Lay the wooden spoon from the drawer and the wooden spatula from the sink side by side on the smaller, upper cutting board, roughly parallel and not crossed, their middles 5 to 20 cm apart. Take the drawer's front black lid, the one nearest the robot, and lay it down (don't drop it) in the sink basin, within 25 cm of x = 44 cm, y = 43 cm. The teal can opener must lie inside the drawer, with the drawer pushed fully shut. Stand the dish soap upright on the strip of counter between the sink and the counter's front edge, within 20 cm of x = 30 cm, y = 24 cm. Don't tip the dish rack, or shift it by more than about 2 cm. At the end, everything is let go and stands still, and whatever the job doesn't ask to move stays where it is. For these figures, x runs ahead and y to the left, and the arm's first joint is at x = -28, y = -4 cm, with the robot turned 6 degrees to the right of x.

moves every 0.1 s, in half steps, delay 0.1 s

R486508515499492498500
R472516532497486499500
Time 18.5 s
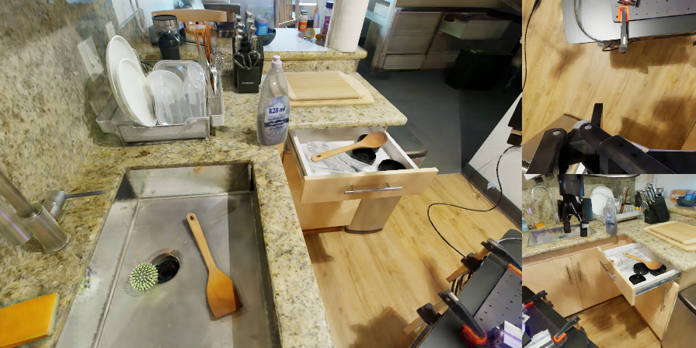C542 R641579362518598487414509449088e676483265

R446532563496472495493
R424542591494462494493
R405554618493450490489
R394564636489444487495
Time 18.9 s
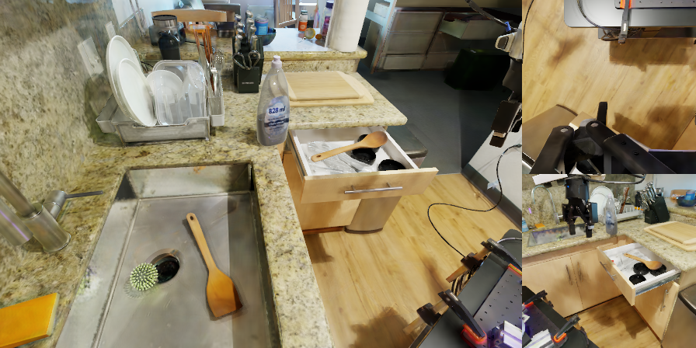C542 R634583368519597488421508439081e672481274

R389570646489440487490
R384572652489440485494
R385572654489440487490
R384570656489440487494
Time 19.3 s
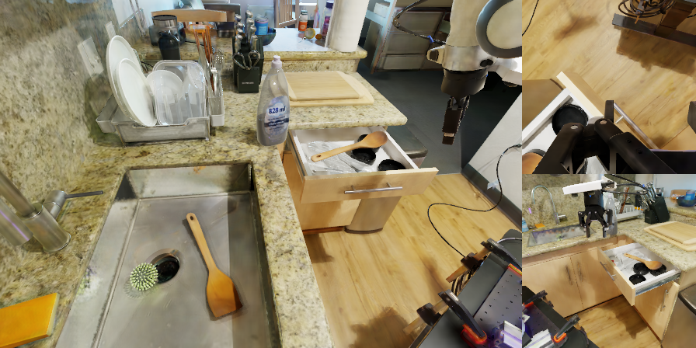C542 R618593385527596491443509418070e657480297

R384570656489440487490
R382570657492438488494
R381570655492438488490
R380570653490440488494
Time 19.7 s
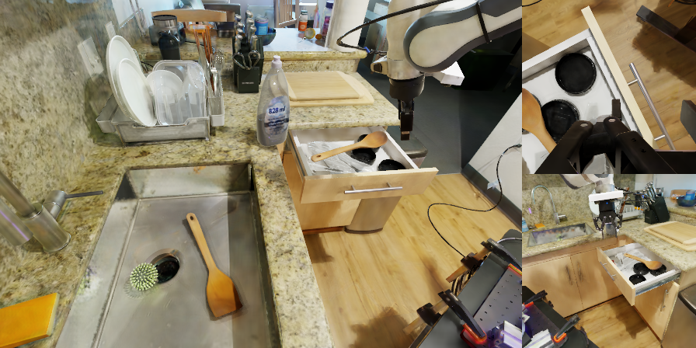C542 R602603405534594496470507405059e641489318

R384566650490442488491
R388564644489444487495
R402556629491450486493
R413550616492456488500
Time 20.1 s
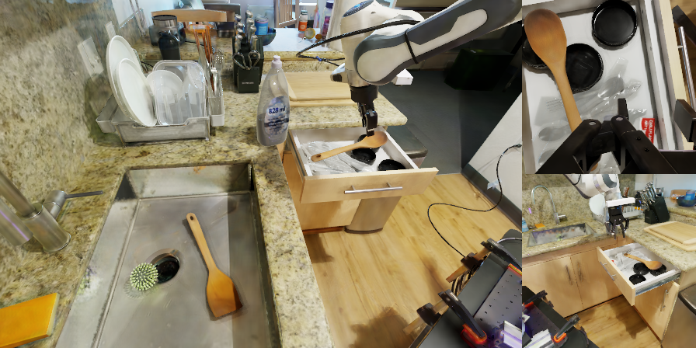C542 R585613424538593503500504400048e628504333

R431538593494466489500
R446526576495474491500
R466512551498484494500
R479502534499490496500
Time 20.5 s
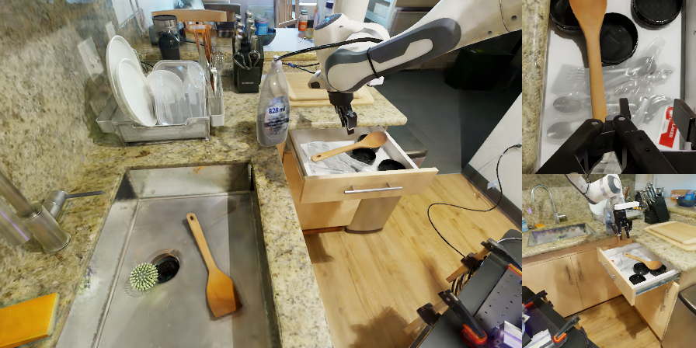C542 R576619435540591507517501401045e620518342

R490496520499494496500
R495492512
R499494509
R500496506
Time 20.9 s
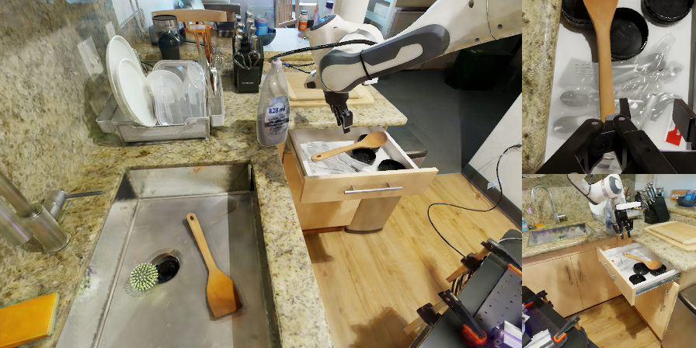C542 R574620438540591508519500402045e619522343

R500498506
hold
hold
hold
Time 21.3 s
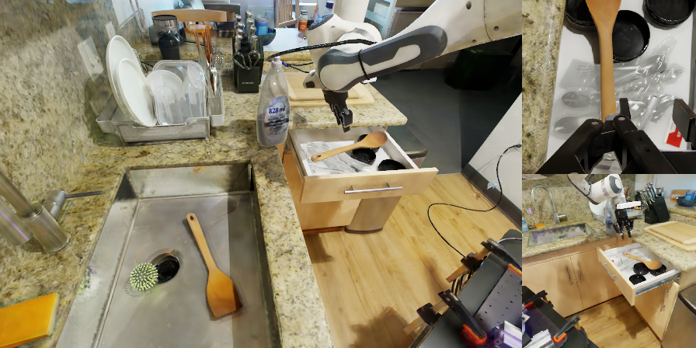C542 R574619439542591508520500402045e618523344

hold
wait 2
R502520508503498501500
R503542516506496500500
R502580533512490498500
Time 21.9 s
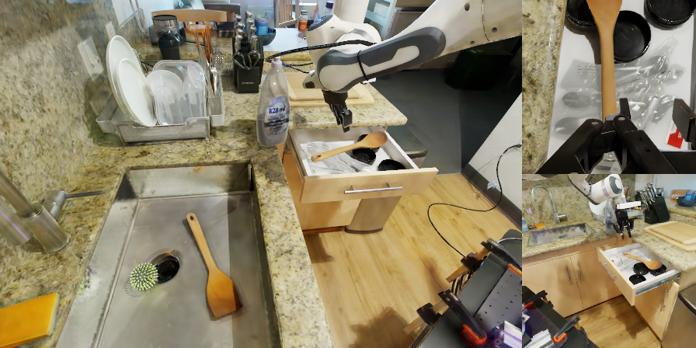C542 R574620439542590509521500402045e618525344

R500612548516488499500
R502630554519486500500
R505636557521488500500
R502618547519490500500
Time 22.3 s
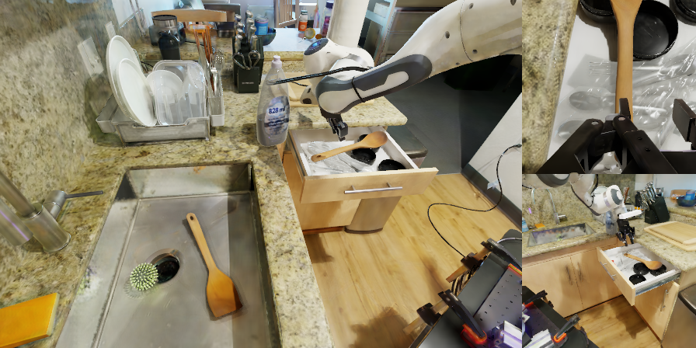C542 R574635445543589517528505404045e616531347

R499600538515494502500
R494576527511496503500
R490560520509500503500
R488546516509500503500
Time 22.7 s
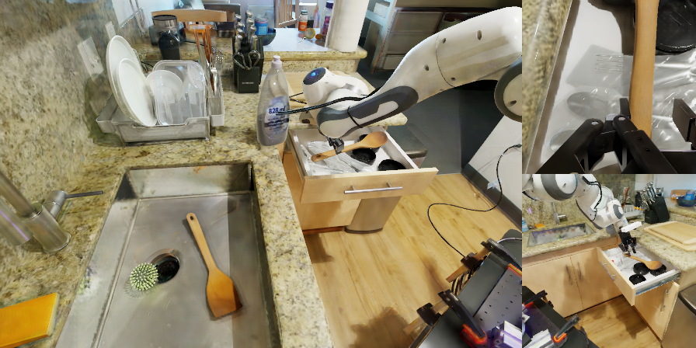C542 R576651449542588522532508406045e615540349

R490538514509502503500
R492524513509502501500
R493512513507502502500
R493504513507502502500
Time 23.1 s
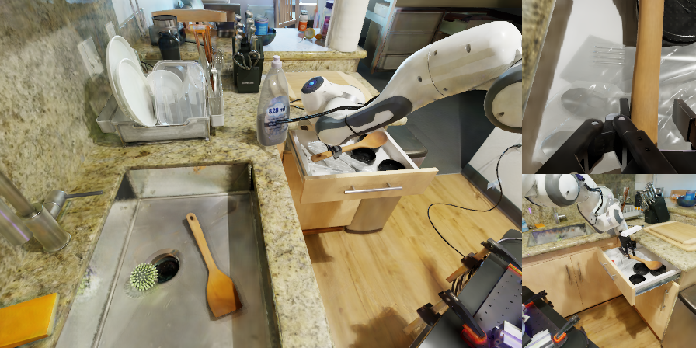C542 R575656449542588522532509406045e614544350

R493500511507502502500
R495500510507502502500
R496502508507502502500
R495502506505502503500
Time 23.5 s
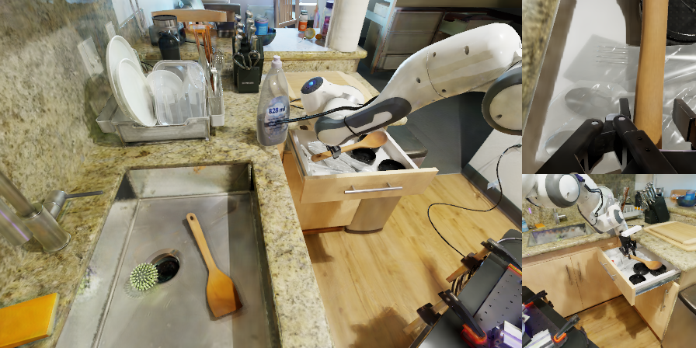C542 R575656450542588523532510406045e614545350

R497504503
hold
hold
hold
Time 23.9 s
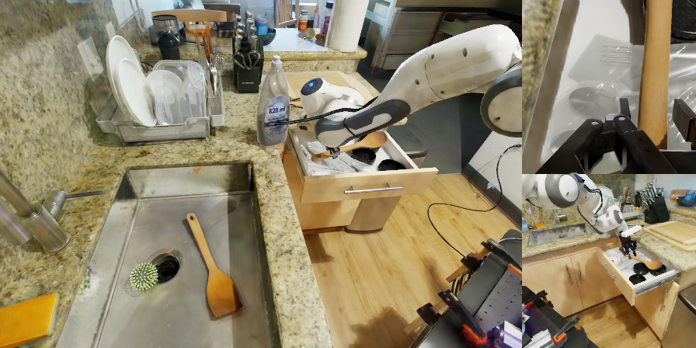C542 R574657451542587525531512406045e614546350

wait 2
R501500496
R501500496
R501500496
R501500496
R501500496500500500460
R501500496500500500460
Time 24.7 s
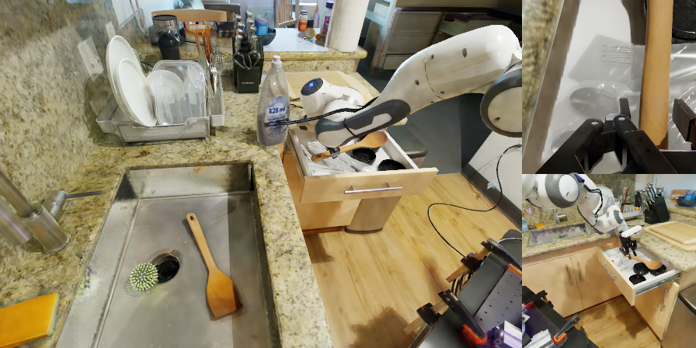C542 R574657451542587525531512406044e614546350

R501498496500500500460
R501498497500500500467
R501496497500500500473
R501496497500500500474
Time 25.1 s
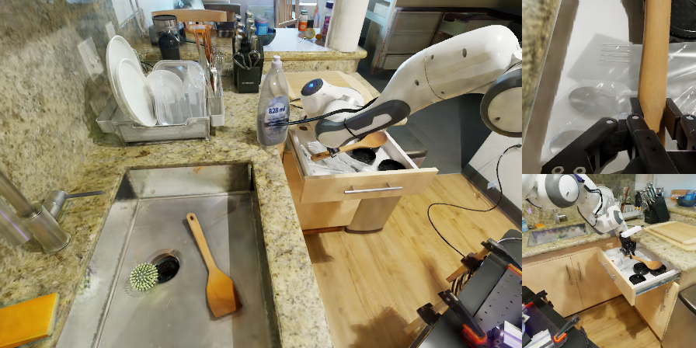C542 R574657451541587525531512406026e614546350

R501496497500500500474
R501496497
hold
hold
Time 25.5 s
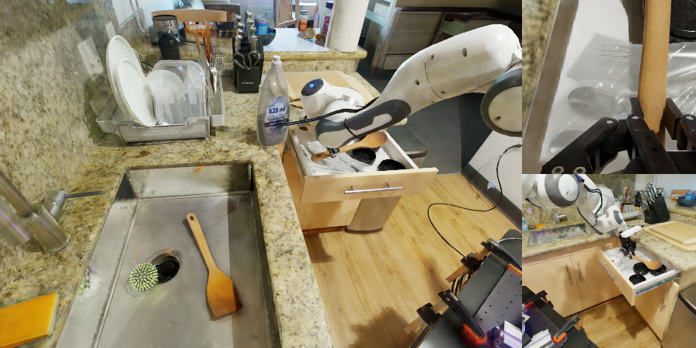C542 R574657451541588525531512406026e614545350

hold
hold
hold
hold
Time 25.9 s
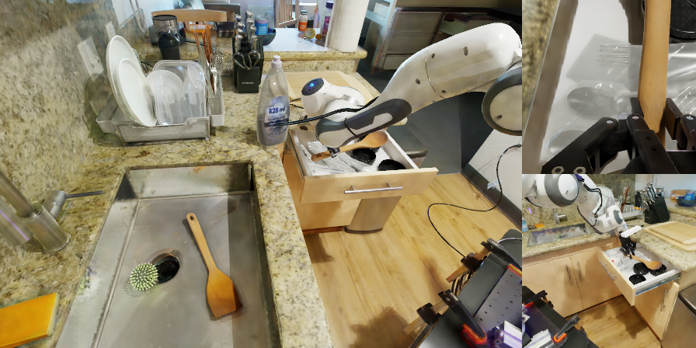C542 R574657450541588525531512406026e614544349

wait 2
R502488487
R502474474
R505450469
R509428470
R514392479
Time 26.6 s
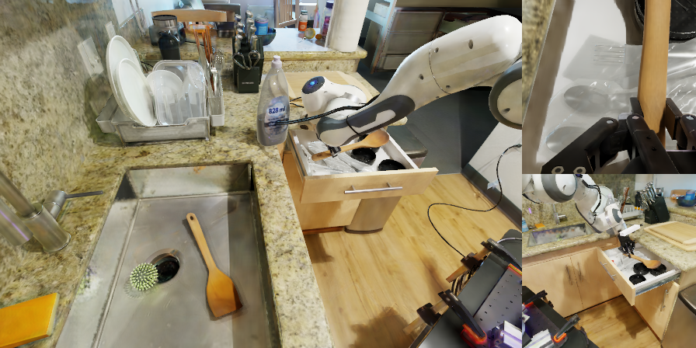C542 R574653448541588525531512406026e614540348

R521366487
R530348503497494499490
R538340513495488497490
R547362544489462499490
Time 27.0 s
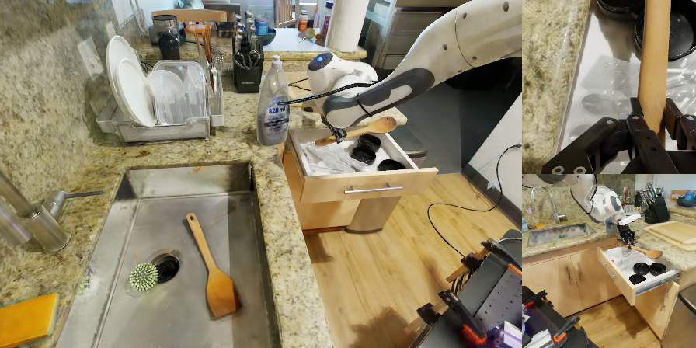C542 R575635448540588527531515406026e617527345

R552386572484440501490
R558412597480424504490
R556428617481418506490
R553440630482414508490
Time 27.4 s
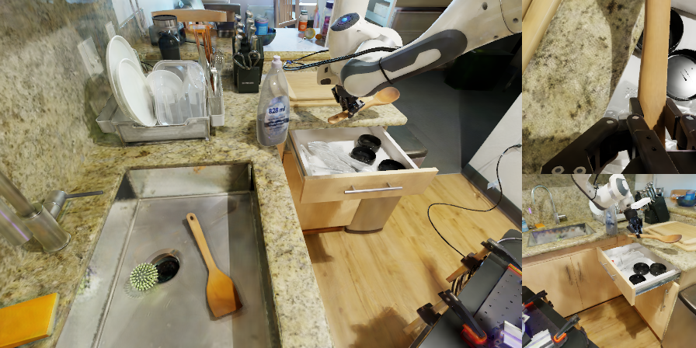C542 R583616460532589532555509417026e626518345

R547446636482412510490
R539460637490412509490
R533476638500412508490
R528504636511418507490
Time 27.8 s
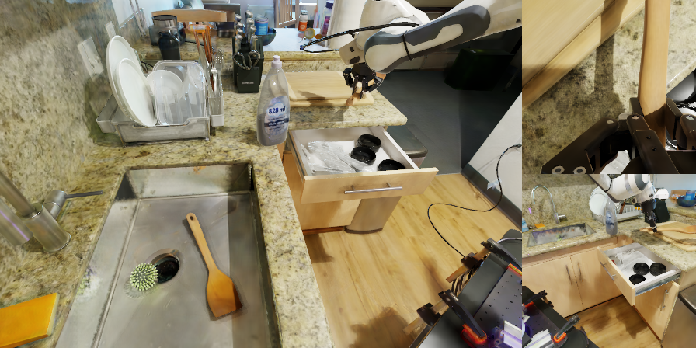C542 R593606477515593535585506447026e637518351

R527524632516422505490
R518536618516434505490
R512540605514444506490
R502542592511462507490
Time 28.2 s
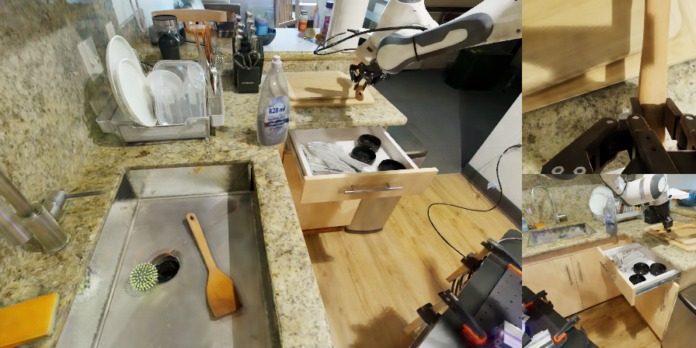C542 R599608492500590543598509482026e645525358

R493542584508478506490
R489546577506490506490
R484548570504494505490
R488546556
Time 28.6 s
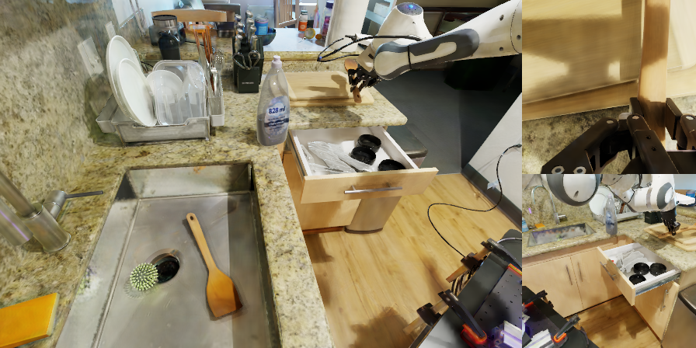C542 R598614501493589546599511494026e646537363

R495540544
R502534533
R508530527
R513520521
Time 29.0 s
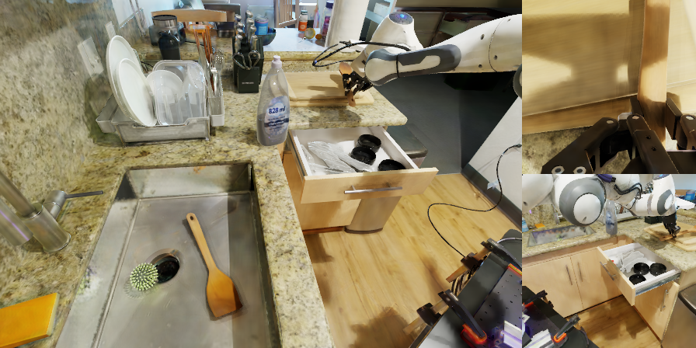C542 R596620505492588546599511495026e643548365

R514512517
R512506513
R512504511
R511504509
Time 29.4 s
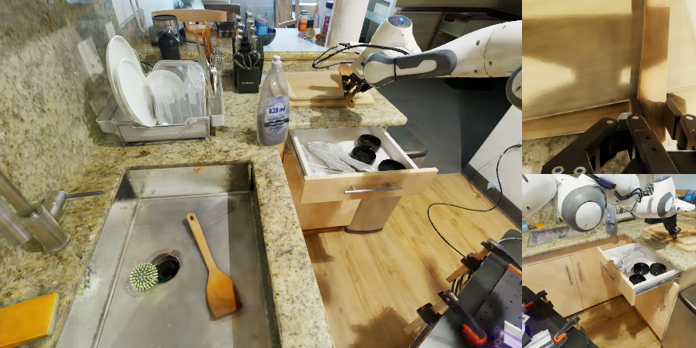C542 R596621506492588547599512495026e643551365

R511506509
R510502512501500502520
R511492513503500503520
R510492512503502501520
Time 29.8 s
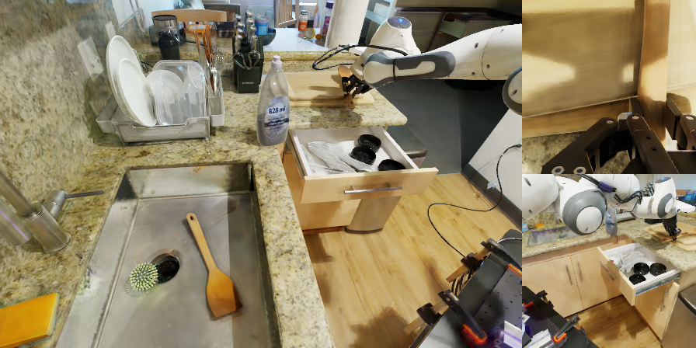C542 R596623506492589545599511496030e643554365

R507490508501500502512e507510502
R504488505
R504490505
R505494503
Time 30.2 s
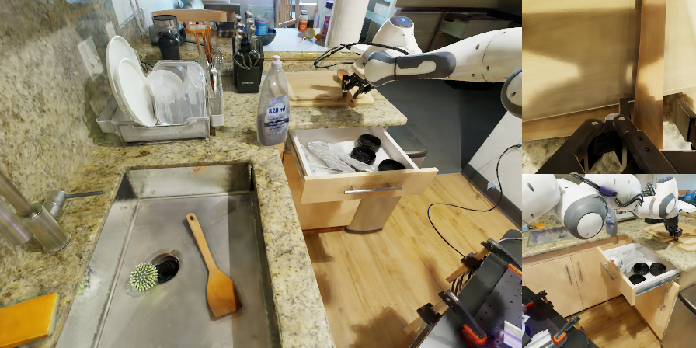C542 R597622507490589545599514495045e643556366

hold
hold
hold
hold
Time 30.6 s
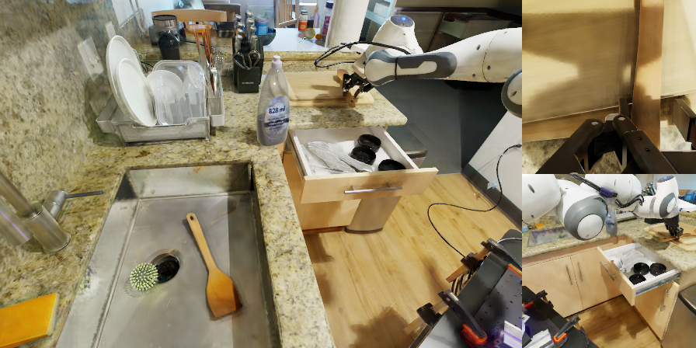C542 R597622508491588546599513496045e643556366

hold
hold
hold
hold
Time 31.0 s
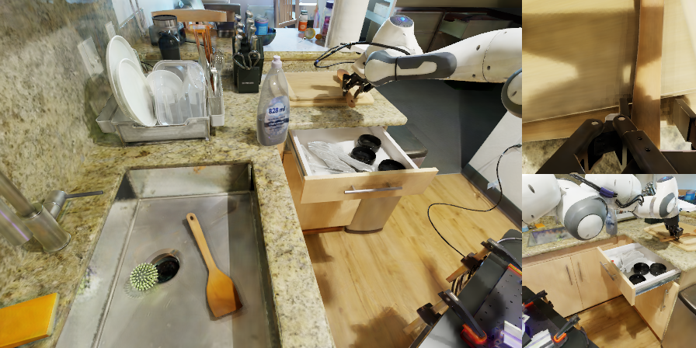C542 R597622508491588546599512496045e643556366

hold
R501480496
R502458493
R494428468
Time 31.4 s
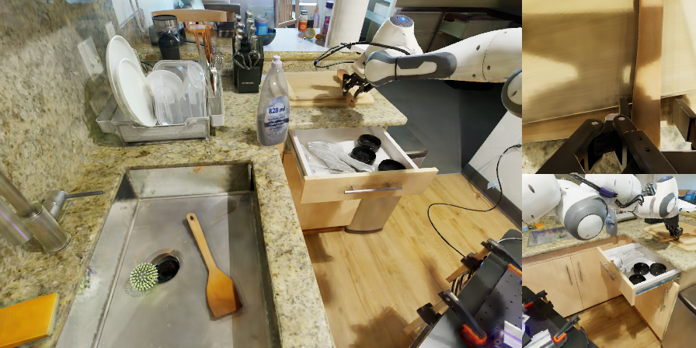C542 R597621508491588546599513495045e644554366

R490404442495500497500
R473420393490496495500
R464448352485494492500
R458480318482494491500
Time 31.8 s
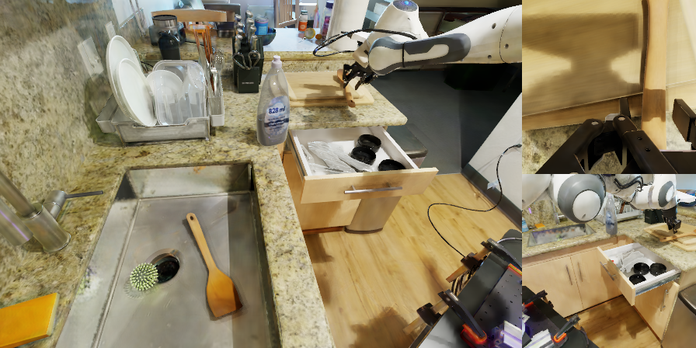C542 R593610502491589545599513496045e645541363

R459508297480492490500
R463530281477492488500
R468534279477492488500
R473518293482494489500
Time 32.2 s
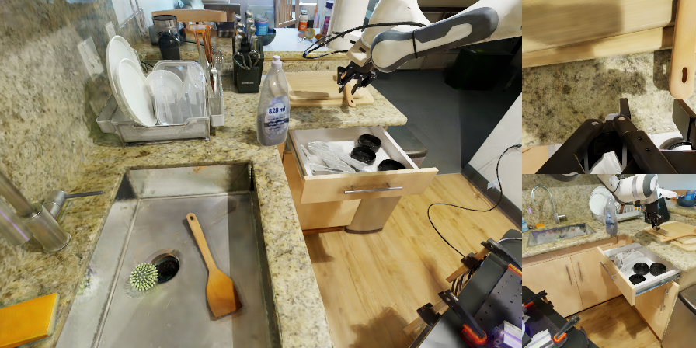C542 R582608478493593535600508498045e646520355

R473500307484494490500
R465490316487496492500
R459488322485496492500
R451490325485496492500
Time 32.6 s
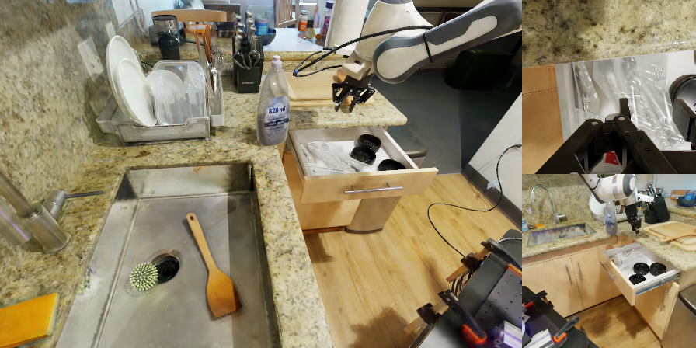C542 R573611450496596526600504502045e646507346

R444490329483496493500
R436490336488494495500
R431490339495492497500
R426490345500490500509
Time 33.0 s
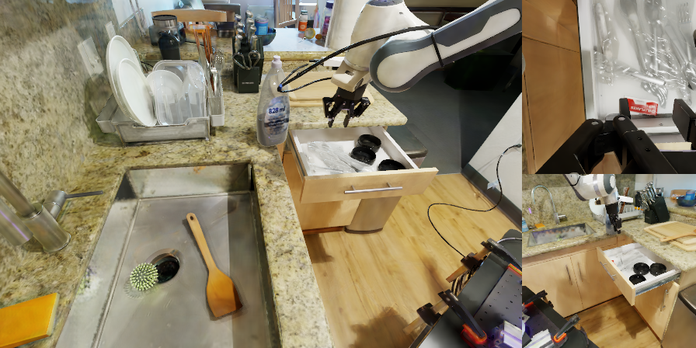C542 R562611424499598519600500507045e643500337

R421490349505488503509
R415490357508486506512
R411490364511484507500
R407490370513484507509
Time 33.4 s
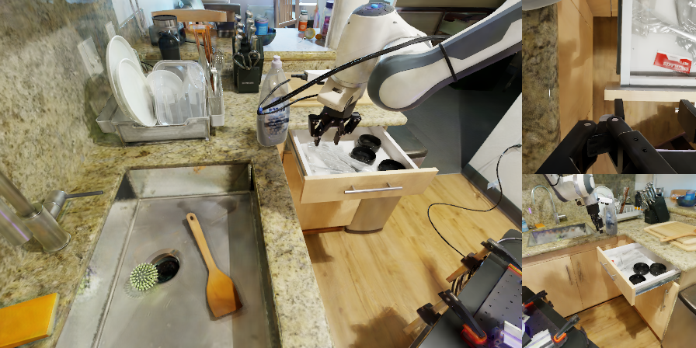C542 R547612400498598519599499515057e638496329

R404490375513484507500
R396490377511486507508
R391490381511486507500
R386490385511486507508
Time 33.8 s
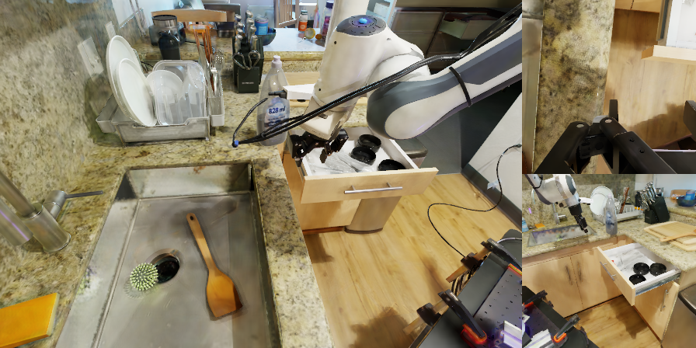C542 R532612378495597523597499523065e633494323

R382492386509484508500
R377496388508484506508
R371498390506484506505
R369502390506484505509
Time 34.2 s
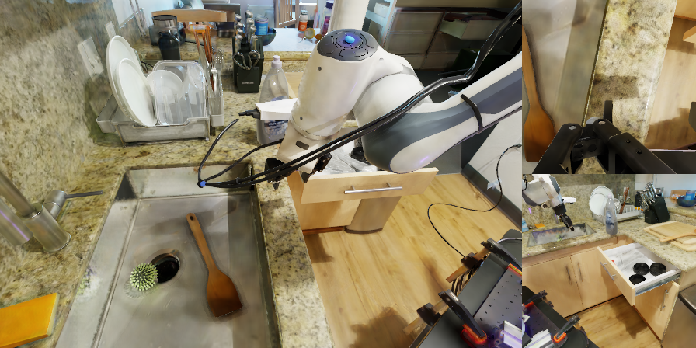C542 R516611357491596527595500533074e626495319

R365504390506484505505
R365520391508484504509
R364536394508484504505
R373572404505488503506
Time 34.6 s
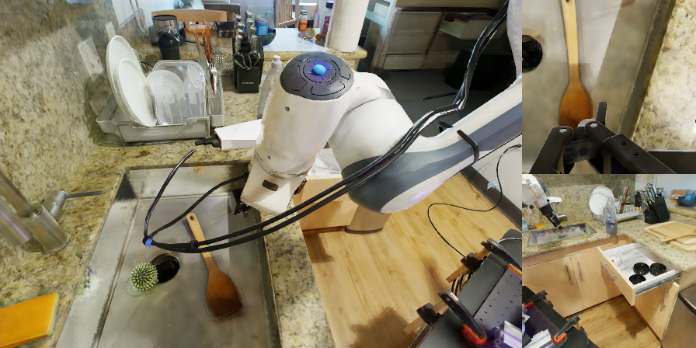C542 R499612337486594530591500542084e616501316

R382602418503492503500
R400630441
R417648461
R433640481
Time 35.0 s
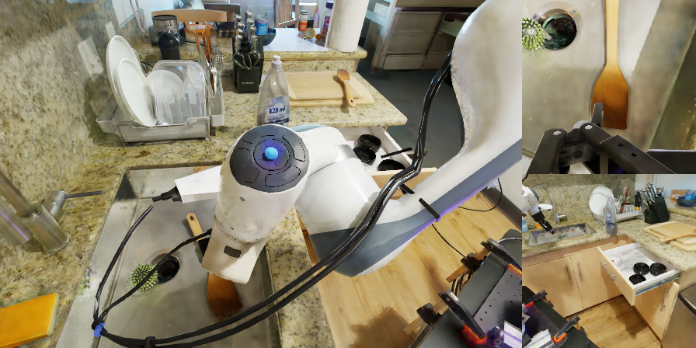C542 R486625322484594532588499547088e604512314

R443626491
R449594497
R454570500
R461540504500500506500
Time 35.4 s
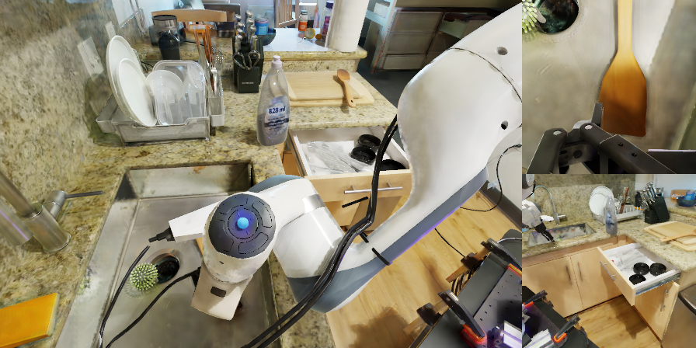C542 R482644319486594532589497546088e595525314

R466518504500498506500
R470506505500498506500
R473500506502498506500
R477502505
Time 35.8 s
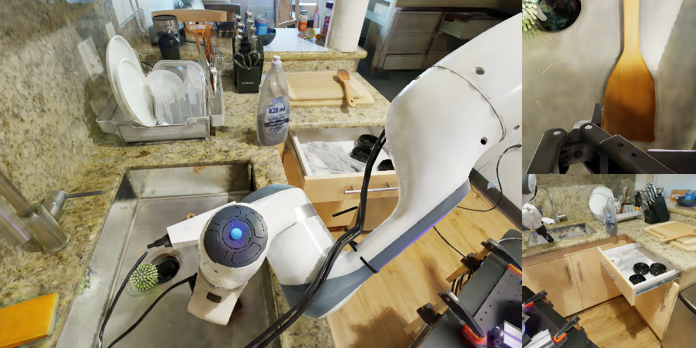C542 R481647319486594531589498546088e593529313

R478504505
R482506503
R489504504
R494502502
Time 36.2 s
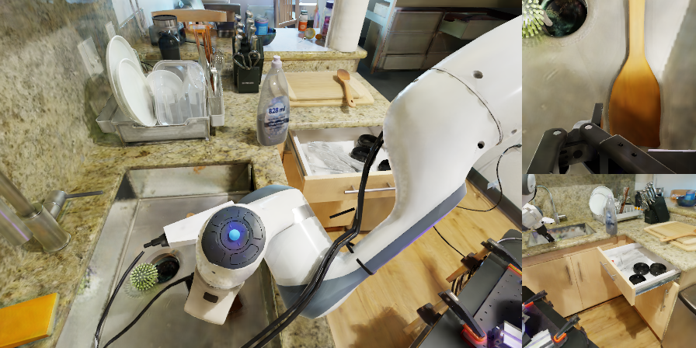C542 R478647319484593532588499547088e592530312

hold
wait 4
R503520497497500499500
R505538494
R503566491497504499500
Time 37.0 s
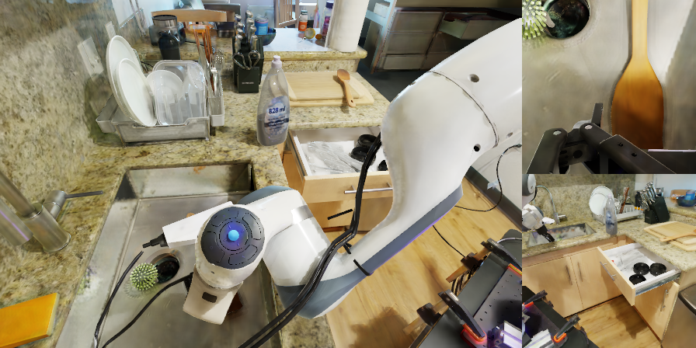C542 R478648319484593532588500547088e592531312

R501586489496504499500
R497588490498506501500
R494584494498506501500
R491568499
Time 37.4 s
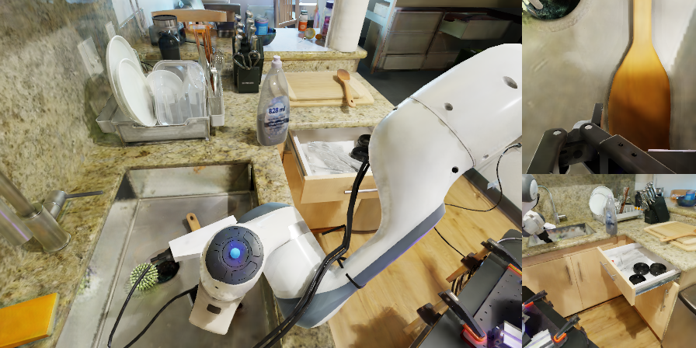C542 R479660318485594530588499547088e589537312

R490554501
R489540504501504504500
R490534503501504504500
R492520502501504504500
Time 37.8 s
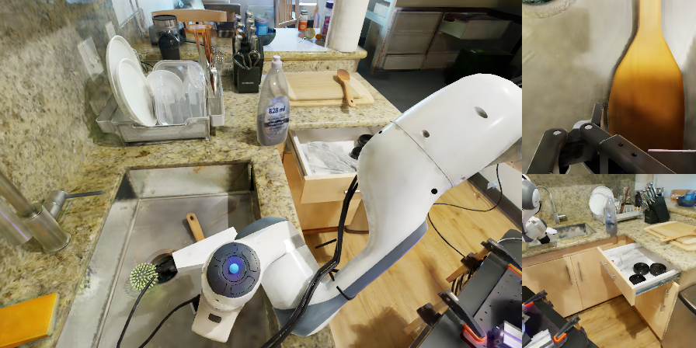C542 R479668318486594530588498547088e587543311

R492512502501504504500
R494504502501506504500
R494502502501506504500
hold
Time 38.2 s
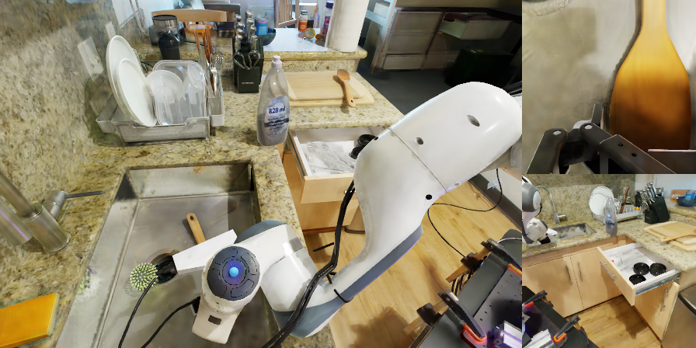C542 R478670318485594530588499547088e587545311

hold
hold
hold
hold
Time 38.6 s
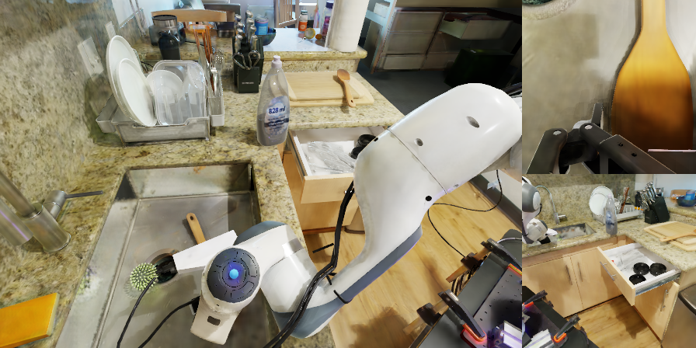C542 R478670318485594531589500545088e587546311

hold
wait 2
R500502500
R502504499
R502504499500498500460
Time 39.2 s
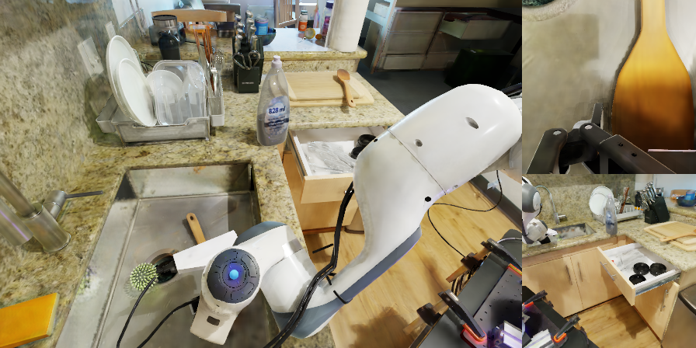C542 R478670318485594531590500545088e587546311

R500502500500500500460
R500502500500500500460
R500500500500500500460
R500500500500500500460
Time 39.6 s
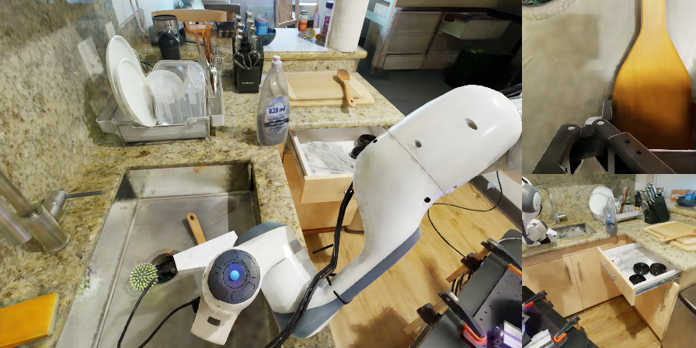C542 R478671318485594531589500545073e587546311

R500500500500500500460
R500500500500500500460
hold
R502484499
R500468500
R502442499
R502418499
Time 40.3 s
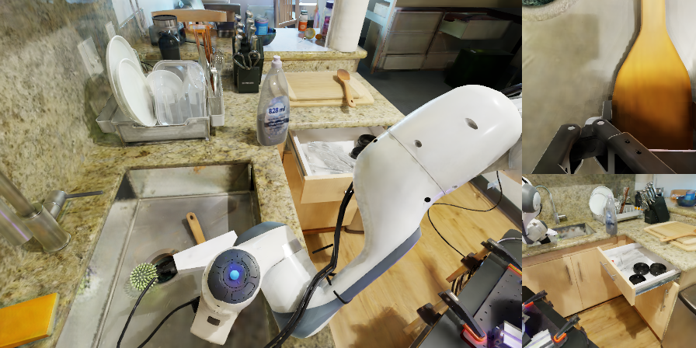C542 R477670318484594531589500545073e587545311

R508406498
R518404497
R530418497497500490490
R537434497497500490490
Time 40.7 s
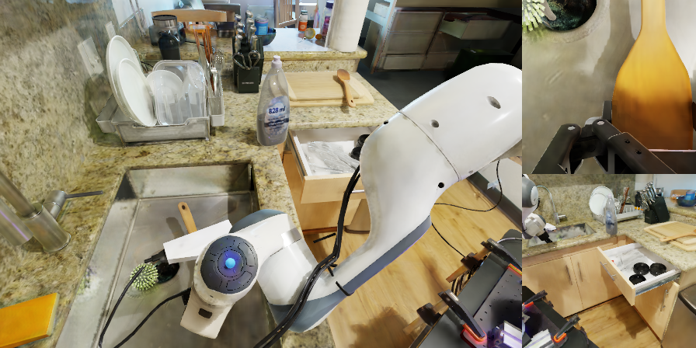C542 R473659318481593532589503545073e588540311

R539456496496500489490
R539474496496500489490
R536484495496500489490
R534488496494498489490
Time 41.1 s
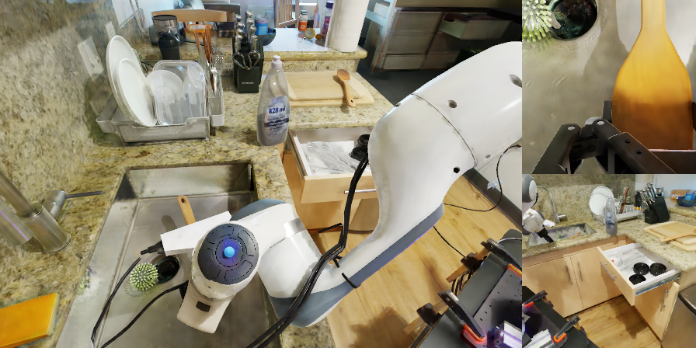C542 R474654318481593532590503544073e589536311

R532486496495498491490
R530486497495498491490
R527484498498500492490
R518488498
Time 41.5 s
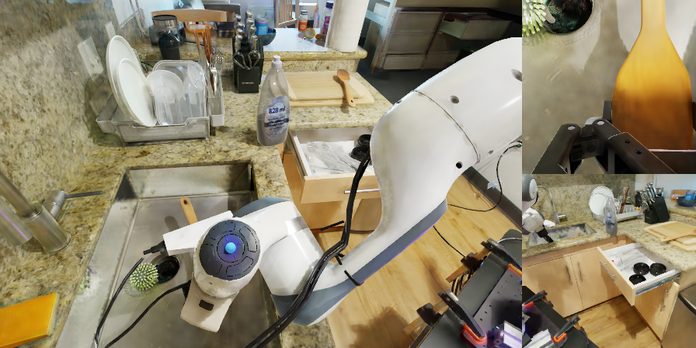C542 R476653318483594531589501545073e590535312

R510492497
R503498497
hold
R498504501
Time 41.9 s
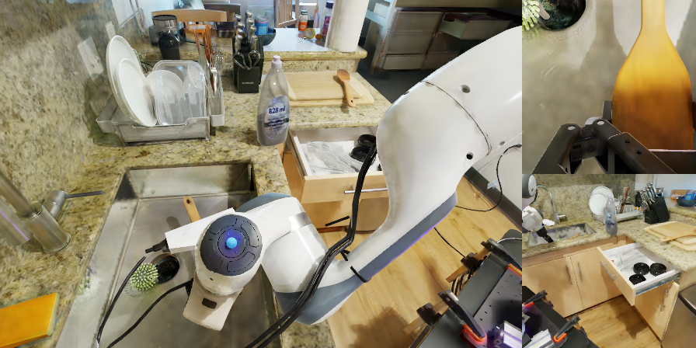C542 R478651318485594531589500545073e591532312

R496504501
R494504502
R494502502
R494502502
R494502502
R494502502
R494502502
R494480502
R494458502
R496416501
R502378499
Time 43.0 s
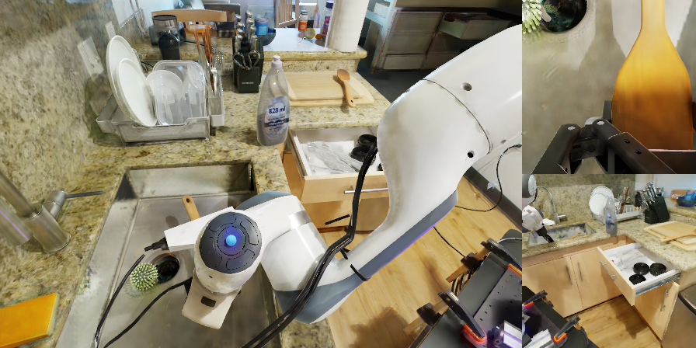C542 R478649318485594531590500544073e592531312

R513340502
R526320504
R571334520501502497490
R609354535501506496490
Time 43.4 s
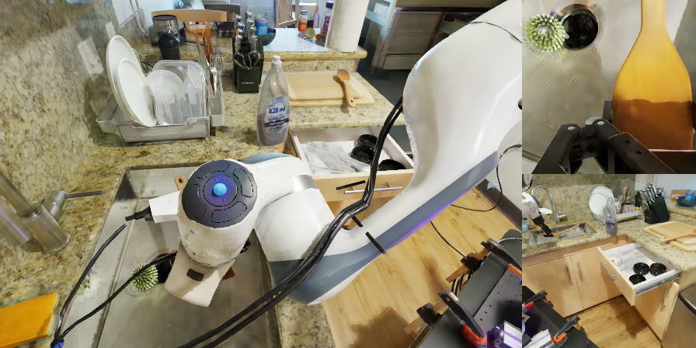C542 R476628319484594530590502544073e597521312

R655404554501510496490
R684444566503514495490
R700474569501514496490
R703488566499516498490
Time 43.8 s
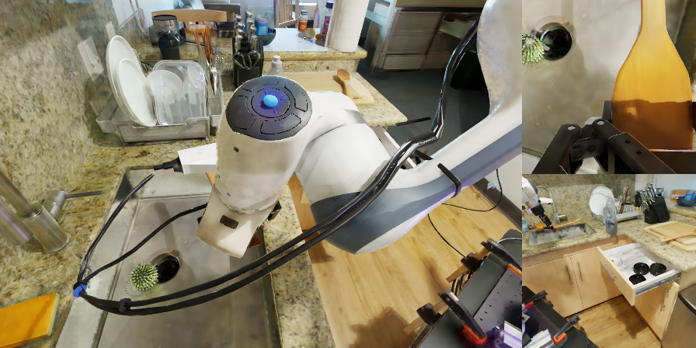C542 R492613327487595530592500538073e610505313

R703492564500516500490
R700488563503516501490
R698484562503516503490
R696482562503516503490
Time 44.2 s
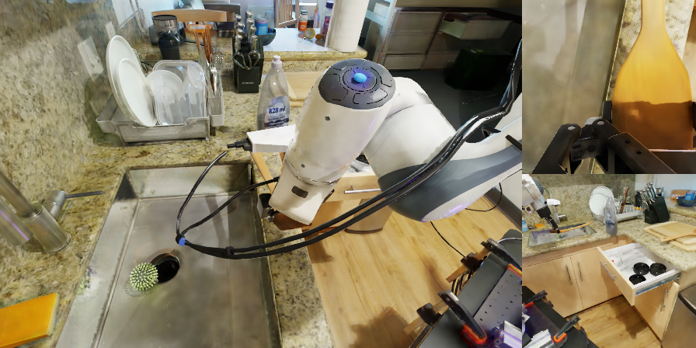C542 R518613339492595529596499530073e626492311

R690480570503516503490
R682480579503516503490
R670480595505518503490
R659480605505518503490
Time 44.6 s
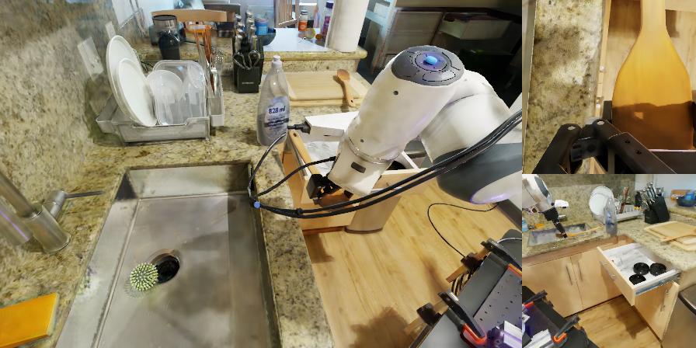C542 R544612351495596529598499520073e640484302

R642482619503518503490
R628486625503518503490
R606488638506514505490
R590492646508508506490
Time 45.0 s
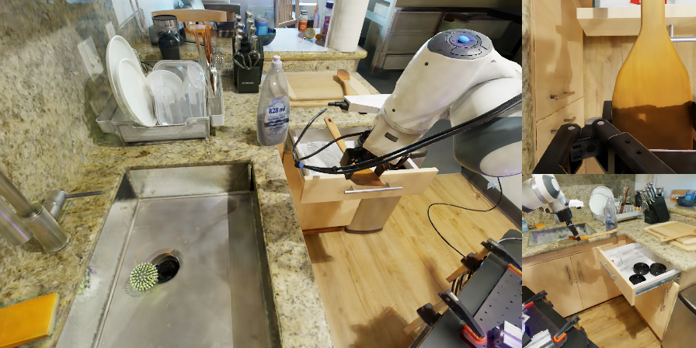C542 R566611370499595530600498509073e647482298

R568494657511504507490
R552498666513502507490
R528504676512502505490
R511508683510500505490
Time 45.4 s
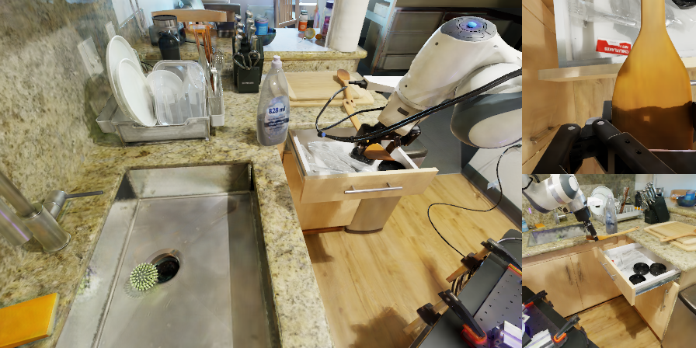C542 R580609393499594534600500503073e649482304

R492512689509500503490
R482514695509500503490
R474516697509500503490
R471516700509500503490e464580627
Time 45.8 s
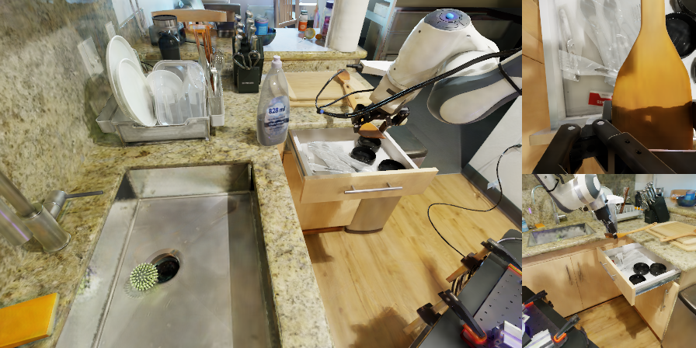C542 R582609418499592538600502500073e647488319

R471516702509502501490e463588623
R469516701508502500490
R464518698508502500490
R459518697508502500490
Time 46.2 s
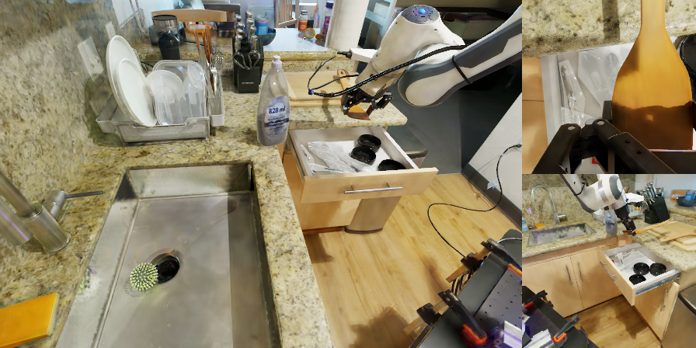C542 R581609446498590543600503498073e644498335

R461518697507504502490
R463518694507504502490
R463524675507504502490
R464528658507502502490
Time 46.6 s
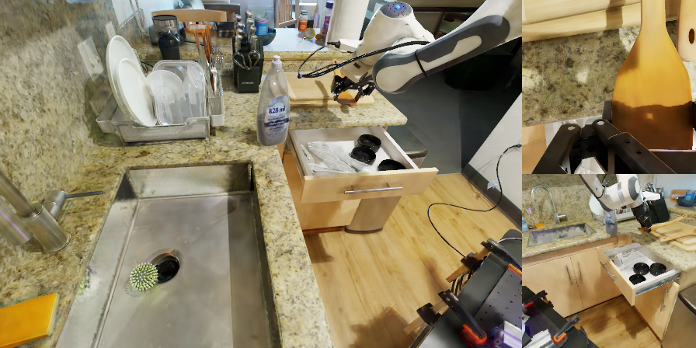C542 R579610472499589546600504496073e640513349

R465540628
R464546606
R466554584
R465556570
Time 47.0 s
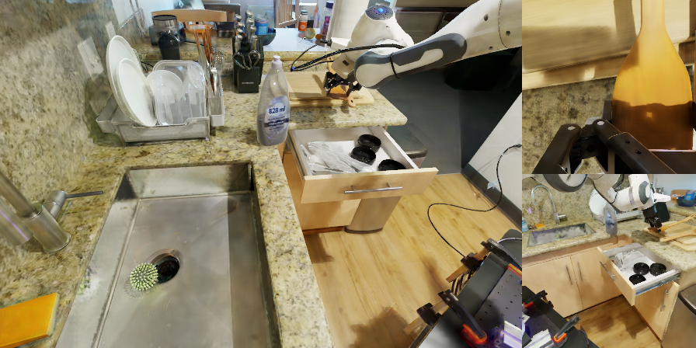C542 R576614489499588547600504495073e636532358

R471552553
R477544539
R484538528
R489532518
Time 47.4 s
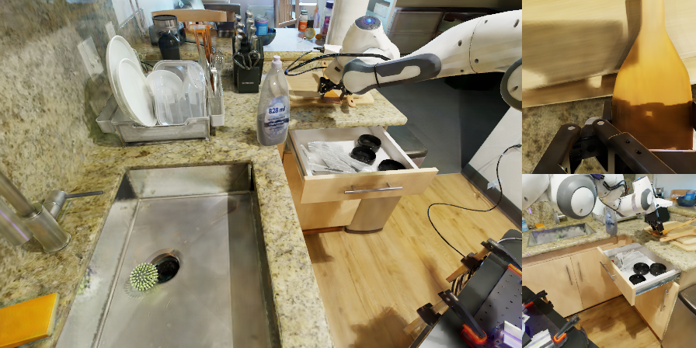C542 R574621495499588547600504495073e632547361

R492520513
R492512509
R493504504
R492502502
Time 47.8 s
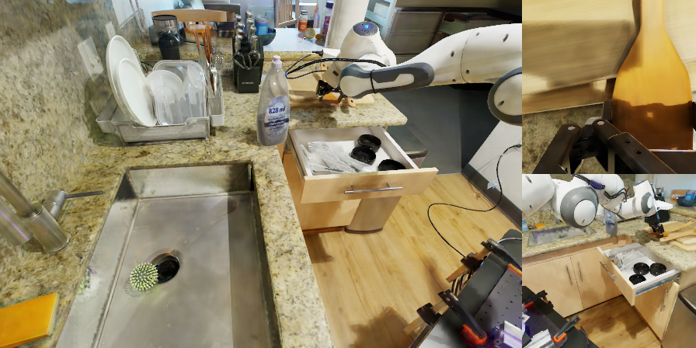C542 R573624497498588548600505495073e631553361

R492504500
R494504500
R494506500500500500514
R496506501500500500514
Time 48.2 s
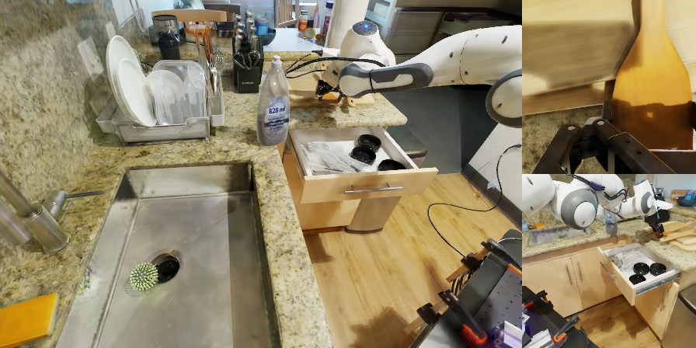C542 R573624497498588548600505495073e631555361

R498502501500500500514
R500502500500500500509
hold
hold
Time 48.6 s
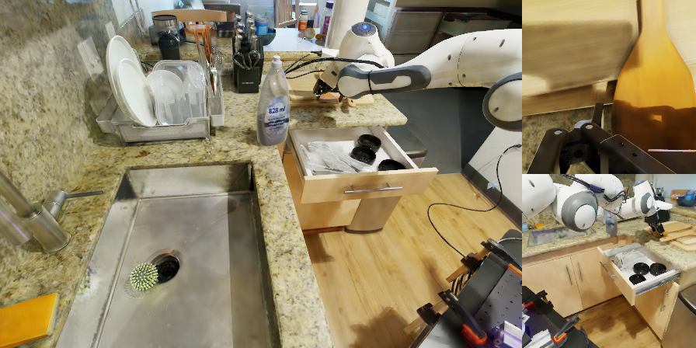C542 R572624497498587548600505495087e630556361

hold
hold
hold
hold
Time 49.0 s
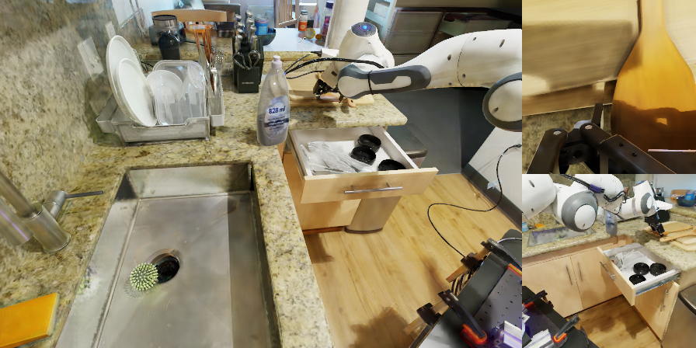C542 R572624497498587548600505495088e630556361

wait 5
R503478497
R505456496
R509416489
R514382479
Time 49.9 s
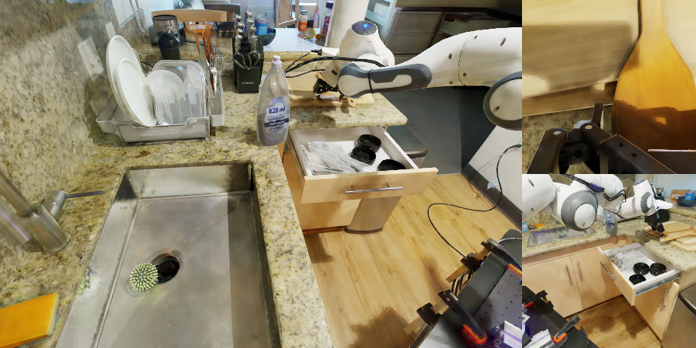C542 R572622497498587549600505495088e631554361

R536384453494518502494
R554402426489534506494
R580454401484558509487
R602500386481576512492
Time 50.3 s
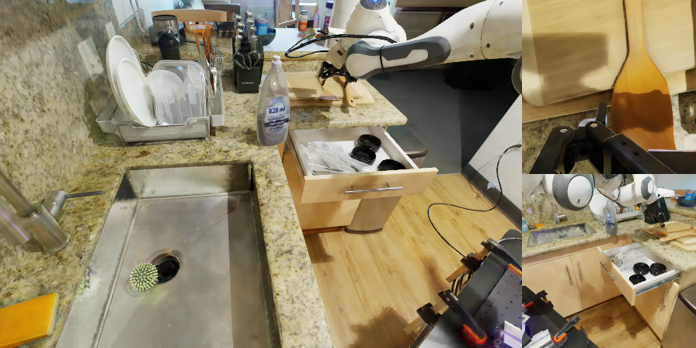C542 R575607494500587549599508487081e633539359

R617530379480586515485
R623544377480590517492
R621542378480592517485
R617536379482594516492
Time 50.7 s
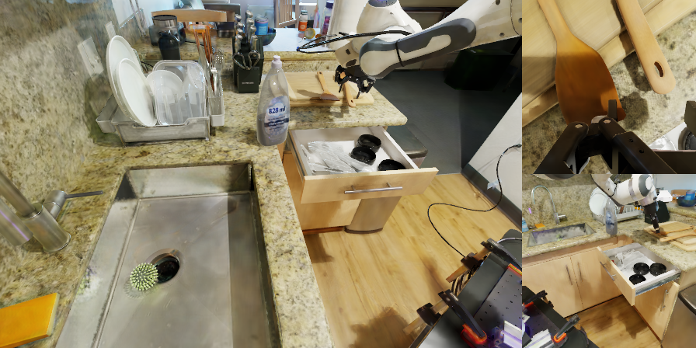C542 R589611481510592537584512447065e637523354

R612532383482594516485
R606528385485594517492
R603528388485592517485
R602528390485592517492
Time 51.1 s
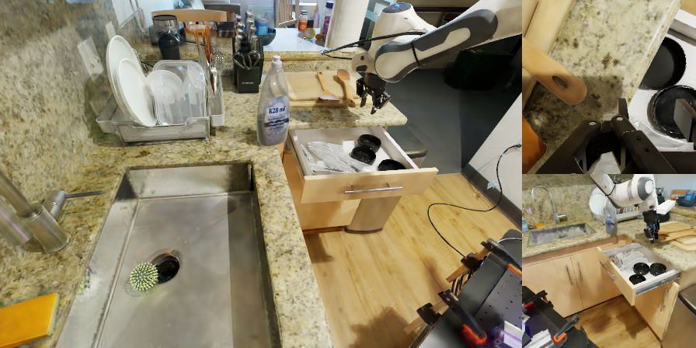C542 R605619466516596521549511414048e641514350

R599528395486590517486
R594526399486586517493
R581520412488576514489
R570514421491568511495
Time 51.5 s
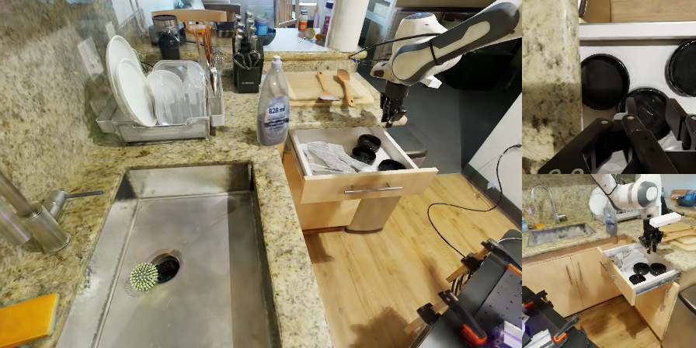C542 R620625452513599505506505400033e645508347

R550506440494552508493
R536502453495540506500
R518496471499526504500
R507492483503514501500
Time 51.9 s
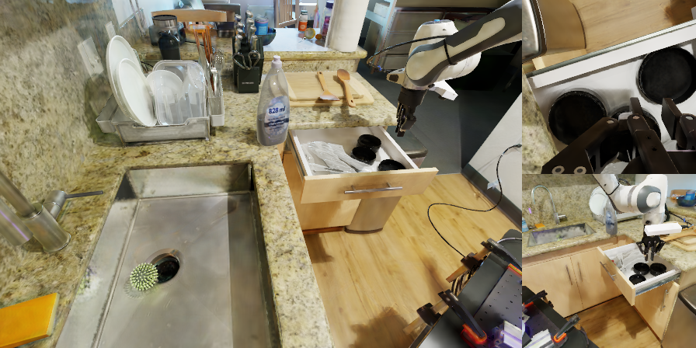C542 R628629444509600497480499402025e649505345

R502488493504508501500
R499488498504504501500
R498488501
R499488503
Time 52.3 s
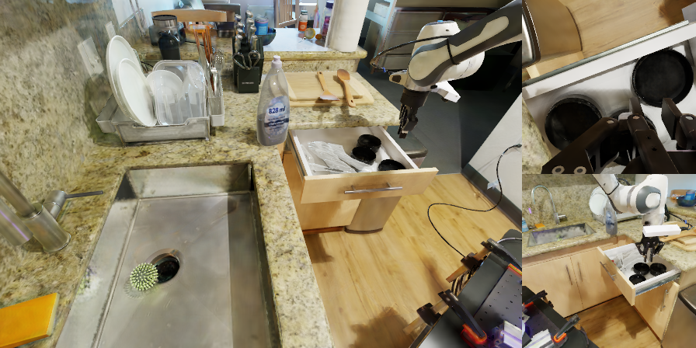C542 R629629442509600496476498403025e649504344

R499490503
R501494502
hold
hold
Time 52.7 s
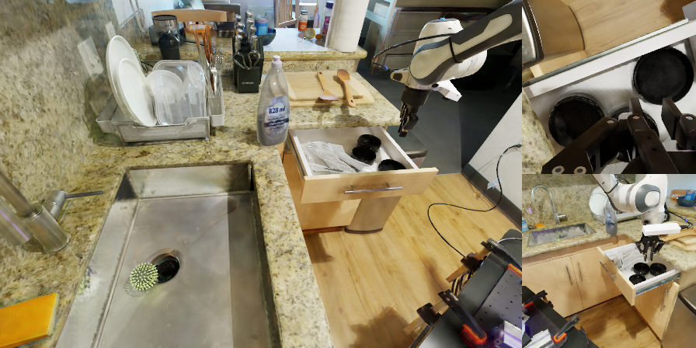C542 R629627442508600497475500403025e649503343

hold
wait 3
R501520502498498494500
R503540501498498488500
R504574501495494478500
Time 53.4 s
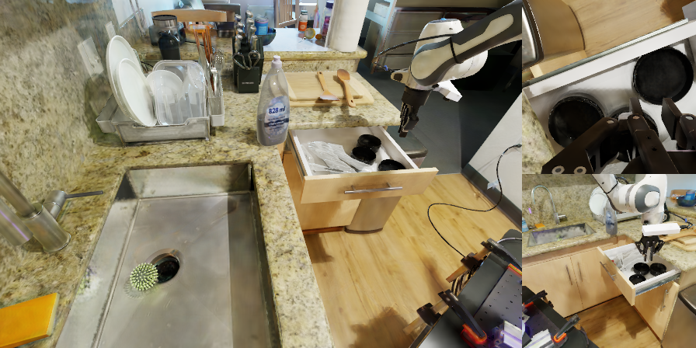C542 R629628442509600498475500403025e649503343

R503604503493492471500
R502616508494492468500
R503618516494492468500
R505604522497494476500
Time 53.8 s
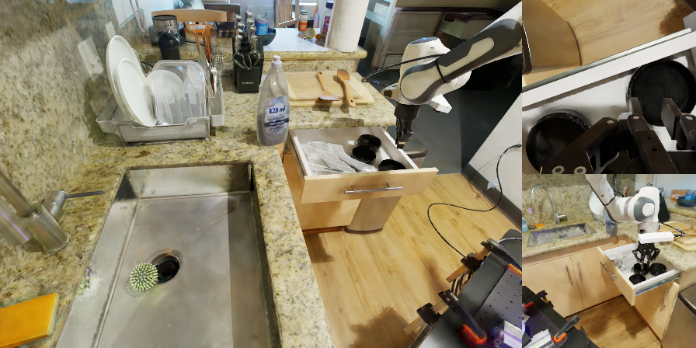C542 R629640439519598495478499402025e646509347

R506590525498496482500
R506570527500498487500
R506556527501498491500
R504544526502498493500
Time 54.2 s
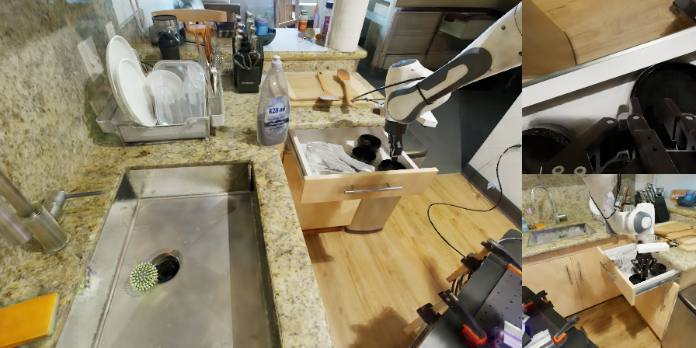C542 R629653439526596493480498402025e641517352

R503538524502498493500
R503528522502498493500
R505518522504498492500
R504512520505498494500
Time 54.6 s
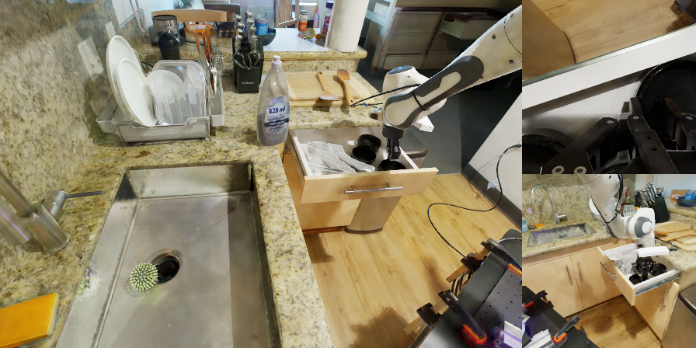C542 R630657439526596492480498402025e641521354

R504508520503498495500
R503508516502498493500
R505508515502498493500
R504508511502498493500
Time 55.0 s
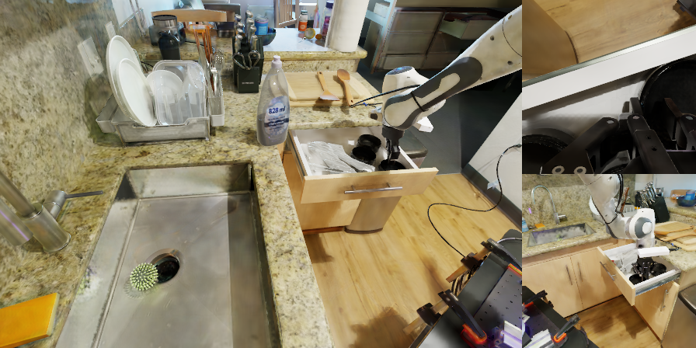C542 R630658441527596494480499402025e640522355

R500506508
R501504504
hold
hold
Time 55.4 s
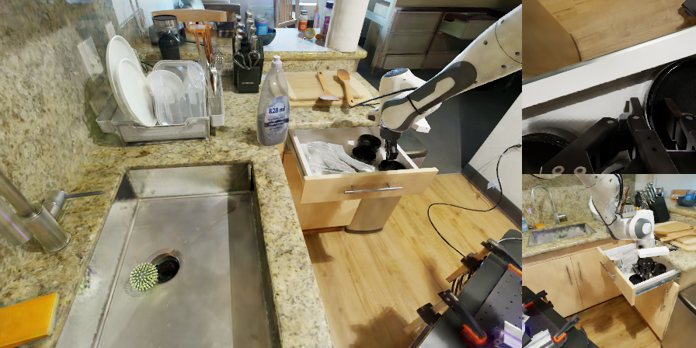C542 R630659442529596495481500402025e639523355

R503496497
R501496497
R501496496
R501498496
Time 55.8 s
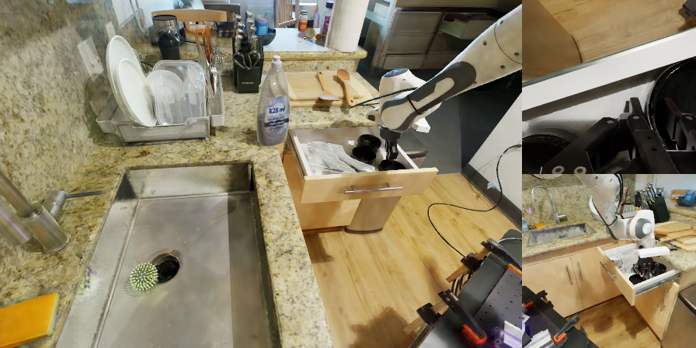C542 R630659442529596495481501402025e639523355

R501498496
R499498496
hold
hold
R499498498499500503474
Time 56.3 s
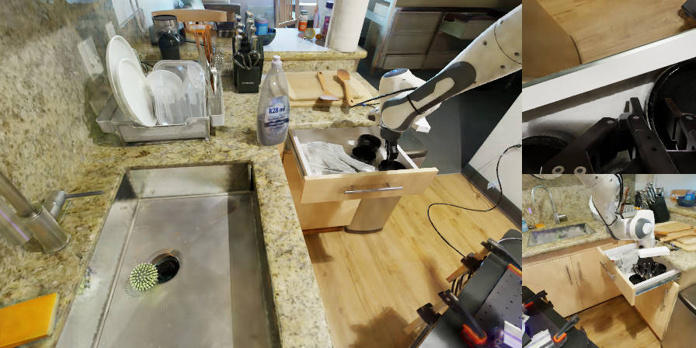C542 R630659442529595495481500402025e639523355

R499498498499500503474
R499498498499500503477
R497498499499500503487
R497498499499500503493
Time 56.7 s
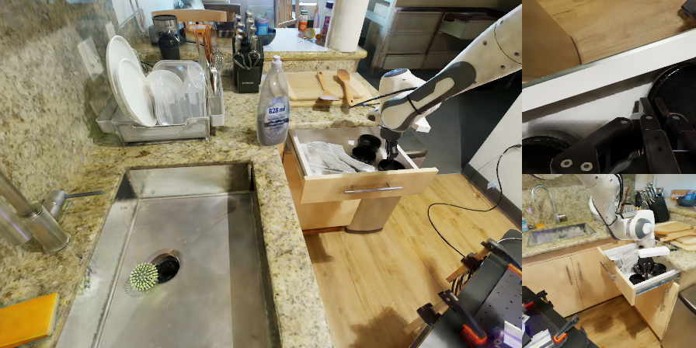C542 R630659442529595494481500402007e639523355

R499498498499500503493
R499498498501500502493
hold
hold
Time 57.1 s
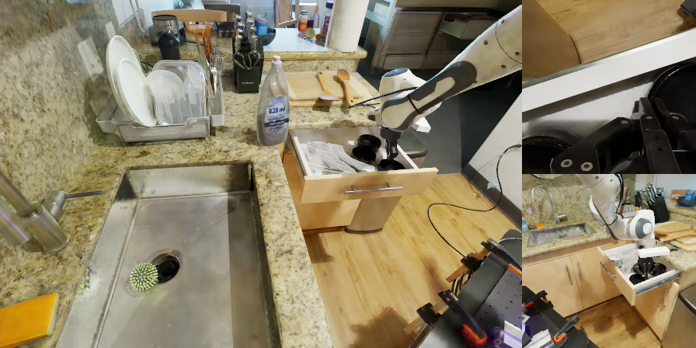C542 R630659442529596494480500402007e639523355

hold
hold
hold
hold
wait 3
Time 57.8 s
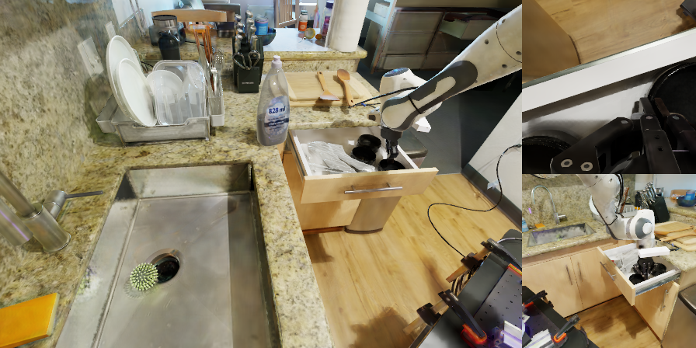C542 R630659442529596494480500402007e639523355

hold
hold
hold
hold
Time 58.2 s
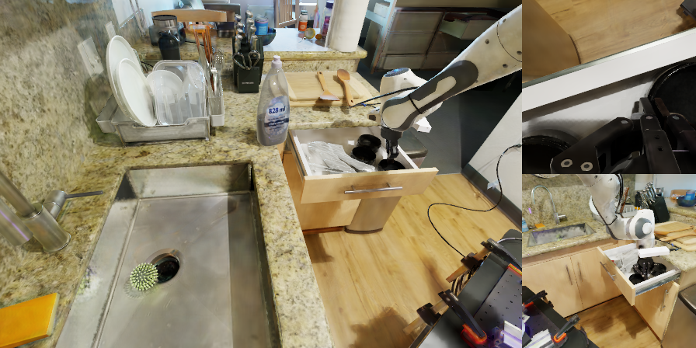C542 R630659442529596494480500402007e639523355

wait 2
R501478502
R501458502
R500416500
R501382496
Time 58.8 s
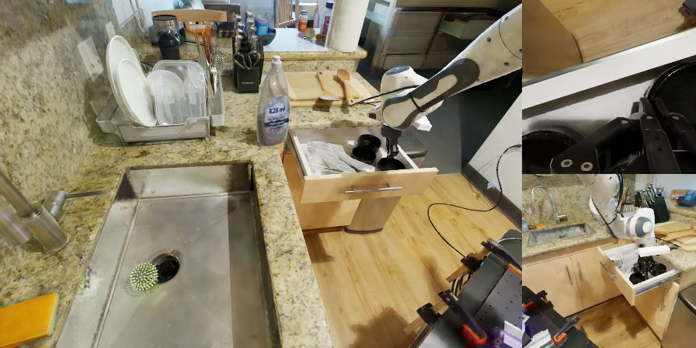C542 R630656443528596496481501402007e640521354

R479362473495516497493
R454356454495530497493
R412386427496554499493
R381420408496574499493
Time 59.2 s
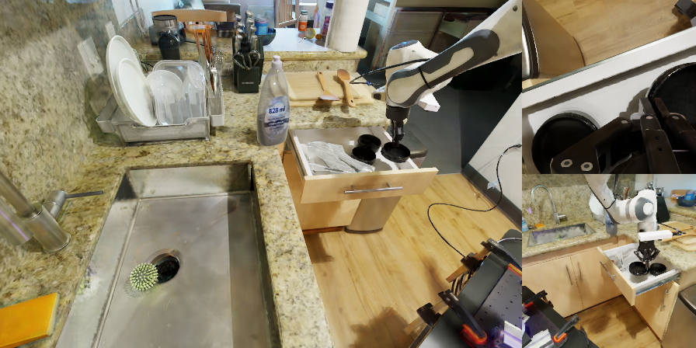C542 R628640443528596495477501403007e641513349

R362450395495586497493
R358466394496592495493
R359470398496594495493
R359466404496596495493
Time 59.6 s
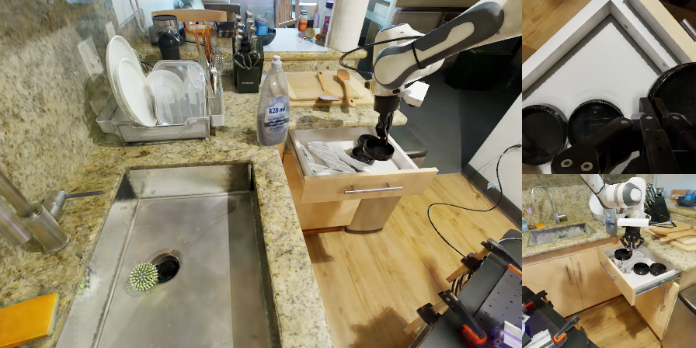C542 R605628427521596483438499422007e635507342

R360462408497596497493
R359460410496594495493
R358462408496594495493
R357464405496594495493
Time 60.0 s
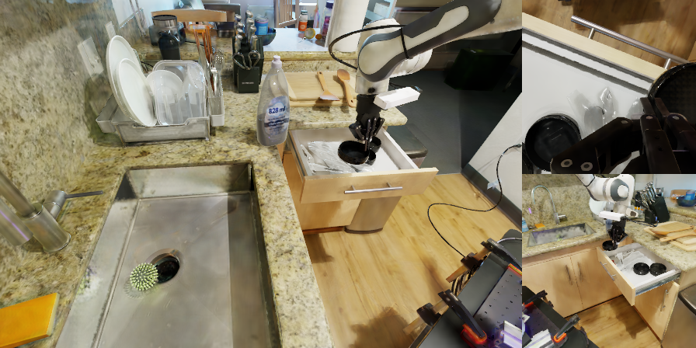C542 R583624413510596475409498458007e630505337

R356468403494588495493
R357470400496580495493
R358474402497572497493
R356478403499568496493
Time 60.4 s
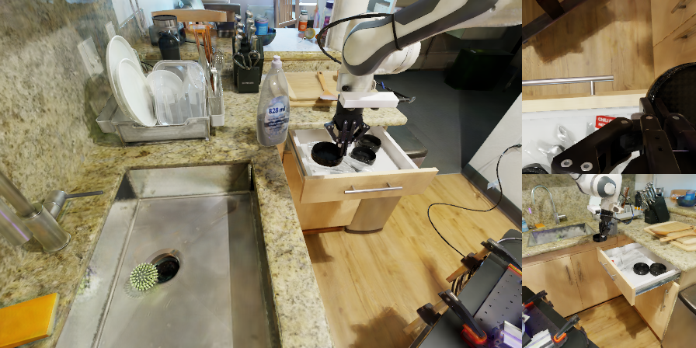C542 R563620400500596471400499495007e627503332

R356480403499566496493
R357482405499564496493
R357484405497562497493
R355486407497560497493
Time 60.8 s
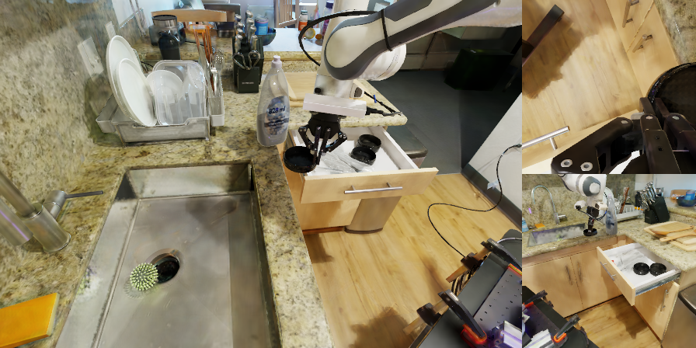C542 R537616384491596473404499529007e621502325

R354488408497560499493
R350490411497560499493
R347498412497560499493
R341506414497560497493
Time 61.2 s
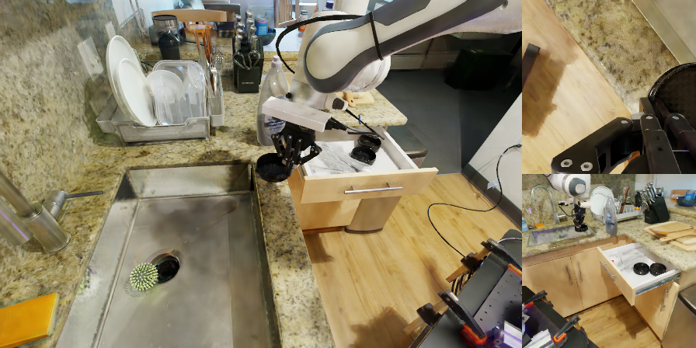C542 R516613369483596477416498555007e616503319

R337520415495562497493
R333530416496562499493
R334546420497562499493
R336556424497562499493
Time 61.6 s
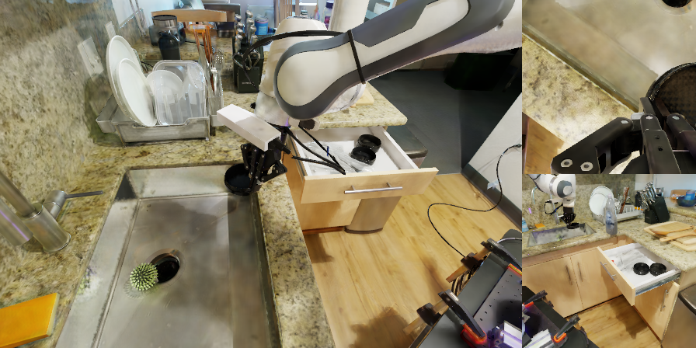C542 R495613354477596482436499577007e608507313

R351588434497558497493
R362616443499552496493
R397652467499536498493
R427676487501522497493
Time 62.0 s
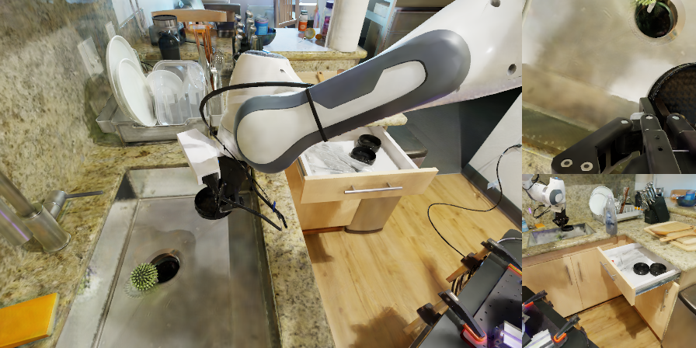C542 R476623342473595487458500591007e597519309

R454676502501512497493
R467664508500508500493
R471632507
R471608501
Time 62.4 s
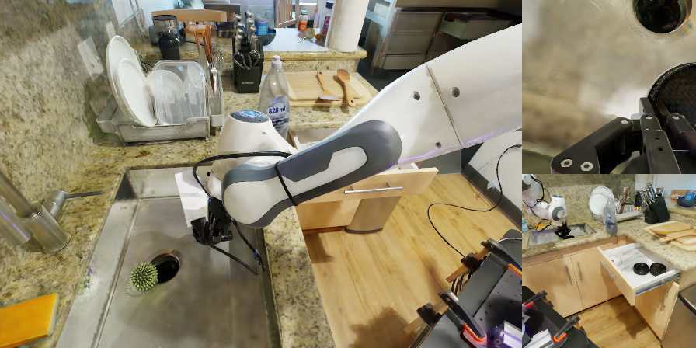C542 R472648341474596490463500593007e589535309

R472588498
R474576496
R477564493
R479554492
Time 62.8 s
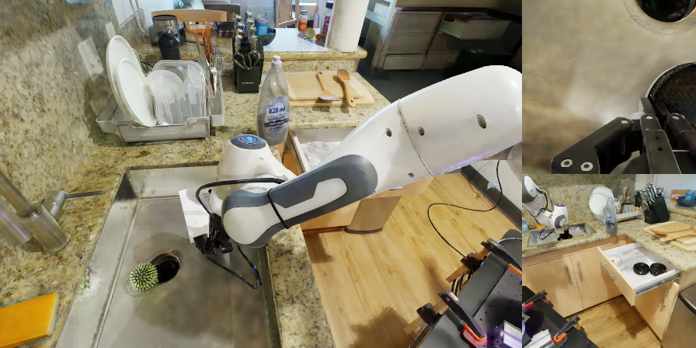C542 R471660342474596491464499593007e587544309

R479546492
R481540493
R483532493
R483524493
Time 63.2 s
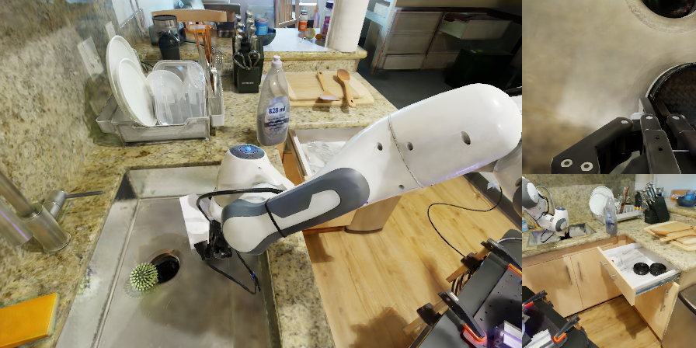C542 R471664342474596491464499593007e586548310

R485518492
R485516492
R486516490496502501523
R488516489496502499523
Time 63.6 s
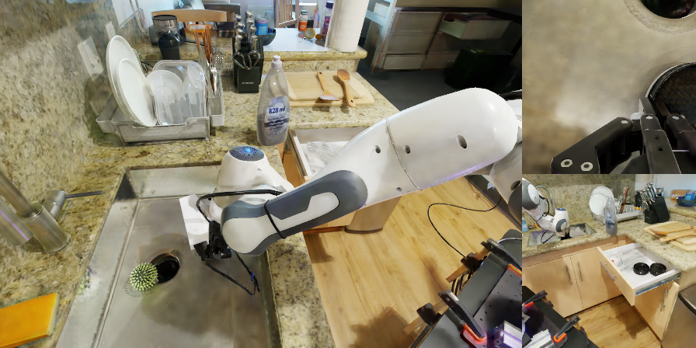C542 R470666342473596491464498593007e586550310

R491514490496502499522
R494512494497500499512
R499506496
hold
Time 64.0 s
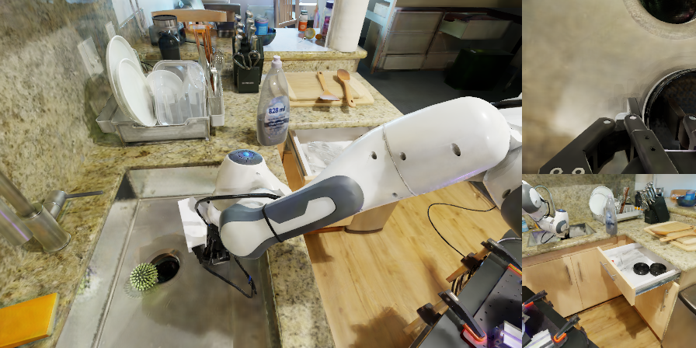C542 R468668341472596490464499593030e585553310

R502496499
R502496499
R504496501
R504500501
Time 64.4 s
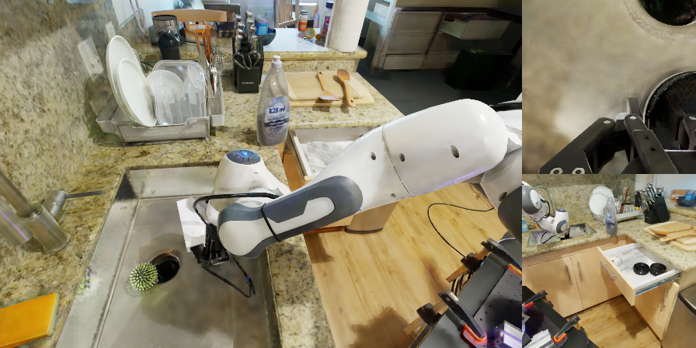C542 R468668341473596490465500593030e585554310

R504500501
R504500501
R504500501
R504500501
R504500501
R504500501
R504500501
R504500501
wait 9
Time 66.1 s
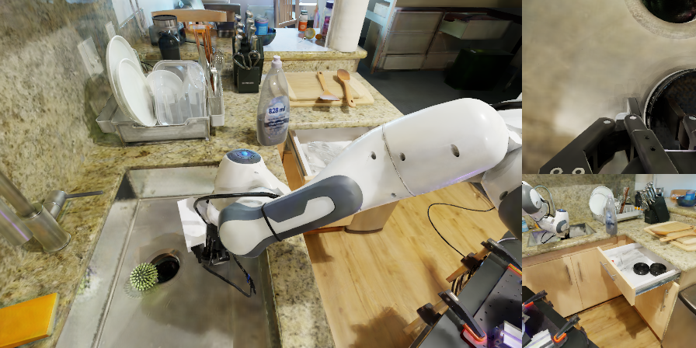C542 R469668341473596489465500594030e585554310

hold
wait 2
R498480501
R498458501
R498418501502498499500
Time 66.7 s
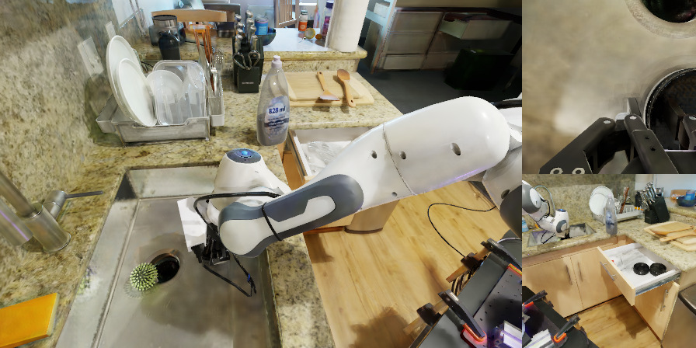C542 R469667341473596490464500593030e586552310

R501386497504494499500
R507356496510480493500
R512336492517468488500
R520328498524458484500
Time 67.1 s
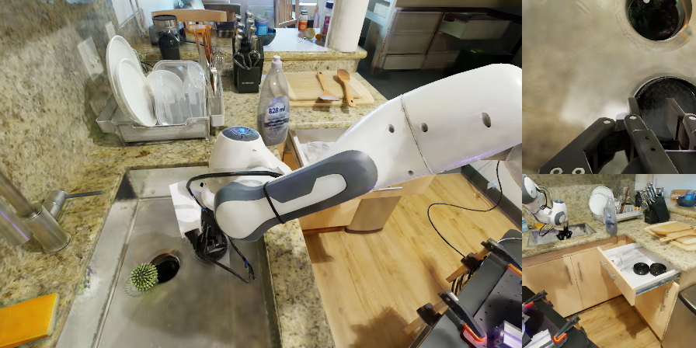C542 R467650342473596493460496592030e587543309

R526328504528452483500
R539338523528450483500
R549348541528448483500
R560360563528450483506
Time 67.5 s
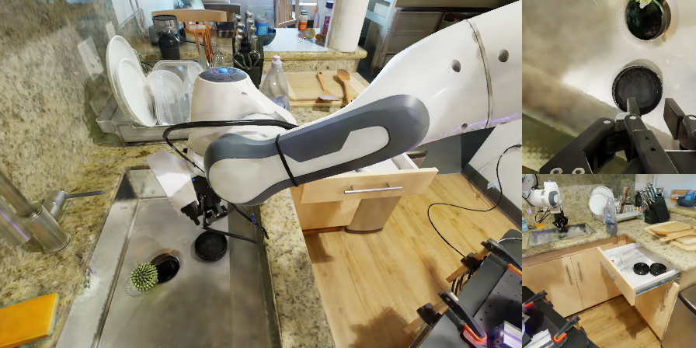C542 R469623344481598502440486579030e591528305

R568370575526450483506
R574378583524452484509
R578384587524450484500
R579386591524450484506
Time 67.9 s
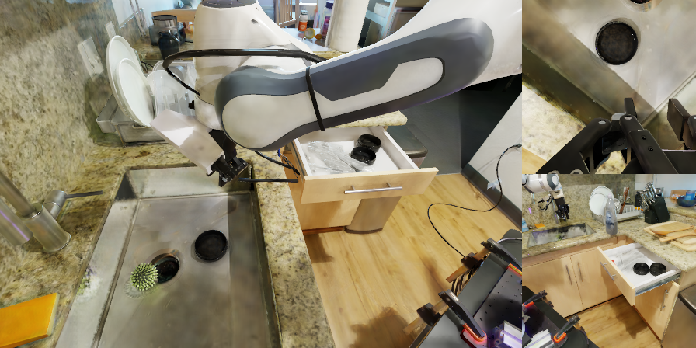C542 R478602358486598514422481560038e597517305

R578386589524450484500
R578384587524450484506
R578384587524450484500
R576384587524450484507
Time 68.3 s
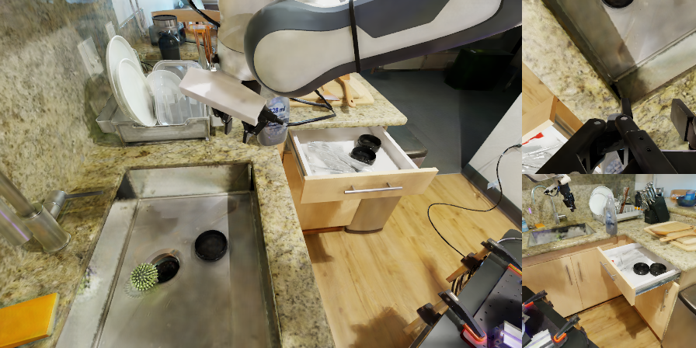C542 R489584374489596526410479537044e605507306

R574386588524450484500
R572392595524448484506
R570396602524448484500
R563408614527446485506
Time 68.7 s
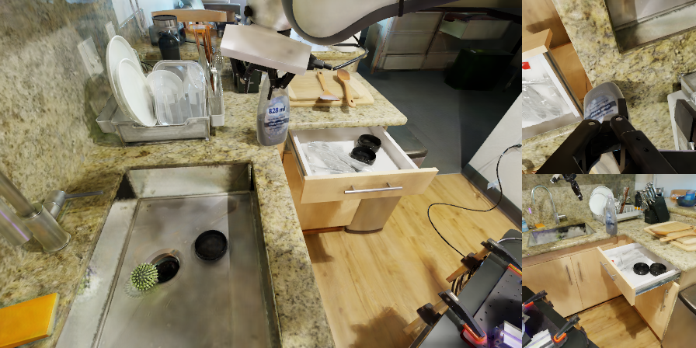C542 R500566389489593536402483512051e613500307

R554418626529446487500
R544440633529446487500
R534456636529446487500
R522474623526452488500
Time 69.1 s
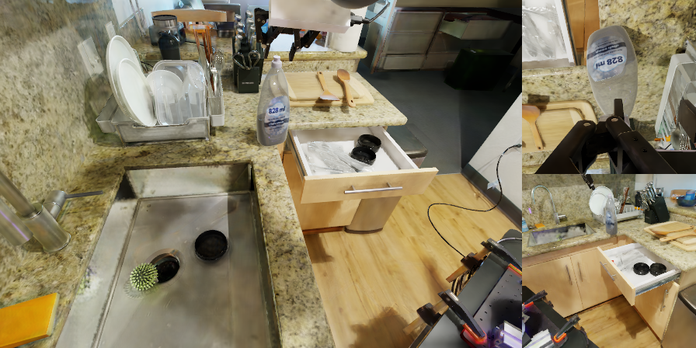C542 R511553409485588546401490486055e619496310

R511484610524458488500
R497492585518466492500
R486498567515472495500
R478502543510480497500
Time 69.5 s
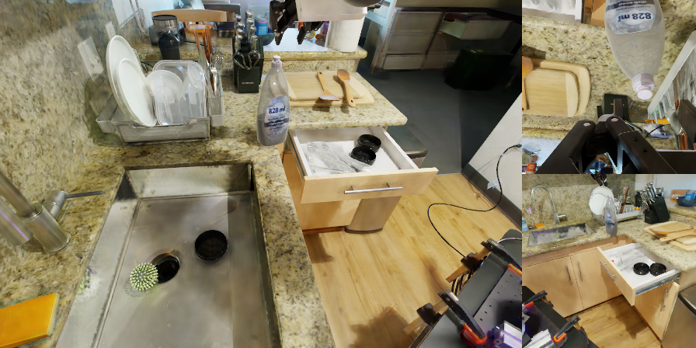C542 R517550425481584552405498469055e621496314

R472502525506486498500
R471500515504490501500
R470496512503492501500
R471496513503492501500
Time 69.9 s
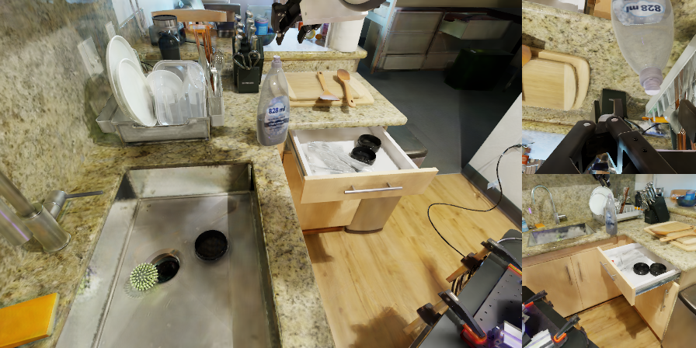C542 R518551428481583552406500465055e621497316

R473496513503492501500
R474498512503494503500
R480498510
R487498506
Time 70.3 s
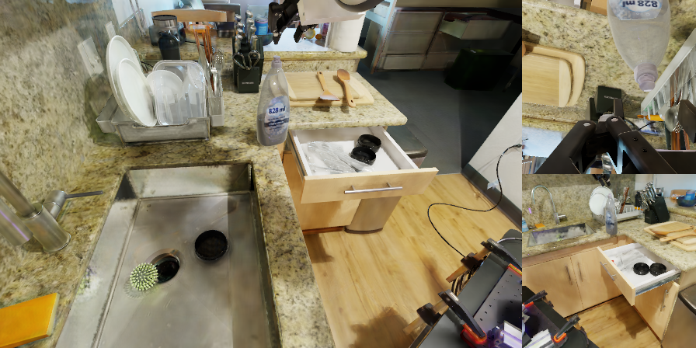C542 R515550429479582553408501462055e620498317

R494498502
hold
hold
R501500496
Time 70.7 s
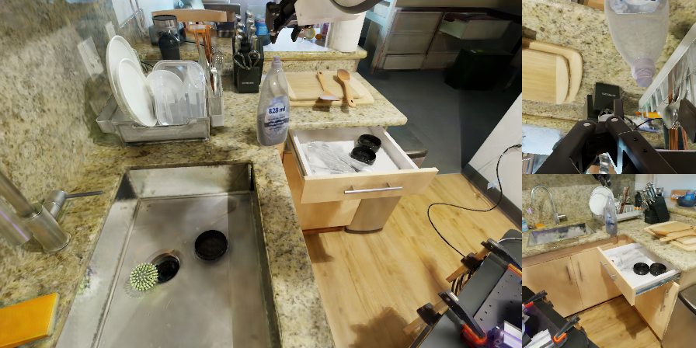C542 R514550430478582553408501461055e620499318

R501500496
R503500497
hold
hold
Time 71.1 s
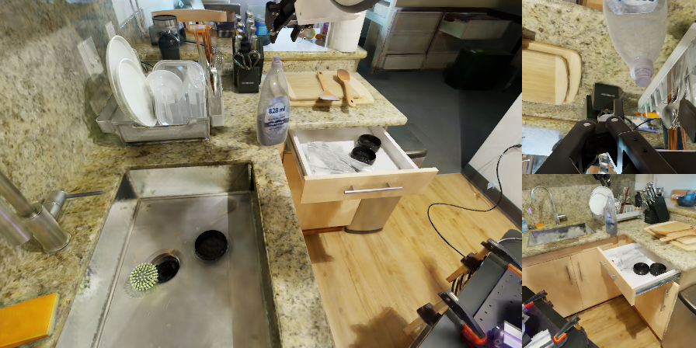C542 R514550429478582553408500461055e619499318

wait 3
R499522504
R497544509
R490566522
R485582532
R482578537
R482566535
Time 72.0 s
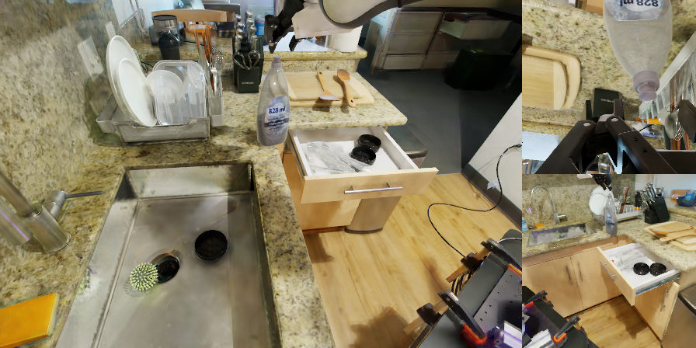C542 R513558432478582553408500461055e618501319

R480548531
R480534529
R479520521
R482510516
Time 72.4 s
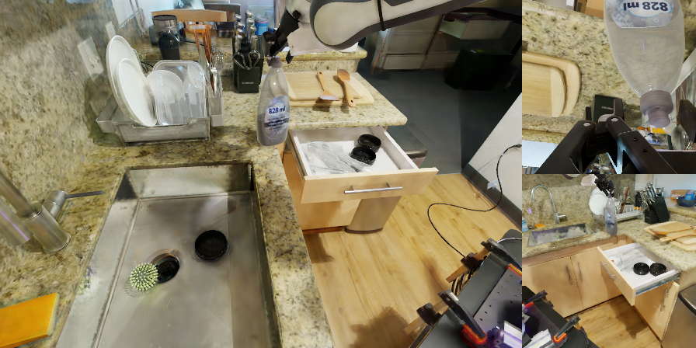C542 R513566435478582552408500462055e615505322

R485504511
R488500508
R489500506
R489502506
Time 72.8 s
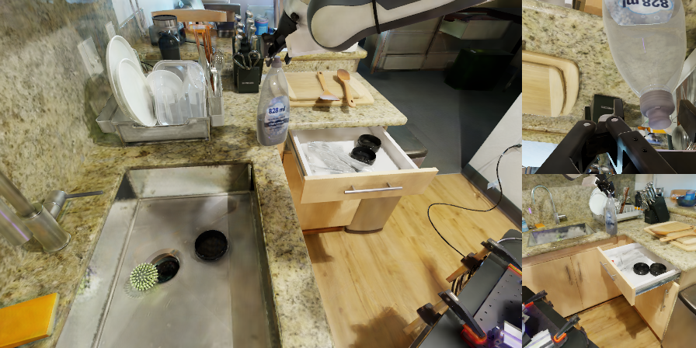C542 R512567437478582553408500462055e614506323

R491504505
R493504504
R497502503
hold
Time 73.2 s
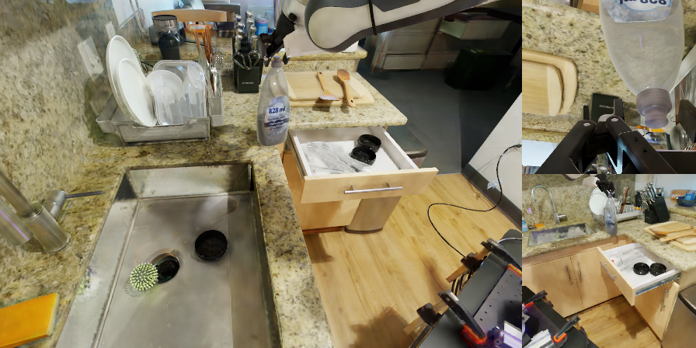C542 R510567437477582553408500461055e614507324

hold
hold
R503500497
R503502497
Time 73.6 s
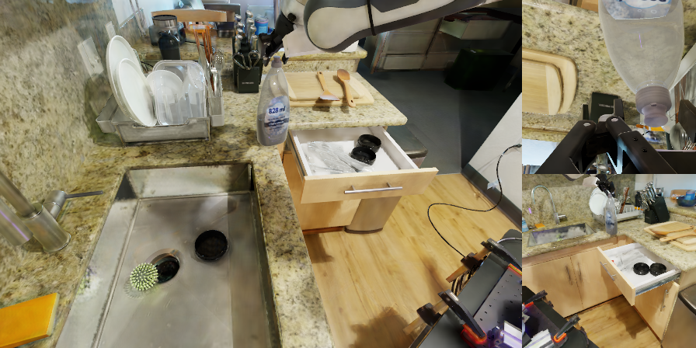C542 R510567438477582553408500461055e613508324

R503502497
R503502497
R503502497
R503502497
R503500497499500498460
R503500497499500498460
R503500497499500498460
R501498497500500500460
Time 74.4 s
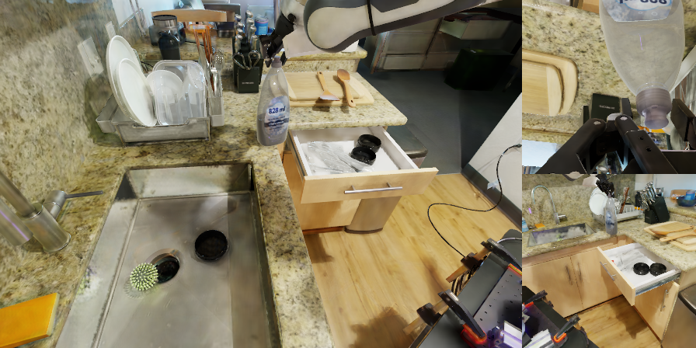C542 R510568437478582553408500461038e613508324

R502498499500500500467
R502498499500500500471
R502498499500500500471
R502498499500500500471
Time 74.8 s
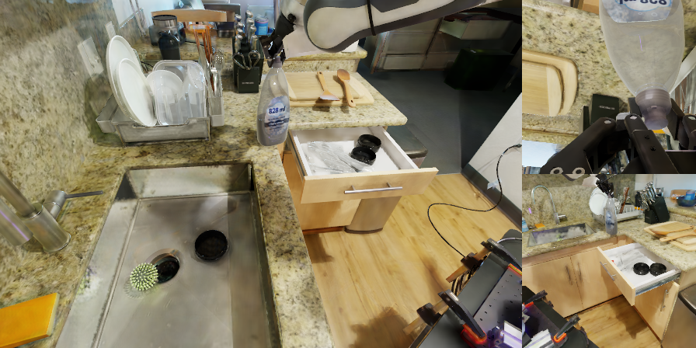C542 R510568437478582553408500461029e614508324

R501478497500492500490
R501460497500482500490
R500440479500464500490
R498422461501450502490
R499432416501436504490
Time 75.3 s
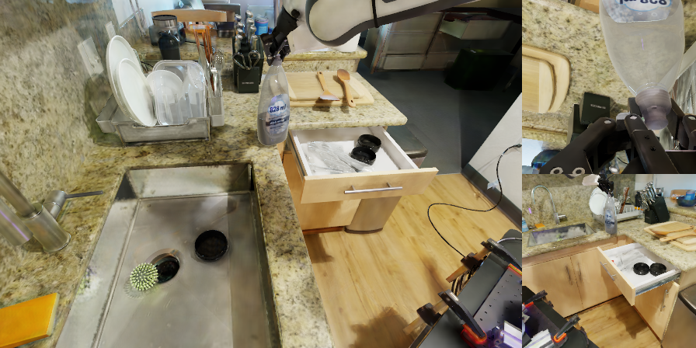C542 R510565436473583549413501451029e616506324

R499448377501428504490
R500468347503424503490
R503482331503422503490
R509488327506422505490
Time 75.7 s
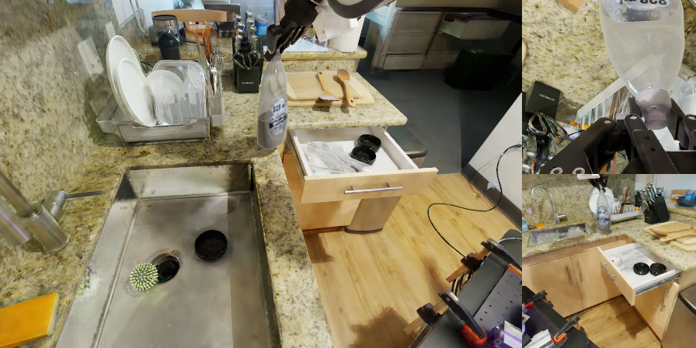C542 R507559420457584534436499423029e625498321

R515488334506422505490
R518488350508428504490
R520486364508436504490
R520490389508446504490
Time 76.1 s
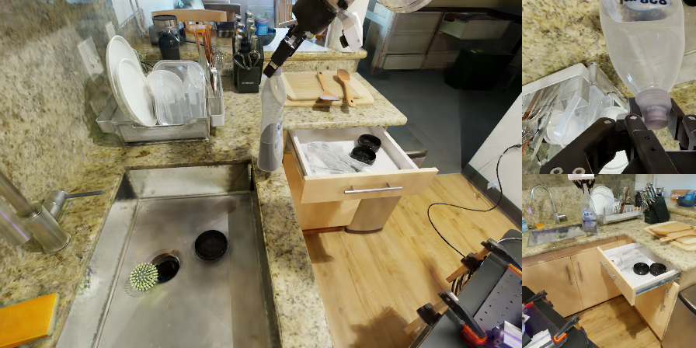C542 R505559394446583513473497404029e633490314

R519494408505456503490
R520504443505470503490
R518512469504482501490
R517516493504494501490
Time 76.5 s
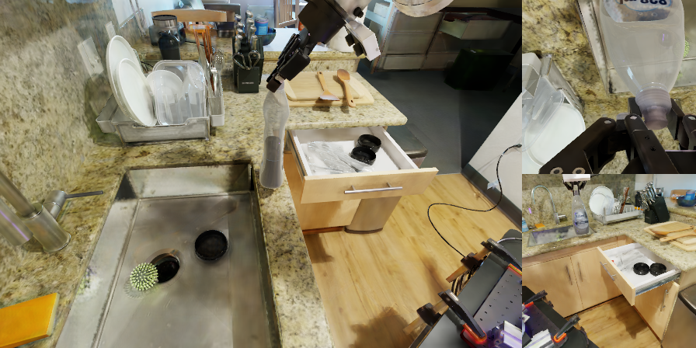C542 R505559379443582501496498400029e637487310

R514518504
R509512510
R504508513504504505490
R501504516504506507490
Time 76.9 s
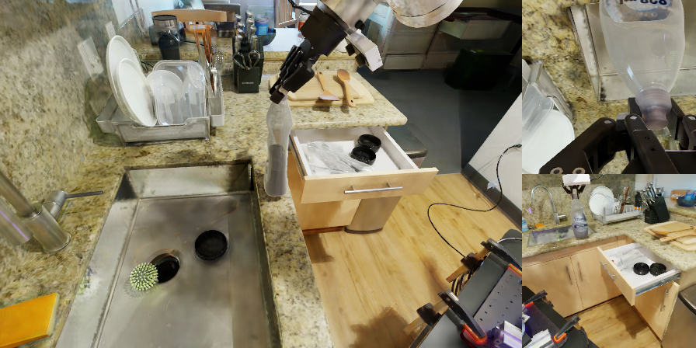C542 R507565376445584498502498400029e637487310

R500504519504506507490
R498504520504506507490
R498504520504506505490
R496500520504506505490
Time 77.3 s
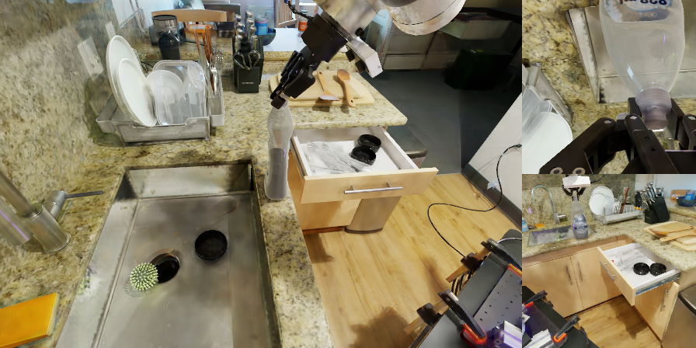C542 R508567376445583497502498400029e637487310

R494496521504506505490
R496494520504506505490
R496494522504506505490
R496494522504508505490
R496494520504508505490
R495494518504506505490
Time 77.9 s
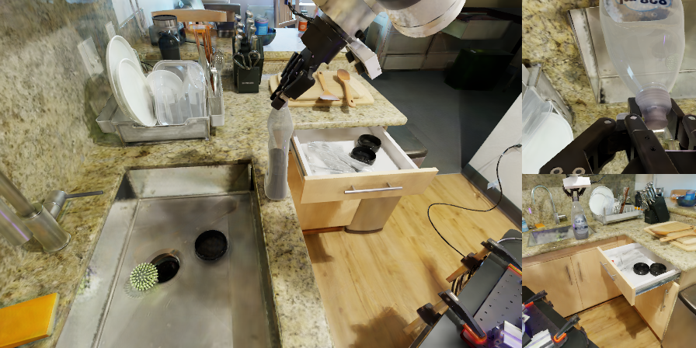C542 R507568377444583498502499400029e637487310

R497494511501504504490
R497494505
R498496501
R497496499
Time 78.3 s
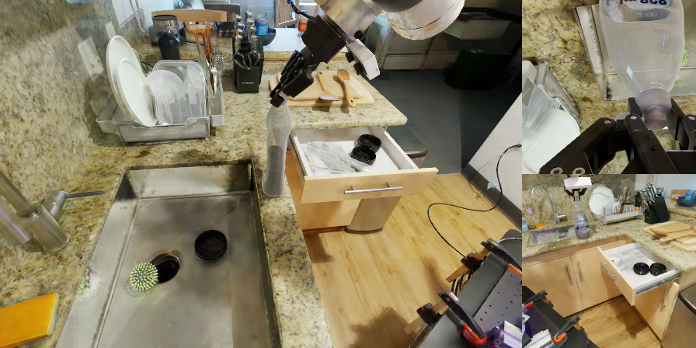C542 R507567379443582500500500400029e637487310

hold
hold
hold
hold
R500498500500500500537
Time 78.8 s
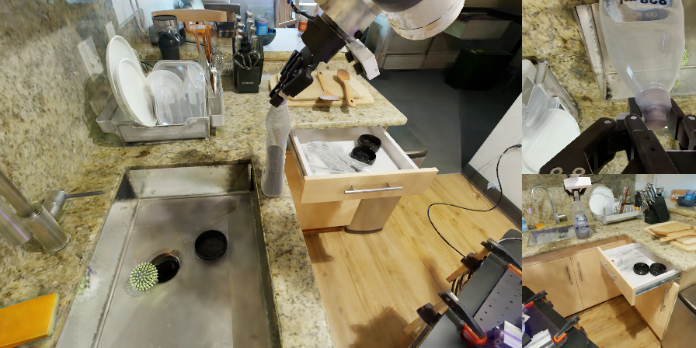C542 R507567378443582500500500400029e637487310

R500498500500500500537
R500498500500500500537
R501502497499500498528
R505508496499500498519
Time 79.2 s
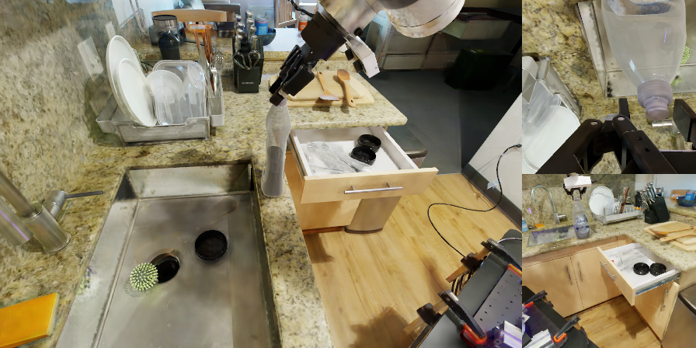C542 R506566379442581501499501400051e637487310

R505512496499500498510
R505512496
R505512496
R505510496
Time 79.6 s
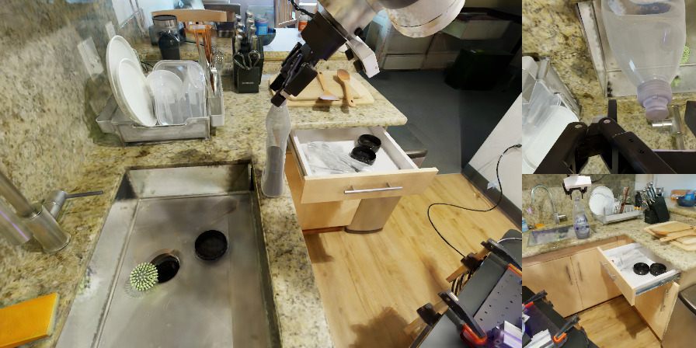C542 R507566379442582501499500400066e637487310

R503506497
hold
hold
hold
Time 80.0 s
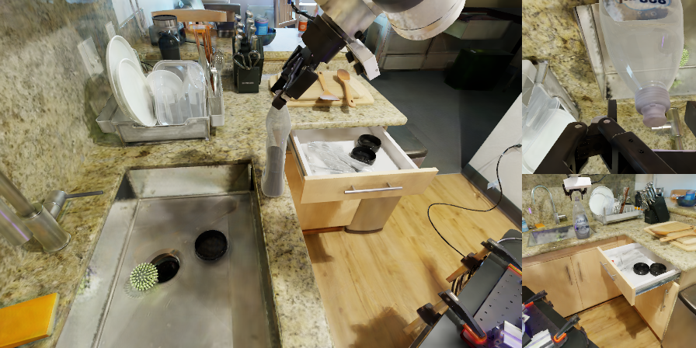C542 R507567378443582500499500400066e637487310

R506476500499500496500
R515456502500502494500
R529418493500502485500
R544388488500502479500
R548420439501502468500
R546464393501500462500
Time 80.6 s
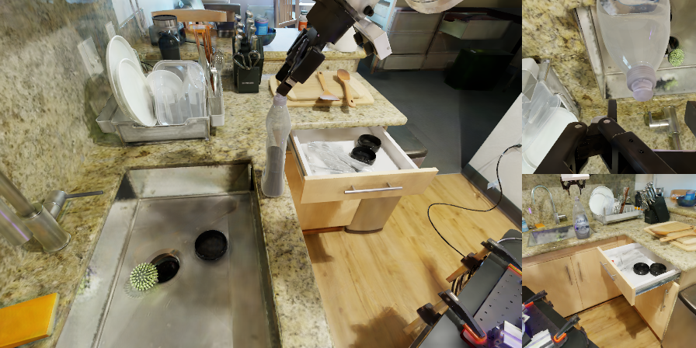C542 R510557376447585500498499400066e639485306

R538526360500498460500
R534566347501496462500
R533596353502496472500
R537608365503496482500
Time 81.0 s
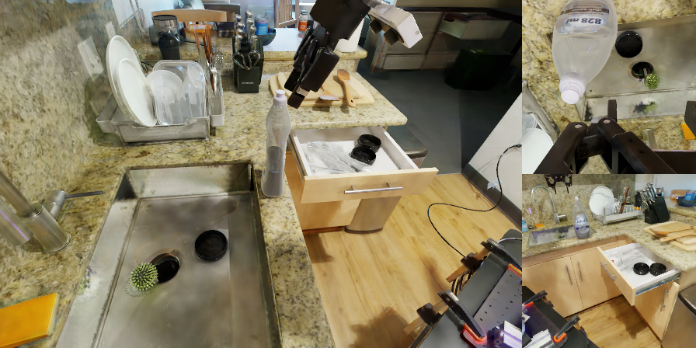C542 R513558355462592498500498400066e642483299

R537616377506496492500
R535620386508496498500
R532622387506496500500
R529622386504496501500
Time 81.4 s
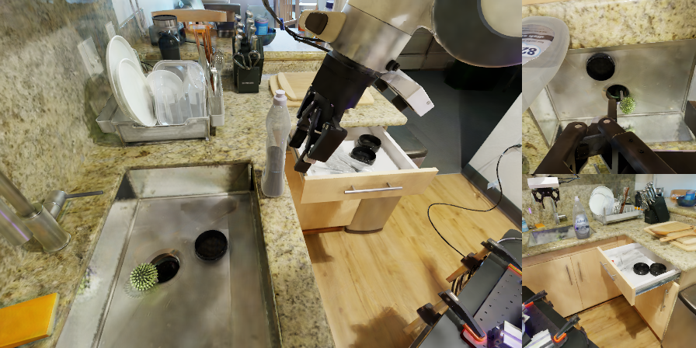C542 R516577334467594497504498400066e643482294

R523616380503494501500
R519608373503494501500
R509598363501494504500
R501592357501494504500
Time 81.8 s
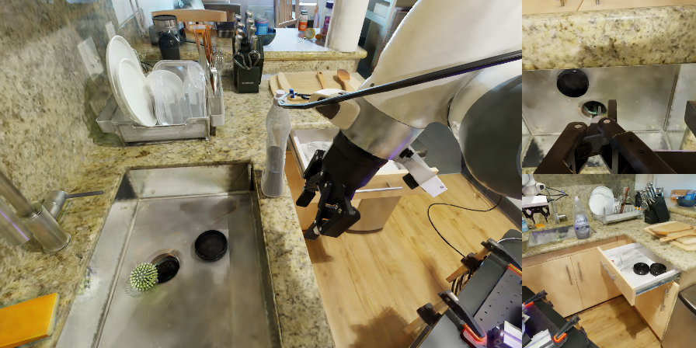C542 R519595315467594497507499400066e642482291

R494582353501492504507
R487572347502490506507
R483558346500490506511
R479548345500490508505
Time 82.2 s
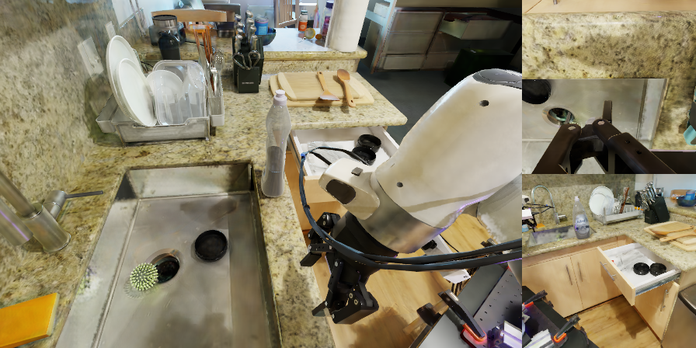C542 R520606294466594496511500401073e639483290

R478534362498492507508
R477524381498492507500
R477516413499494504505
R474508437
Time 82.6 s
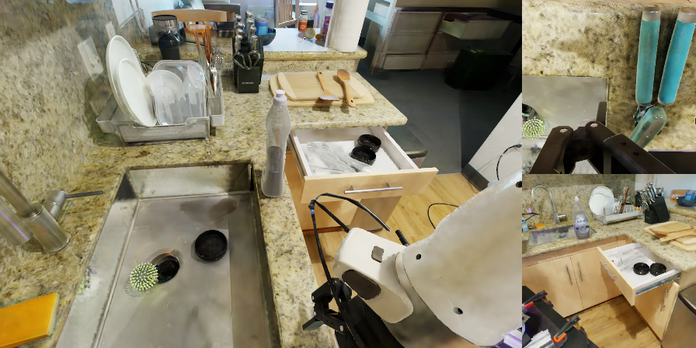C542 R519612269463593493516499401082e633485290

R475504466
R476502484
R479502498
R482502502
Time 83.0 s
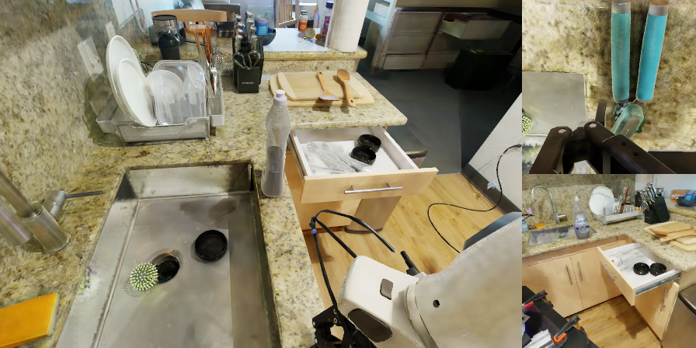C542 R519613263462592493517499401083e631486289

R482502502
R483502499
R485502498
R489502499
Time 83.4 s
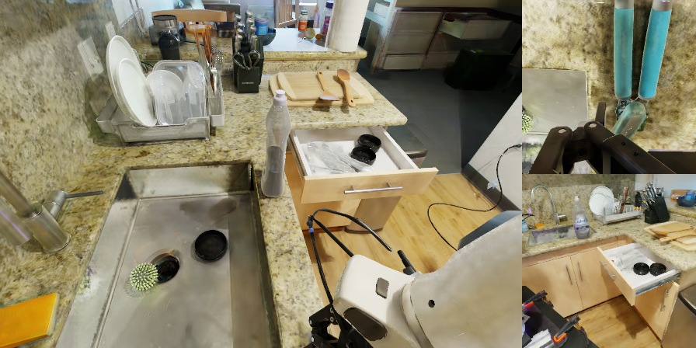C542 R517613263462592493517500401083e630486289

R496502499
hold
hold
hold
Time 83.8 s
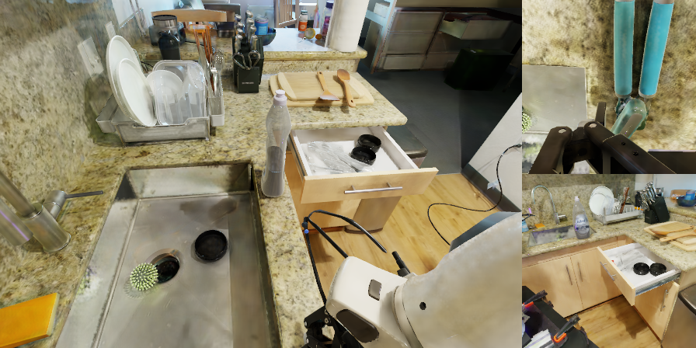C542 R516614263462592493517500402083e629487289

R503498501
R503498501
R503498501
R503498501
R503498501
R503498501
R495514504
R487530504
R478548503
R470564499
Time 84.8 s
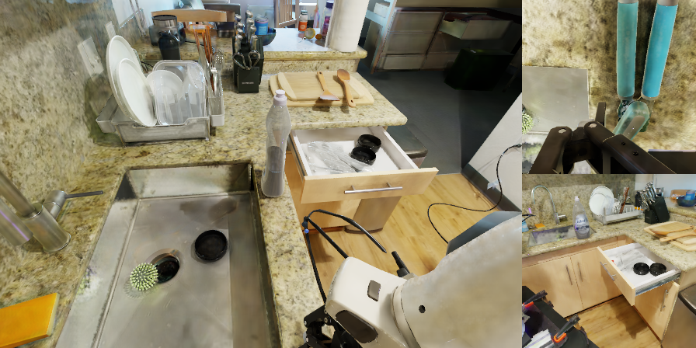C542 R516615264462592494517501401083e627487289

R469564495
R470560493
R476550491495498504500
R481544491495498504500
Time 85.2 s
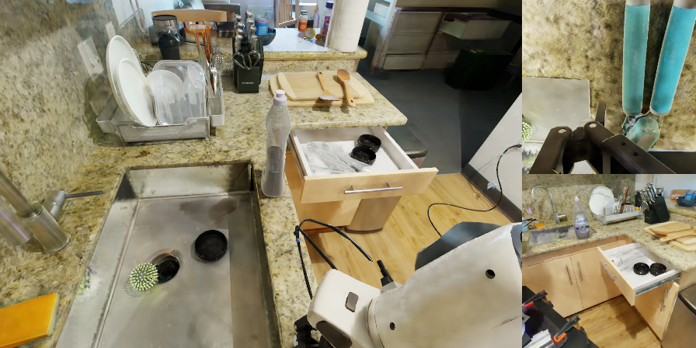C542 R514623265463593495517502401083e621491290

R484538490
R489538491
R489528491
R491518492
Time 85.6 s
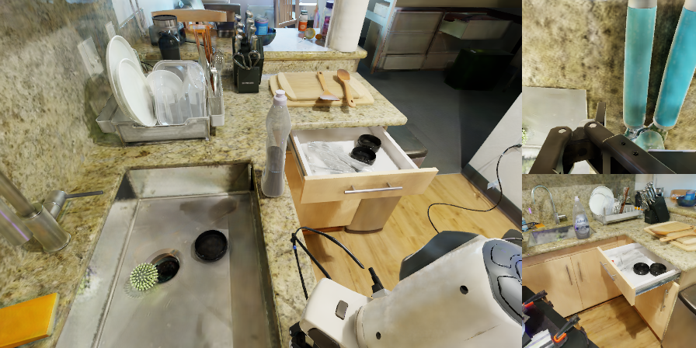C542 R513628264463593495517501402083e617494290

R491510492
R492506494
R492504494
R492506494
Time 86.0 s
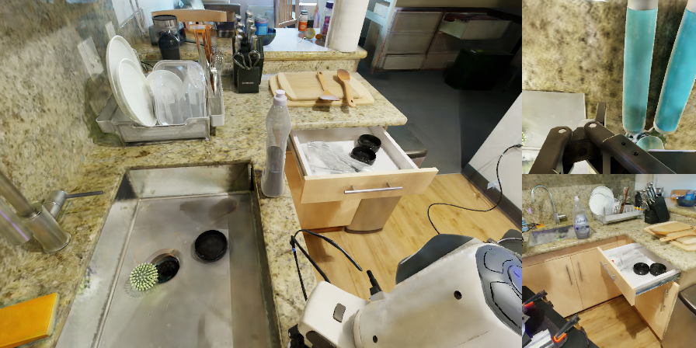C542 R512629264463593494517501402083e615495289

R494506494
R496506495
R497504497
hold
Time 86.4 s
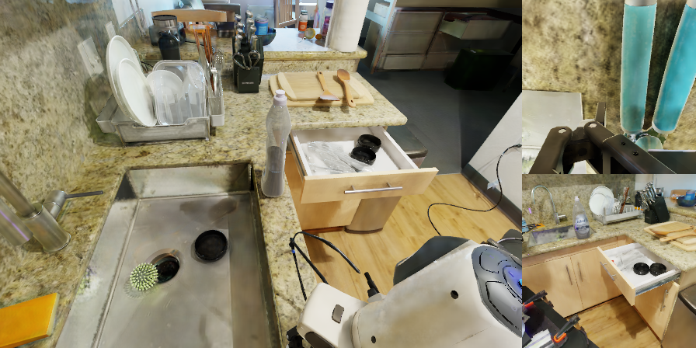C542 R512630263462592493518500402083e615495290

hold
hold
hold
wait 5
R503498501502500499460
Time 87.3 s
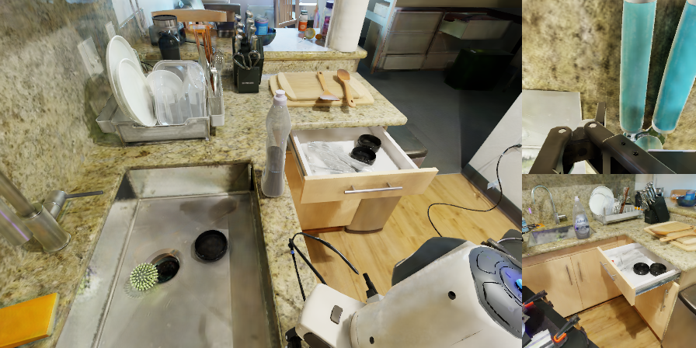C542 R511630263462592493518500402083e614496290

R503498501502500499460
R503498501500500500460
R503498501500500500460
R503498501500500500460
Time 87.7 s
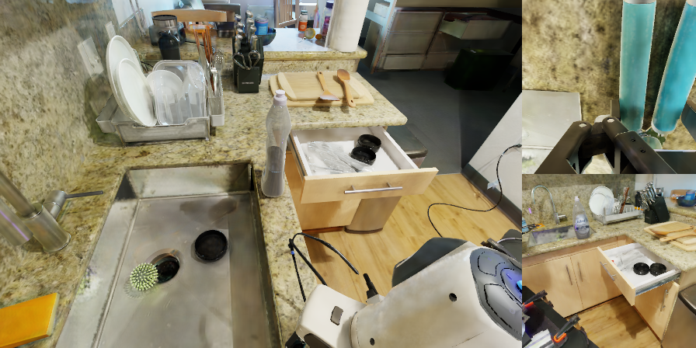C542 R511630263462592493518500402056e614496289

R503498501500500500460
R503498501500500500460
R503498501500500500460
hold
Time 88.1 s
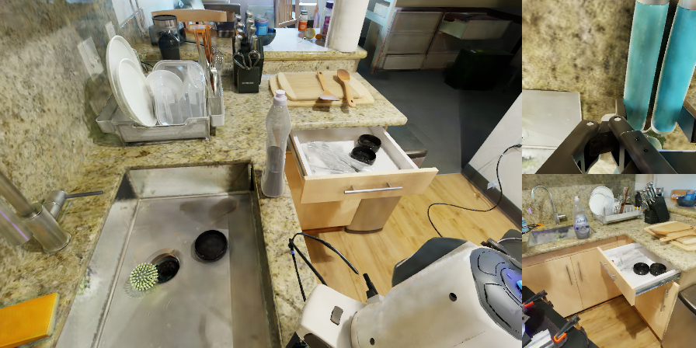C542 R511630263462592493518500402051e614495289

hold
hold
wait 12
R502478499
R506456500499500498490
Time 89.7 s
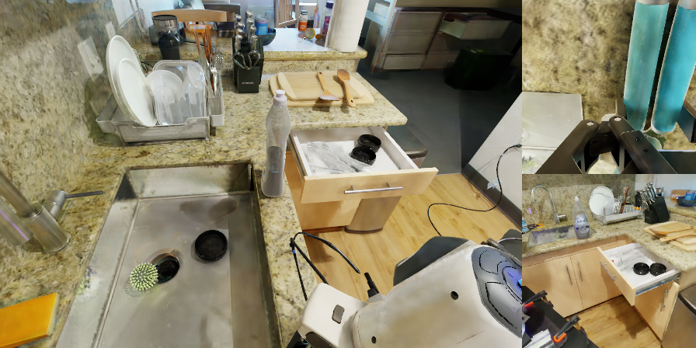C542 R512630264462592493518500402051e615495290

R522428524501504496490
R540408548504506492490
R563418593505514490490
R580438628505520488490
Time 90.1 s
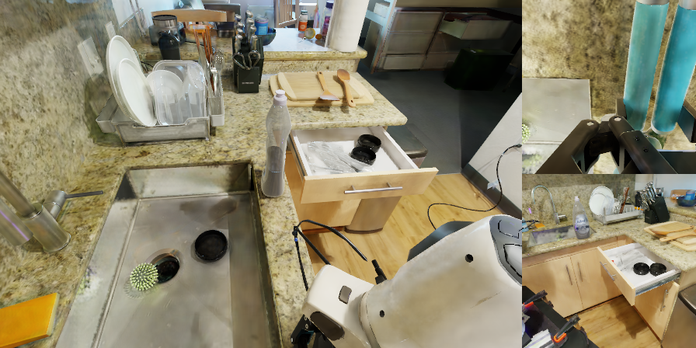C542 R513621267463592493515498401051e622491292

R593460649504524486490
R595472655502526487490
R594476653502528487490
R590474648502528487490
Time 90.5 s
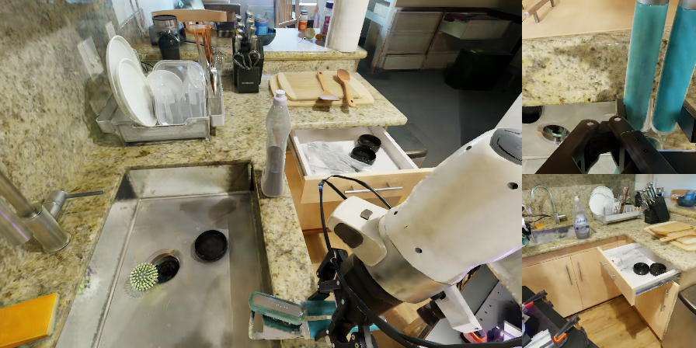C542 R525615289468595499501499400051e635484292

R585476645501526489490
R583476644500524492490
R580480647498522492490
R580482647498522492490
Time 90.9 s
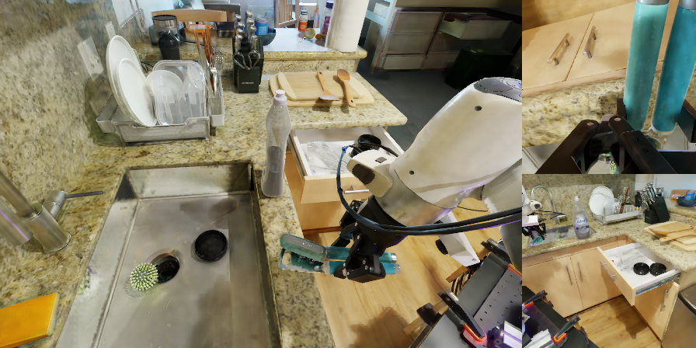C542 R538613313474596504487500401051e644481289

R578484647498520494490
R575488646496520495490
R571492645496522495490
R565494647494522494490
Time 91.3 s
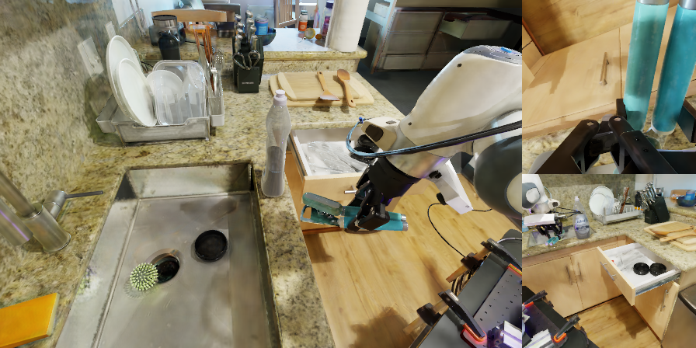C542 R551612337478597507475501403051e648480290

R558496650494522495490
R547498655494520495490
R536504663497514499490
R530512669498510501490
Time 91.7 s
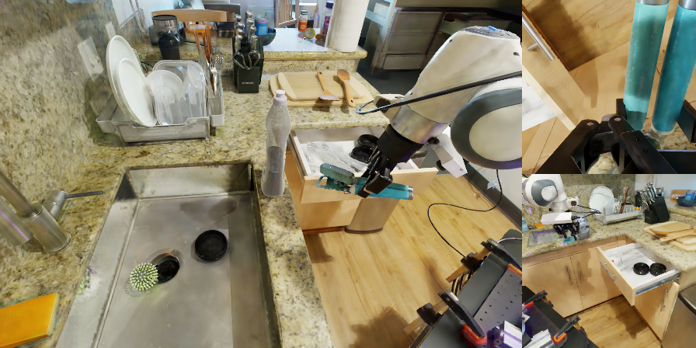C542 R564611360481598509462501408051e649481295

R526520674499508503490
R522524677499506504490
R515528682500506506490
R510530684500506506490
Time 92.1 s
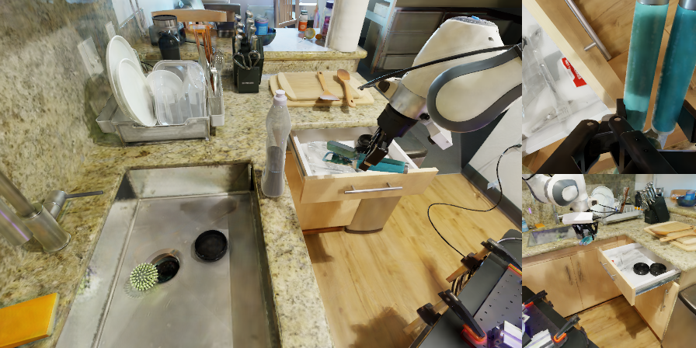C542 R572612384481597512456502410051e647483305

R504534687499508509490
R501536689499508509490
R499552685499508509490
R499564683499508509490
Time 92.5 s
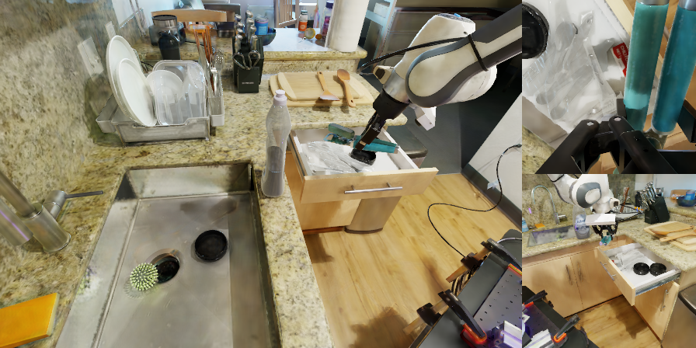C542 R577615410479597515451503413051e644488319

R490600654499506511490
R482632629499504511490
R472650591501500510490
R465654561501498510490
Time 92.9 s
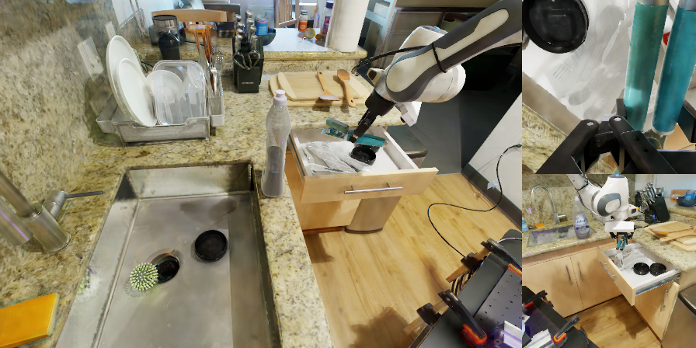C542 R580626430476596516447501415051e641499334

R465636541500498508490
R467614529502498508490
R472592525502500508490
R478578524502500506490
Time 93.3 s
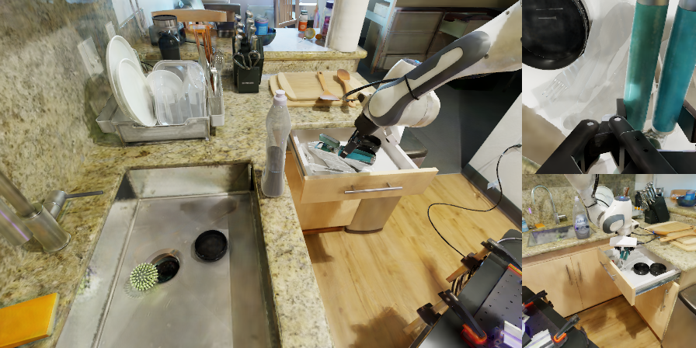C542 R578645434475595516448500415051e638510345

R481562521
R483552520
R485546517
R484542516
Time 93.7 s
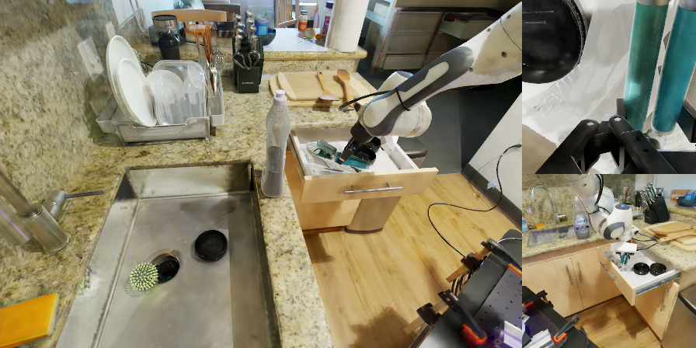C542 R577652435474595516447500415051e636515349

R485536513
R487528511
R487522511
R487518511
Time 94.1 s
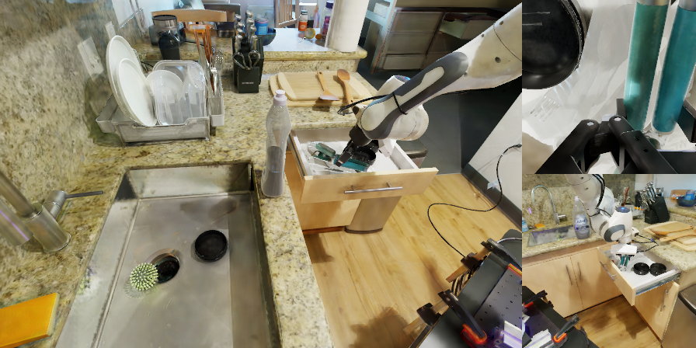C542 R577654435474595516447500415051e636518350

R487518511501498504518
R488518510501498504518
R490518509501500504518
R495516506501500502512
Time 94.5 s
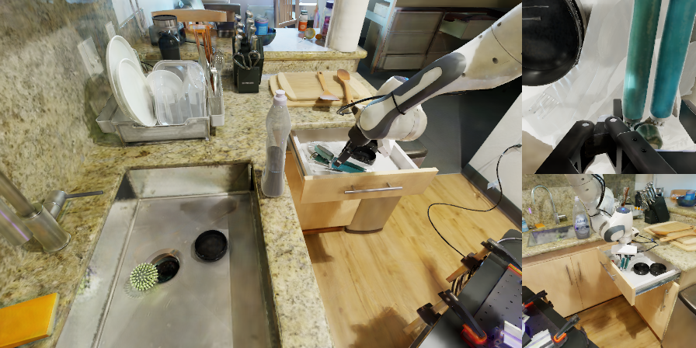C542 R576655436473595516448500415057e636518351

R498514501
R499510498
R501504497
hold
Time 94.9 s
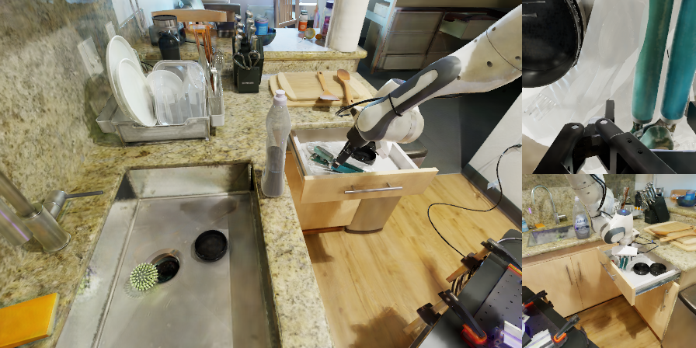C542 R575657437472595517448500415069e635520352

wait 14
R501500496
R503500495
R501500496
R501500497
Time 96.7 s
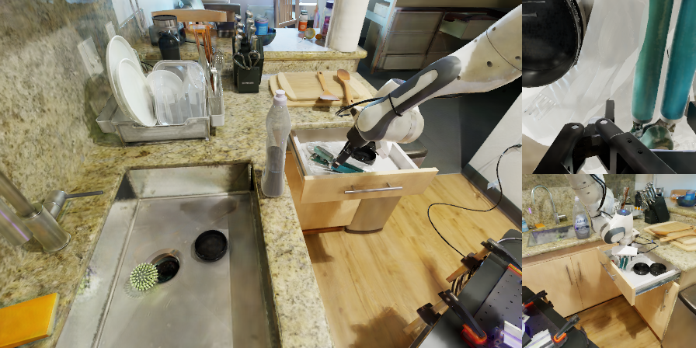C542 R576657437472595517448500415069e635520352

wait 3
R500480500
R502460499499502498500
R503422497496502495500
R506392494494504494500
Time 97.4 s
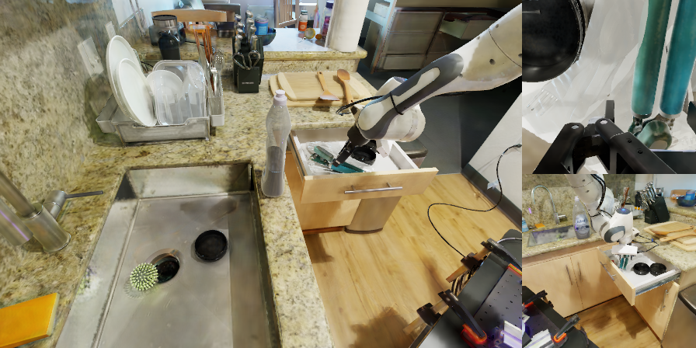C542 R575654437472594517448500415069e636518350

R507360481493506490500
R507342468492508488500
R497362425492514488482
R489390386492518488482
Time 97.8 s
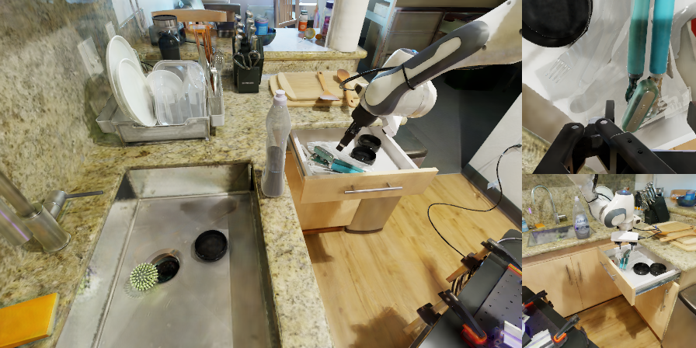C542 R575635436474595516446499416068e636507342

R482440350492522488467
R480478330494524487478
R479502326494526489467
R478508331499526490477
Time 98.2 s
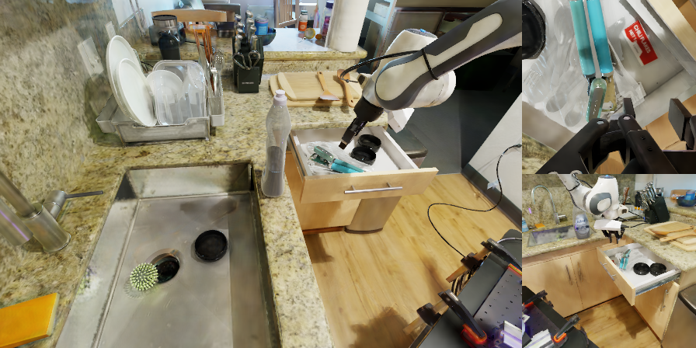C542 R570624419479597514439498421039e636496329

R475532348503528495466
R474554364506532498471
R476596405514532506481
R477628440523532512491
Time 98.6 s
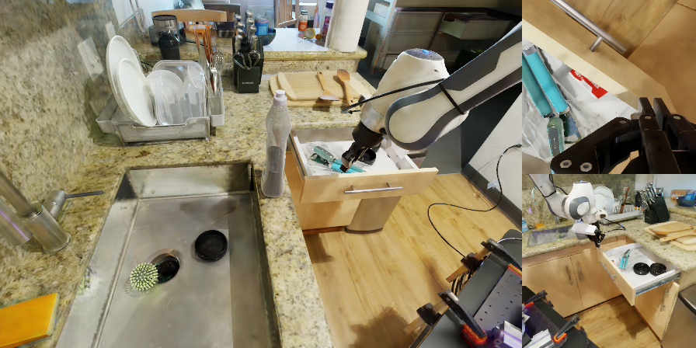C542 R565628394483598514429498430009e633491318

R480648477525530513500
R479660500523526512500
R474644525521522512500
R470624543521520512500
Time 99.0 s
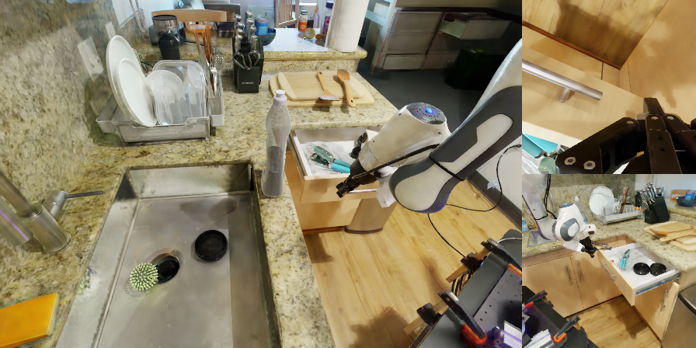C542 R563648384480594528418500443000e619500318

R468586558518518511500
R466556565518516509500
R466532553513510507500
R470518537508506504500
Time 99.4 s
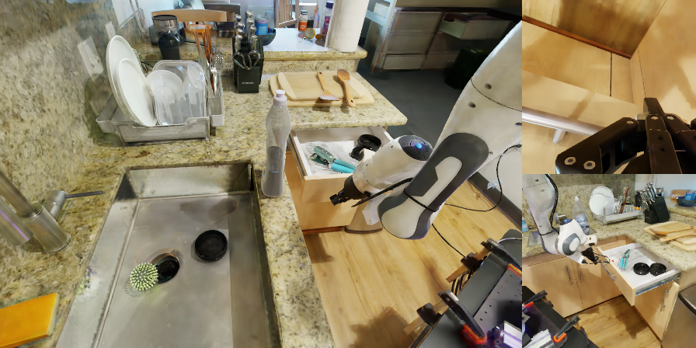C542 R563660389479591537413500450000e607512322

R473512521505504503500
R478510515
R478510511
R480512510
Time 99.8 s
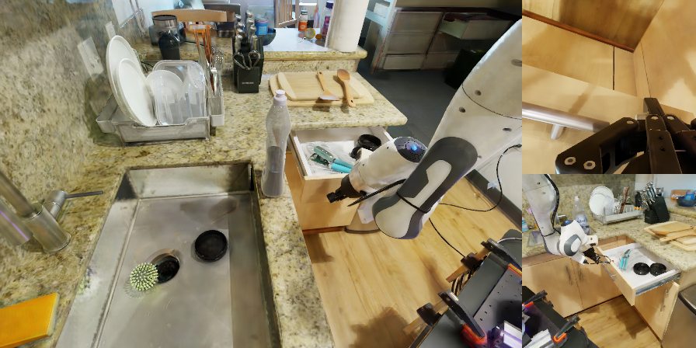C542 R561661392479590539412501452000e606514322

R483512507
R489510506
R495506504
hold
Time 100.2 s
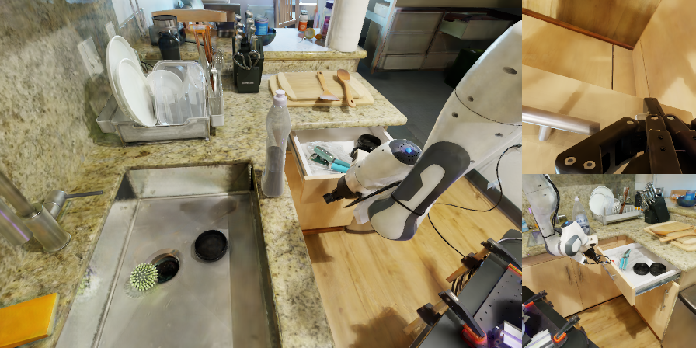C542 R559662392479589540412501452000e604517321

hold
hold
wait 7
R499498517503502503500
R497498537506504505500
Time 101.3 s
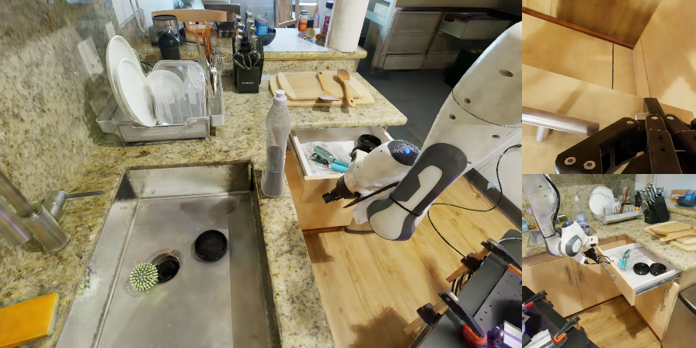C542 R559663393479589540412501452000e603517321

R496500560510506505500
R491504578513508507500
R487510605517508507500
R483512633522508510500
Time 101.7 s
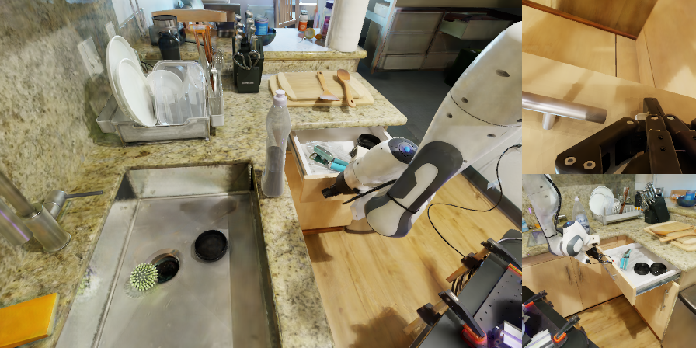C542 R558661398478587544411500455000e603519322

R480512657527508512500
R479512672531508513500
R477512679531508513500
R477514679533508513500
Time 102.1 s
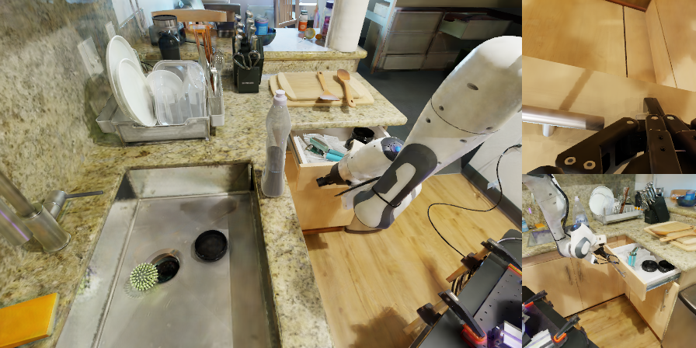C542 R557661412476582552409500458000e601525326

R476514677533508513500
R477514675533508513500
R476516671533506511500
R477516667531504511500e501646542
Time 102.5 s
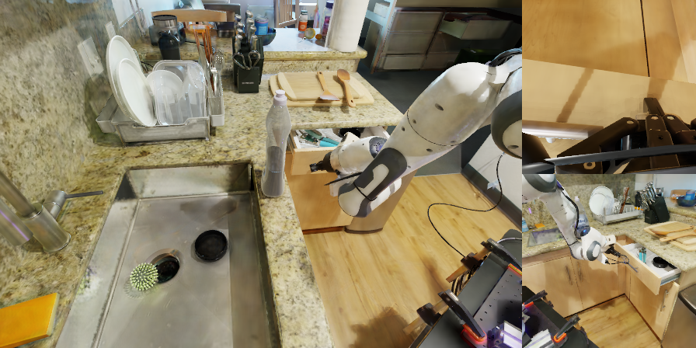C542 R554661436475571565407500464000e599540332

R478516651528504508500
R480516636524502509500
R479518614516500505500
R478520597509500503500
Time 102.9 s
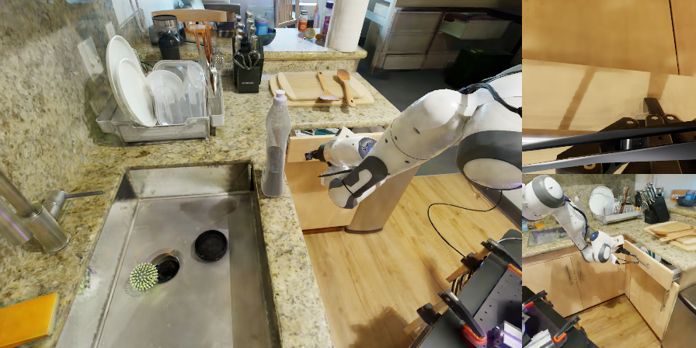C542 R553661453474562574406500467000e598554336

R480520577
R482520564
R485520551
R487520544
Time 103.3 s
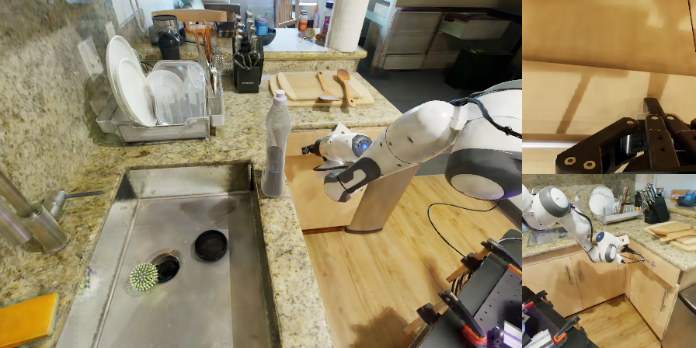C542 R551661465474559576405501467000e601563339

R489518539
R492518536
R494516533
R495516531
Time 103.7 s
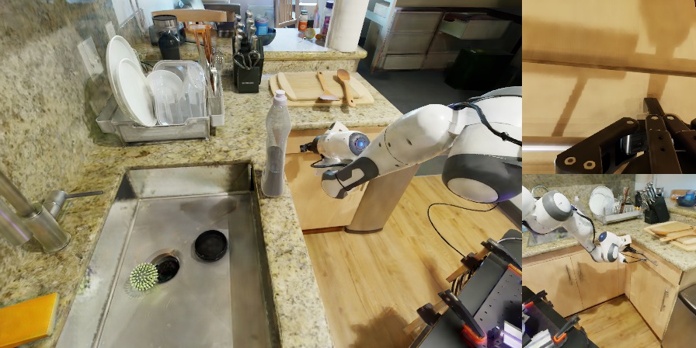C542 R550661469474559577405500467000e603567341

R496516526
R496516520
R497516516
R498516513
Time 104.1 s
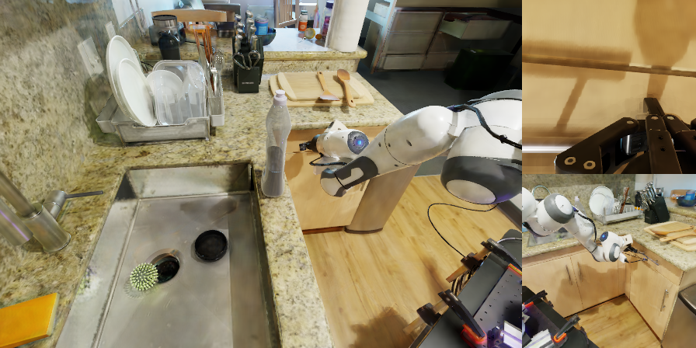C542 R550661471473558577406500467000e604569342

R499516511
R500516513
R501514510
R501510510
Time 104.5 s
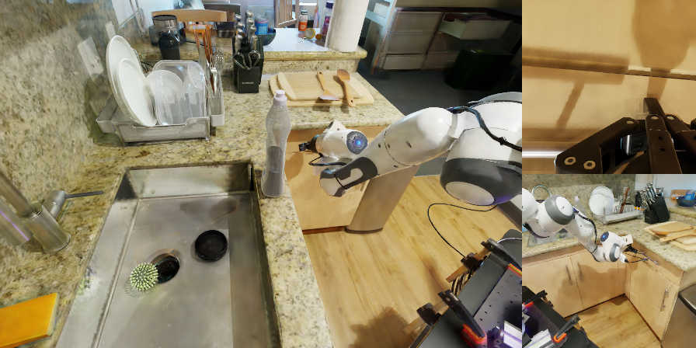C542 R549662471473559576406500467000e604570342

R502506506
R501504504
hold
hold
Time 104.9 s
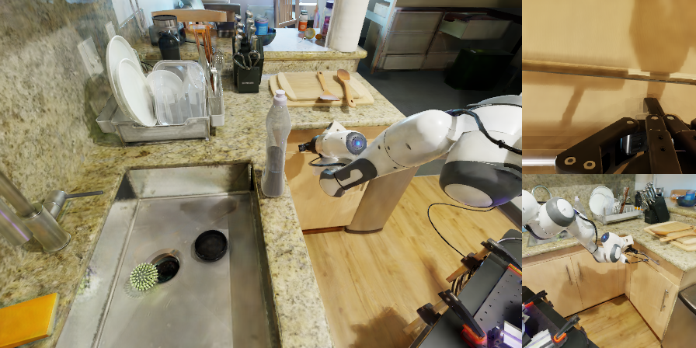C542 R549664472473559576406500467000e605571343

R501498504
R501498504
R501496504
R501496504
R501496504
R501496504
R501496504
R503494482497498499500
R505492463493498498500
R510486424488496495514
R513478387481494493507
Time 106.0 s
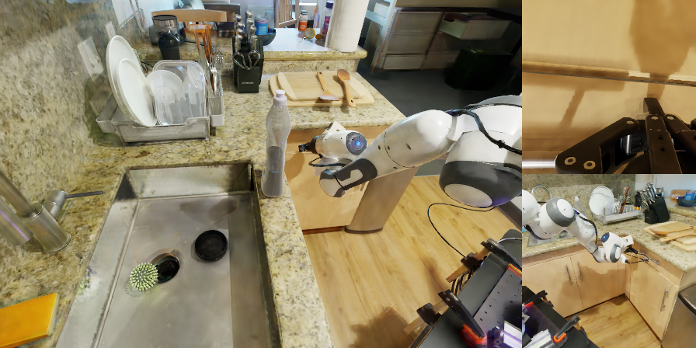C542 R550664471474560576406500467001e605570343

R514470364474494491534
R516464352469492489525
R516462359471492488537
R517468369473492488528
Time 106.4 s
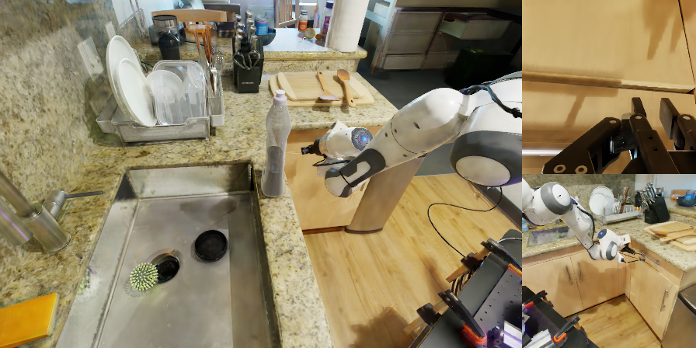C542 R551662462474566570406499466027e603557342

R516480392477492488518
R512490412484494490509
R509496430489494493500
R504500440492494494500
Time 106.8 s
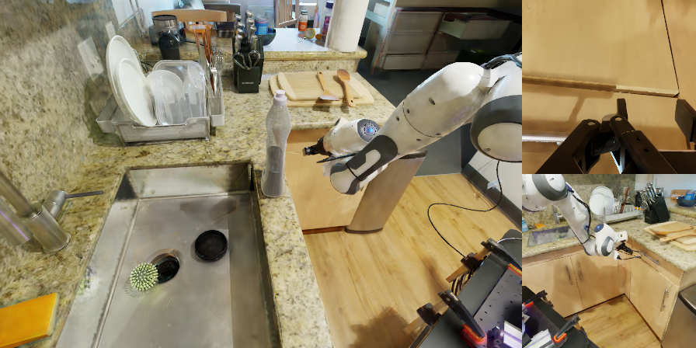C542 R553658454475571566406499466050e603546340

R502500445492494494500
R499498450494492495500
R501496456494494495500
R510502465494496495500
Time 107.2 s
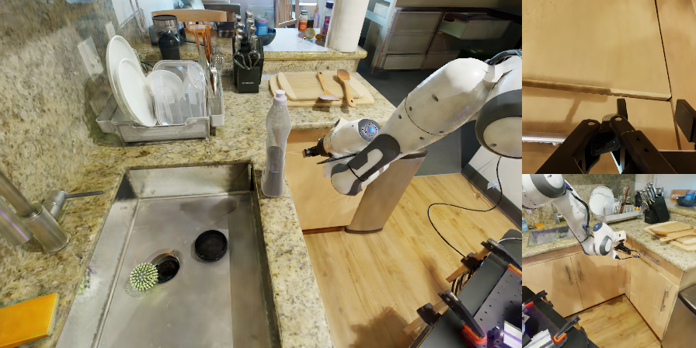C542 R552658451475573564407499464050e603543339

R517508476496500495500
R521514487
R517514495
R509510501
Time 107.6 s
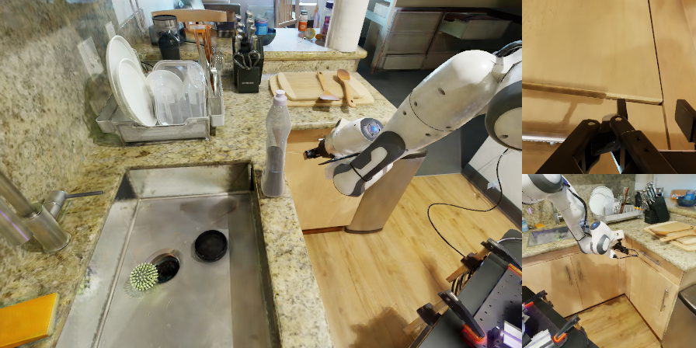C542 R552657446475574562407500463050e603539338

R502504508
R499500509
R497500509
R496500508
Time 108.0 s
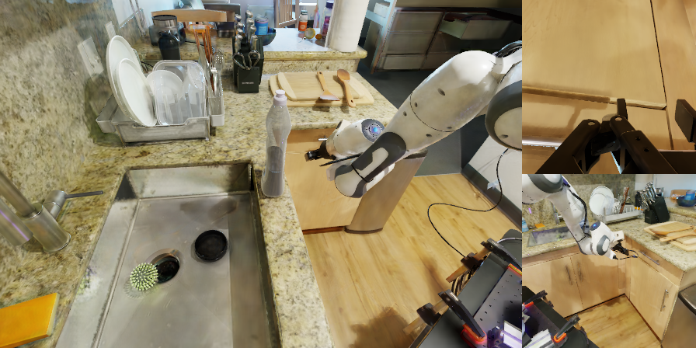C542 R554658446476575562407501463050e603539338

R495502506
R495502506
R495502506
R495504506
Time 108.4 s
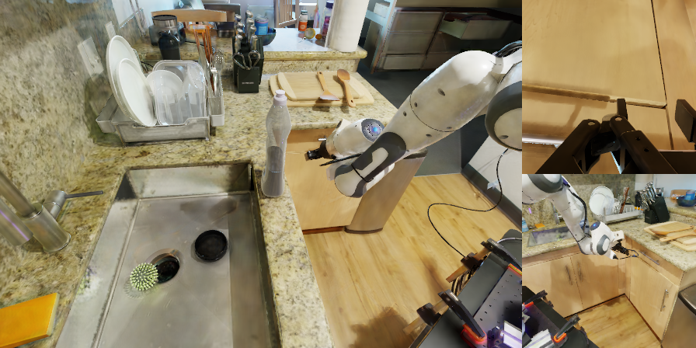C542 R554658446476575562407501463050e603539337

R497504505
R499506503
R501504502
hold
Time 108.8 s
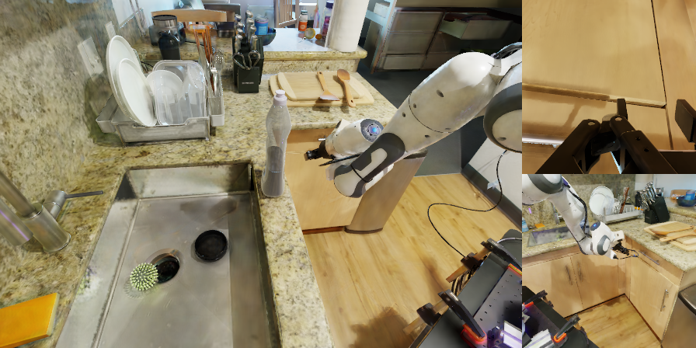C542 R553658447476574562407501463050e603540338

hold
hold
hold
hold
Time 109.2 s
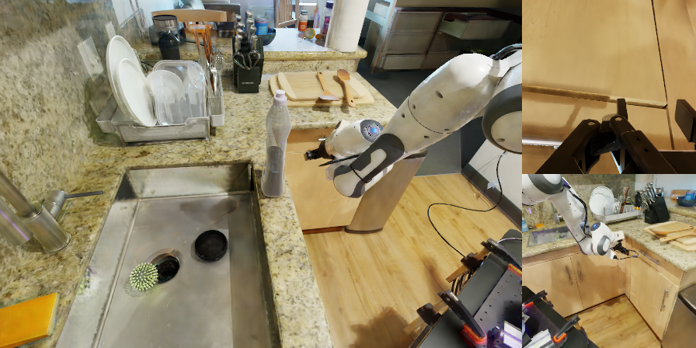C542 R553658447476574562407501463050e603540338

hold
hold
hold
hold
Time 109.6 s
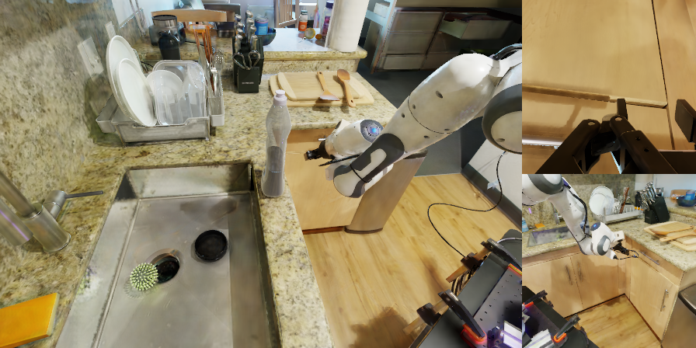C542 R553658447476574562407501463050e603540338

hold
hold
hold
hold
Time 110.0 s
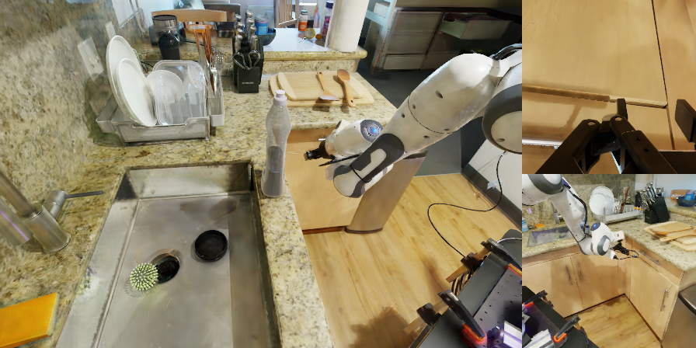C542 R553658447476574562407501463050e603540338

hold
hold
hold
hold
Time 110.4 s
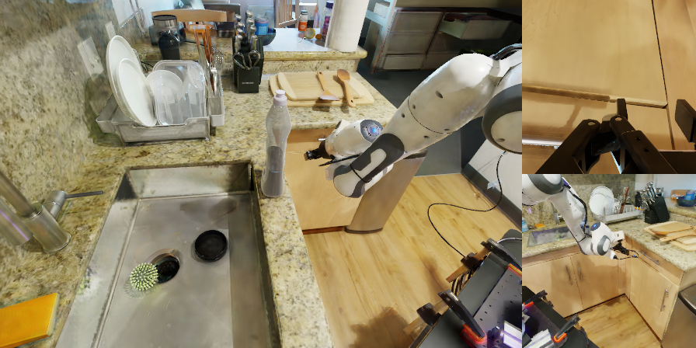C542 R553658447476574562407501463050e603540338

done
